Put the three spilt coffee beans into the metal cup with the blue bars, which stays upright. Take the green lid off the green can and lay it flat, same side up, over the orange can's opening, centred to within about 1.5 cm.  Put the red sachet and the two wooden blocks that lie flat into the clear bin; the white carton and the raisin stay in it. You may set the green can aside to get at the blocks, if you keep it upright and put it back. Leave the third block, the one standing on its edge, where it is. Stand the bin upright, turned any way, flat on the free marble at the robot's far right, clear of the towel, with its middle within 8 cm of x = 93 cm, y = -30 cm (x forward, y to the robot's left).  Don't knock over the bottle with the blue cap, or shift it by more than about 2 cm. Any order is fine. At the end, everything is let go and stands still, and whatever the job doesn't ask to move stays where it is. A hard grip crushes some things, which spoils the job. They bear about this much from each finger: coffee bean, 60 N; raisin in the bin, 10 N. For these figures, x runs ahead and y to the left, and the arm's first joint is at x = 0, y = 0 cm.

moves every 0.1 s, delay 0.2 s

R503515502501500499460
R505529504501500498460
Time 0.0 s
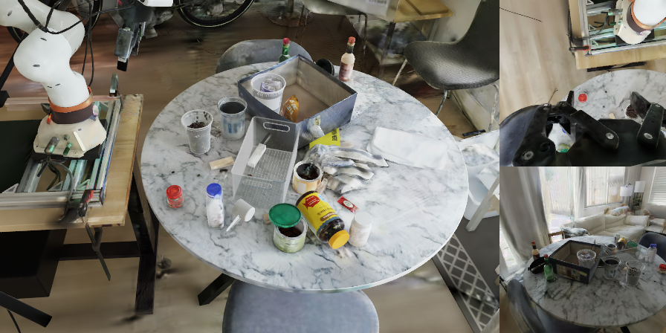C545 R424636472469594487504515599088e332571517

R508542505502500497460
R508549507503501496460
R508552508503502496460
R508551509503502495469
R509550509503502495478
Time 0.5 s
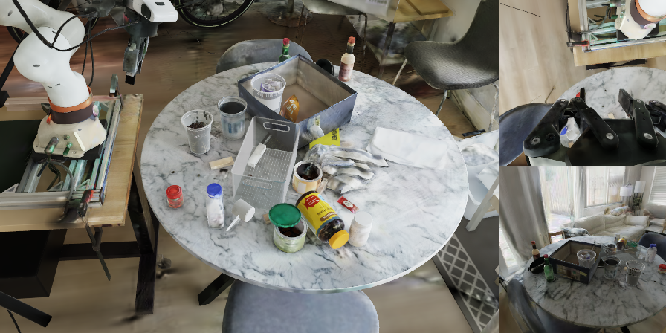C545 R426648473471595487503514599048e332570517

R509550510503502495487
R509549510504502495500
R510549510504502495500
R510549510504502495500
R510549510504502495500
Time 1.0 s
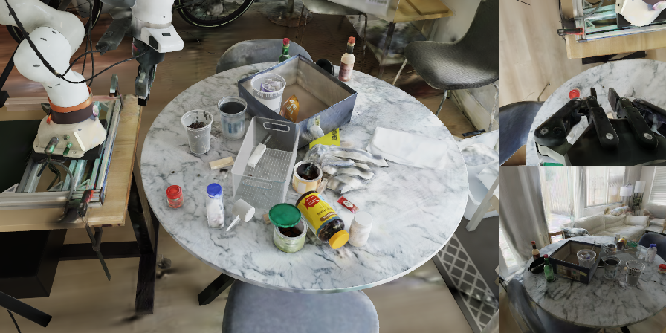C545 R429667475476596490503511599026e335570516

R510549510503502495500
R510549510503502496500
R510549510503502496500
R510549510504502496500
R510549509504503496500
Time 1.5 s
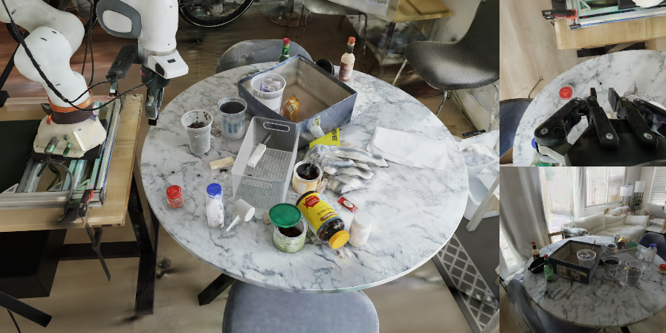C545 R433685477481598492504508600026e342567513

R510549509504503496500
R510549508503503496500
R510550508503502496500
R509547507503502497500
R507536505502502498500
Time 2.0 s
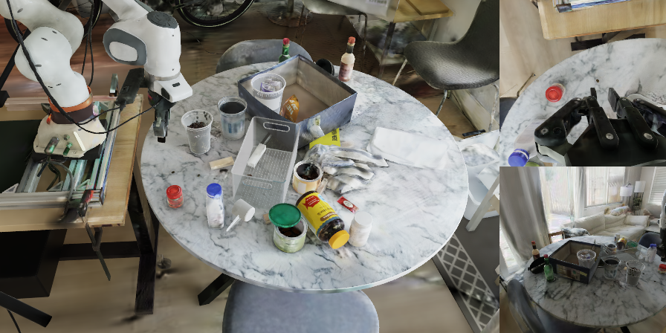C545 R436702480486599496505505600026e354565511

R505531503502501498500
R504526502
R503523502502500498500
R502520502502500498500
R502517501502500498500
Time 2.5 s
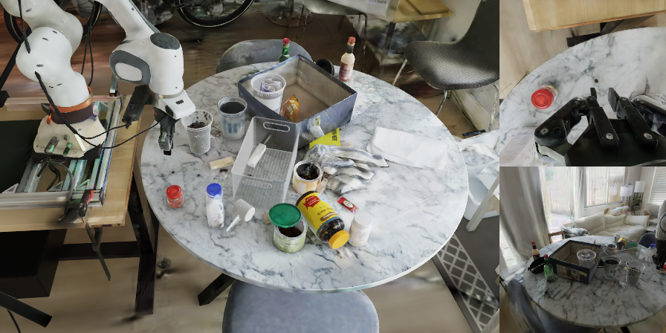C545 R438714481488599497507503600026e367565509

R502515501
R501513501
R501512501502499498500
R501511501502499498500
R501510500
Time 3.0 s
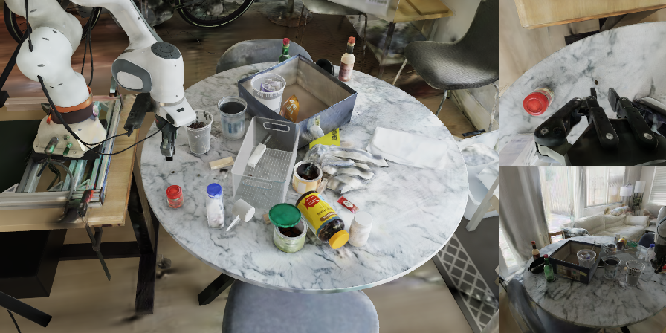C545 R438720482489599498507502600026e374566508

R501507500
R501504500
hold
hold
hold
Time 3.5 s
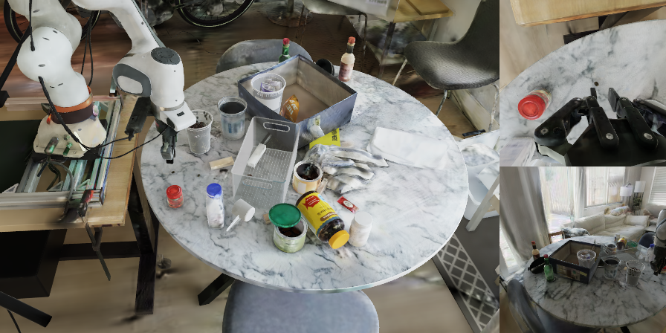C545 R438722482489599499507502600026e377566508

hold
hold
hold
hold
R499511500
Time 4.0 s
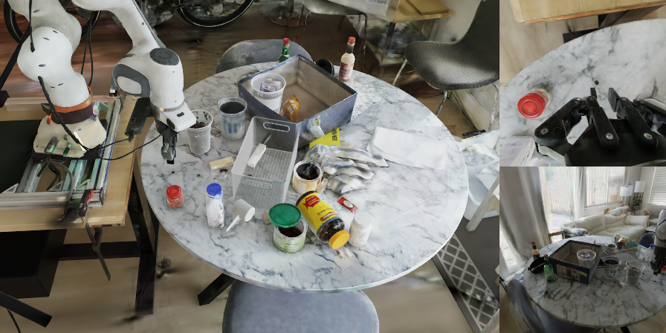C545 R438722482490600500506501600026e378566508

R499520500
R498526499
R498527498
R499525498
R501521499
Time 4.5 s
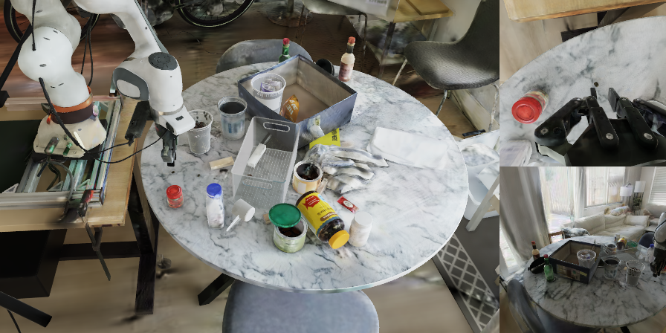C545 R438727482492600501507500600026e383567508

R503517500
R504514500
R505513499
R505511499
R505509498
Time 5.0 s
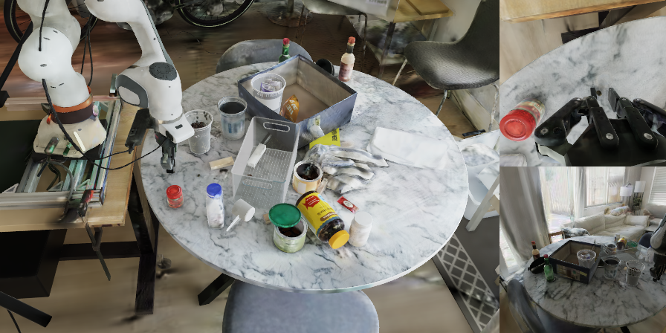C545 R437733482491600500507501600026e392570508

R505506498
R505504497
R505503498
R505503498
R505503498
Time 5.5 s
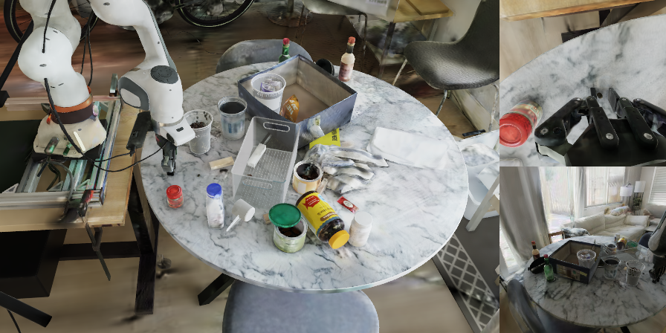C545 R437736482491600499507501600026e395571509

R505503499
R505503499
R505502499
R505503499
R504503499
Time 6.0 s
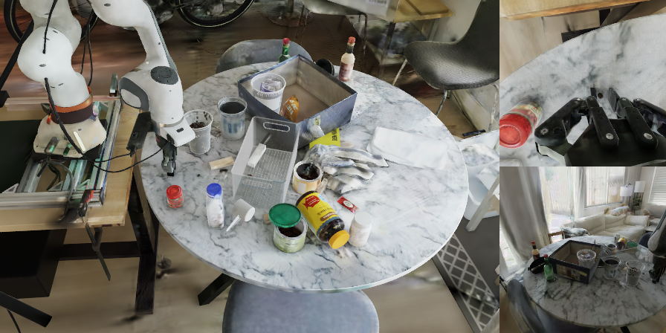C545 R437736482491600500507501600026e396572508

R503503499
R500500500
hold
hold
hold
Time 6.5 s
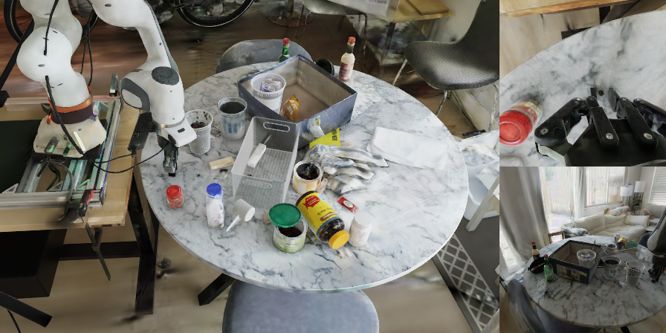C545 R438736482491600500507501600026e396572508

R499501500
R499502500
R499502500500500500474
R499502500500500500474
R500500500
R500500500500500500510
R500500500500500500515
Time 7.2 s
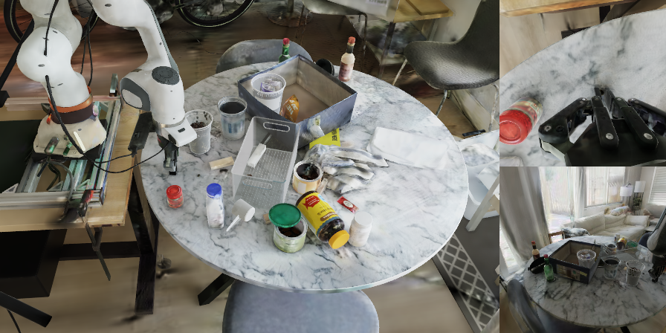C545 R438736482491600500506501600008e396572508

R500500500500500500515
R500500500500500500507
hold
hold
R500500501500500500476
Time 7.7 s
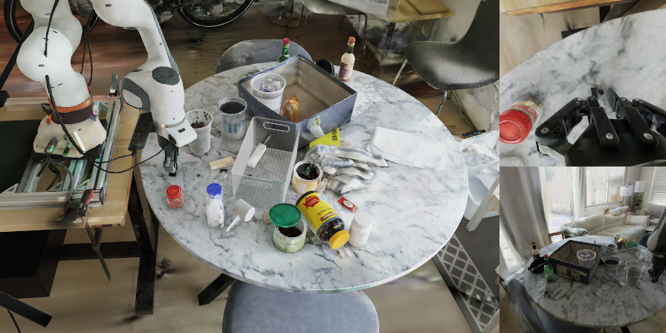C545 R438736482491600500506501600023e396572508

R500500501500500500476
R499500500500500500479
R499500500500500500488
R499500500500500500491
R499500500500500500491
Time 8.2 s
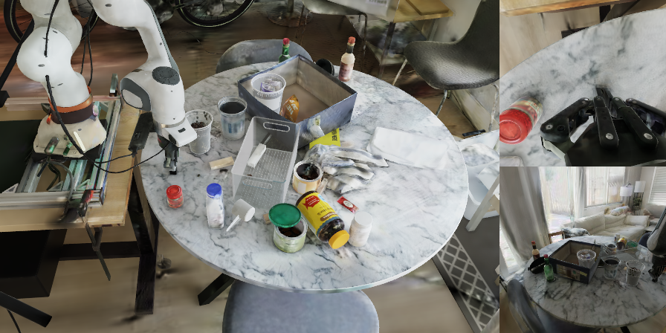C545 R438736482491600500506501600008e396572508

R499500500500500500491
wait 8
R499490501
R498480501500501500491
R499460501500503499491
R500442505500506498491
R501423509501509497491
R501412512501510496491
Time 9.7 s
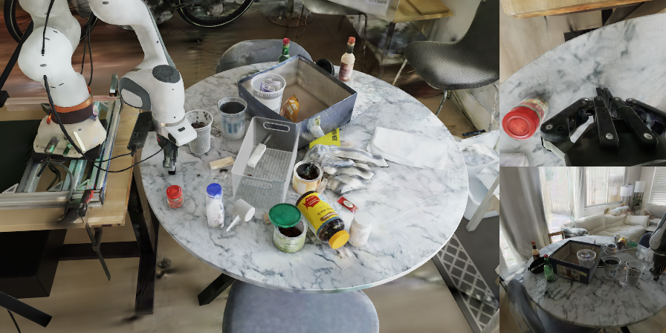C545 R438731479490599498507503600008e388570508

R499430512501508496491
R506434518500508496491
R512439526499509496491
R521453533498509498491
R528465536498509498491
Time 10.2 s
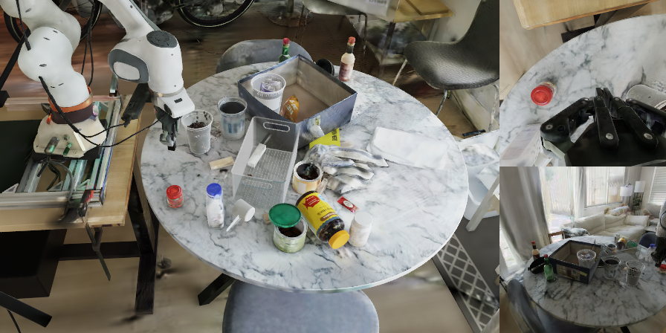C545 R441707484493600501515500599008e362565508

R532477538499508499491
R525486530499507500491
R527492529499507501491
R530495529499507501491
R535497532499508501491
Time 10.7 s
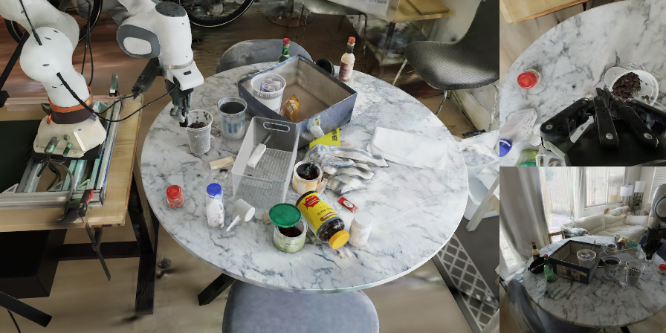C545 R451698496497600500521500598008e356565510

R531498528499507501491
R533499530499507501491
R535500531499508501491
R538499535499508500491
R533499530499507500491
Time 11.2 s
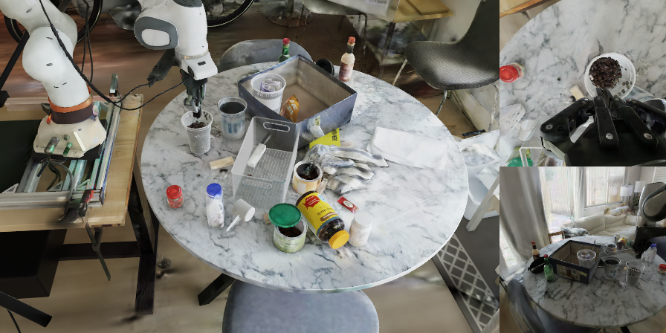C545 R460698506497600501527500596008e364565512

R534500531499507500491
R535500532499507500491
R539499536499508499491
R533499531499507499491
R534504531499507499491
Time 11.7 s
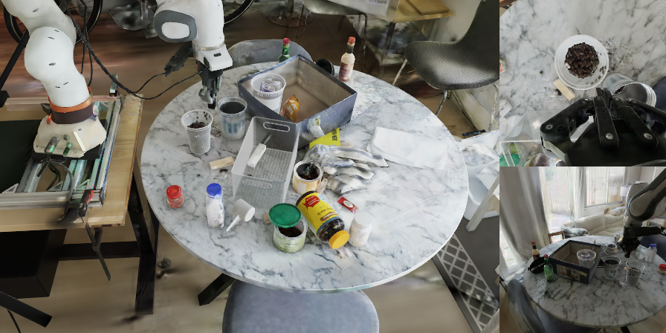C545 R471698517497600500532501595008e374565515

R535509531500508499491
R534510529500507499491
R528522523500507499491
R521530517499507499491
R514529511499507500491
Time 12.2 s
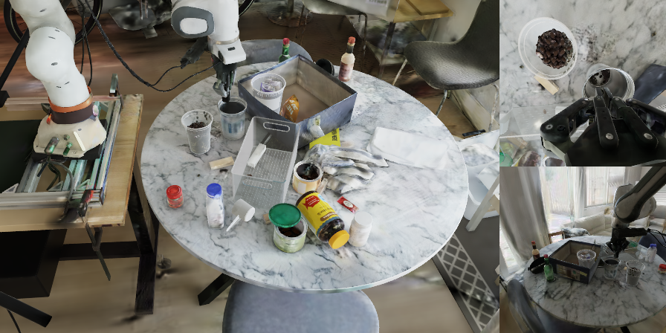C545 R481701526498600500537501593008e384567518

R510528508500506500491
R508523507500506499491
R508519507500505499491
R507514507500505499491
R506511507500504499491
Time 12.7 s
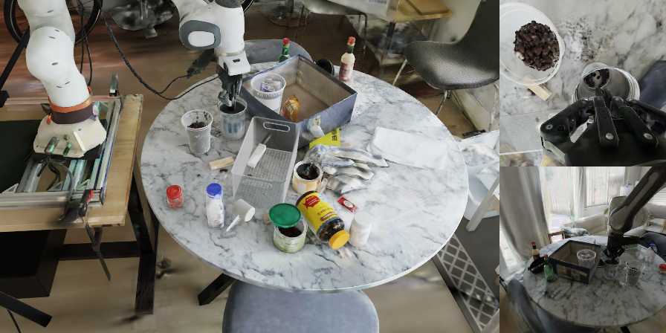C545 R483712527498600499541501591008e393570520

R506509507500503499491
R506508508500503499491
R506508508500503499491
R506508508500503499491
R504505507501503499491
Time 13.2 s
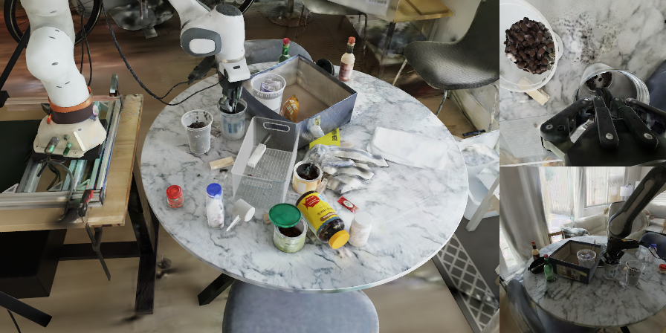C545 R483716527498600499542502591008e397572521

R502502507501503499491
R502500507500503499514
R503498507500502499507
R503498507500502499507
R503498506
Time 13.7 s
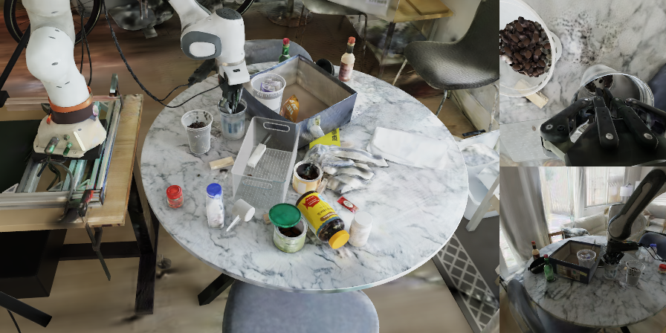C545 R483718527498600499542502591016e398573521

R503498506
R503498506
R502498504
R502498502
hold
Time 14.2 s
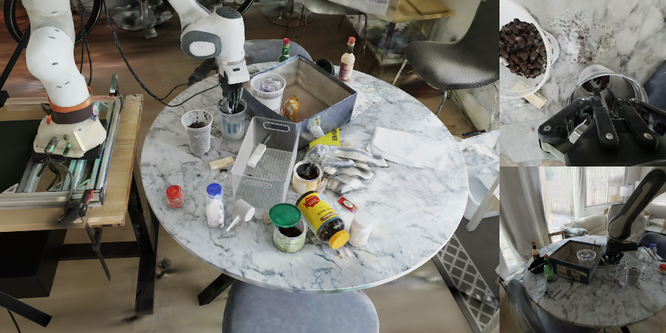C545 R483718529498600500544501590015e398573521

hold
hold
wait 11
R497485499
R494470499
R493451498500493500500
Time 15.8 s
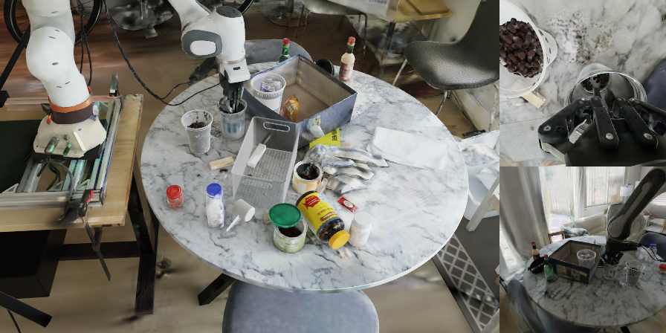C545 R484717529499600499544501590015e396572521

R493436497501486500500
R487445484501482499510
R481460471501480500510
R474477460501479500508
R475491467501484501500
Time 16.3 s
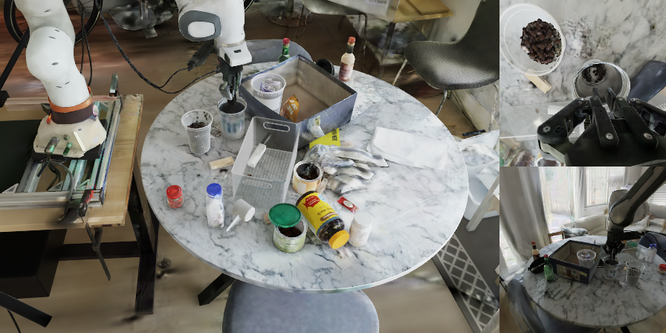C545 R483700526499600499532501595025e386568518

R475497467501484500500
R476499467501482500500
R475499462501480500500
R480499470501484499500
R479499469501484499500
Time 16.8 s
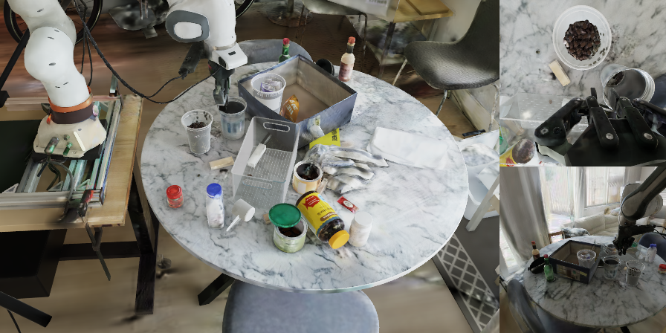C545 R476698511498600499514502599025e378566515

R478499468501483499500
R475499464501481499500
R479499470501484498500
R480503469501484498500
R481508468501482498500
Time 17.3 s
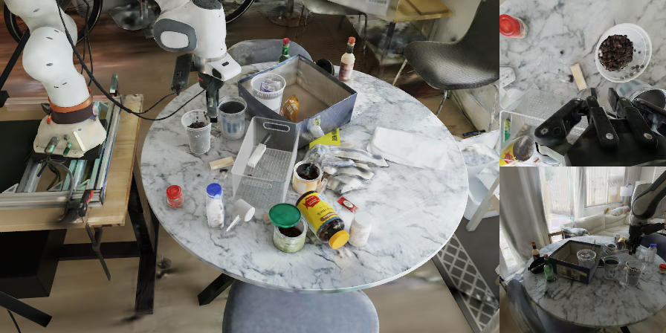C545 R469698497497600498496502600025e374565512

R481513464501480498500
R485512471501484498500
R487520475501484498500
R489529478501483497500
R490537479501481498500
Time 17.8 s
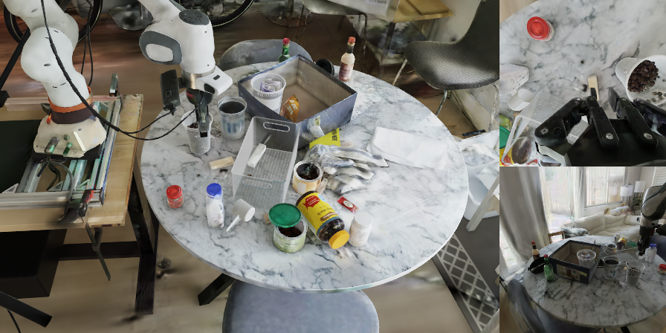C545 R463701485497600499479501598025e373565509

R491535482501485498500
R494535488501487498500
R498532494501488498500
R499529497501489498500
R500526498501490498500
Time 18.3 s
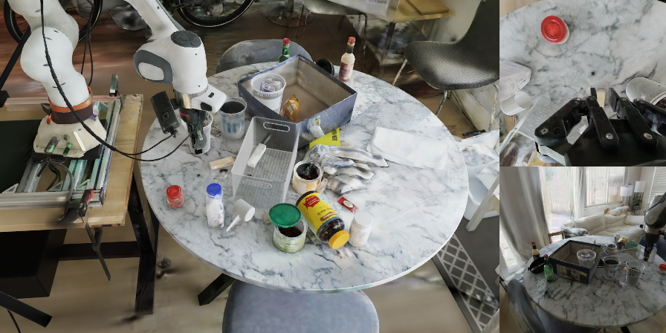C545 R459712479498600499462501592025e380567509

R500522499501492498500
R501518500501493498500
R501515501500494498500
R502514502500494498500
R502513502501494497500
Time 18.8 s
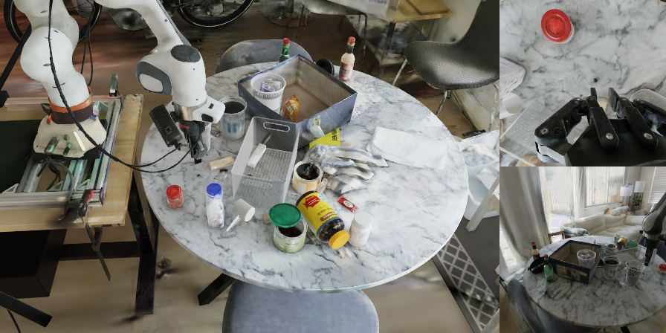C545 R458719478497600499454500589025e387568509

R502513502501495497500
R501511500501496498500
R501508500500497498500
R501505499500498498500
R502503500500498497500
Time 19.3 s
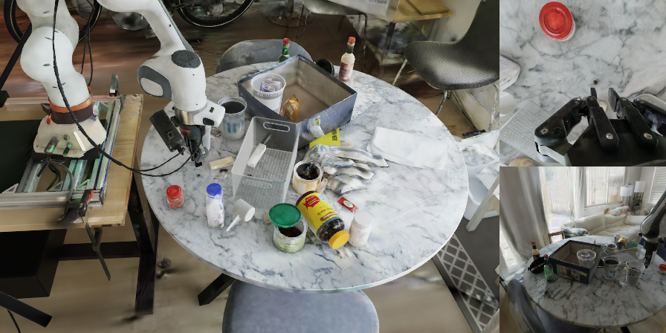C545 R458723478497600499450499587025e390569509

R503503500500498497500
R502503500500498497500
R501503500
R499502500
hold
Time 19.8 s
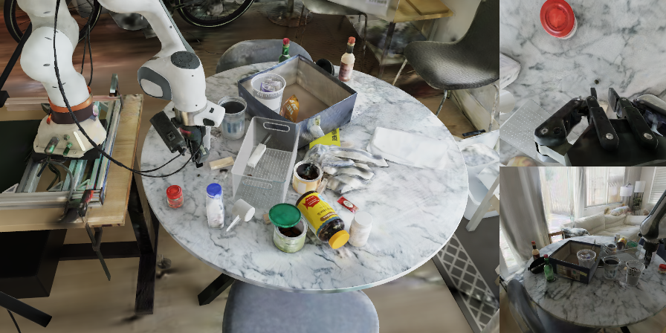C545 R459723478499600499449501586025e391570509

hold
hold
hold
hold
R501509500
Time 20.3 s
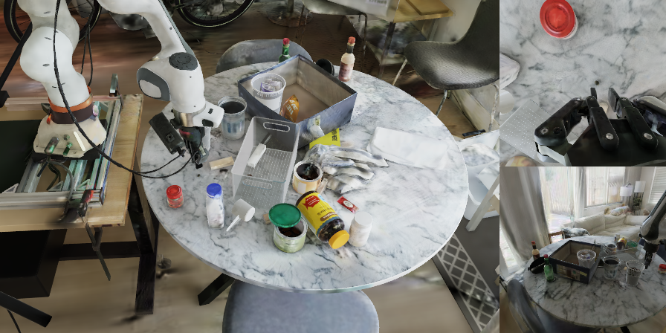C545 R458724478500600499449501586025e392570509

R501517499
R501523498
R501520497
R501519497
R503516498
R505514498
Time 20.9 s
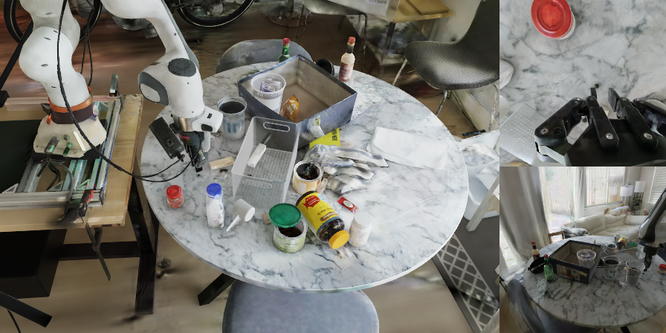C545 R457729478500600499449501586025e397572509

R505513497
R505512497
R505512497
R506512497
R506510498
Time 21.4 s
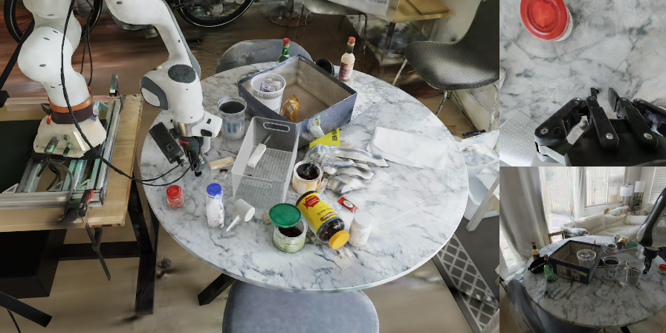C545 R457733478500600499449501586025e401574509

R506507498
R506505498
R506503498
R506502498
R506502498
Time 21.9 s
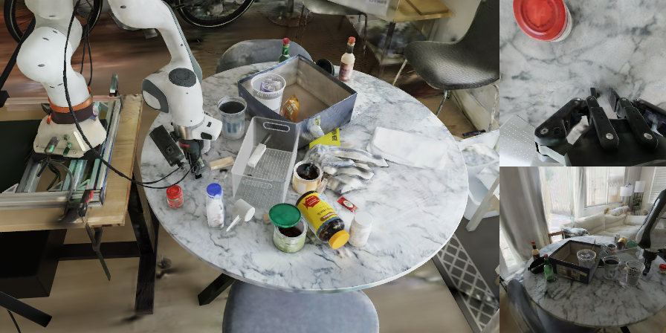C545 R457735478500600499449501586025e403575509

R505502498
R503502499
hold
hold
hold
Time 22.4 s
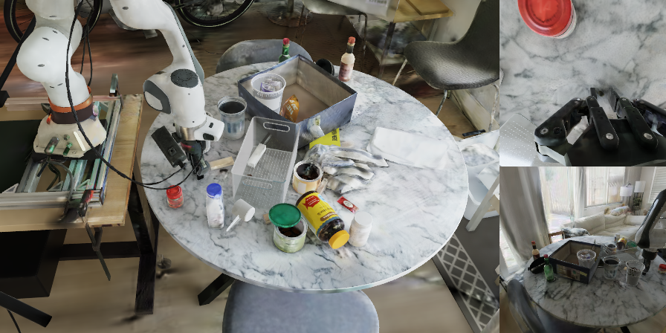C545 R458736478500600498449501586025e404576509

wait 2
R499501501
R499501501501500501474
R499501501501500501474
R499501501501500501477
R499501500500500501487
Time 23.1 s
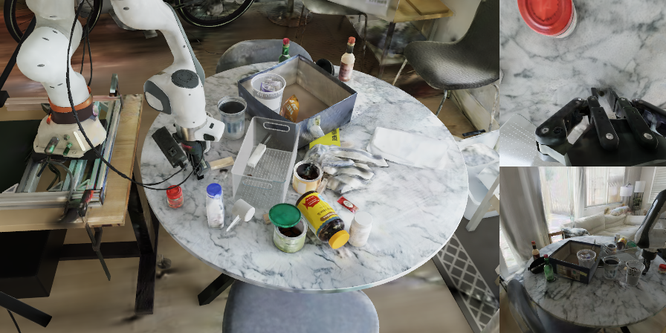C545 R458736478500600499449501586013e405576509

R499501500500500500491
R499501500500500500491
R499501500500500500491
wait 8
R497492501500499500491
R495483501500497500491
R495466501500490500491
R496449501500484500491
R496434504500479499491
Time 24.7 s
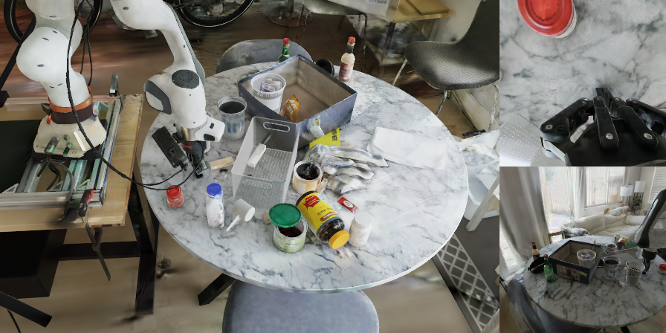C545 R458735477499600499446500584009e401575508

R495425506501477499491
R495423513501476498491
R496424518501475498491
R501435531501473498491
R507445541500473498491
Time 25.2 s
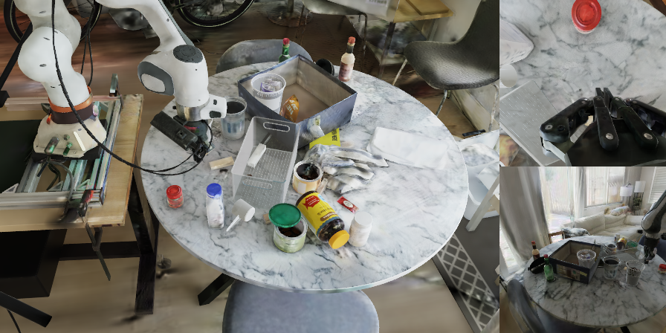C545 R460712477498600499425499566009e383568509

R513463548500474499491
R517478549499476499491
R516489542498480500491
R518496539498481500491
R520498538499481500491
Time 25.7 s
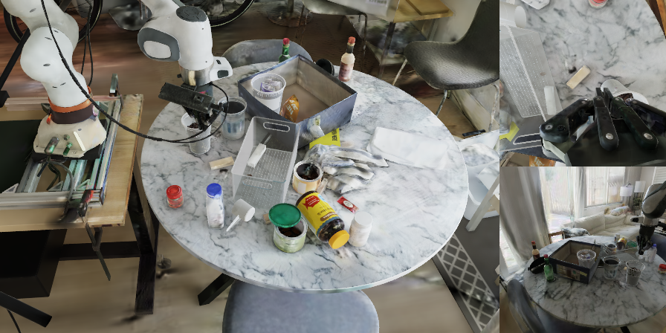C545 R466698493501600501408500540009e370565510

R521499535499482501491
R523500538499482501491
R524501541500481501491
R522501539500483501491
R522501541500482501491
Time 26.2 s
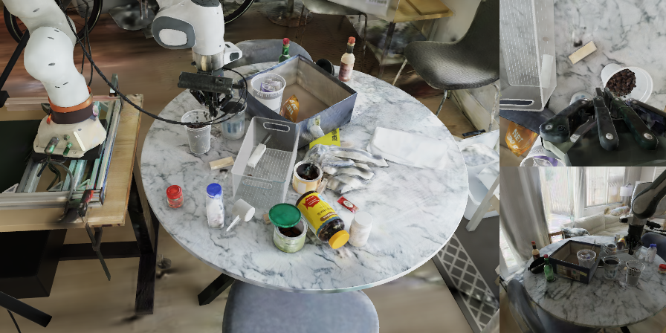C545 R473697507501600500401501517009e374565513

R522501542500482500491
R521501539500483500491
R522508538500483500491
R523516536500482501491
R519516527500486501491
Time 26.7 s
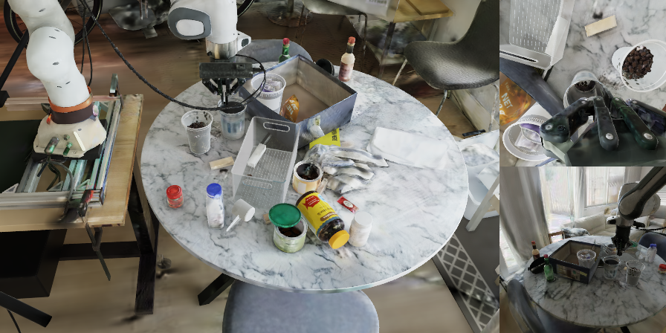C545 R480698521501600500400501494009e382567516

R514526517500486500491
R510531509499486500491
R508528504500489499491
R506527503500491498491
R506523504500492498491
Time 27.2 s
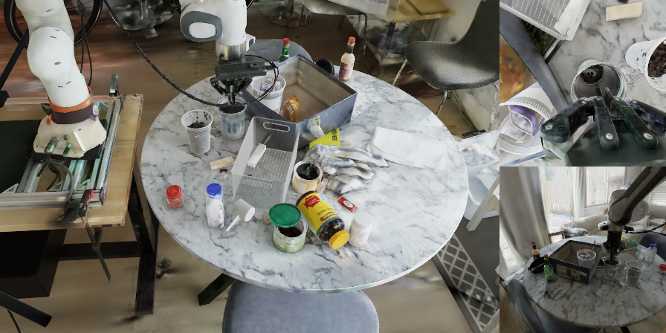C545 R484706528499600500403499476009e390569520

R506520504500493498491
R505514503500495498491
R505511503500498498491
R505509502
R505509502
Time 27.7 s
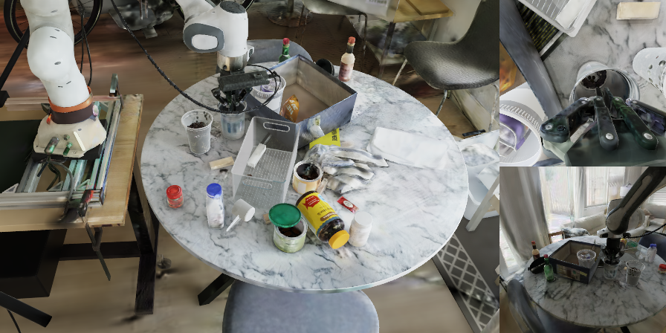C545 R484714528498600500405498468009e396572521

R505509502
R505509502
R503506502
R500503502
R501501502500500497514
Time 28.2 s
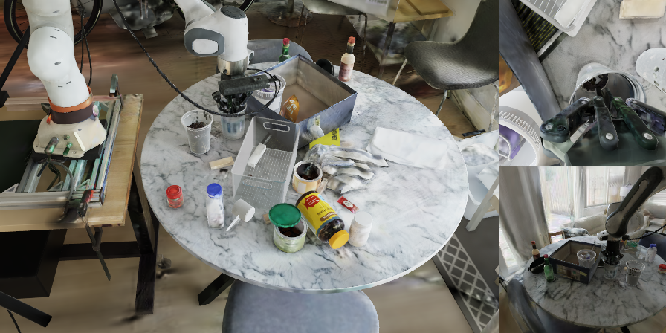C545 R484717528498600500405498468009e398573522

R501500502500500497507
R501499502500500497507
hold
hold
hold
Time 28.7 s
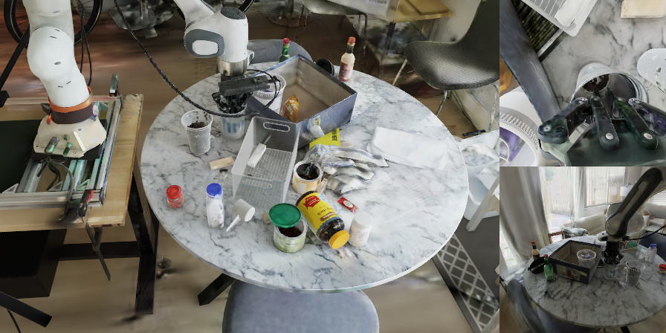C545 R485717528499600500405499468016e399573522

R497500500
R497499500
R498498500
R499497501
R499497501
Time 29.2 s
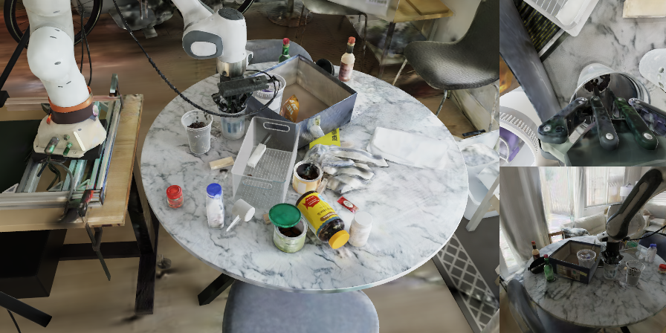C545 R484718528500600500405500468016e399573522

R499497501
R499498500
hold
hold
hold
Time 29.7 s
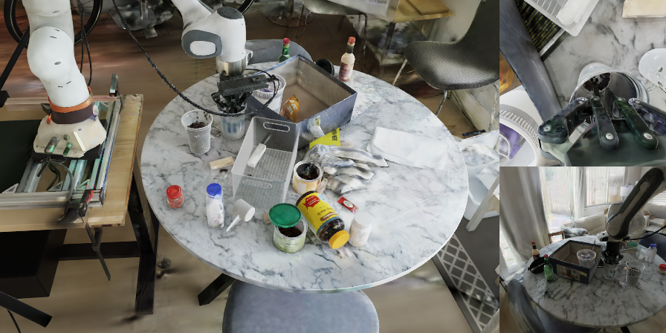C545 R484717528501600500405501468016e398572522

hold
R498486500
R495472499
R495462499500507501500
R495456498499515501500
R495456494498521501500
R495459491498524502500
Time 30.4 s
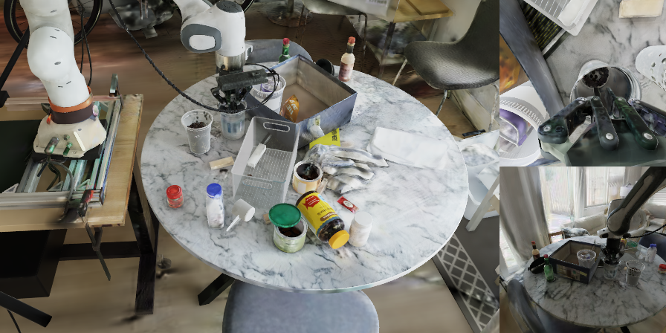C545 R484710529501600500404501473016e393570520

R495469481498526502532
R495478472498527502532
R497488464497527502529
R499496459497527503520
R498499458497527503511
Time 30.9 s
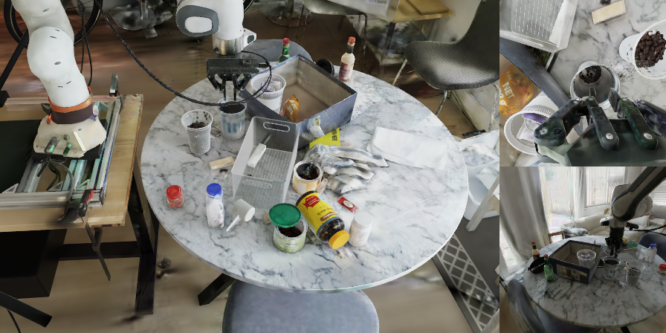C545 R483698524500600499400500505036e384567517

R497501458497528503500
R496500458497528502500
R496500458497527502500
R497502458497527502500
R498504458497527503500
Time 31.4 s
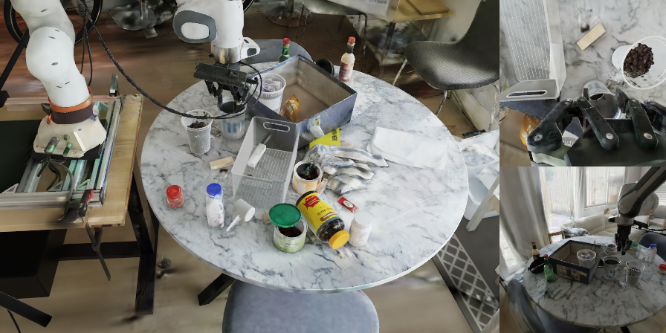C545 R482698509498600498408499539047e383567515

R498510459497527503500
R498515460497527503500
R499523464497527503500
R501529467497527503500
R503535473497527502500
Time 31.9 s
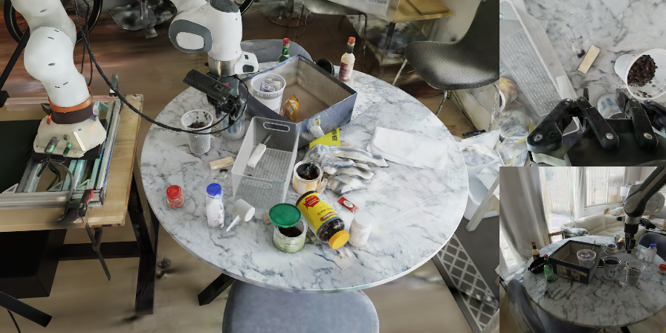C545 R479700496495600498426498568047e385568513

R505539478497528502500
R507540485498527501500
R508537489498524501500
R508533492498520501500
R509523493498514500500
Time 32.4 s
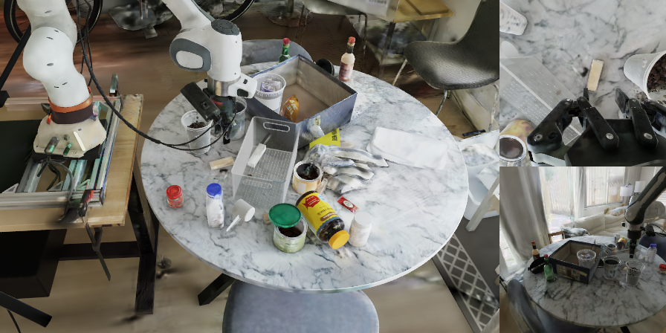C545 R477711490492600497452499588047e393570513

R509519494499512500500
R509515495499510500500
R508515496499510500500
R508515496499509500500
R507515496499509500500
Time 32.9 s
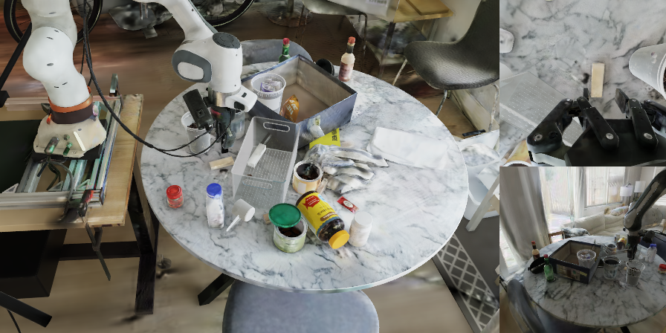C545 R476718489491600497465500594047e398572513

R507516497499509500500
R507516497499508500500
R507513497499506500500
R507510498499504500500
R508507498
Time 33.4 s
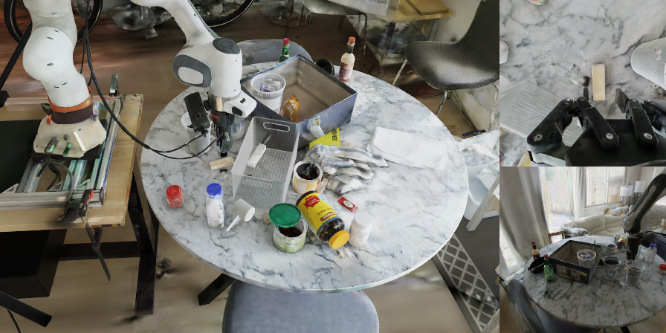C545 R476721489491600498474500597047e400574514

R508506498
R508505498
R508505498
R507505498
R506504498
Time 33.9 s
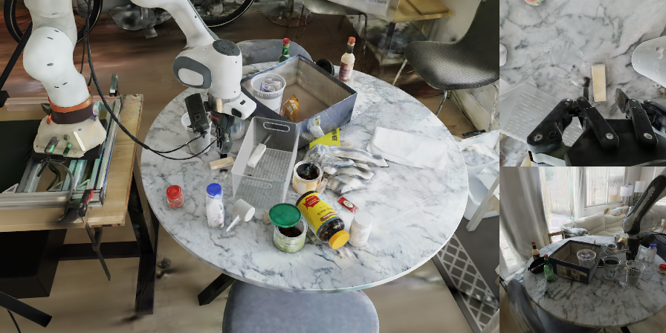C545 R476722489491600497476500597047e402574514

R504503498
R502501498
hold
hold
R498498500
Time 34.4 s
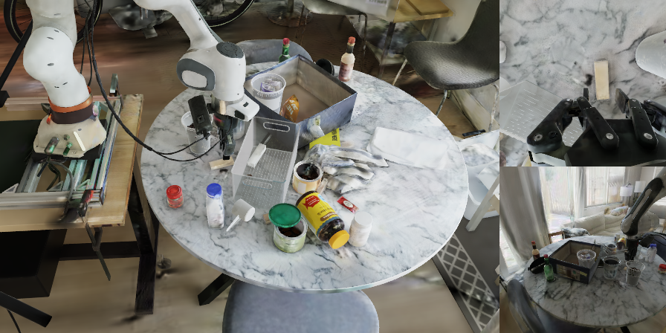C545 R478723488491600497476501597047e404575514

R498498501
R498498501
R498498501
R498498501
R498498501
R498498501
R498498501
R498499501
R498499501
R498499500
R497500500
R498500500
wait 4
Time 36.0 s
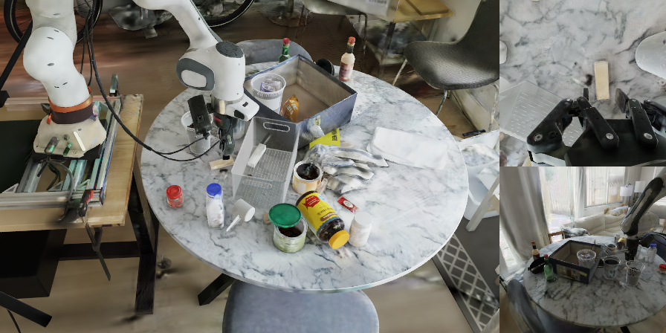C545 R478723488491600497476501597047e404575514

R500510503
R501517506
R502523509500501500500
R504522507
R504523505
R504522502
R504521502
R504520501
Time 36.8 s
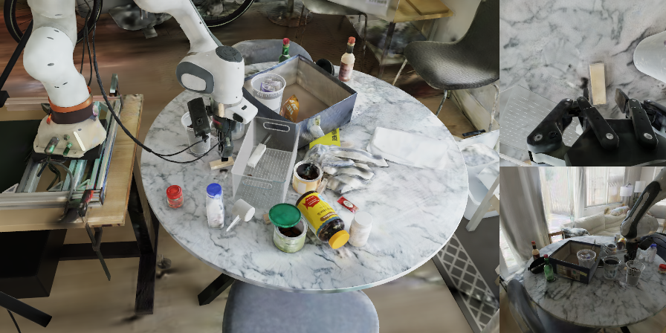C545 R477728491490599497477500597047e406577515

R504519501
R504518501
R504518500
R504516500
R504514499
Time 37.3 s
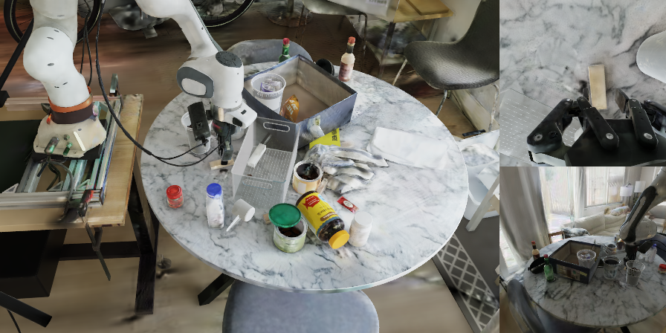C545 R476732491490599497478501597047e409579516

R504511499
R505509499
R505508499
R505507499
R505507499
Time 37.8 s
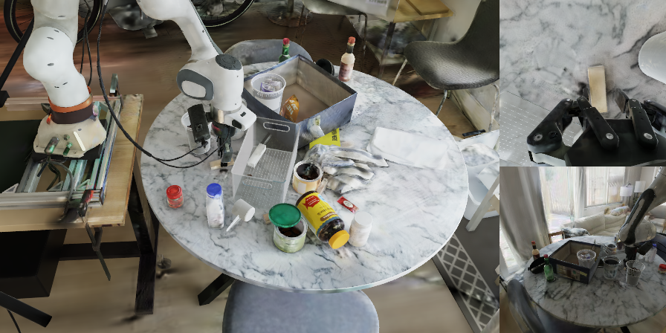C545 R476733492490599497478501597047e411580516

R504507499
R504506499
R503503499
R504501499
R503499499
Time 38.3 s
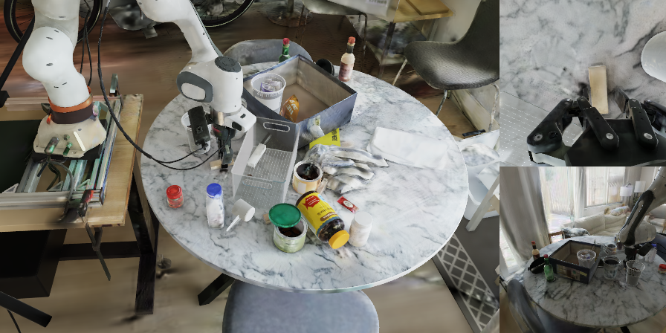C545 R476736491491600497477501597047e412580515

R502499500
hold
hold
hold
R499500500501500501460
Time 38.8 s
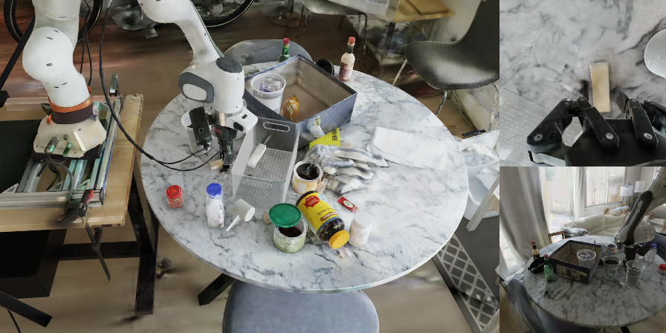C545 R478735491491600497477501597047e412581515

R499500500501500501460
R499500500501500501460
R499499500500500501465
R499499501500500501474
R499499501500500501476
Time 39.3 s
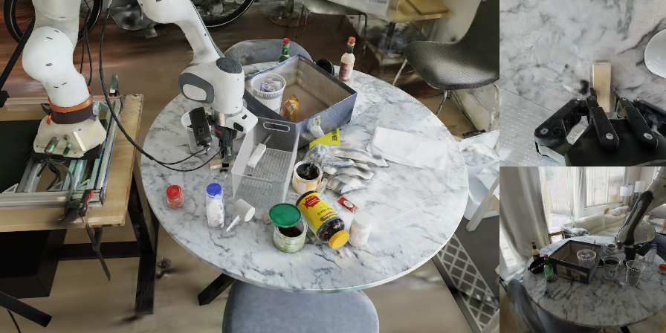C545 R478735491491600497477500597024e412581515

R499500501500500500476
R499500500500500500476
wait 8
R498490501
R496481501500501500490
R496463501500503500490
R496446500500506499490
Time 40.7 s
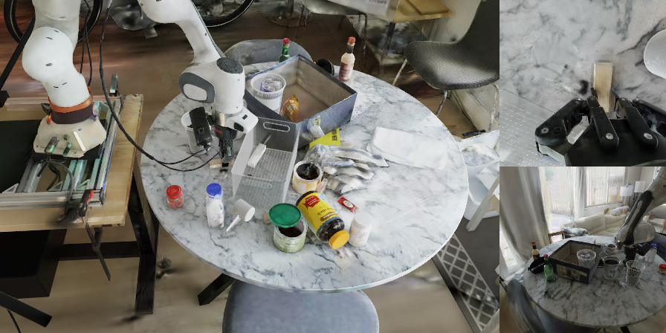C545 R477735491490600498477500597024e410580515

R496429500499509499490
R495418501499511498490
R500415502499512498490
R506417501499512498490
R517435499499511499490
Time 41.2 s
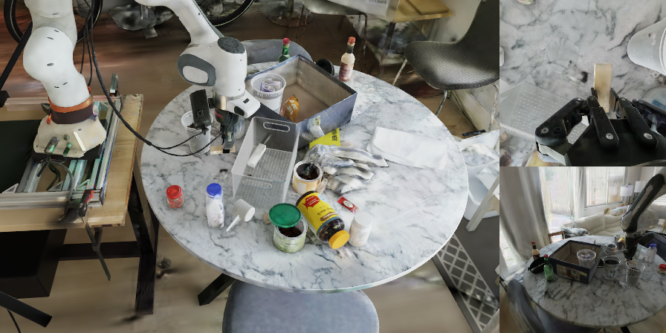C545 R479714491491600499485499599024e399573514

R529452496498510499490
R538468493497510500490
R530484493497507501490
R535494492497507502490
R541500492498508502490
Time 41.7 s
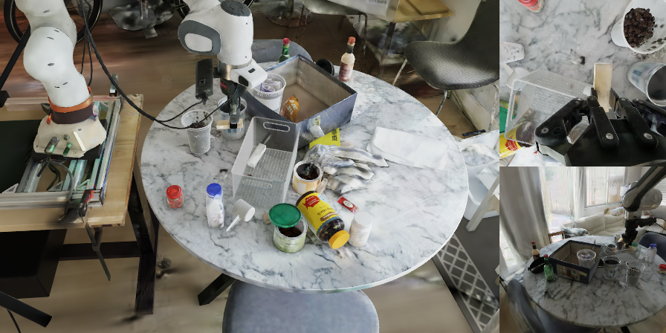C545 R488694490495600501495499600024e390569513

R549502492498509501490
R544503493499508501490
R546508492499508501490
R547512491499508501490
R551514490499509501490
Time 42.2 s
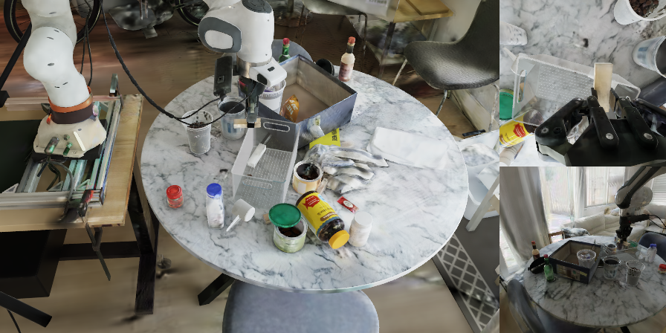C545 R501694488495600500501500600024e400574514

R542513492499508501490
R537523494499508501490
R532532496499509501490
R527533497499509501490
R522539498499509500490
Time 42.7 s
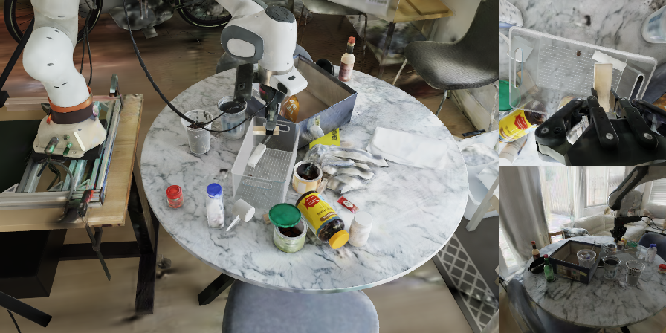C545 R513700486494600501508500600024e412581514

R518544498499509499490
R515540498499508498490
R512543498499509498490
R511541499499509498490
R510539499499509498490
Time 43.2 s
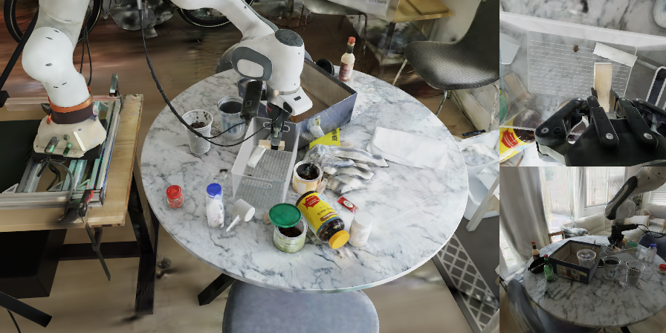C545 R516715485493600501515500599024e421589514

R510527499499507498490
R510523499499506498490
R510519500499505498490
R510517500499505498490
R509515500499505498490
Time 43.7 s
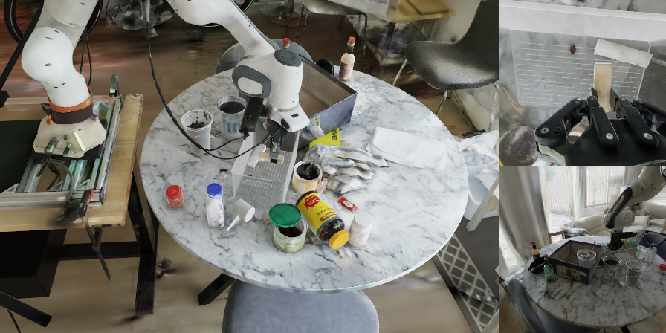C545 R516726485493600501520500598024e426594514

R509514500499505498490
R509513499499504498490
R509512499499504498490
R508512499499503498490
R508509500499503498490
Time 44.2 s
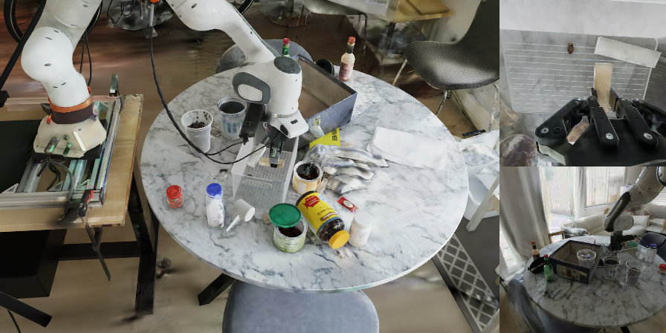C545 R516731485494600501522500598024e428596514

R507506500499503498490
R505504501499503498490
R505502501499503498514
R505501501500503498512
R505501501500503498512
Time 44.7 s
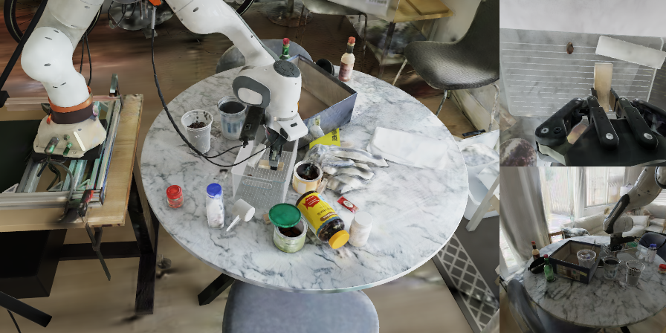C545 R517733485494600501522501598024e429598514

R505501500499503498506
R505501500499503498500
R504501500499503498500
R503501500
R502502500
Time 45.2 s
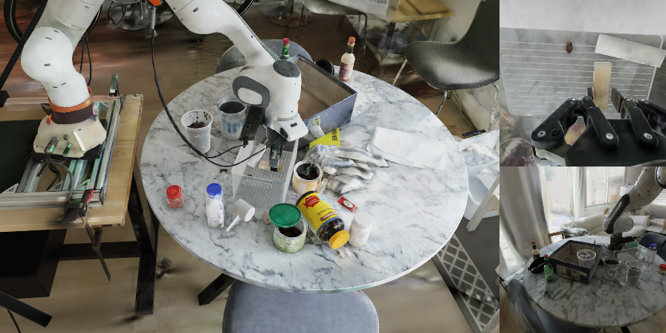C545 R517733485495600501523500597036e429598514

R500502500
hold
hold
hold
hold
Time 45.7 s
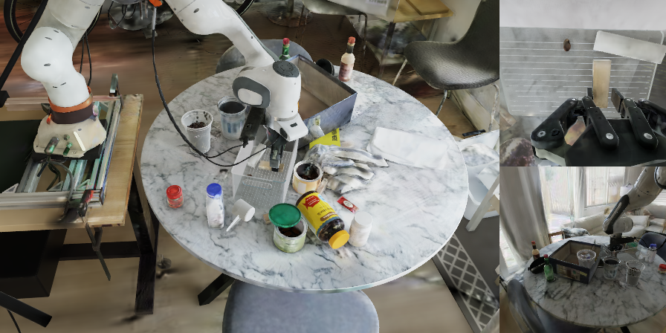C545 R518733485496600500525501597036e428597514

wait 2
R497477501500492500500
R495455501500484500500
R494434500500476500500
R491420499501472501500
R488420485501471501540
R486427470501470502540
R485450458501473502540
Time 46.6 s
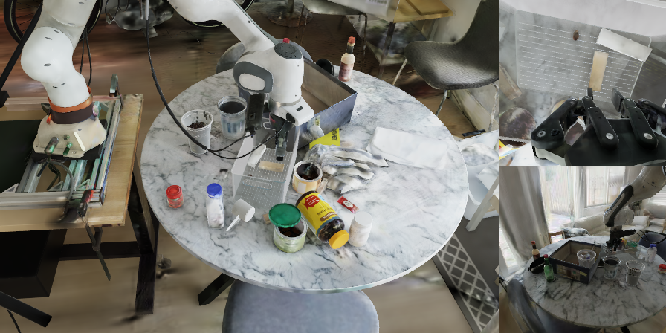C545 R520715485498600500503501600038e423591513

R486470451500475502540
R489486451500477502532
R494494452499478502523
R499497453500478502515
R503498452499478502506
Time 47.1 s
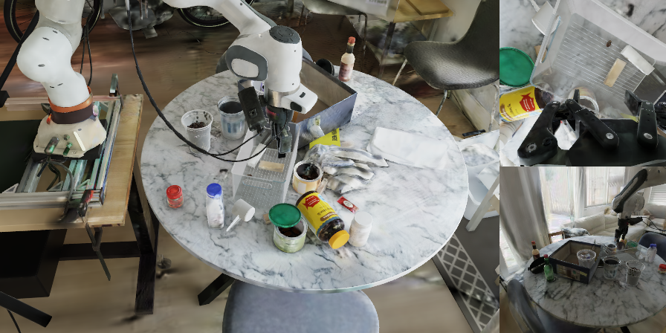C545 R517702468500600500476500597082e416585507

R504499464499483503500
R504500463499483503500
R503500461499482503500
R503500455500480502500
R502499449500479502500
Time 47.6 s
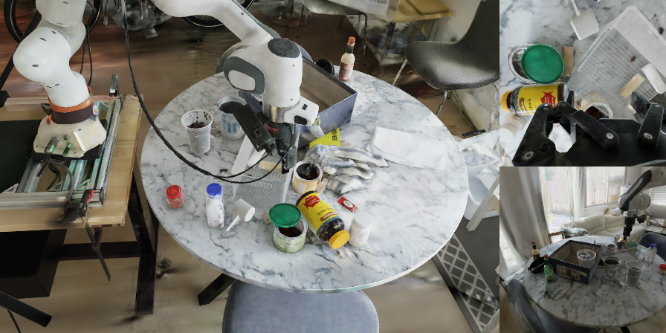C545 R516702454500600499458501591088e417587500

R501499446500478502500
R502499447500478502500
R504503449500478502500
R506507450500479502500
R507510454499480502500
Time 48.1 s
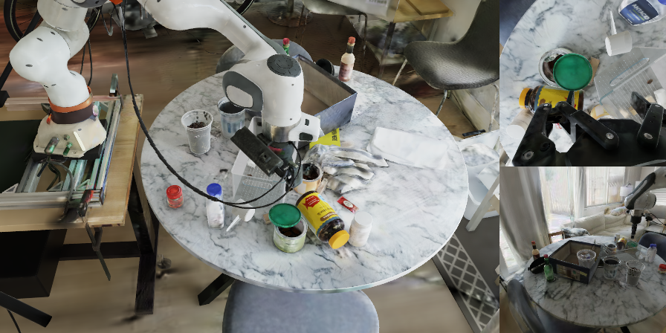C545 R516702435501600500439501579088e419592493

R506509463499483502500
R505514474499485502500
R503517484500486503500
R502518490500487503500
R501517492500488502500
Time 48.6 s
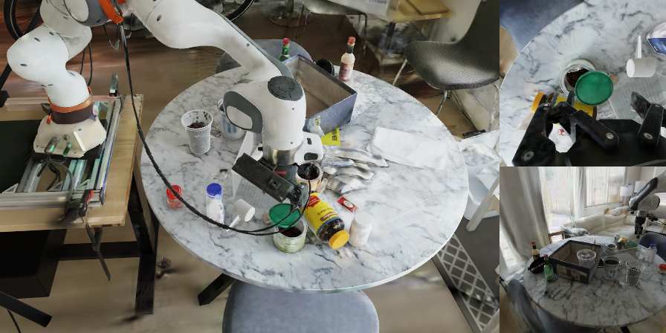C545 R516706423501600500426501568088e422598486

R501514492499490502500
R501510491499491501500
R502508490499492501500
R503508490499492500500
R503508490498492500500
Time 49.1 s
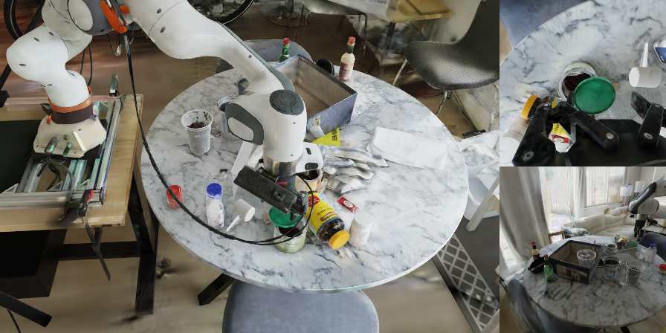C545 R516712422500600501421499562088e423601484

R503508491498492500500
R503506492498493501500
R503503493499495501500
R503501493499495501500
R503500493499496500500
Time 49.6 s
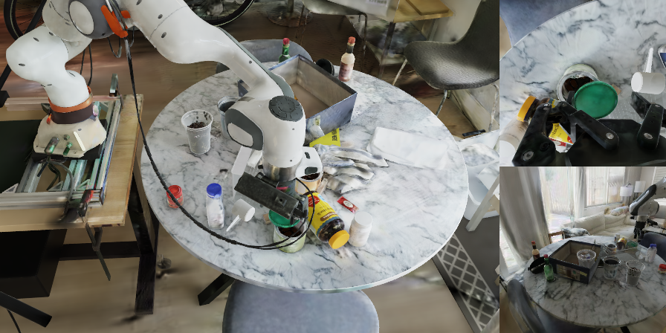C545 R516715421500600501419500558088e424603483

R502499494499496501500
R502499494499496501500
R502500495499497501500
R501501498
hold
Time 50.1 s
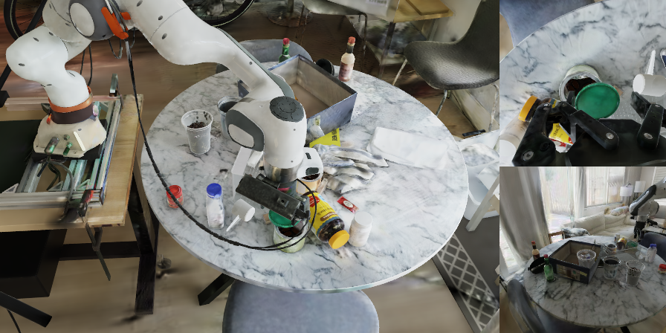C545 R516715420500600499417501556088e424603482

hold
hold
R499498501
hold
hold
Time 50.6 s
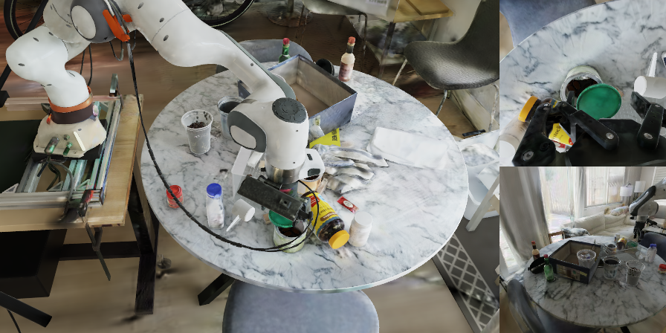C545 R517715420499600499417500555088e425605482

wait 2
R499509501
R500519501
R500526501
R501530501
R502523500
R502514499
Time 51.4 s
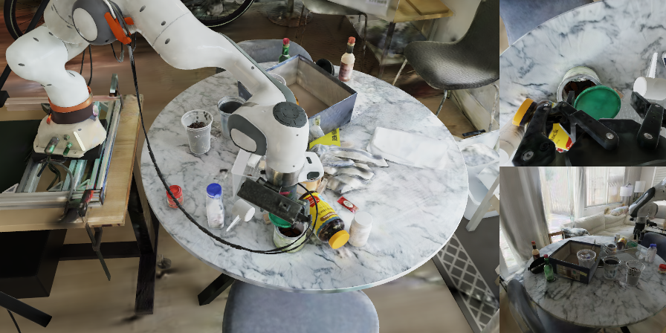C545 R516720421498600500417498555088e425606482

R503506499
R504501498499500497500
R506500502499500497500
R507501505
R507502509
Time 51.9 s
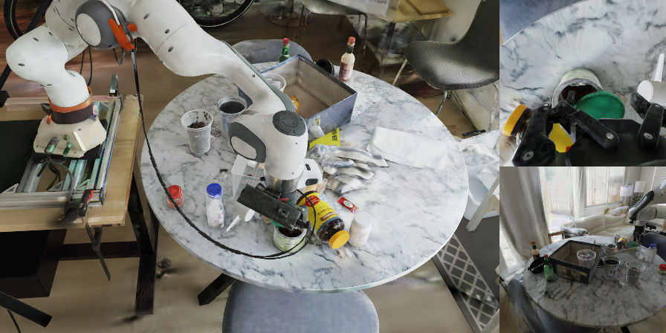C545 R516723420498600500417498555088e426608481

R507502511
R507503511
R507503510
R506503508
R506503508
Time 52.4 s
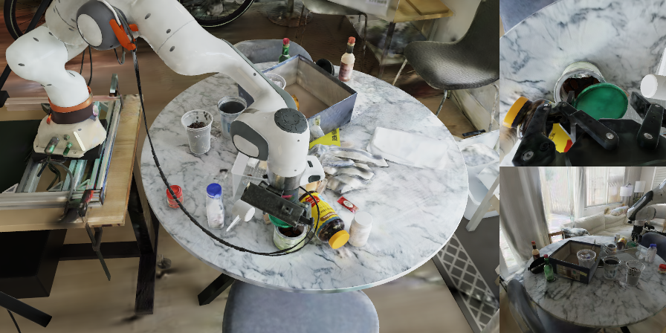C545 R518723424499600501416499554088e427608482

R506503508498502500500
R506503508498503500500
R505503506498503500500
R503503503498503500500
R502503500498503500500
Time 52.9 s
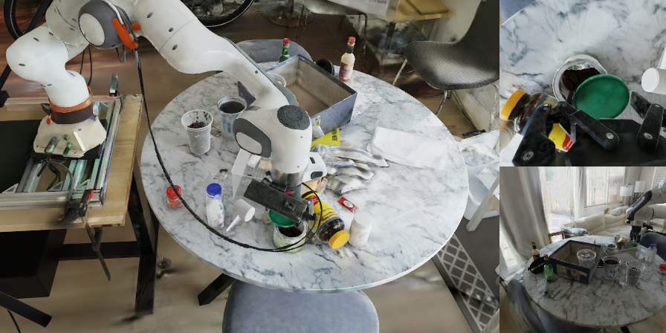C545 R520723426499600501415499553088e427608483

R501503499498503500500
R501503499498503500500
R501503499498503500500
R501503499
R500502500
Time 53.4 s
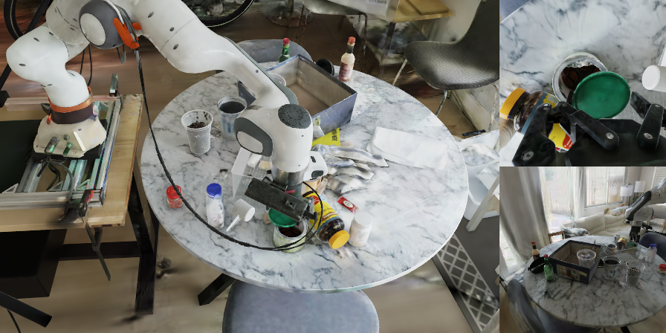C545 R520724427500600501416499554088e427608483

hold
hold
hold
hold
hold
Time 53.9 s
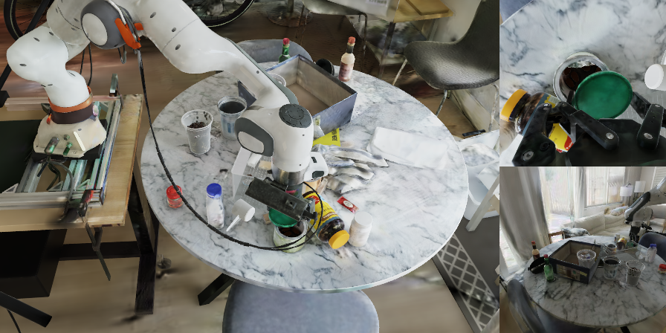C545 R521724427499600499417500556088e428609484

hold
R499500501500500500460
R499500501500500500460
R499499501500500500460
R499500501500500500460
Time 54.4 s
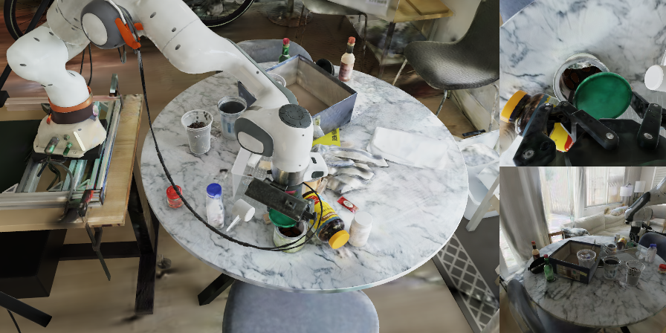C545 R521724426499600499417500556085e428608484

R499500501500500500460
hold
hold
hold
hold
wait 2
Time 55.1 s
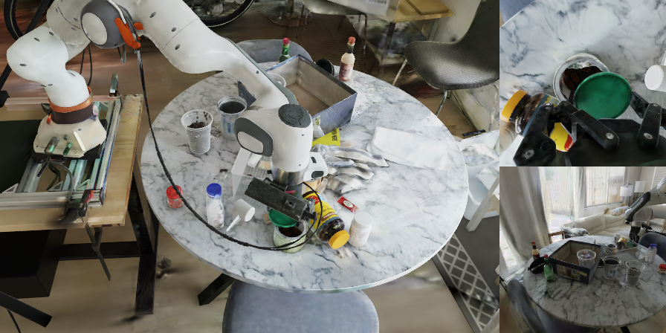C545 R521724426500600499417500556085e428608484

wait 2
R498491501501501500490
R496482502501502500490
R496465502501508500490
R497449502501514500490
R499436507501520500490
R502428513501523500490
R509443526501523501490
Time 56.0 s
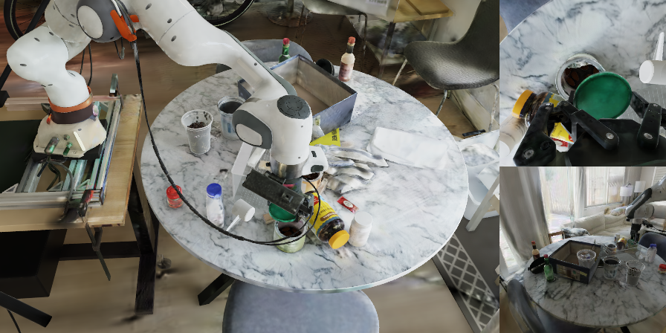C545 R520714426500600498424501565085e426603486

R514460537502521501490
R517477540502519501490
R522491541502518501490
R524497540502518501490
R526498538502517500490
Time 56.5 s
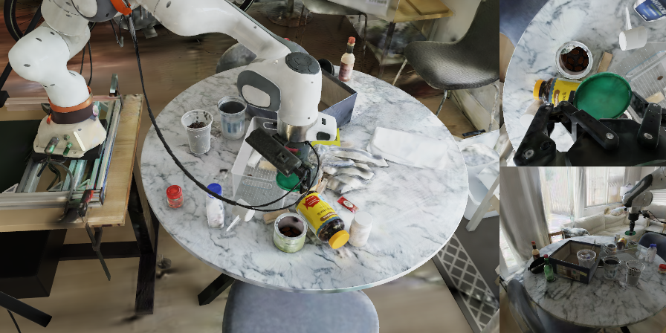C545 R525699438500600498444502582085e424597492

R528498538502518500490
R530498538502518500490
R531498538502518500490
R534502538502518500490
R536505538502518500490
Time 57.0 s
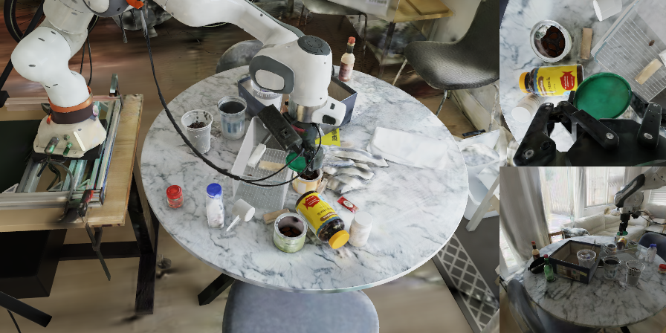C545 R533698453499600498463502593085e426598498

R534507534502516500490
R528518527502516500490
R522528522502516500490
R515537513502517500490
R512541506502516499490
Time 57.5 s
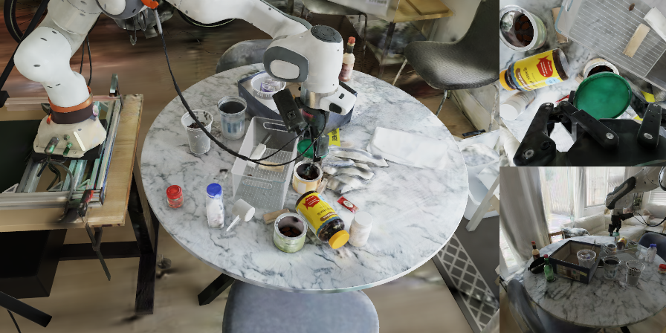C545 R540702467499600498484502599085e430602503

R511532501501512499490
R509528499501510499490
R509523500502510498490
R509521502502509498490
R508517502502507498490
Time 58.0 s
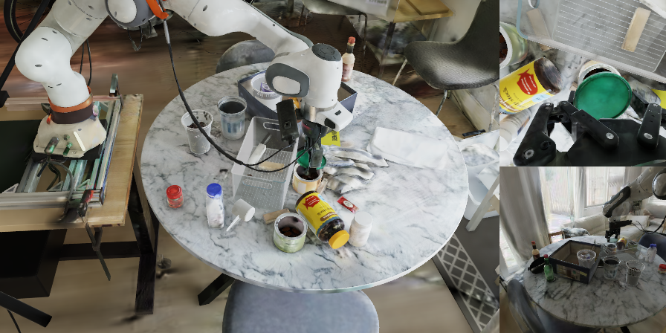C545 R540714468497600498499502600085e434607504

R506515502501505498490
R506513503501503498490
R505512503
R505510503
R504510503
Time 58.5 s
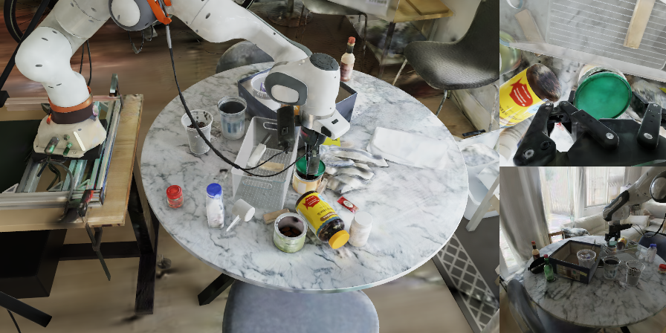C545 R540720468498600498505502600085e435609504

R503510503
R502510503
R503508503
R505505503
R506503502
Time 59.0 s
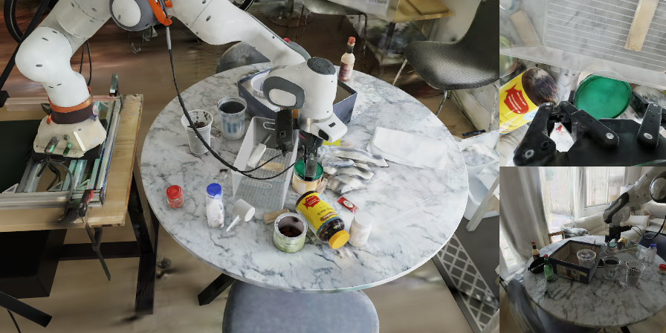C545 R539723468498600498506503600085e435609504

R507501502
R507501502
R507501502
R506501501
R505502500
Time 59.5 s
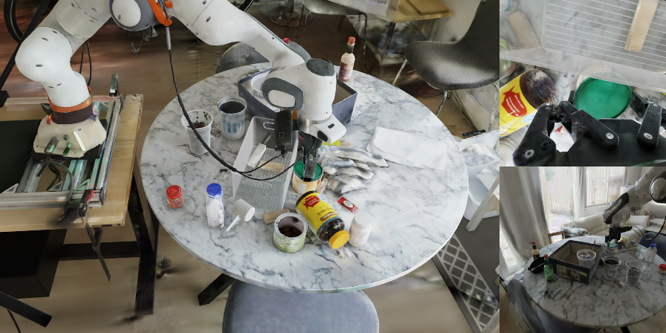C545 R539723469499600498507502600085e435609504

R505502500
R504501499
R504501499
R502500499
hold
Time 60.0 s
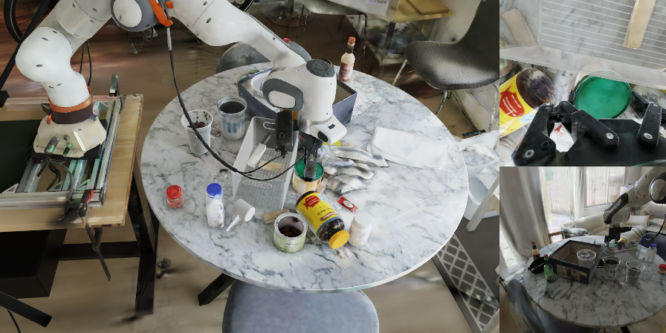C545 R540724469500600499507501600085e435610505

hold
hold
hold
hold
hold
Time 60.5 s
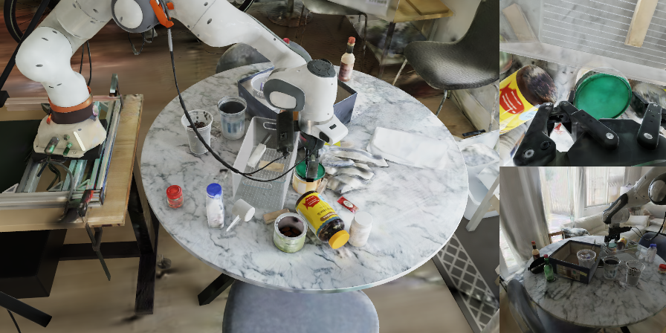C545 R540724469499600499506501600085e436611504

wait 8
R500499500501500500514
hold
hold
hold
hold
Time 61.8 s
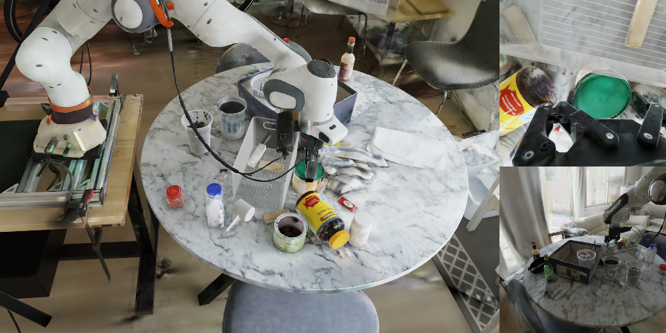C545 R540724469499600499506501600088e436611504

hold
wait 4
R498491501
R495482501
R499473499499505498460
R503467496498509496460
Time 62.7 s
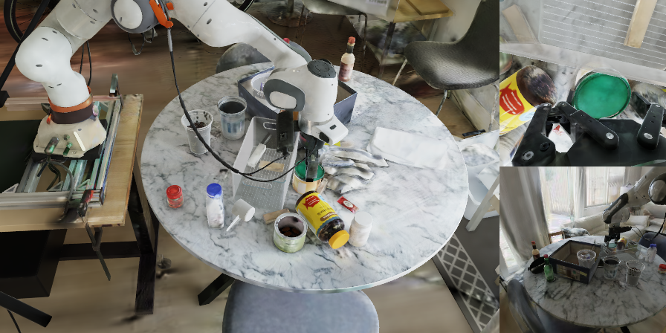C545 R540723469500600500506500600088e435610504

R513475488496514493460
R522486480495517492466
R525496479495517492475
R533503475495518491485
R541506472494519490494
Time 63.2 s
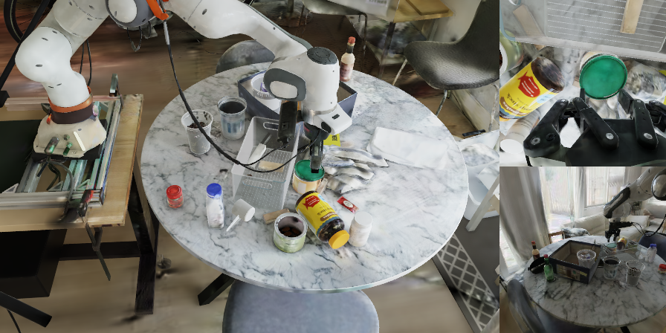C545 R545713465506600498518501598048e434608504

R537508475494517491500
R541508474494517490500
R544507472494519489500
R539506476494516490500
R540508475494516490500
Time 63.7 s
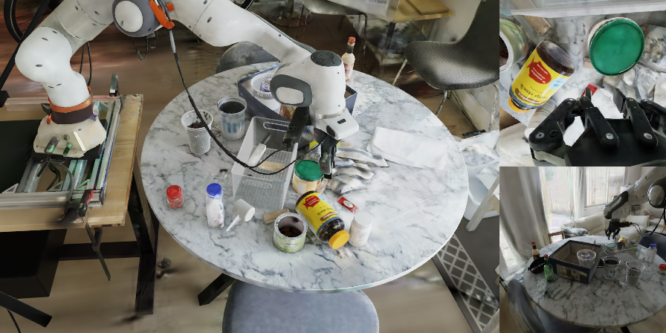C545 R556713457515599492536502593041e437615502

R540510476494515490500
R540510477494515490500
R535510481495512492500
R528514487495511492500
R520517492496510493500
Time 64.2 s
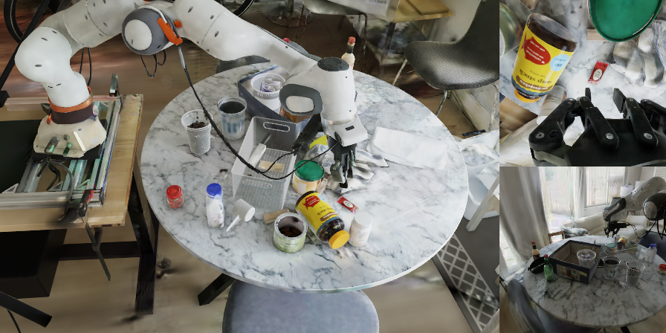C545 R566714449522596484552502586041e441627500

R515518495496509494500
R513516496496508494500
R511513497496507495500
R510511498496506495500
R510510498496506495500
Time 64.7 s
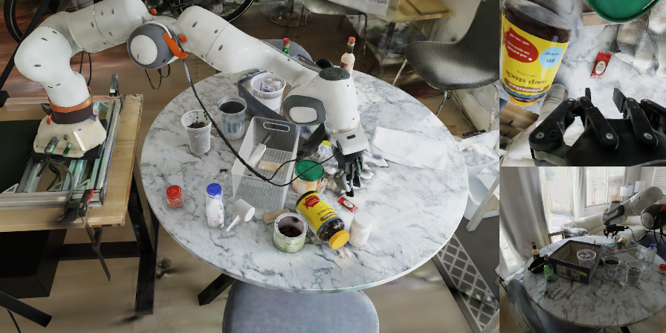C545 R569720447525595481559501581041e442635499

R510511499496506495500
R509509499496506496500
R508507500496504496500
R508504500496503497500
R507502501497502497500
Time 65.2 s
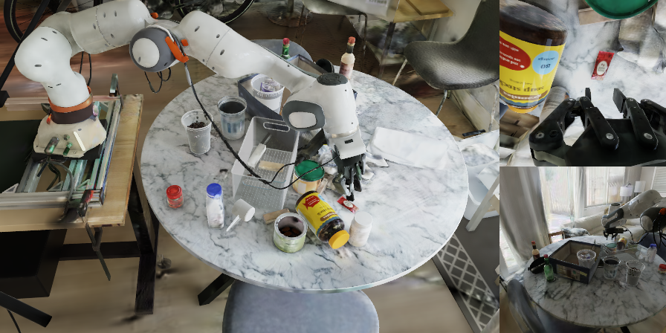C545 R570723446526594479563500578041e442637499

R506501501497502497500
R506501501497502497500
R505502501497502498500
R503503501
R501502500
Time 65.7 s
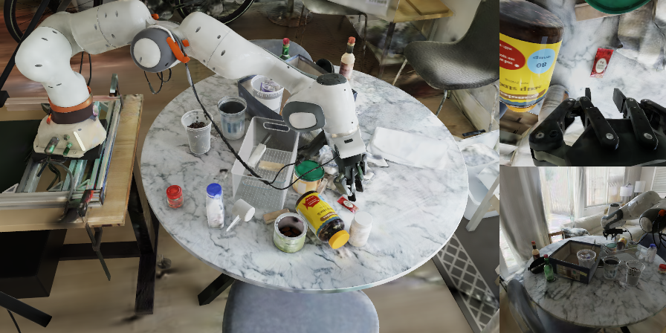C545 R572723446528593476564500577041e443638500

hold
R500499498
R500499498
hold
hold
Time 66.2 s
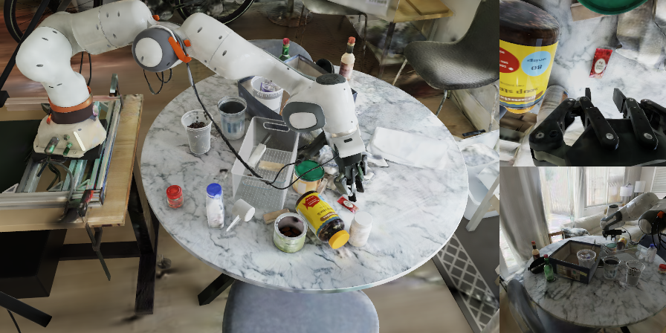C545 R572724446528593475564501577041e443639501

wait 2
R501510499
R502519498501501501500
R502524498
R502525499
R502522500
R501517501
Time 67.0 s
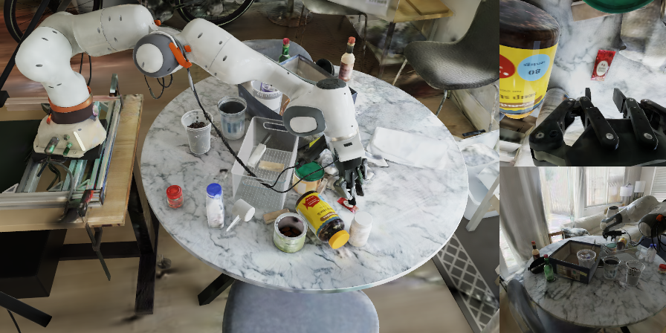C545 R572728445528593474565502576041e443643499

R501513502
R500510502
R500509502
R499508502
R499506502e500503499
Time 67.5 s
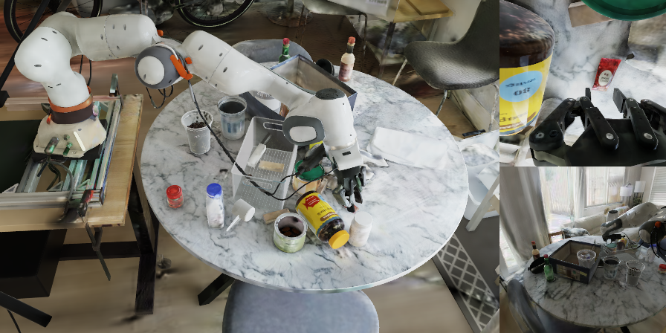C545 R572734445528592474565501576041e443650498

R499504502
R499502502
R499501501
R498501501
R498501501
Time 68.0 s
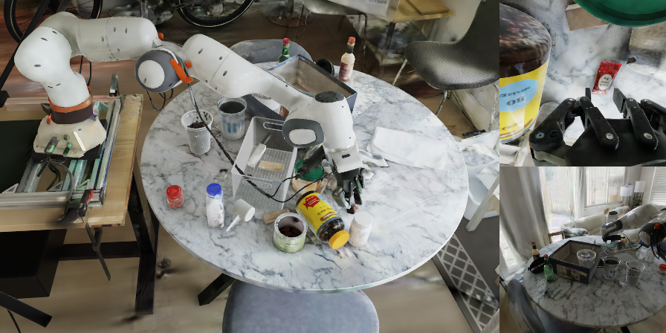C545 R573736445528593475565501576041e442652497

R498502500
R498501500
R499501499
R499502500
hold
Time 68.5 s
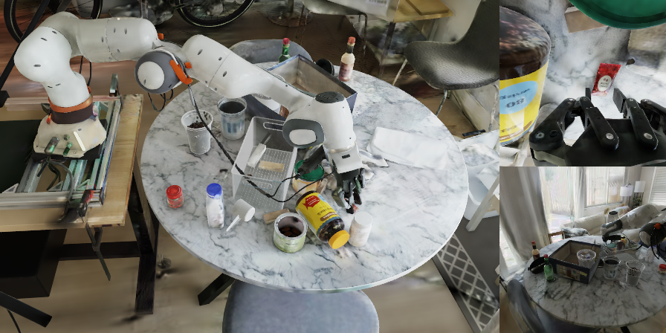C545 R572736445528593476565500576041e442652497

hold
hold
hold
hold
R500501500
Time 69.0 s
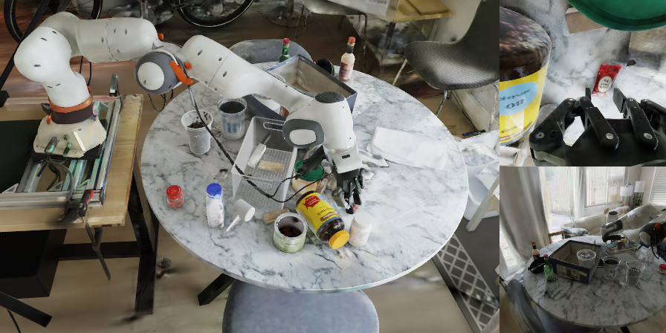C545 R572736445527593475565501576041e442652497

R500502500
R500502500500500500460
R500502500500500500460
R499503499500500500461
R499503499500500500470
R498503499500500500475
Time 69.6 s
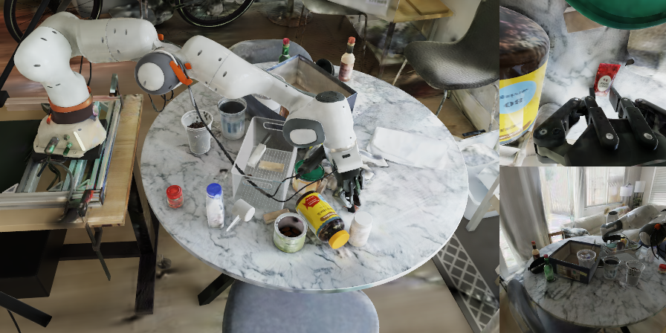C545 R573736446528593475565501576025e442653497

R498504499500500500476
R498504499500500500477
R498504499500500500477
R498504499
R498503499
R498504499
R498504499
R498504499
R498504499
R498504499
R498504499
R498504499
R498504499
R498504499
R498504499
R496495499
R494486500
R494471500500498501490
R494455502501496502490
R496434504501493503490
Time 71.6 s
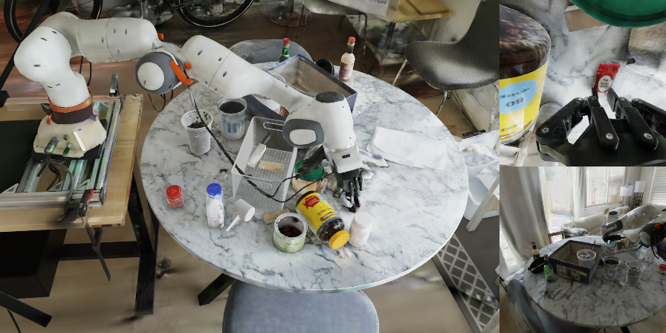C545 R572735445528593475565501576022e442650497

R495421507502491504490
R490414510503490505490
R486413512503489506490
R472421518504489506490
R459429524504489506490
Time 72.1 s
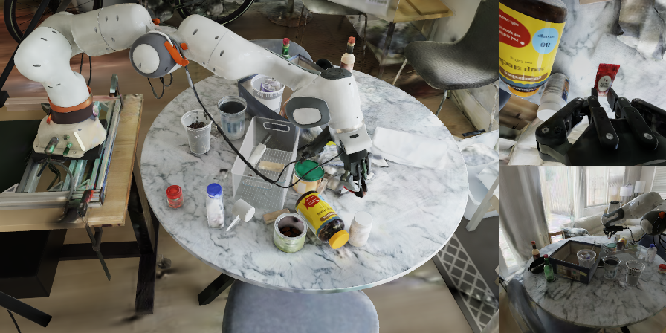C545 R574711444528593477560502580022e441635498

R448450530504489506490
R440466535503490506490
R436478538503490506490
R447488532503492504490
R446492530503492503490
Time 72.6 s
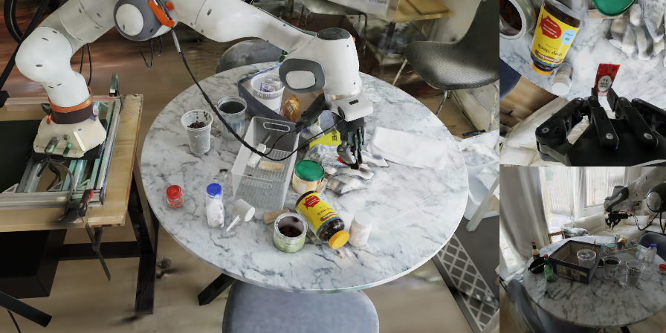C545 R564693449525595481552503585022e436613502

R445494529502492502490
R444494528502492501490
R441492531502492501490
R439491532502491501490
R437490533502491501490
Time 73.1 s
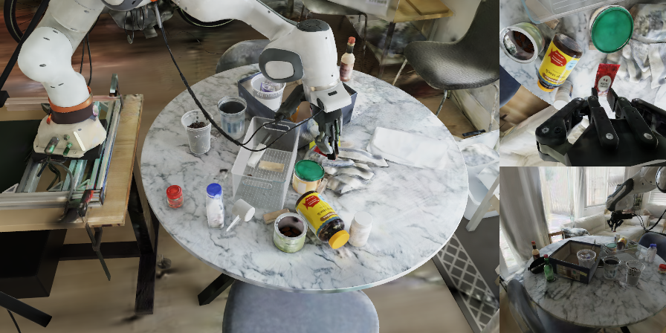C545 R550693456522596485547503588022e428597508

R449490527502493500490
R449493527502493500490
R448497527502492500490
R448500527502492500490
R451511525502491500490
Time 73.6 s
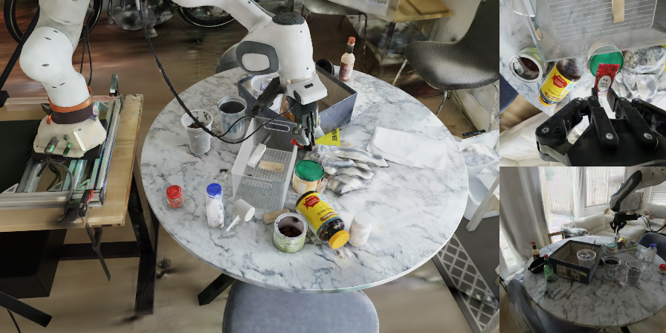C545 R535693464520597488541503591022e419587511

R456521522502491500490
R460530519502491500490
R470537515502492500490
R479540511502492500490
R488542506503493499490
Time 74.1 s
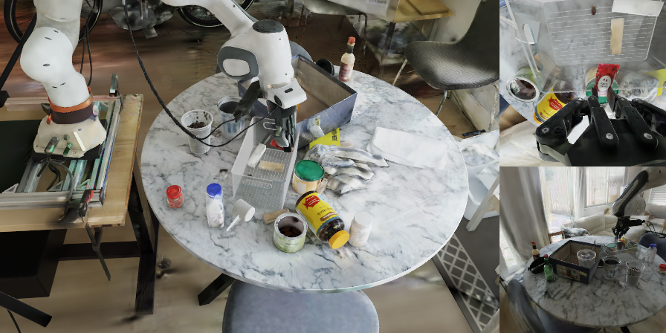C545 R523703471517598490534504594022e415583511

R494531503502495498490
R496533501502495498490
R498533501502495498490e512512489
R499533501502495498490
R500525500502496498490
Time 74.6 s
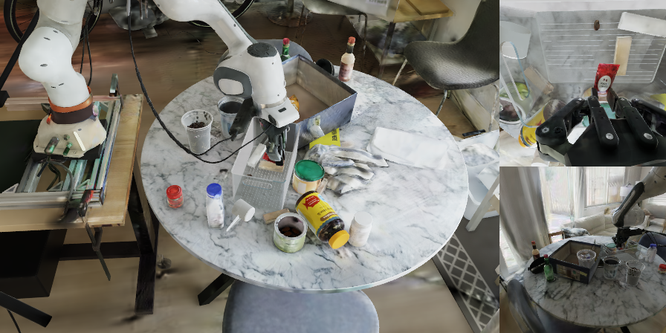C545 R520718472516599493528503596022e419587510

R501521498501497498490
R503517499501498497490
R504514500501498497490
R503511500501499497490
R503509500500499497490
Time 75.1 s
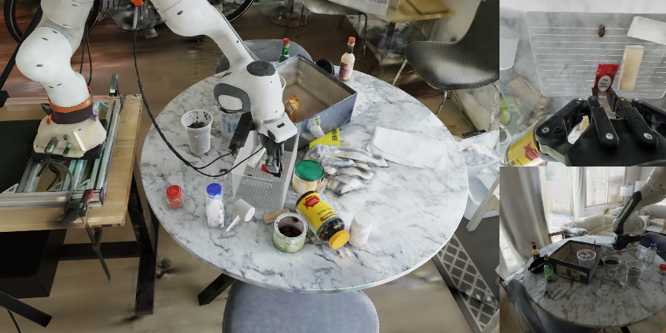C545 R519729472515599494526502597022e423592507

R503506499500499497490
R503505500501499497490
R503505500501499497490
R502502499501499497490
R500500499500499497490
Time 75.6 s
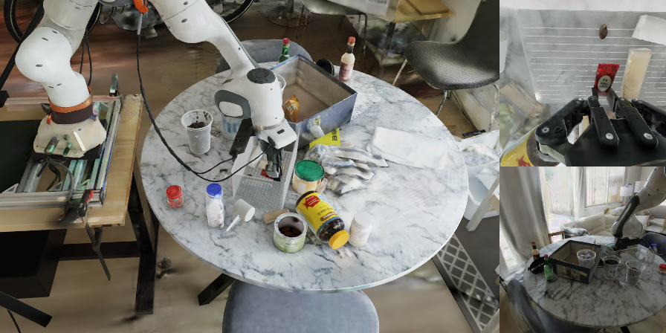C545 R519733473515599494526502597022e426595506

R498497500500499497490
R498496500500499497514
R497496501501499497512
R497496501501499497512
R497495500500498498506
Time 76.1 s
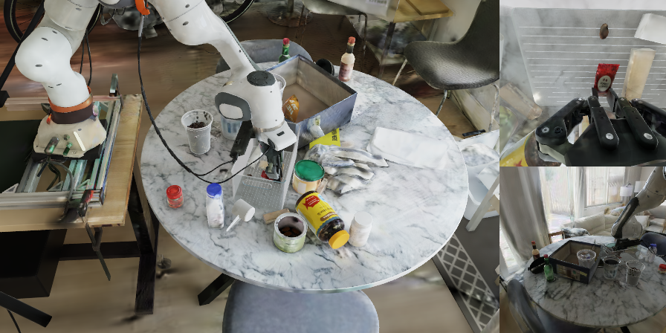C545 R519734472515599494526502597028e426595506

R497495500
R497495500
R496495500
R496496500
R495496501
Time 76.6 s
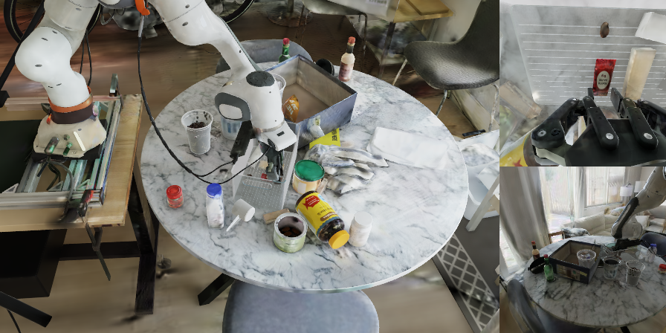C545 R520734472517598495524501597034e426595506

R496495501
R497495502
R498496501
R499498501
hold
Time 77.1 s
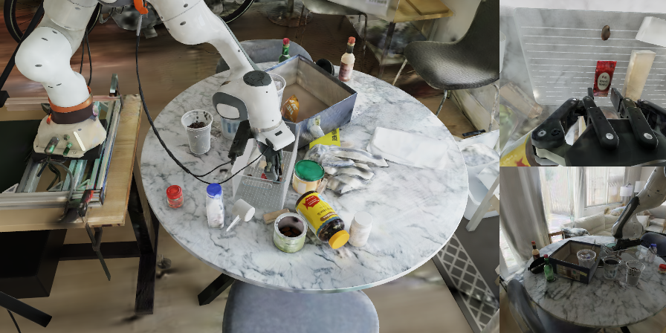C545 R518733473517598495524501597034e425594506

hold
hold
hold
hold
hold
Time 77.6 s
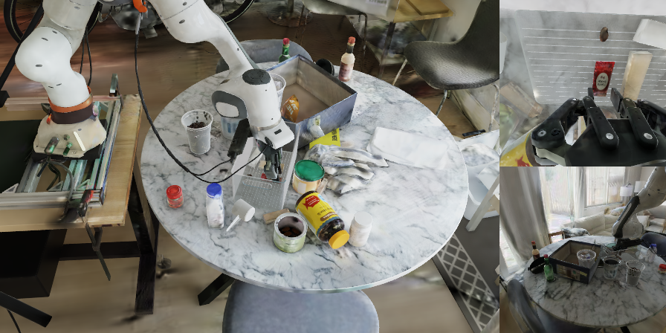C545 R518733473517598495524501597034e425594506

hold
hold
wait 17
R498476501
R496452501
R495437502
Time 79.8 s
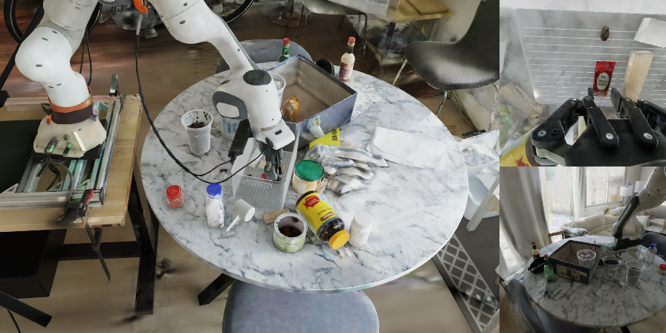C545 R519733472517598494524501597034e424593507

R493429503
R490439503503506500500
R487453503505512502500
R485466502507518503500
R486472502508521503500
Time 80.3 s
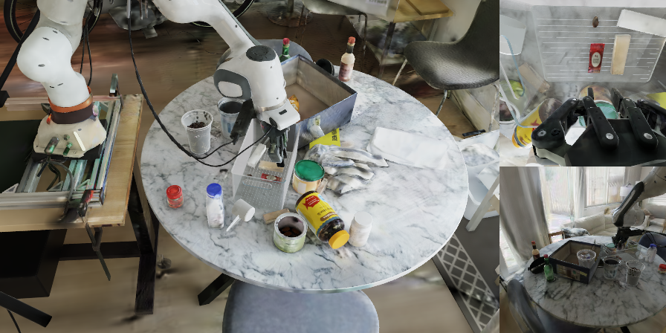C545 R521712473518598497529498596034e417586509

R490474501509524503500
R493473501510525503500
R494472498510526503500
R494473494510526503500
R492478488510526502500
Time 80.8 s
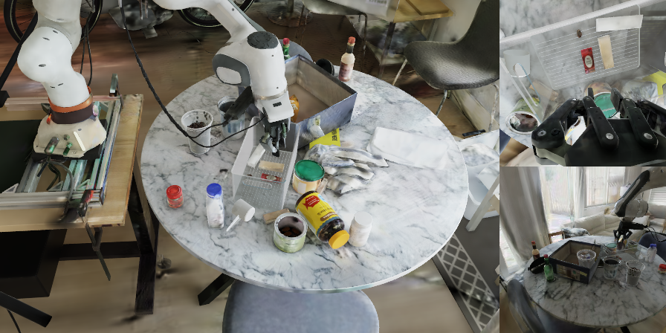C545 R518703472513599503556490582034e413582509

R491482484510526502500
R492489480511526503500
R494493477511526503500
R494496475511526503500
R495499474510526503500
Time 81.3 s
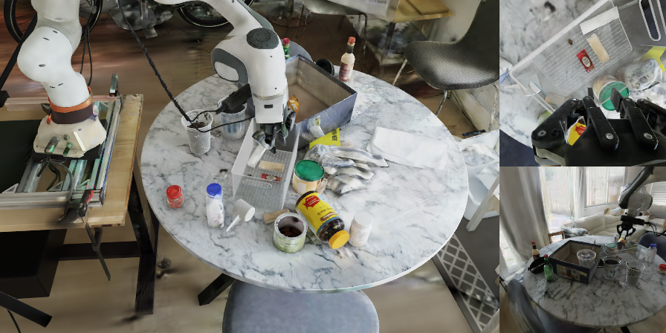C545 R516697467513598512580482558034e411581507

R495501474510526503500
R495502474510527503500
R494502474511527503500
R494502474511527504500
R493502474511526504500
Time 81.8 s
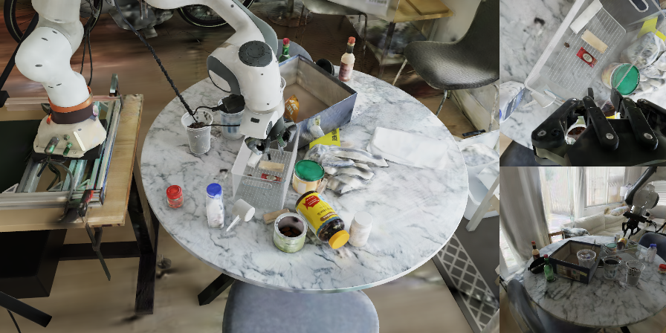C545 R514696459516597521594479526034e412582503

R494502474510526504500
R494502474510527503500
R494502474511527503500
R493502474511527503500
R493502473511527504500
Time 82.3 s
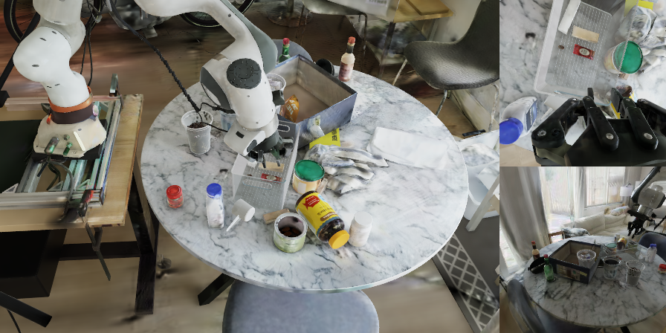C545 R512696450520594527598481491034e412583499

R493502473511527504500
R493502473511527504500
R493502473511527504500
R492503473511527504500
R495505473511527504500
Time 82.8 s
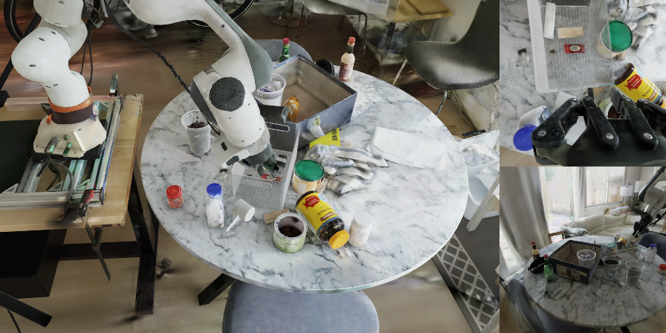C545 R509696441527591532590488457034e413585495

R497508472511527504500
R497514477511527504500
R497520482511527504500
R498525490512527504500
R499527494511527503500
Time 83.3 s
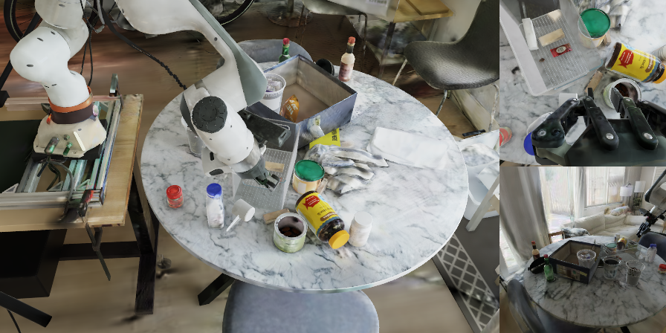C545 R508698433535587534571499430034e414587492

R499529497510528503500
R497529499510528504500
R496529502510528504500
R495528504510528504500
R495521503507521503500
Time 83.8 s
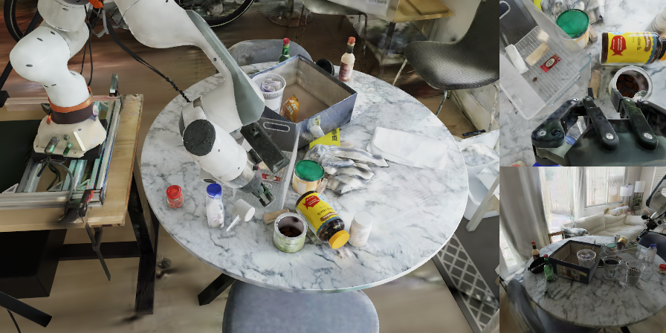C545 R510707433543584534545513412034e417590490

R493518503503514503500
R492516503501508502500
R492515503500505501500
R491515503500504501500
R491515502499503501500
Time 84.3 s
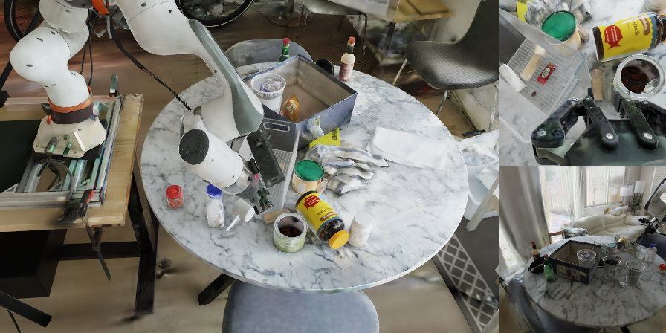C545 R510713435547582533531519407034e419592490

R491515501499503501500
R491514501
R491513501
R491511500
R492508499
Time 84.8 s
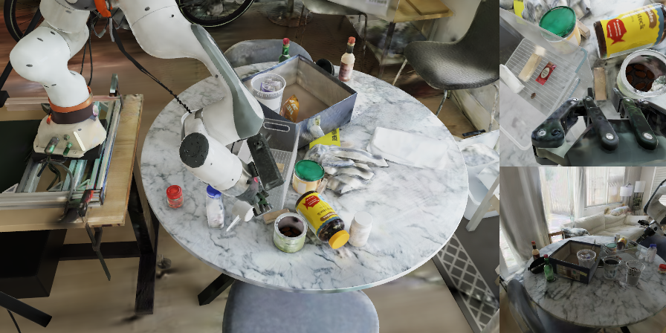C545 R510717436546582532529521406034e420593490

R492506499
R492505498
R492505498
R492505498
R493504500
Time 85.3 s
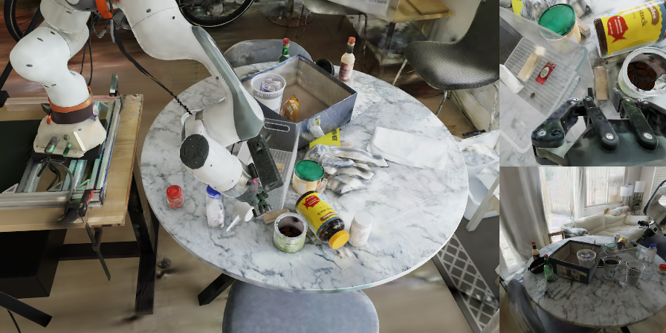C545 R510718436546583532528520406034e420593490

R494501500
R496498500
R498496500
R499495501
R500495501
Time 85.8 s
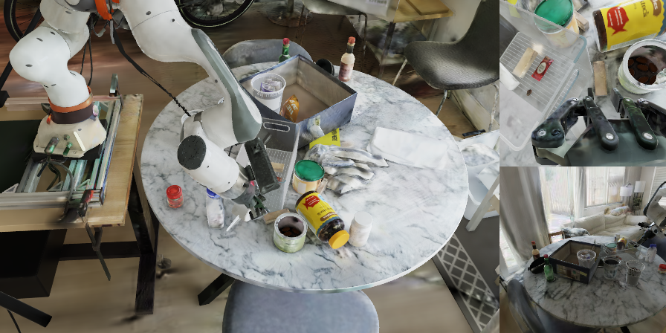C545 R508720435546583530528519406034e420593490

R500497502
hold
hold
hold
hold
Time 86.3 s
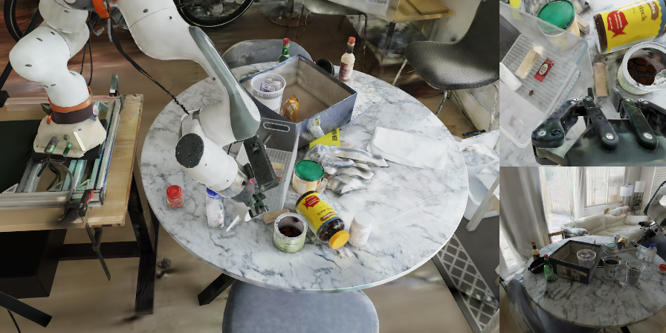C545 R508718436547583531528519406034e419592490

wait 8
R507508498501500498505
R513515497502501497505
R513522497502501497500
R513527497
R511522496
R511521496
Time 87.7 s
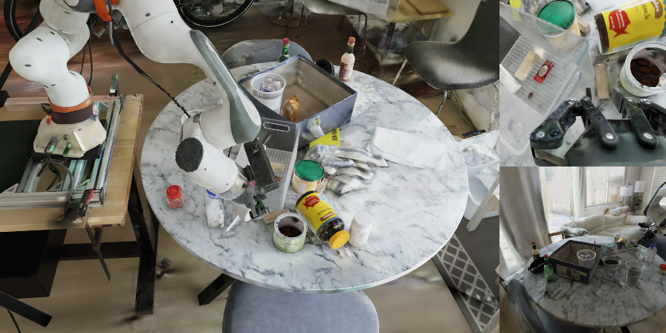C545 R509722437549581532527520406039e420594489

R511518496
R510517496
R509513495
R508512495
R507511495
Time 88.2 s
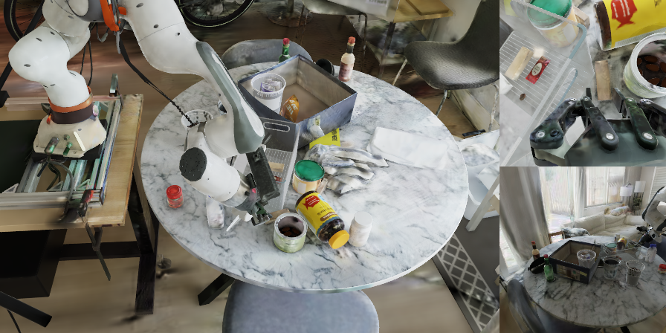C545 R510728438548581532527521406039e423598488

R507511495
R506512496
R506513496
R506511496
R506508495
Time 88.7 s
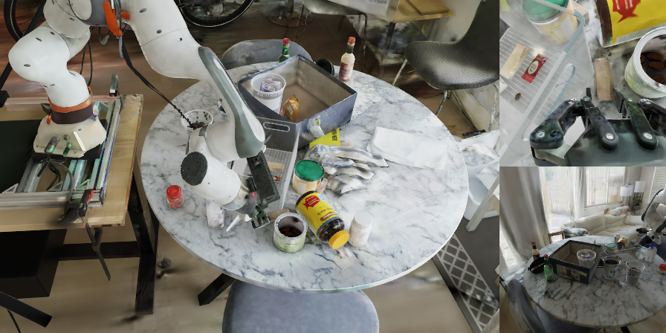C545 R510731438549581532527521406039e424600487

R506506496
R506506497
R505505497
R504505499
R502504500
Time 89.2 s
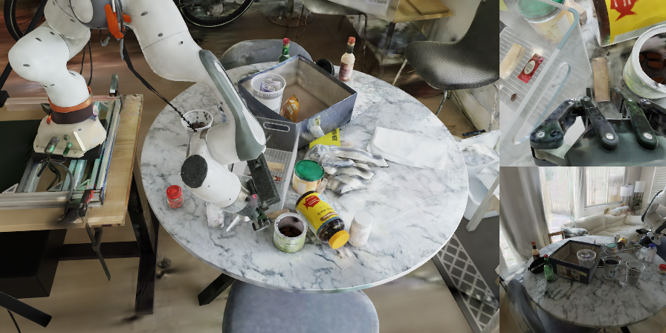C545 R511732437549581532527520406039e425601486

R501503502
R500502502
R499501502
hold
hold
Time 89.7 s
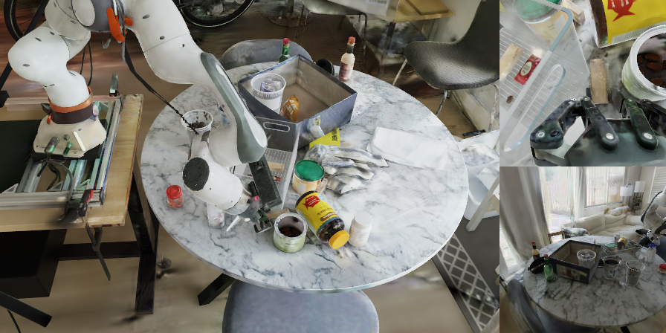C545 R512733436550581532527520406039e425602486

hold
R499500501500500500461
R499500501500500500461
R499500501500499500463
R498500501500499500473
R498500501500500500475
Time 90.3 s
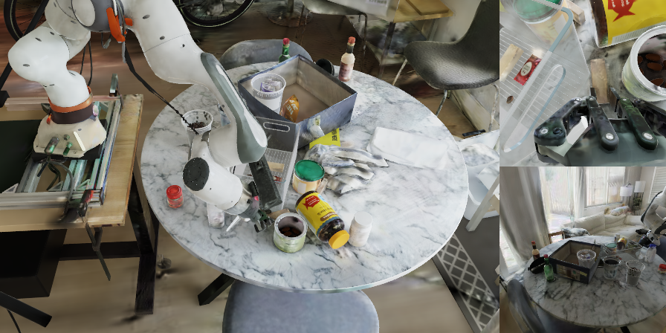C545 R512733436550581532527520406025e425602486

R498500501500500500475
R498500501500500500475
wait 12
R495492500
R492484499
R490473497
R488462495
R487453493
R486447493
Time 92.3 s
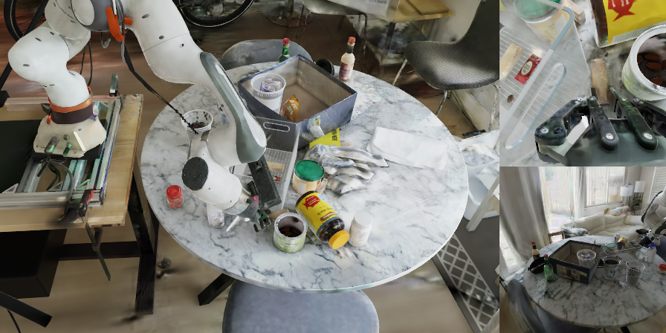C545 R511732436550581531527519406025e424601486

R485445495
R484445496503500502490
R483446497503501503490
R483447497503501503490
R483447497502500503490
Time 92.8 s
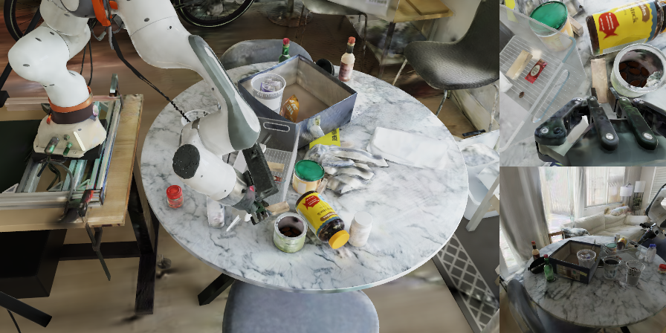C545 R509718432551580531529517406024e419594487

R483447497501499504490
R485447510499495506490
R487447522497492508490
R494459538496490509490
R500471547496491508490
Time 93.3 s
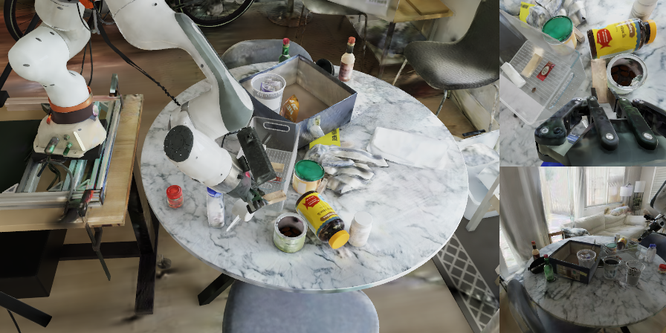C545 R506703430547582531534516407024e413587490

R502482551495491508490
R498489535496495507490
R497490532495496507490
R496489532495496507490
R498488538494494507490
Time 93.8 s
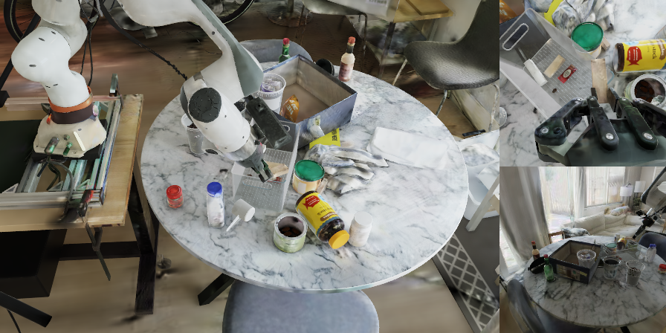C545 R510699448537587533545514412024e411582498

R498487530495496505490
R500487533495496505490
R501489534494495505490
R502490538493494506490
R501489529494497505490
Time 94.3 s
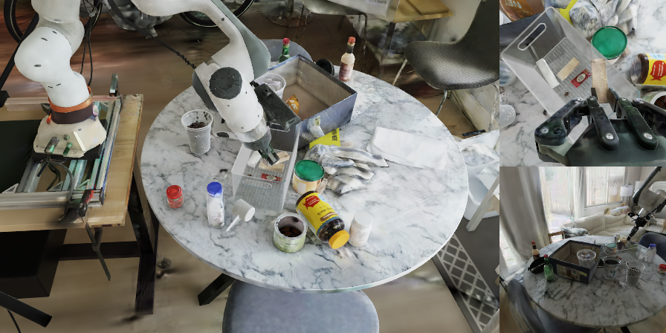C545 R512699461529590532554512417024e411581503

R500503519494497505490
R497517507494496505490
R495522499495497505490
R496531495495498504490
R499536493496499502490
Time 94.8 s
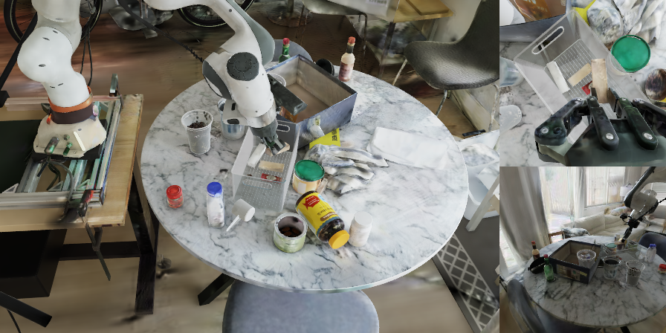C545 R513703471522593529560511421024e412582506

R501537493497500501490
R502534493
R503526493
R505519492
R507512493
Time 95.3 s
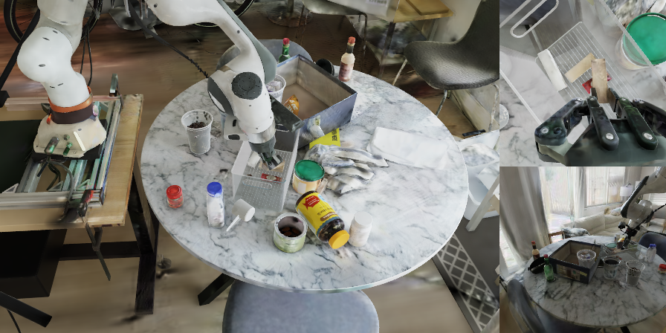C545 R511720472518595527561511421024e419587506

R508508493
R509505493
R509503493
R510502493
R510501493
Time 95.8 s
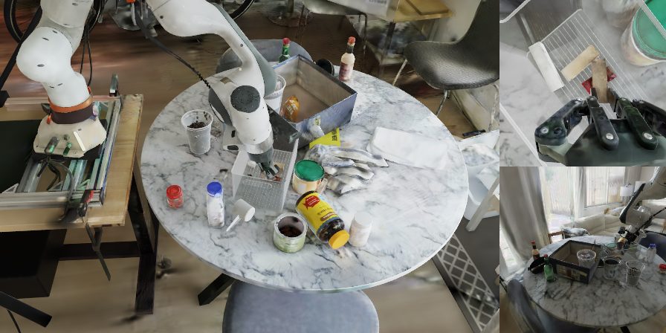C545 R511726471518595527560511421024e422591505

R510499493
R507496494
R504495494
R504495495499500499514
R504495495499500499513
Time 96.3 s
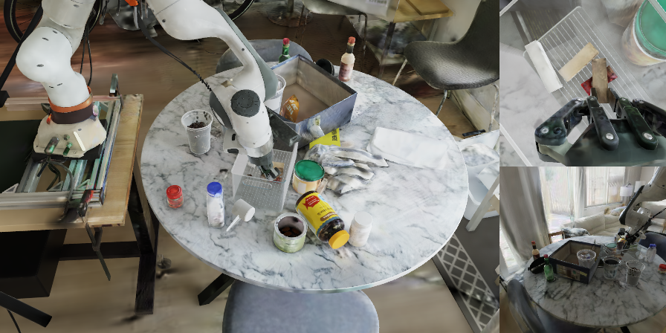C545 R511728471518594527561511421024e423592505

R504495495499501499513
R504494494499501499507
R504493494
R504492494
R504493495
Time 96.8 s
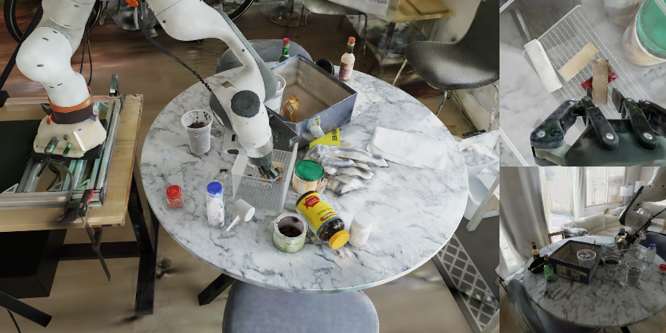C545 R511729471518595527561510421037e423592505

R503493497
R502494498
R501495500
R500497501
R499498501
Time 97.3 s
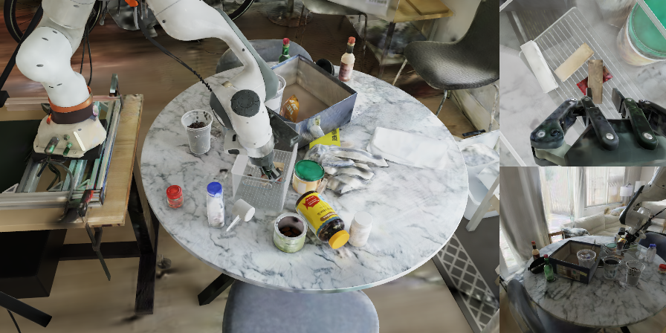C545 R512727470520594526560509421037e423592505

R498500501
R498500501
R497500501
R497500501
R497500501
R497500501
R497500501
R498500501
R498500501
hold
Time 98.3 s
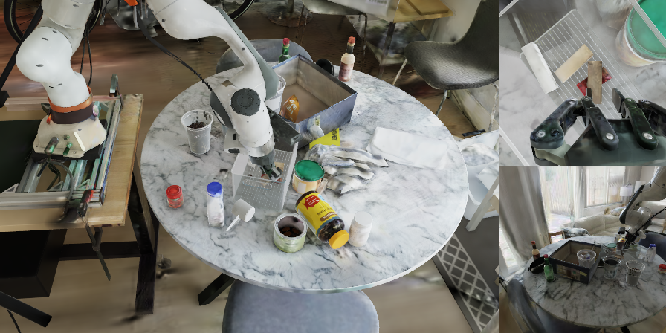C545 R512727470520594526560509421037e423592505

hold
hold
R497480501500498500500
R495461501499497500500
R495440502497490500500
R496426505495483499500
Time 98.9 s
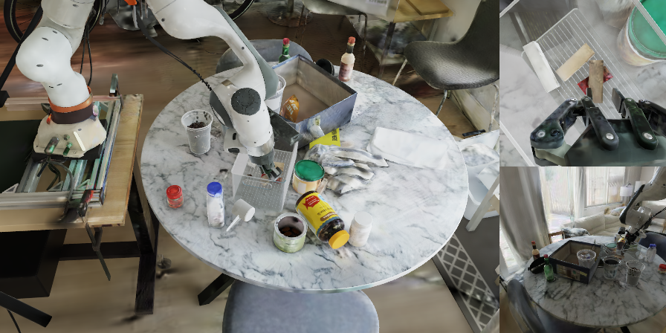C545 R512724470518595526561510422037e420589505

R490431523494478499488
R483442540494476499488
R479464550494477499491
R477481553495478499500
R477491550495480499500
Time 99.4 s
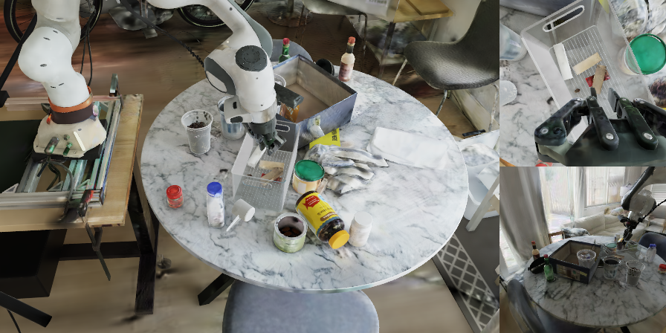C545 R509700477512597523579505438025e409579509

R484497533496485499500
R487497530496485497500
R488496532496485497500
R487494538495482496500
R492494530496486496500
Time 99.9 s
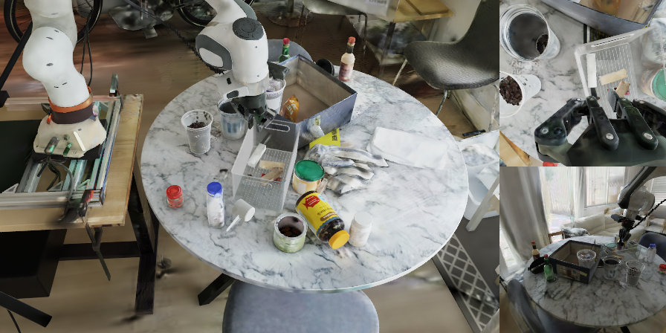C545 R500698492505598521589505454025e400573513

R492493533496485496500
R491493534496484496500
R489492539495483496500
R493494531497486496500
R492493533497486496500
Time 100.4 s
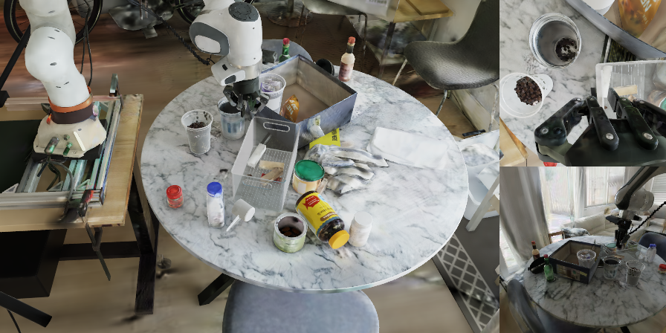C545 R495696506501599517596503471025e393570515

R491493534496486496500
R490492539496483496500
R494493532497487496500
R494493534497487496500
R493493535496487496500
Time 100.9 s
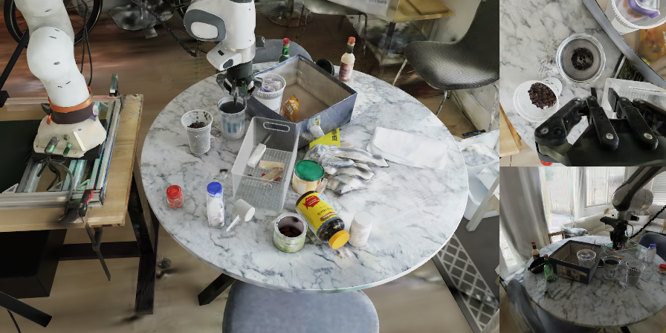C545 R489694519499599513599502489025e387568516

R490492541496485497500
R494494533497488497500
R493493535498488497500
R492493535497487497500
R491492536497486498500
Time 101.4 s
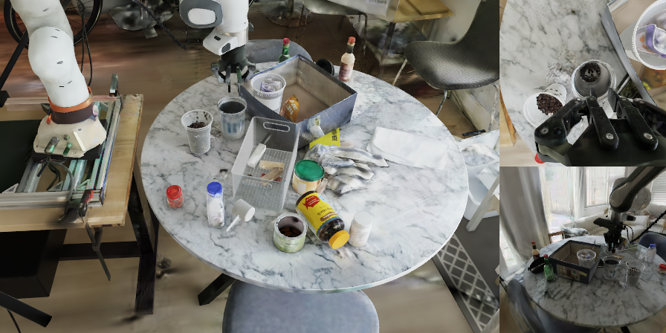C545 R484692531498600508600501506025e382567517

R492493534497488498500
R495499528498489499500
R498505522498491499500
R500510517498491499500
R502511515499492499500
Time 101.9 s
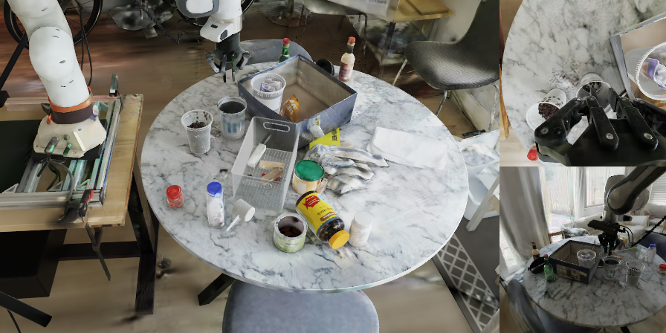C545 R480691542498600503598501520025e380566519

R505511514499493499500
R508511513500493498500
R509511513500493498500
R509511513500493498500
R509511513500492498500
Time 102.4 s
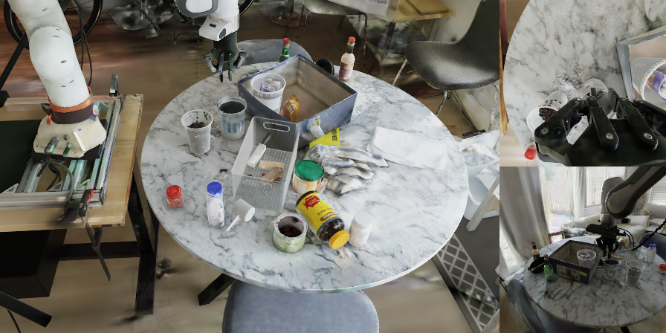C545 R478693545497600501597503526025e380566520

R510510511500493498500
R511508509501494498500
R511506508501495498500
R511505507501496498500
R511504507501496498500
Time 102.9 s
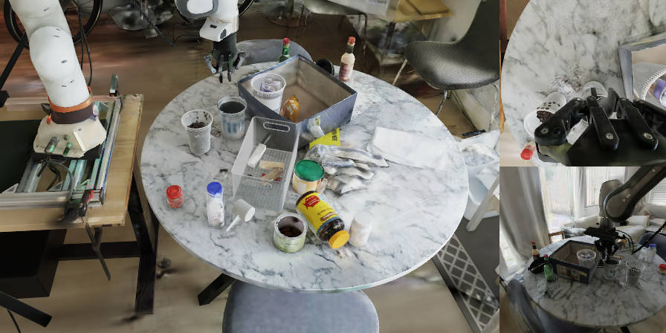C545 R477695546497600499596503529025e381567521

R511504507501496498500
R510504506501497498500
R508503505
R506501503
R504499502
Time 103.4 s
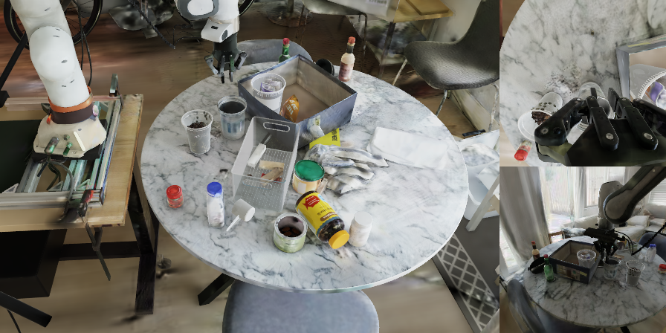C545 R479697547499600500595501532025e382567521

R502498502
R500498501
hold
R498499501
R498500501
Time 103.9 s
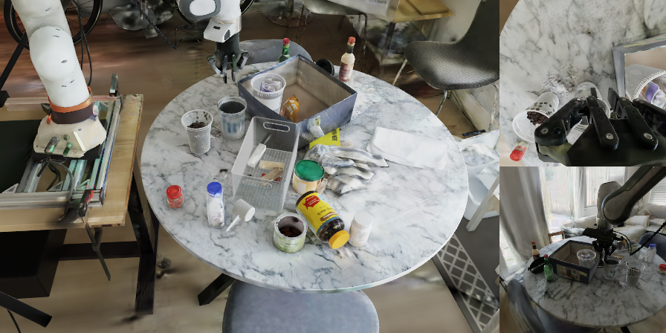C545 R481696548500600500595500533025e384567522

R498500500
R498500500
R498500500
R498500500
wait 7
R496509511
R492518522
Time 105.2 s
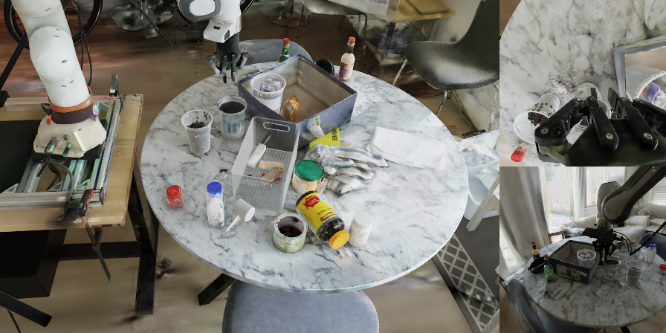C545 R480697548499600500595501532025e384567522

R491523526
R489529531
R489532532
R490530529500503498500
R489531529500503498500
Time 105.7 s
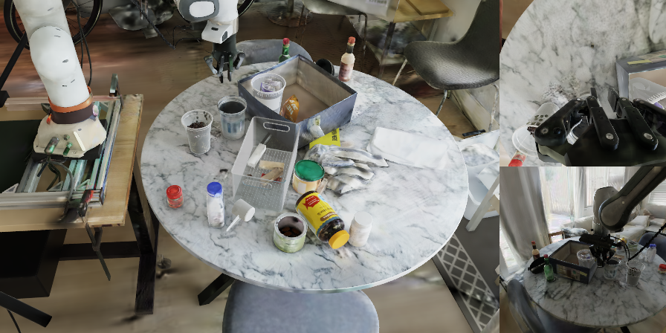C545 R476703557497600500594503535025e386568525

R489531528500503498500
R490529526501504498500
R494522519501504498500
R497521512501504498500
R499520507500503497500
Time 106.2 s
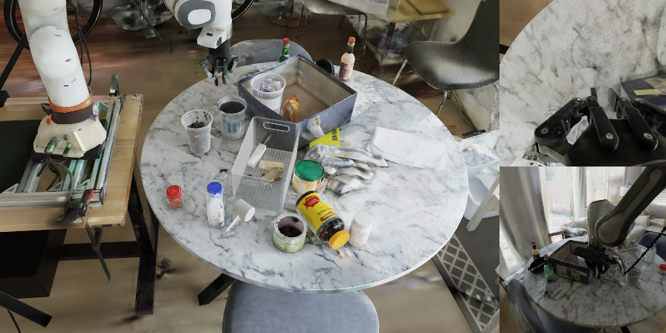C545 R471713567497600500594503535025e391571529

R499520505500503497500
R498519504500503498500
R498517504500503498500
R499514504500503498500
R500513504500503497500
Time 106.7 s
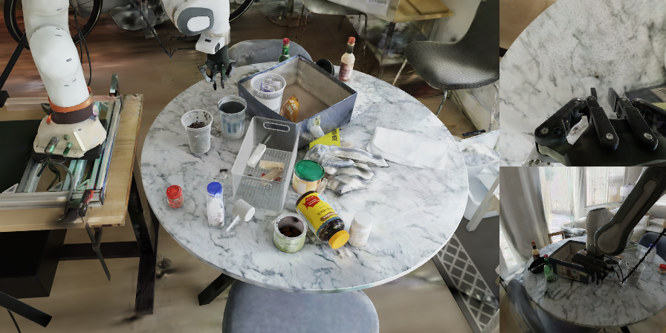C545 R470719569497600500594503534025e395573532

R500512504500503497500
R499512504500502497500
R500510503500502498500
R500507502500502498500
R501505501500503498500
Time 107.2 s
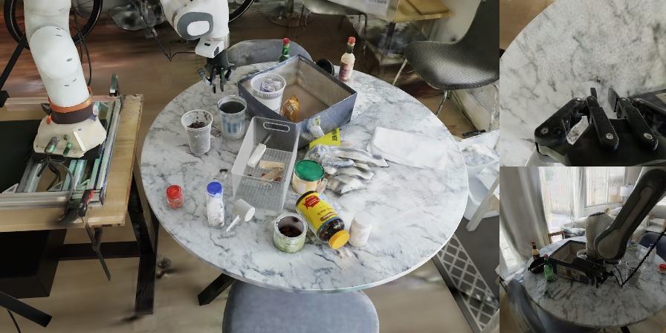C545 R469722570497600500594503534025e397574533

R502503501500503497500
R503502502501503497500
R502502501501502497500
R501503501
R500502500
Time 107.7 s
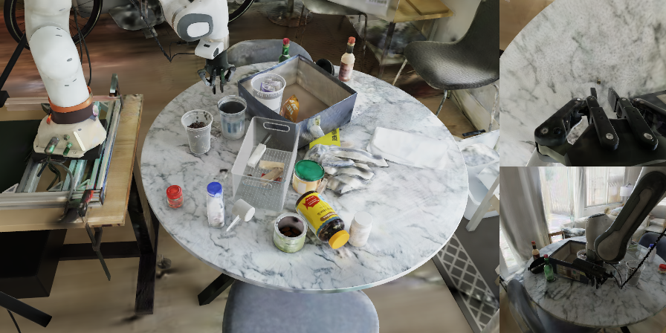C545 R469723570498600501594502533025e397574534

hold
hold
hold
hold
R501509500
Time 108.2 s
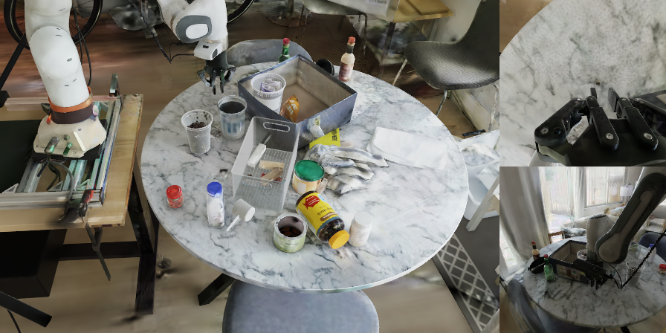C545 R469724570499600501595501532025e398575534

R502517500
R502523501
R502520501
R502519501
R503515501
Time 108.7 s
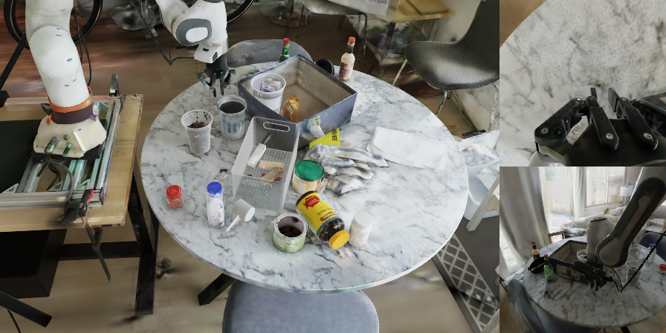C545 R469728570499600501595500532025e400576535

R504513502
R504512502
R504511502
R504511502
R505511502
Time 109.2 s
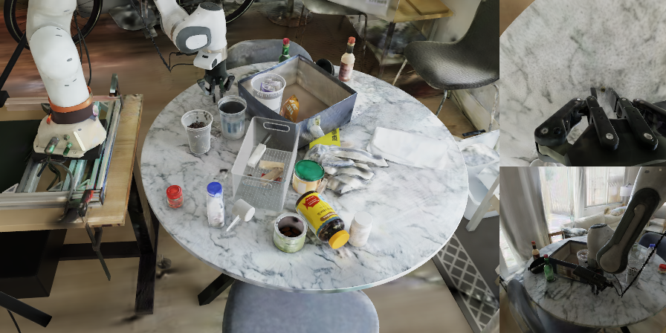C545 R468733570499600501595500532025e403578537

R505509502
R505506503
R505503503
R506502503
R506501503
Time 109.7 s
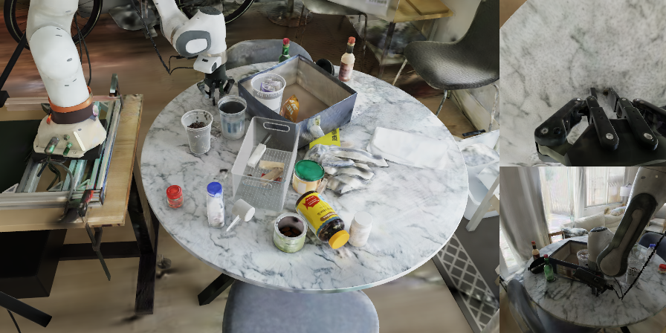C545 R468736570499600501595500533025e405580538

R505501503
R504501502
R502501501
hold
hold
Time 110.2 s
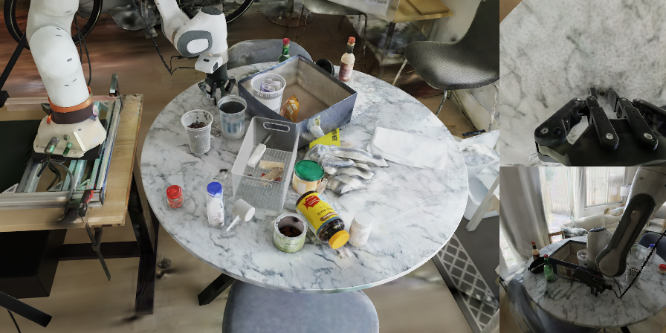C545 R469736570500600501595500533025e406580538

hold
hold
R499499499499500501474
R499499499499500501474
R499500499499500501477
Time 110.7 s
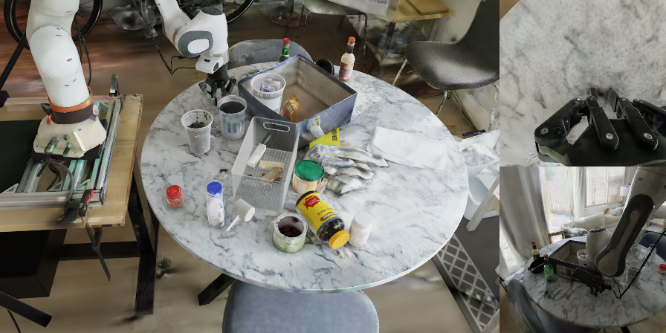C545 R470736571500600501595500533023e406581538

R499500499499500500486
R499500499500500500493
R500500499500500500493
R500500499500501500493
hold
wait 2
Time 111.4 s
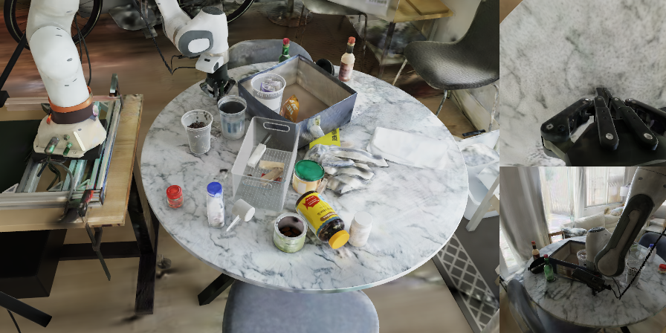C545 R469736571499600501595501532007e406580538

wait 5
R497490499
R495481498
R496463498500501500493
R496446498500502500493
R496430498500503499493
R495420497501504499493
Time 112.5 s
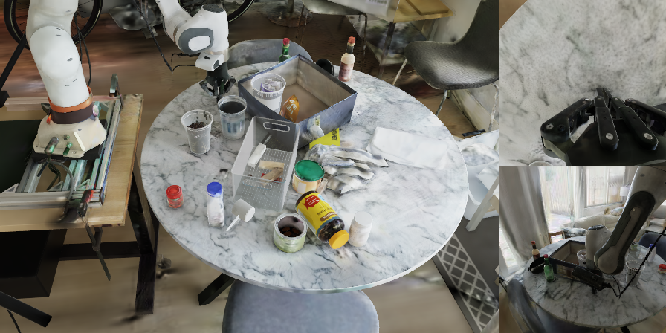C545 R470731570498600500595502531007e402578536

R497418487501504499493
R499421476500504499493
R503440463500504499493
R506459455500504499493
R508475451
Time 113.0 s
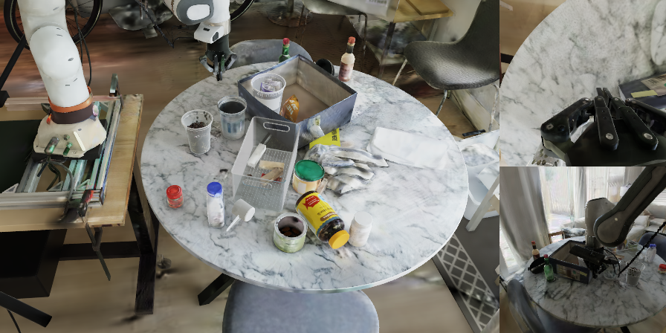C545 R471704568498600501597502525007e388569528

R511488448500501499493
R514494448
R516497449499499499493
R510498463
R510498464499498499493
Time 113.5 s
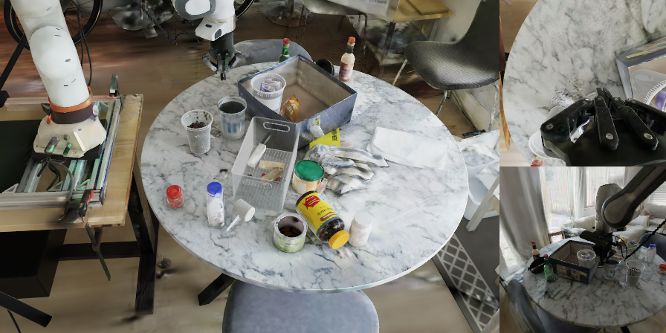C545 R477698550499600501598501519007e382567522

R512498462499498500493
R514498456499499500493
R518507454
R521516456499499499493
R518529469499499499493
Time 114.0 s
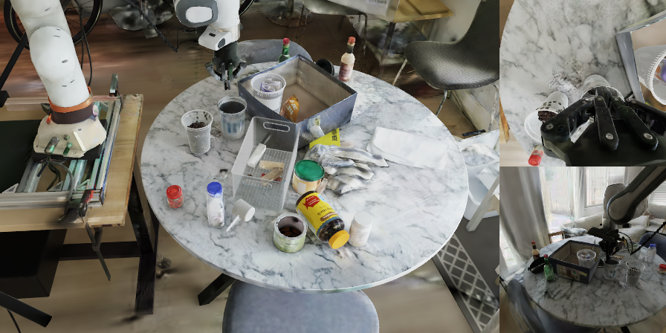C545 R480698537498600501599501516007e384567520

R515536482
R511533493500499499493
R509530498
R509525500
R509520500502498498493
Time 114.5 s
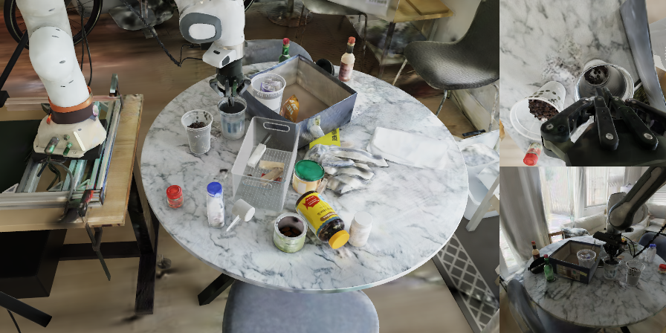C545 R482708529497600499599503514007e391570521

R509514501502498498493
R509512501502497498493
R508510501501497498493
R508510501501497498493
R507511501501497498493
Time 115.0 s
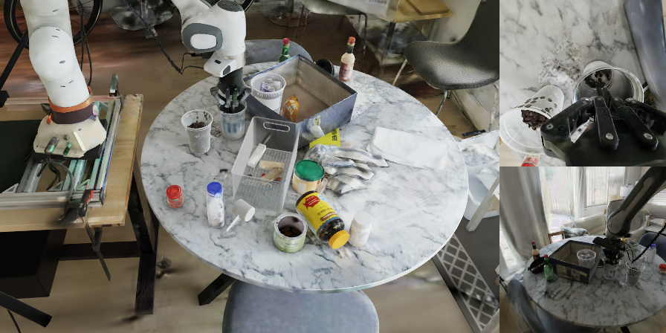C545 R483714529497600499599503513007e396572523

R508510501502497498493
R505507500502497498493
R503504500502497498493
R503502499501498498514
R504501500501498498507
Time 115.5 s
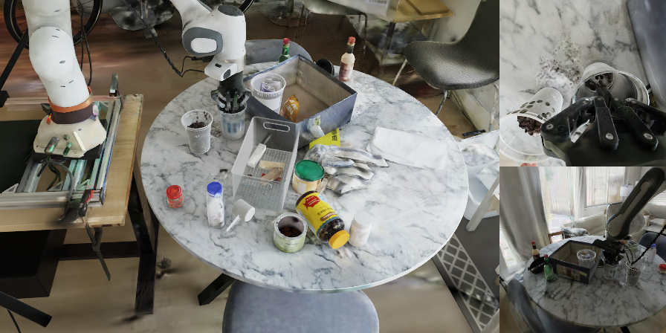C545 R482717529497600499599503513007e397572523

R504501500501498498507
R504501500501498498500
R504501500501498498500
R504501500501498498500
R503501499501498498500
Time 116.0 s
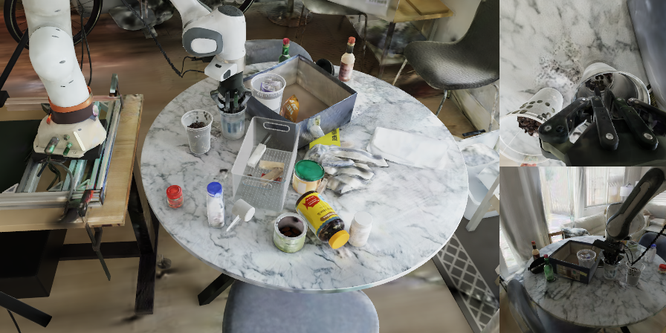C545 R483717529497600499599503513013e398573523

R501501499
hold
hold
hold
hold
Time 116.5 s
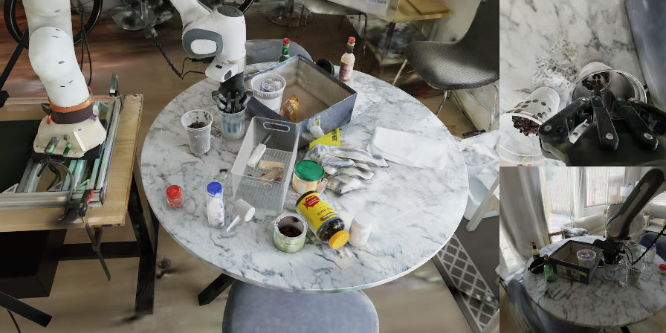C545 R484717529499600500599501515013e398573523

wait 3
R498484499
R495469499
R496450497495502501500
R495435495489505502500
R506442483484507502522
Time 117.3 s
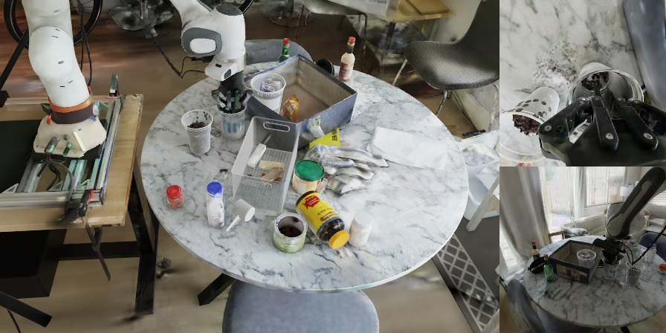C545 R484713529499600500599501516013e395571522

R518456474482509501522
R528472465482510501519
R524487470485508502510
R529495468485508502500
R533499467484508503500
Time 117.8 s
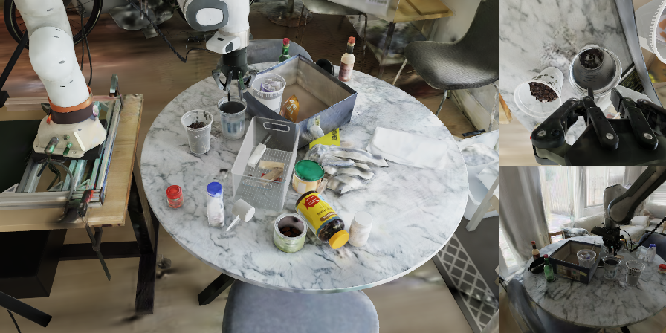C545 R488697523498599485600503509036e389569520

R539499462482509502500
R536499467484508502500
R538499465483508502500
R539498463482508502500
R542496460481509502500
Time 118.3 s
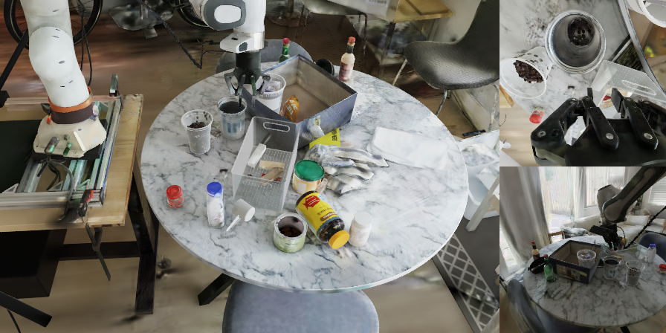C545 R497697512495596473600506502036e398573522

R536496467483508501500
R537496466483508501500
R538496464482508501500
R541494460480508501500
R536494467482507500500
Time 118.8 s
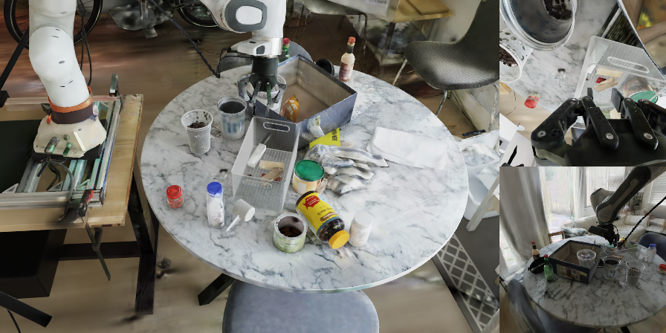C545 R507697501490591460599508494036e408579525

R537494466482507500500
R539494465481508500500
R540492463480508500500
R537492468482507500500
R532499473482506500500
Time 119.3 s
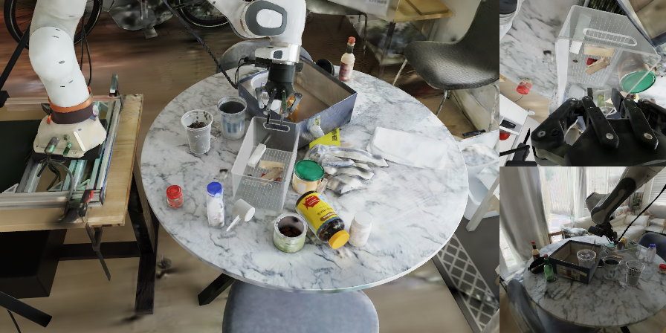C545 R517696490485584448599509486036e419588528

R527504479483506500500
R524506482484505499500
R521505484486505499500
R519502486487504499500
R517499487488504499500
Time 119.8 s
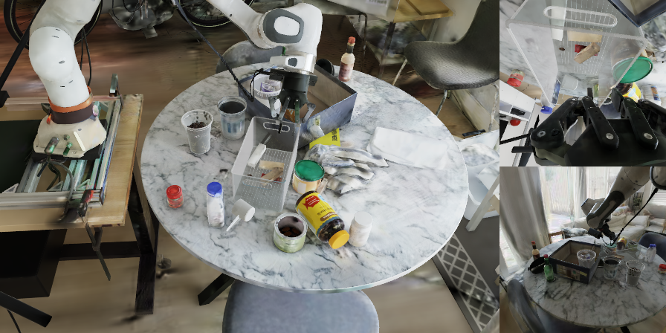C545 R524700483481577439598509480036e427598530

R515497489488503498500
R514497489489503498500
R513497490489503498500
R512496490490503499500
R511494492490503499500
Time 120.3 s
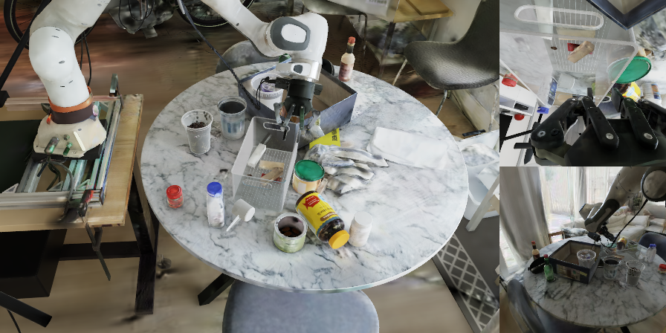C545 R527703480479574436597508478036e431604531

R510492493491502498500
R509491494492502498500
R508490495493502498500
R507490495493502498500
R506490495493502498500
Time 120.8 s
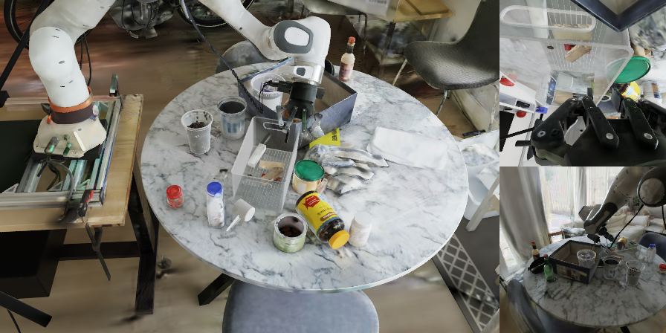C545 R528704480478572434597508477036e433607531

R505493497494501498500
R504496498496501499500
R502498500
hold
hold
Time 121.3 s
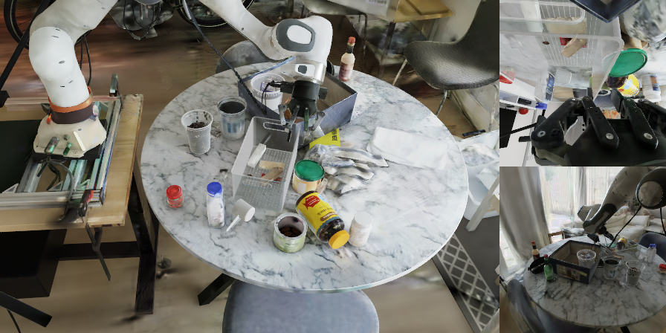C545 R530702478478569431597505475036e434609532

hold
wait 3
R498508499
R498515499
R498519499
R499519499
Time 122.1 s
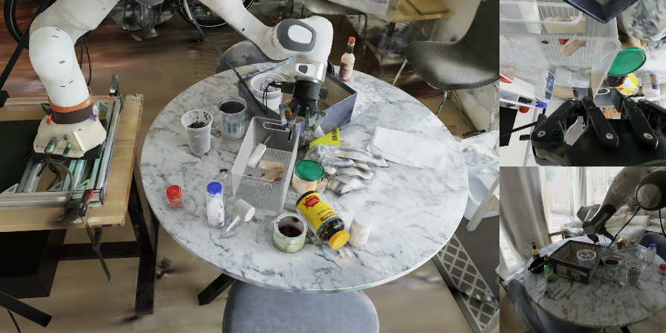C545 R530703478478568430597505475036e434610532

R500518499
R502516500
R502515501
R502515501
R502515501
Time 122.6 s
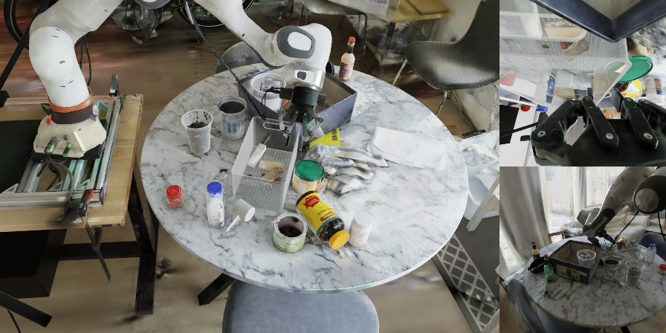C545 R529707478477567429596506474036e435612533

R502516501
R502513501
R502510501
R502507501
R502506501502499498500
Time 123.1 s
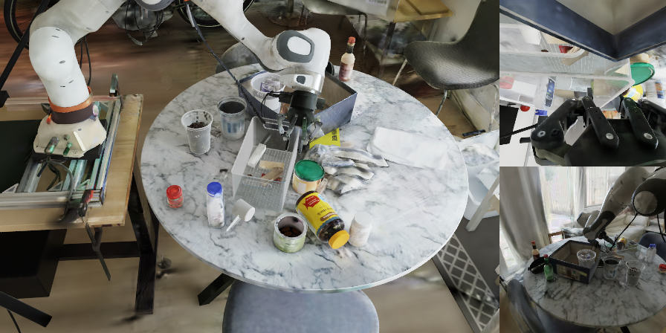C545 R529711478477567429596506474036e436613533

R501505501
R499505500
R498503500
R498502500
R498500501
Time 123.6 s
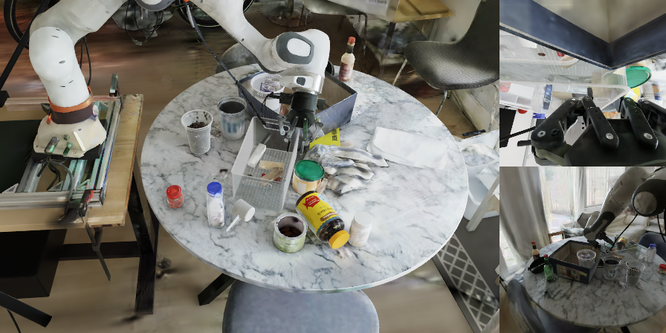C545 R530712478479568430597504475036e436614533

R498500502
R499499502
R499499502
R499499502
R499498502
R499498501
R499498501
R499499501
hold
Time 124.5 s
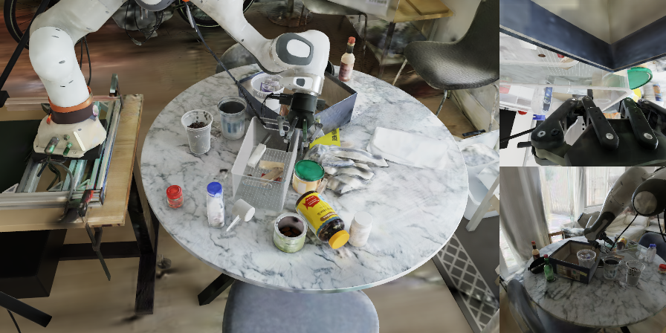C545 R530712478479568430597504475036e436613533

hold
hold
R499500500500500501464
R499500500500500500464
R500500500500500500467
R500499500500500500476
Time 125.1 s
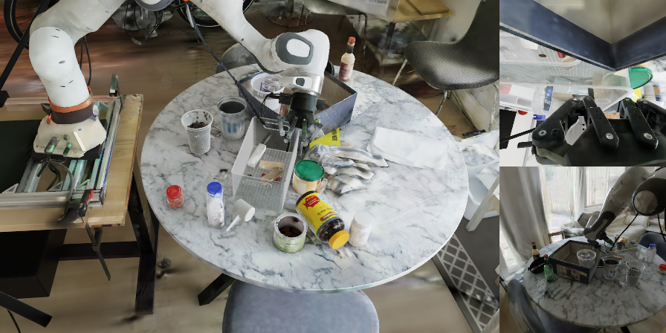C545 R529712478479568430597504475023e436613533

R500499500500500500486
R500500500500500500495
R500500500500500500495
R500500500500500500495
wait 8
R495494502
R490489505
R488479506
R488470507
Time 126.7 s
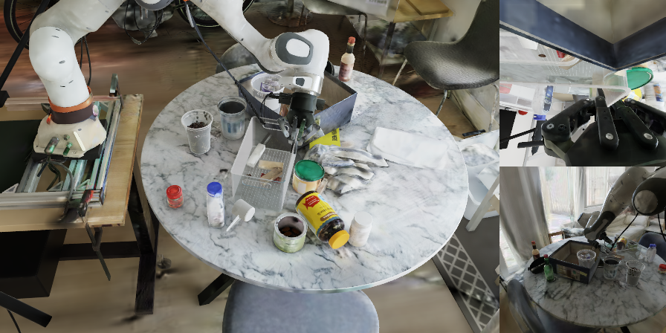C545 R528712478479569430597505475004e435612533

R491455504
R493443501
R495428498
R495417497
R496412495498499503495
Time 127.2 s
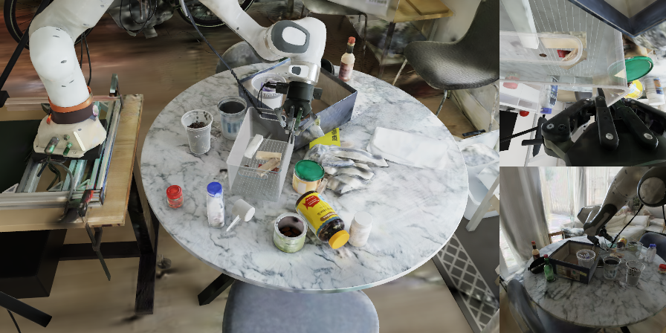C545 R526701481480570432596503474005e430604533

R496412495498498503495
R501424494498497503495
R507437493497495503495
R516456491496487503495
R523470489495480503495
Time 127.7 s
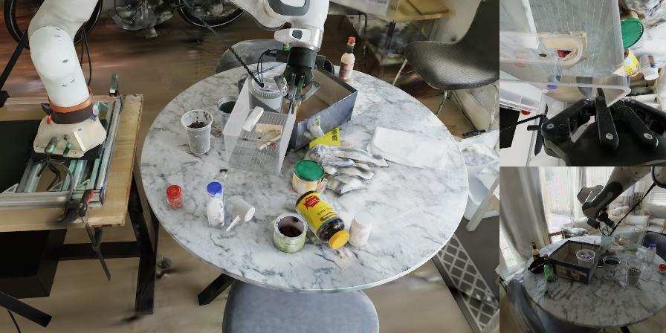C545 R526675482480572434597503474005e424594532

R530480488494474503495
R533487488495471502495
R531488488495470502495
R528488488496470502495
R526486488496469502495
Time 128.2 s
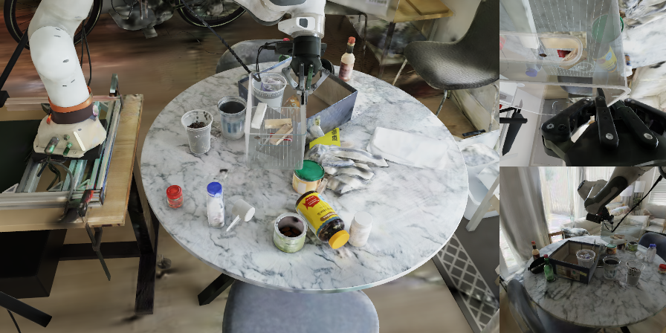C545 R536670481499571430600503501005e420590531

R526486488496469502495
R525486488496469502495
R525486488496469501495
R526486488496469501495
R526487489496469501495
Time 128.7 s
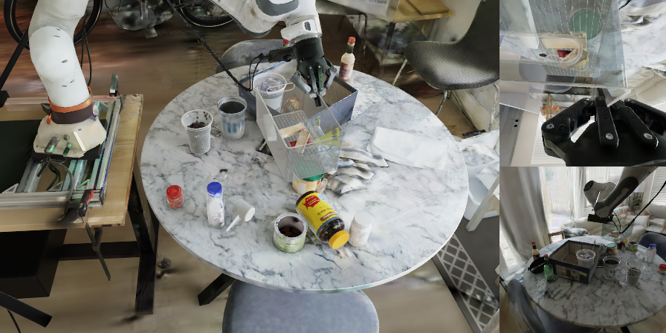C545 R546670479524571434593502536005e417586527

R527487489495469502495
R527487490495469501495
R528487491495469501495
R529488492495469501495
R529488492494469501495
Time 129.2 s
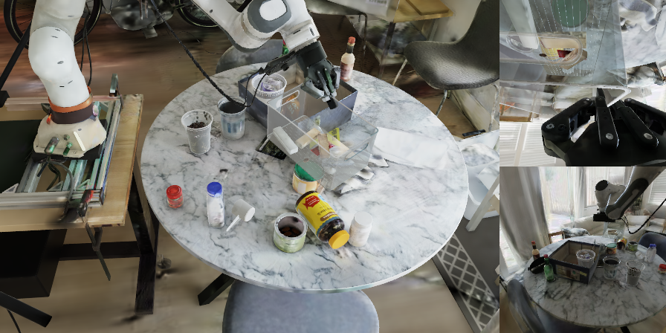C545 R555670477547571447575500566005e416584521

R530489492495470500495
R532491492495470500495
R533493492496470500495
R536494491495470500495
R539493490495470499495
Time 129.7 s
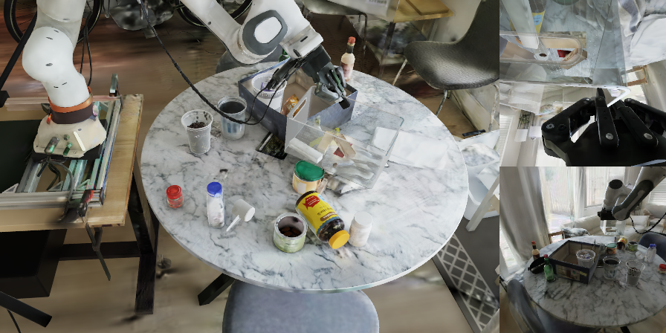C545 R562669476562571466546501589005e417586511

R541492488496470497495
R543492487497470497495
R544492484497470496495
R544493482498471496495
R543493480499473496495
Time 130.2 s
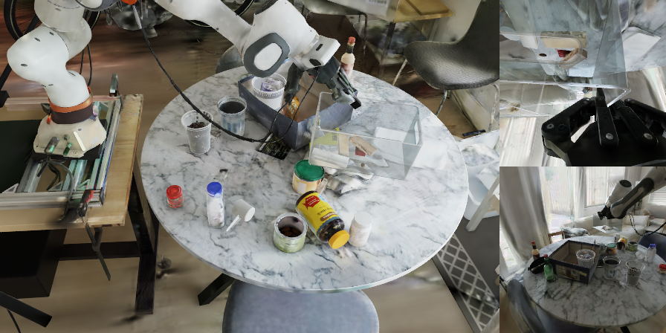C545 R571669478569572490511503599005e419592493

R542493479500475495495
R539493478501478495495
R535494477501481495495
R532495477501484496495
R530495477501485496495
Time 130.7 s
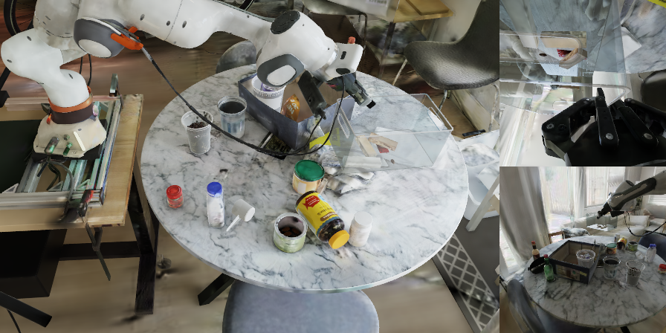C545 R580669478569571513478504598005e421605477

R528495477501486496495
R527496476501486496495
R527499474501487496495
R529503473501488496495
R526515473501492496495
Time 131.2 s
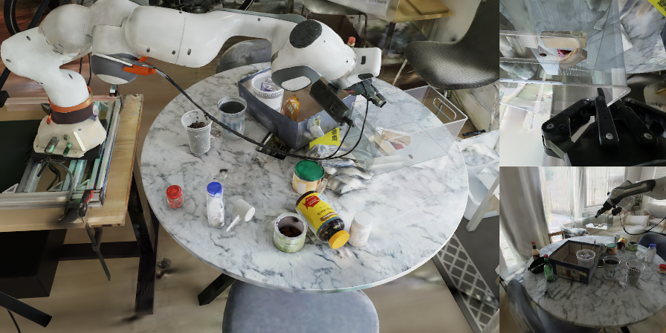C545 R586667478565571527458503591005e427618473

R523527473501497496495
R517538473500500497495
R512545473
R508546472
R506545470499502498495
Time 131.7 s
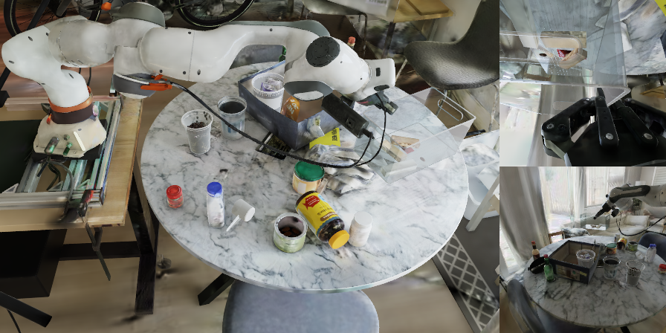C545 R591675477563570534451502587005e433630477

R504543468499503497495
R504543467498503497495
R502543467498503497495
R501544466498503497495
R500543466498503497495
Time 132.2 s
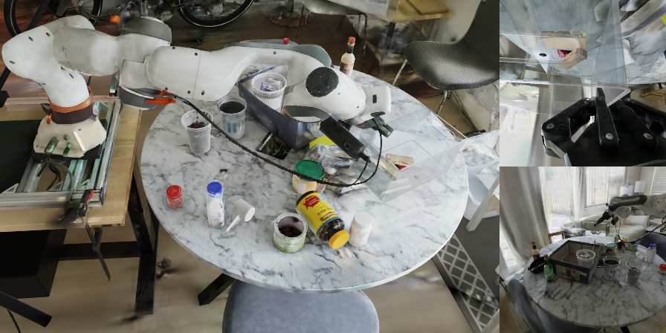C545 R591691475562570535450501587005e434638477

R499540467498503497495
R500532469498503497495
R500527470498503497495
R500522471498503497495
R500517472498503497495
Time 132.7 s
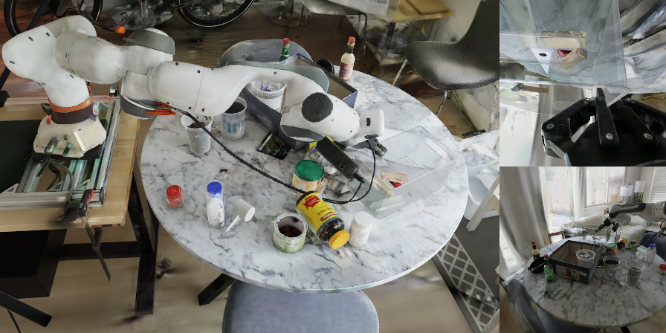C545 R590704472562570535450501587005e435644477

R500516473497503497495
R500516474497503497495
R500516475497503498495
R498516476498502498495
R497516476498502498495
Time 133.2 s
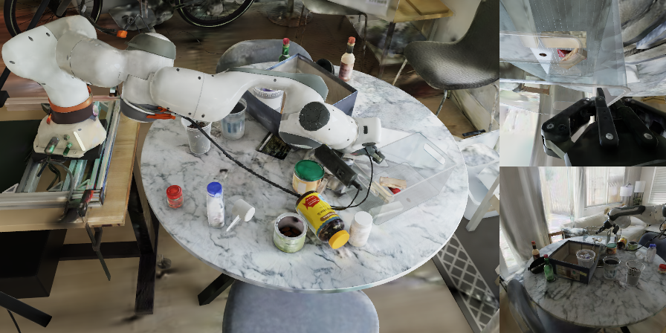C545 R589708471563569535451501587005e435647476

R496515476498503498495
R495515476498503498495
R495513477498502498495
R496511478498502498495
R496510479498502499495
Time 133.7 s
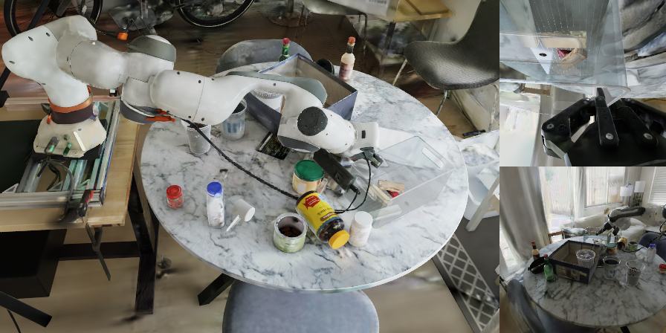C545 R589711470564569535451502587005e434648476

R496509479498502499495
R496509479498502499495
R496509479498502499495
R496508482
R497507487
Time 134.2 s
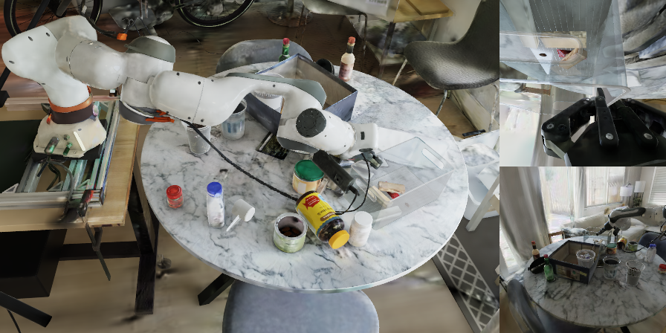C545 R589711468565569534452503587005e434648475

R499505494
R500504500
R500503502
R500503503
R500503503
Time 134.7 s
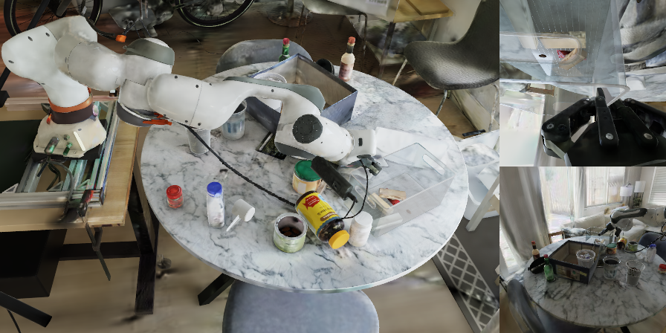C545 R588712465566568532453504588004e433648474

R500502502
R500502502
R500502502
R500502502
R500502502
R500502502
R500502501
R499502501
R499502500
R499502500
R499502500500500501525
R499502500500500501525
R499502500500500501524
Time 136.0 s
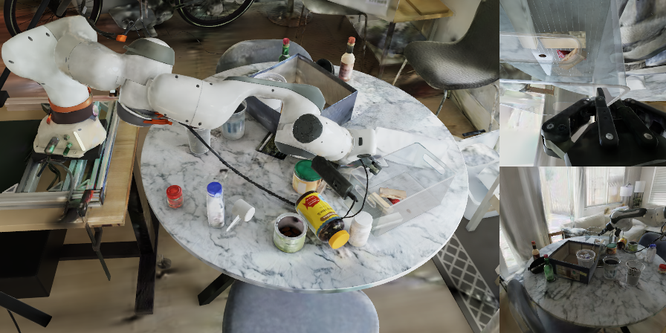C545 R588712465566568532452504588006e433649474

R500498499500500500515
R501494496500501500506
R501494496
R501494496
R501495498
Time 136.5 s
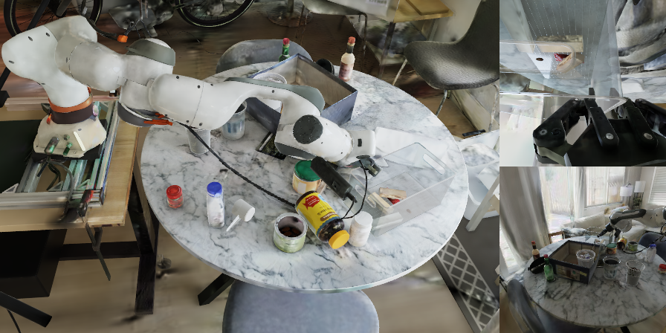C545 R588714466565569532453504588030e434649475

R500496499
R500497501
hold
hold
R493490500
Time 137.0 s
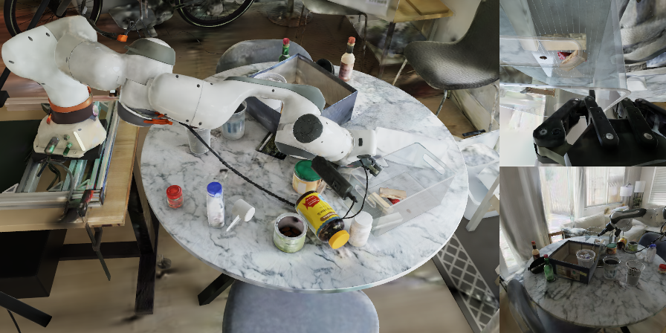C545 R588713465566569531453504588029e433648474

R487479498
R482467495
R478458492
R474448491
R470441491
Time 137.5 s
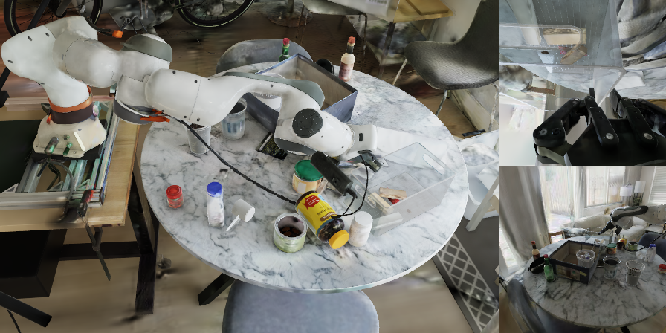C545 R586705463565569531453504588029e431642471

R470437492
R470435492
R476456498
R482476502
R488494506
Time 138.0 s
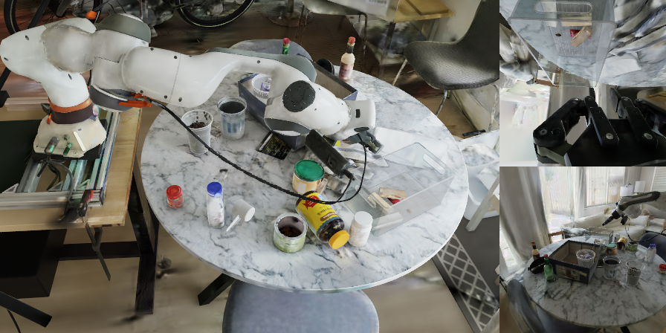C545 R580682457566568530454505589029e423627464

R492502508
R495503507
R496501504
R497498501
R498496500
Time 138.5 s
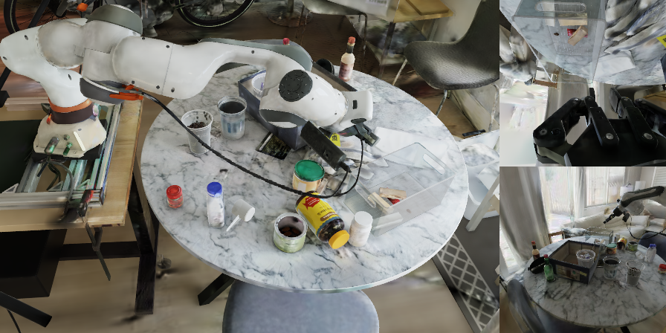C545 R577681459564570532453503588029e420623463

R500496499
R501497500
R501498501
hold
hold
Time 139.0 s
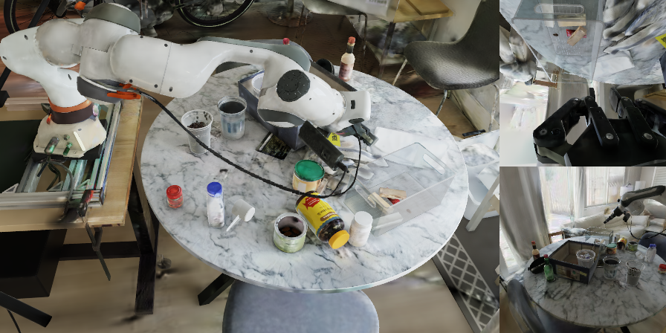C545 R576680459565569531453503588029e420622462

hold
hold
hold
hold
hold
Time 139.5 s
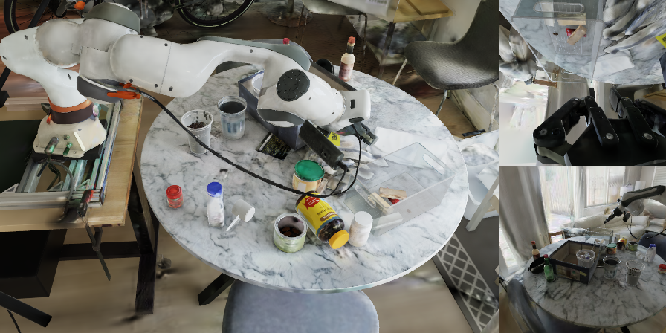C545 R576680459565569531453504588029e420622462

hold
hold
hold
hold
hold
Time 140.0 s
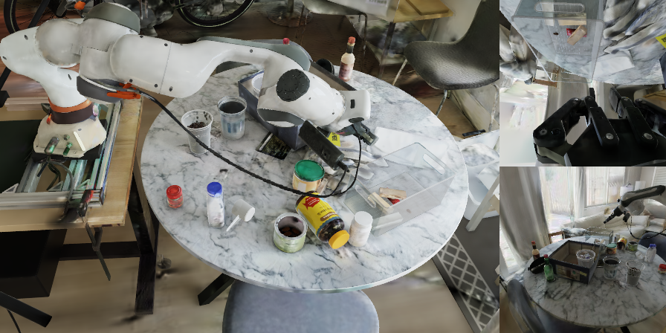C545 R576680459565569531453504588029e420622462

hold
hold
hold
hold
hold
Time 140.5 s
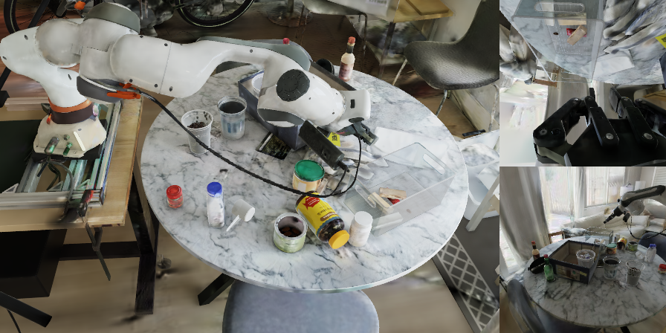C545 R576680459565569532453504588029e420622462

hold
hold
hold
hold
hold
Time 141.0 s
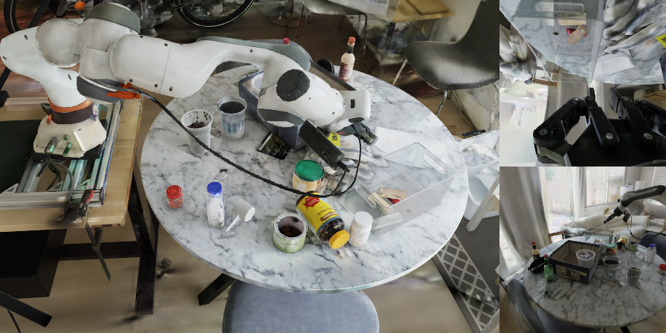C545 R576680459565569532453504588029e420622462

done
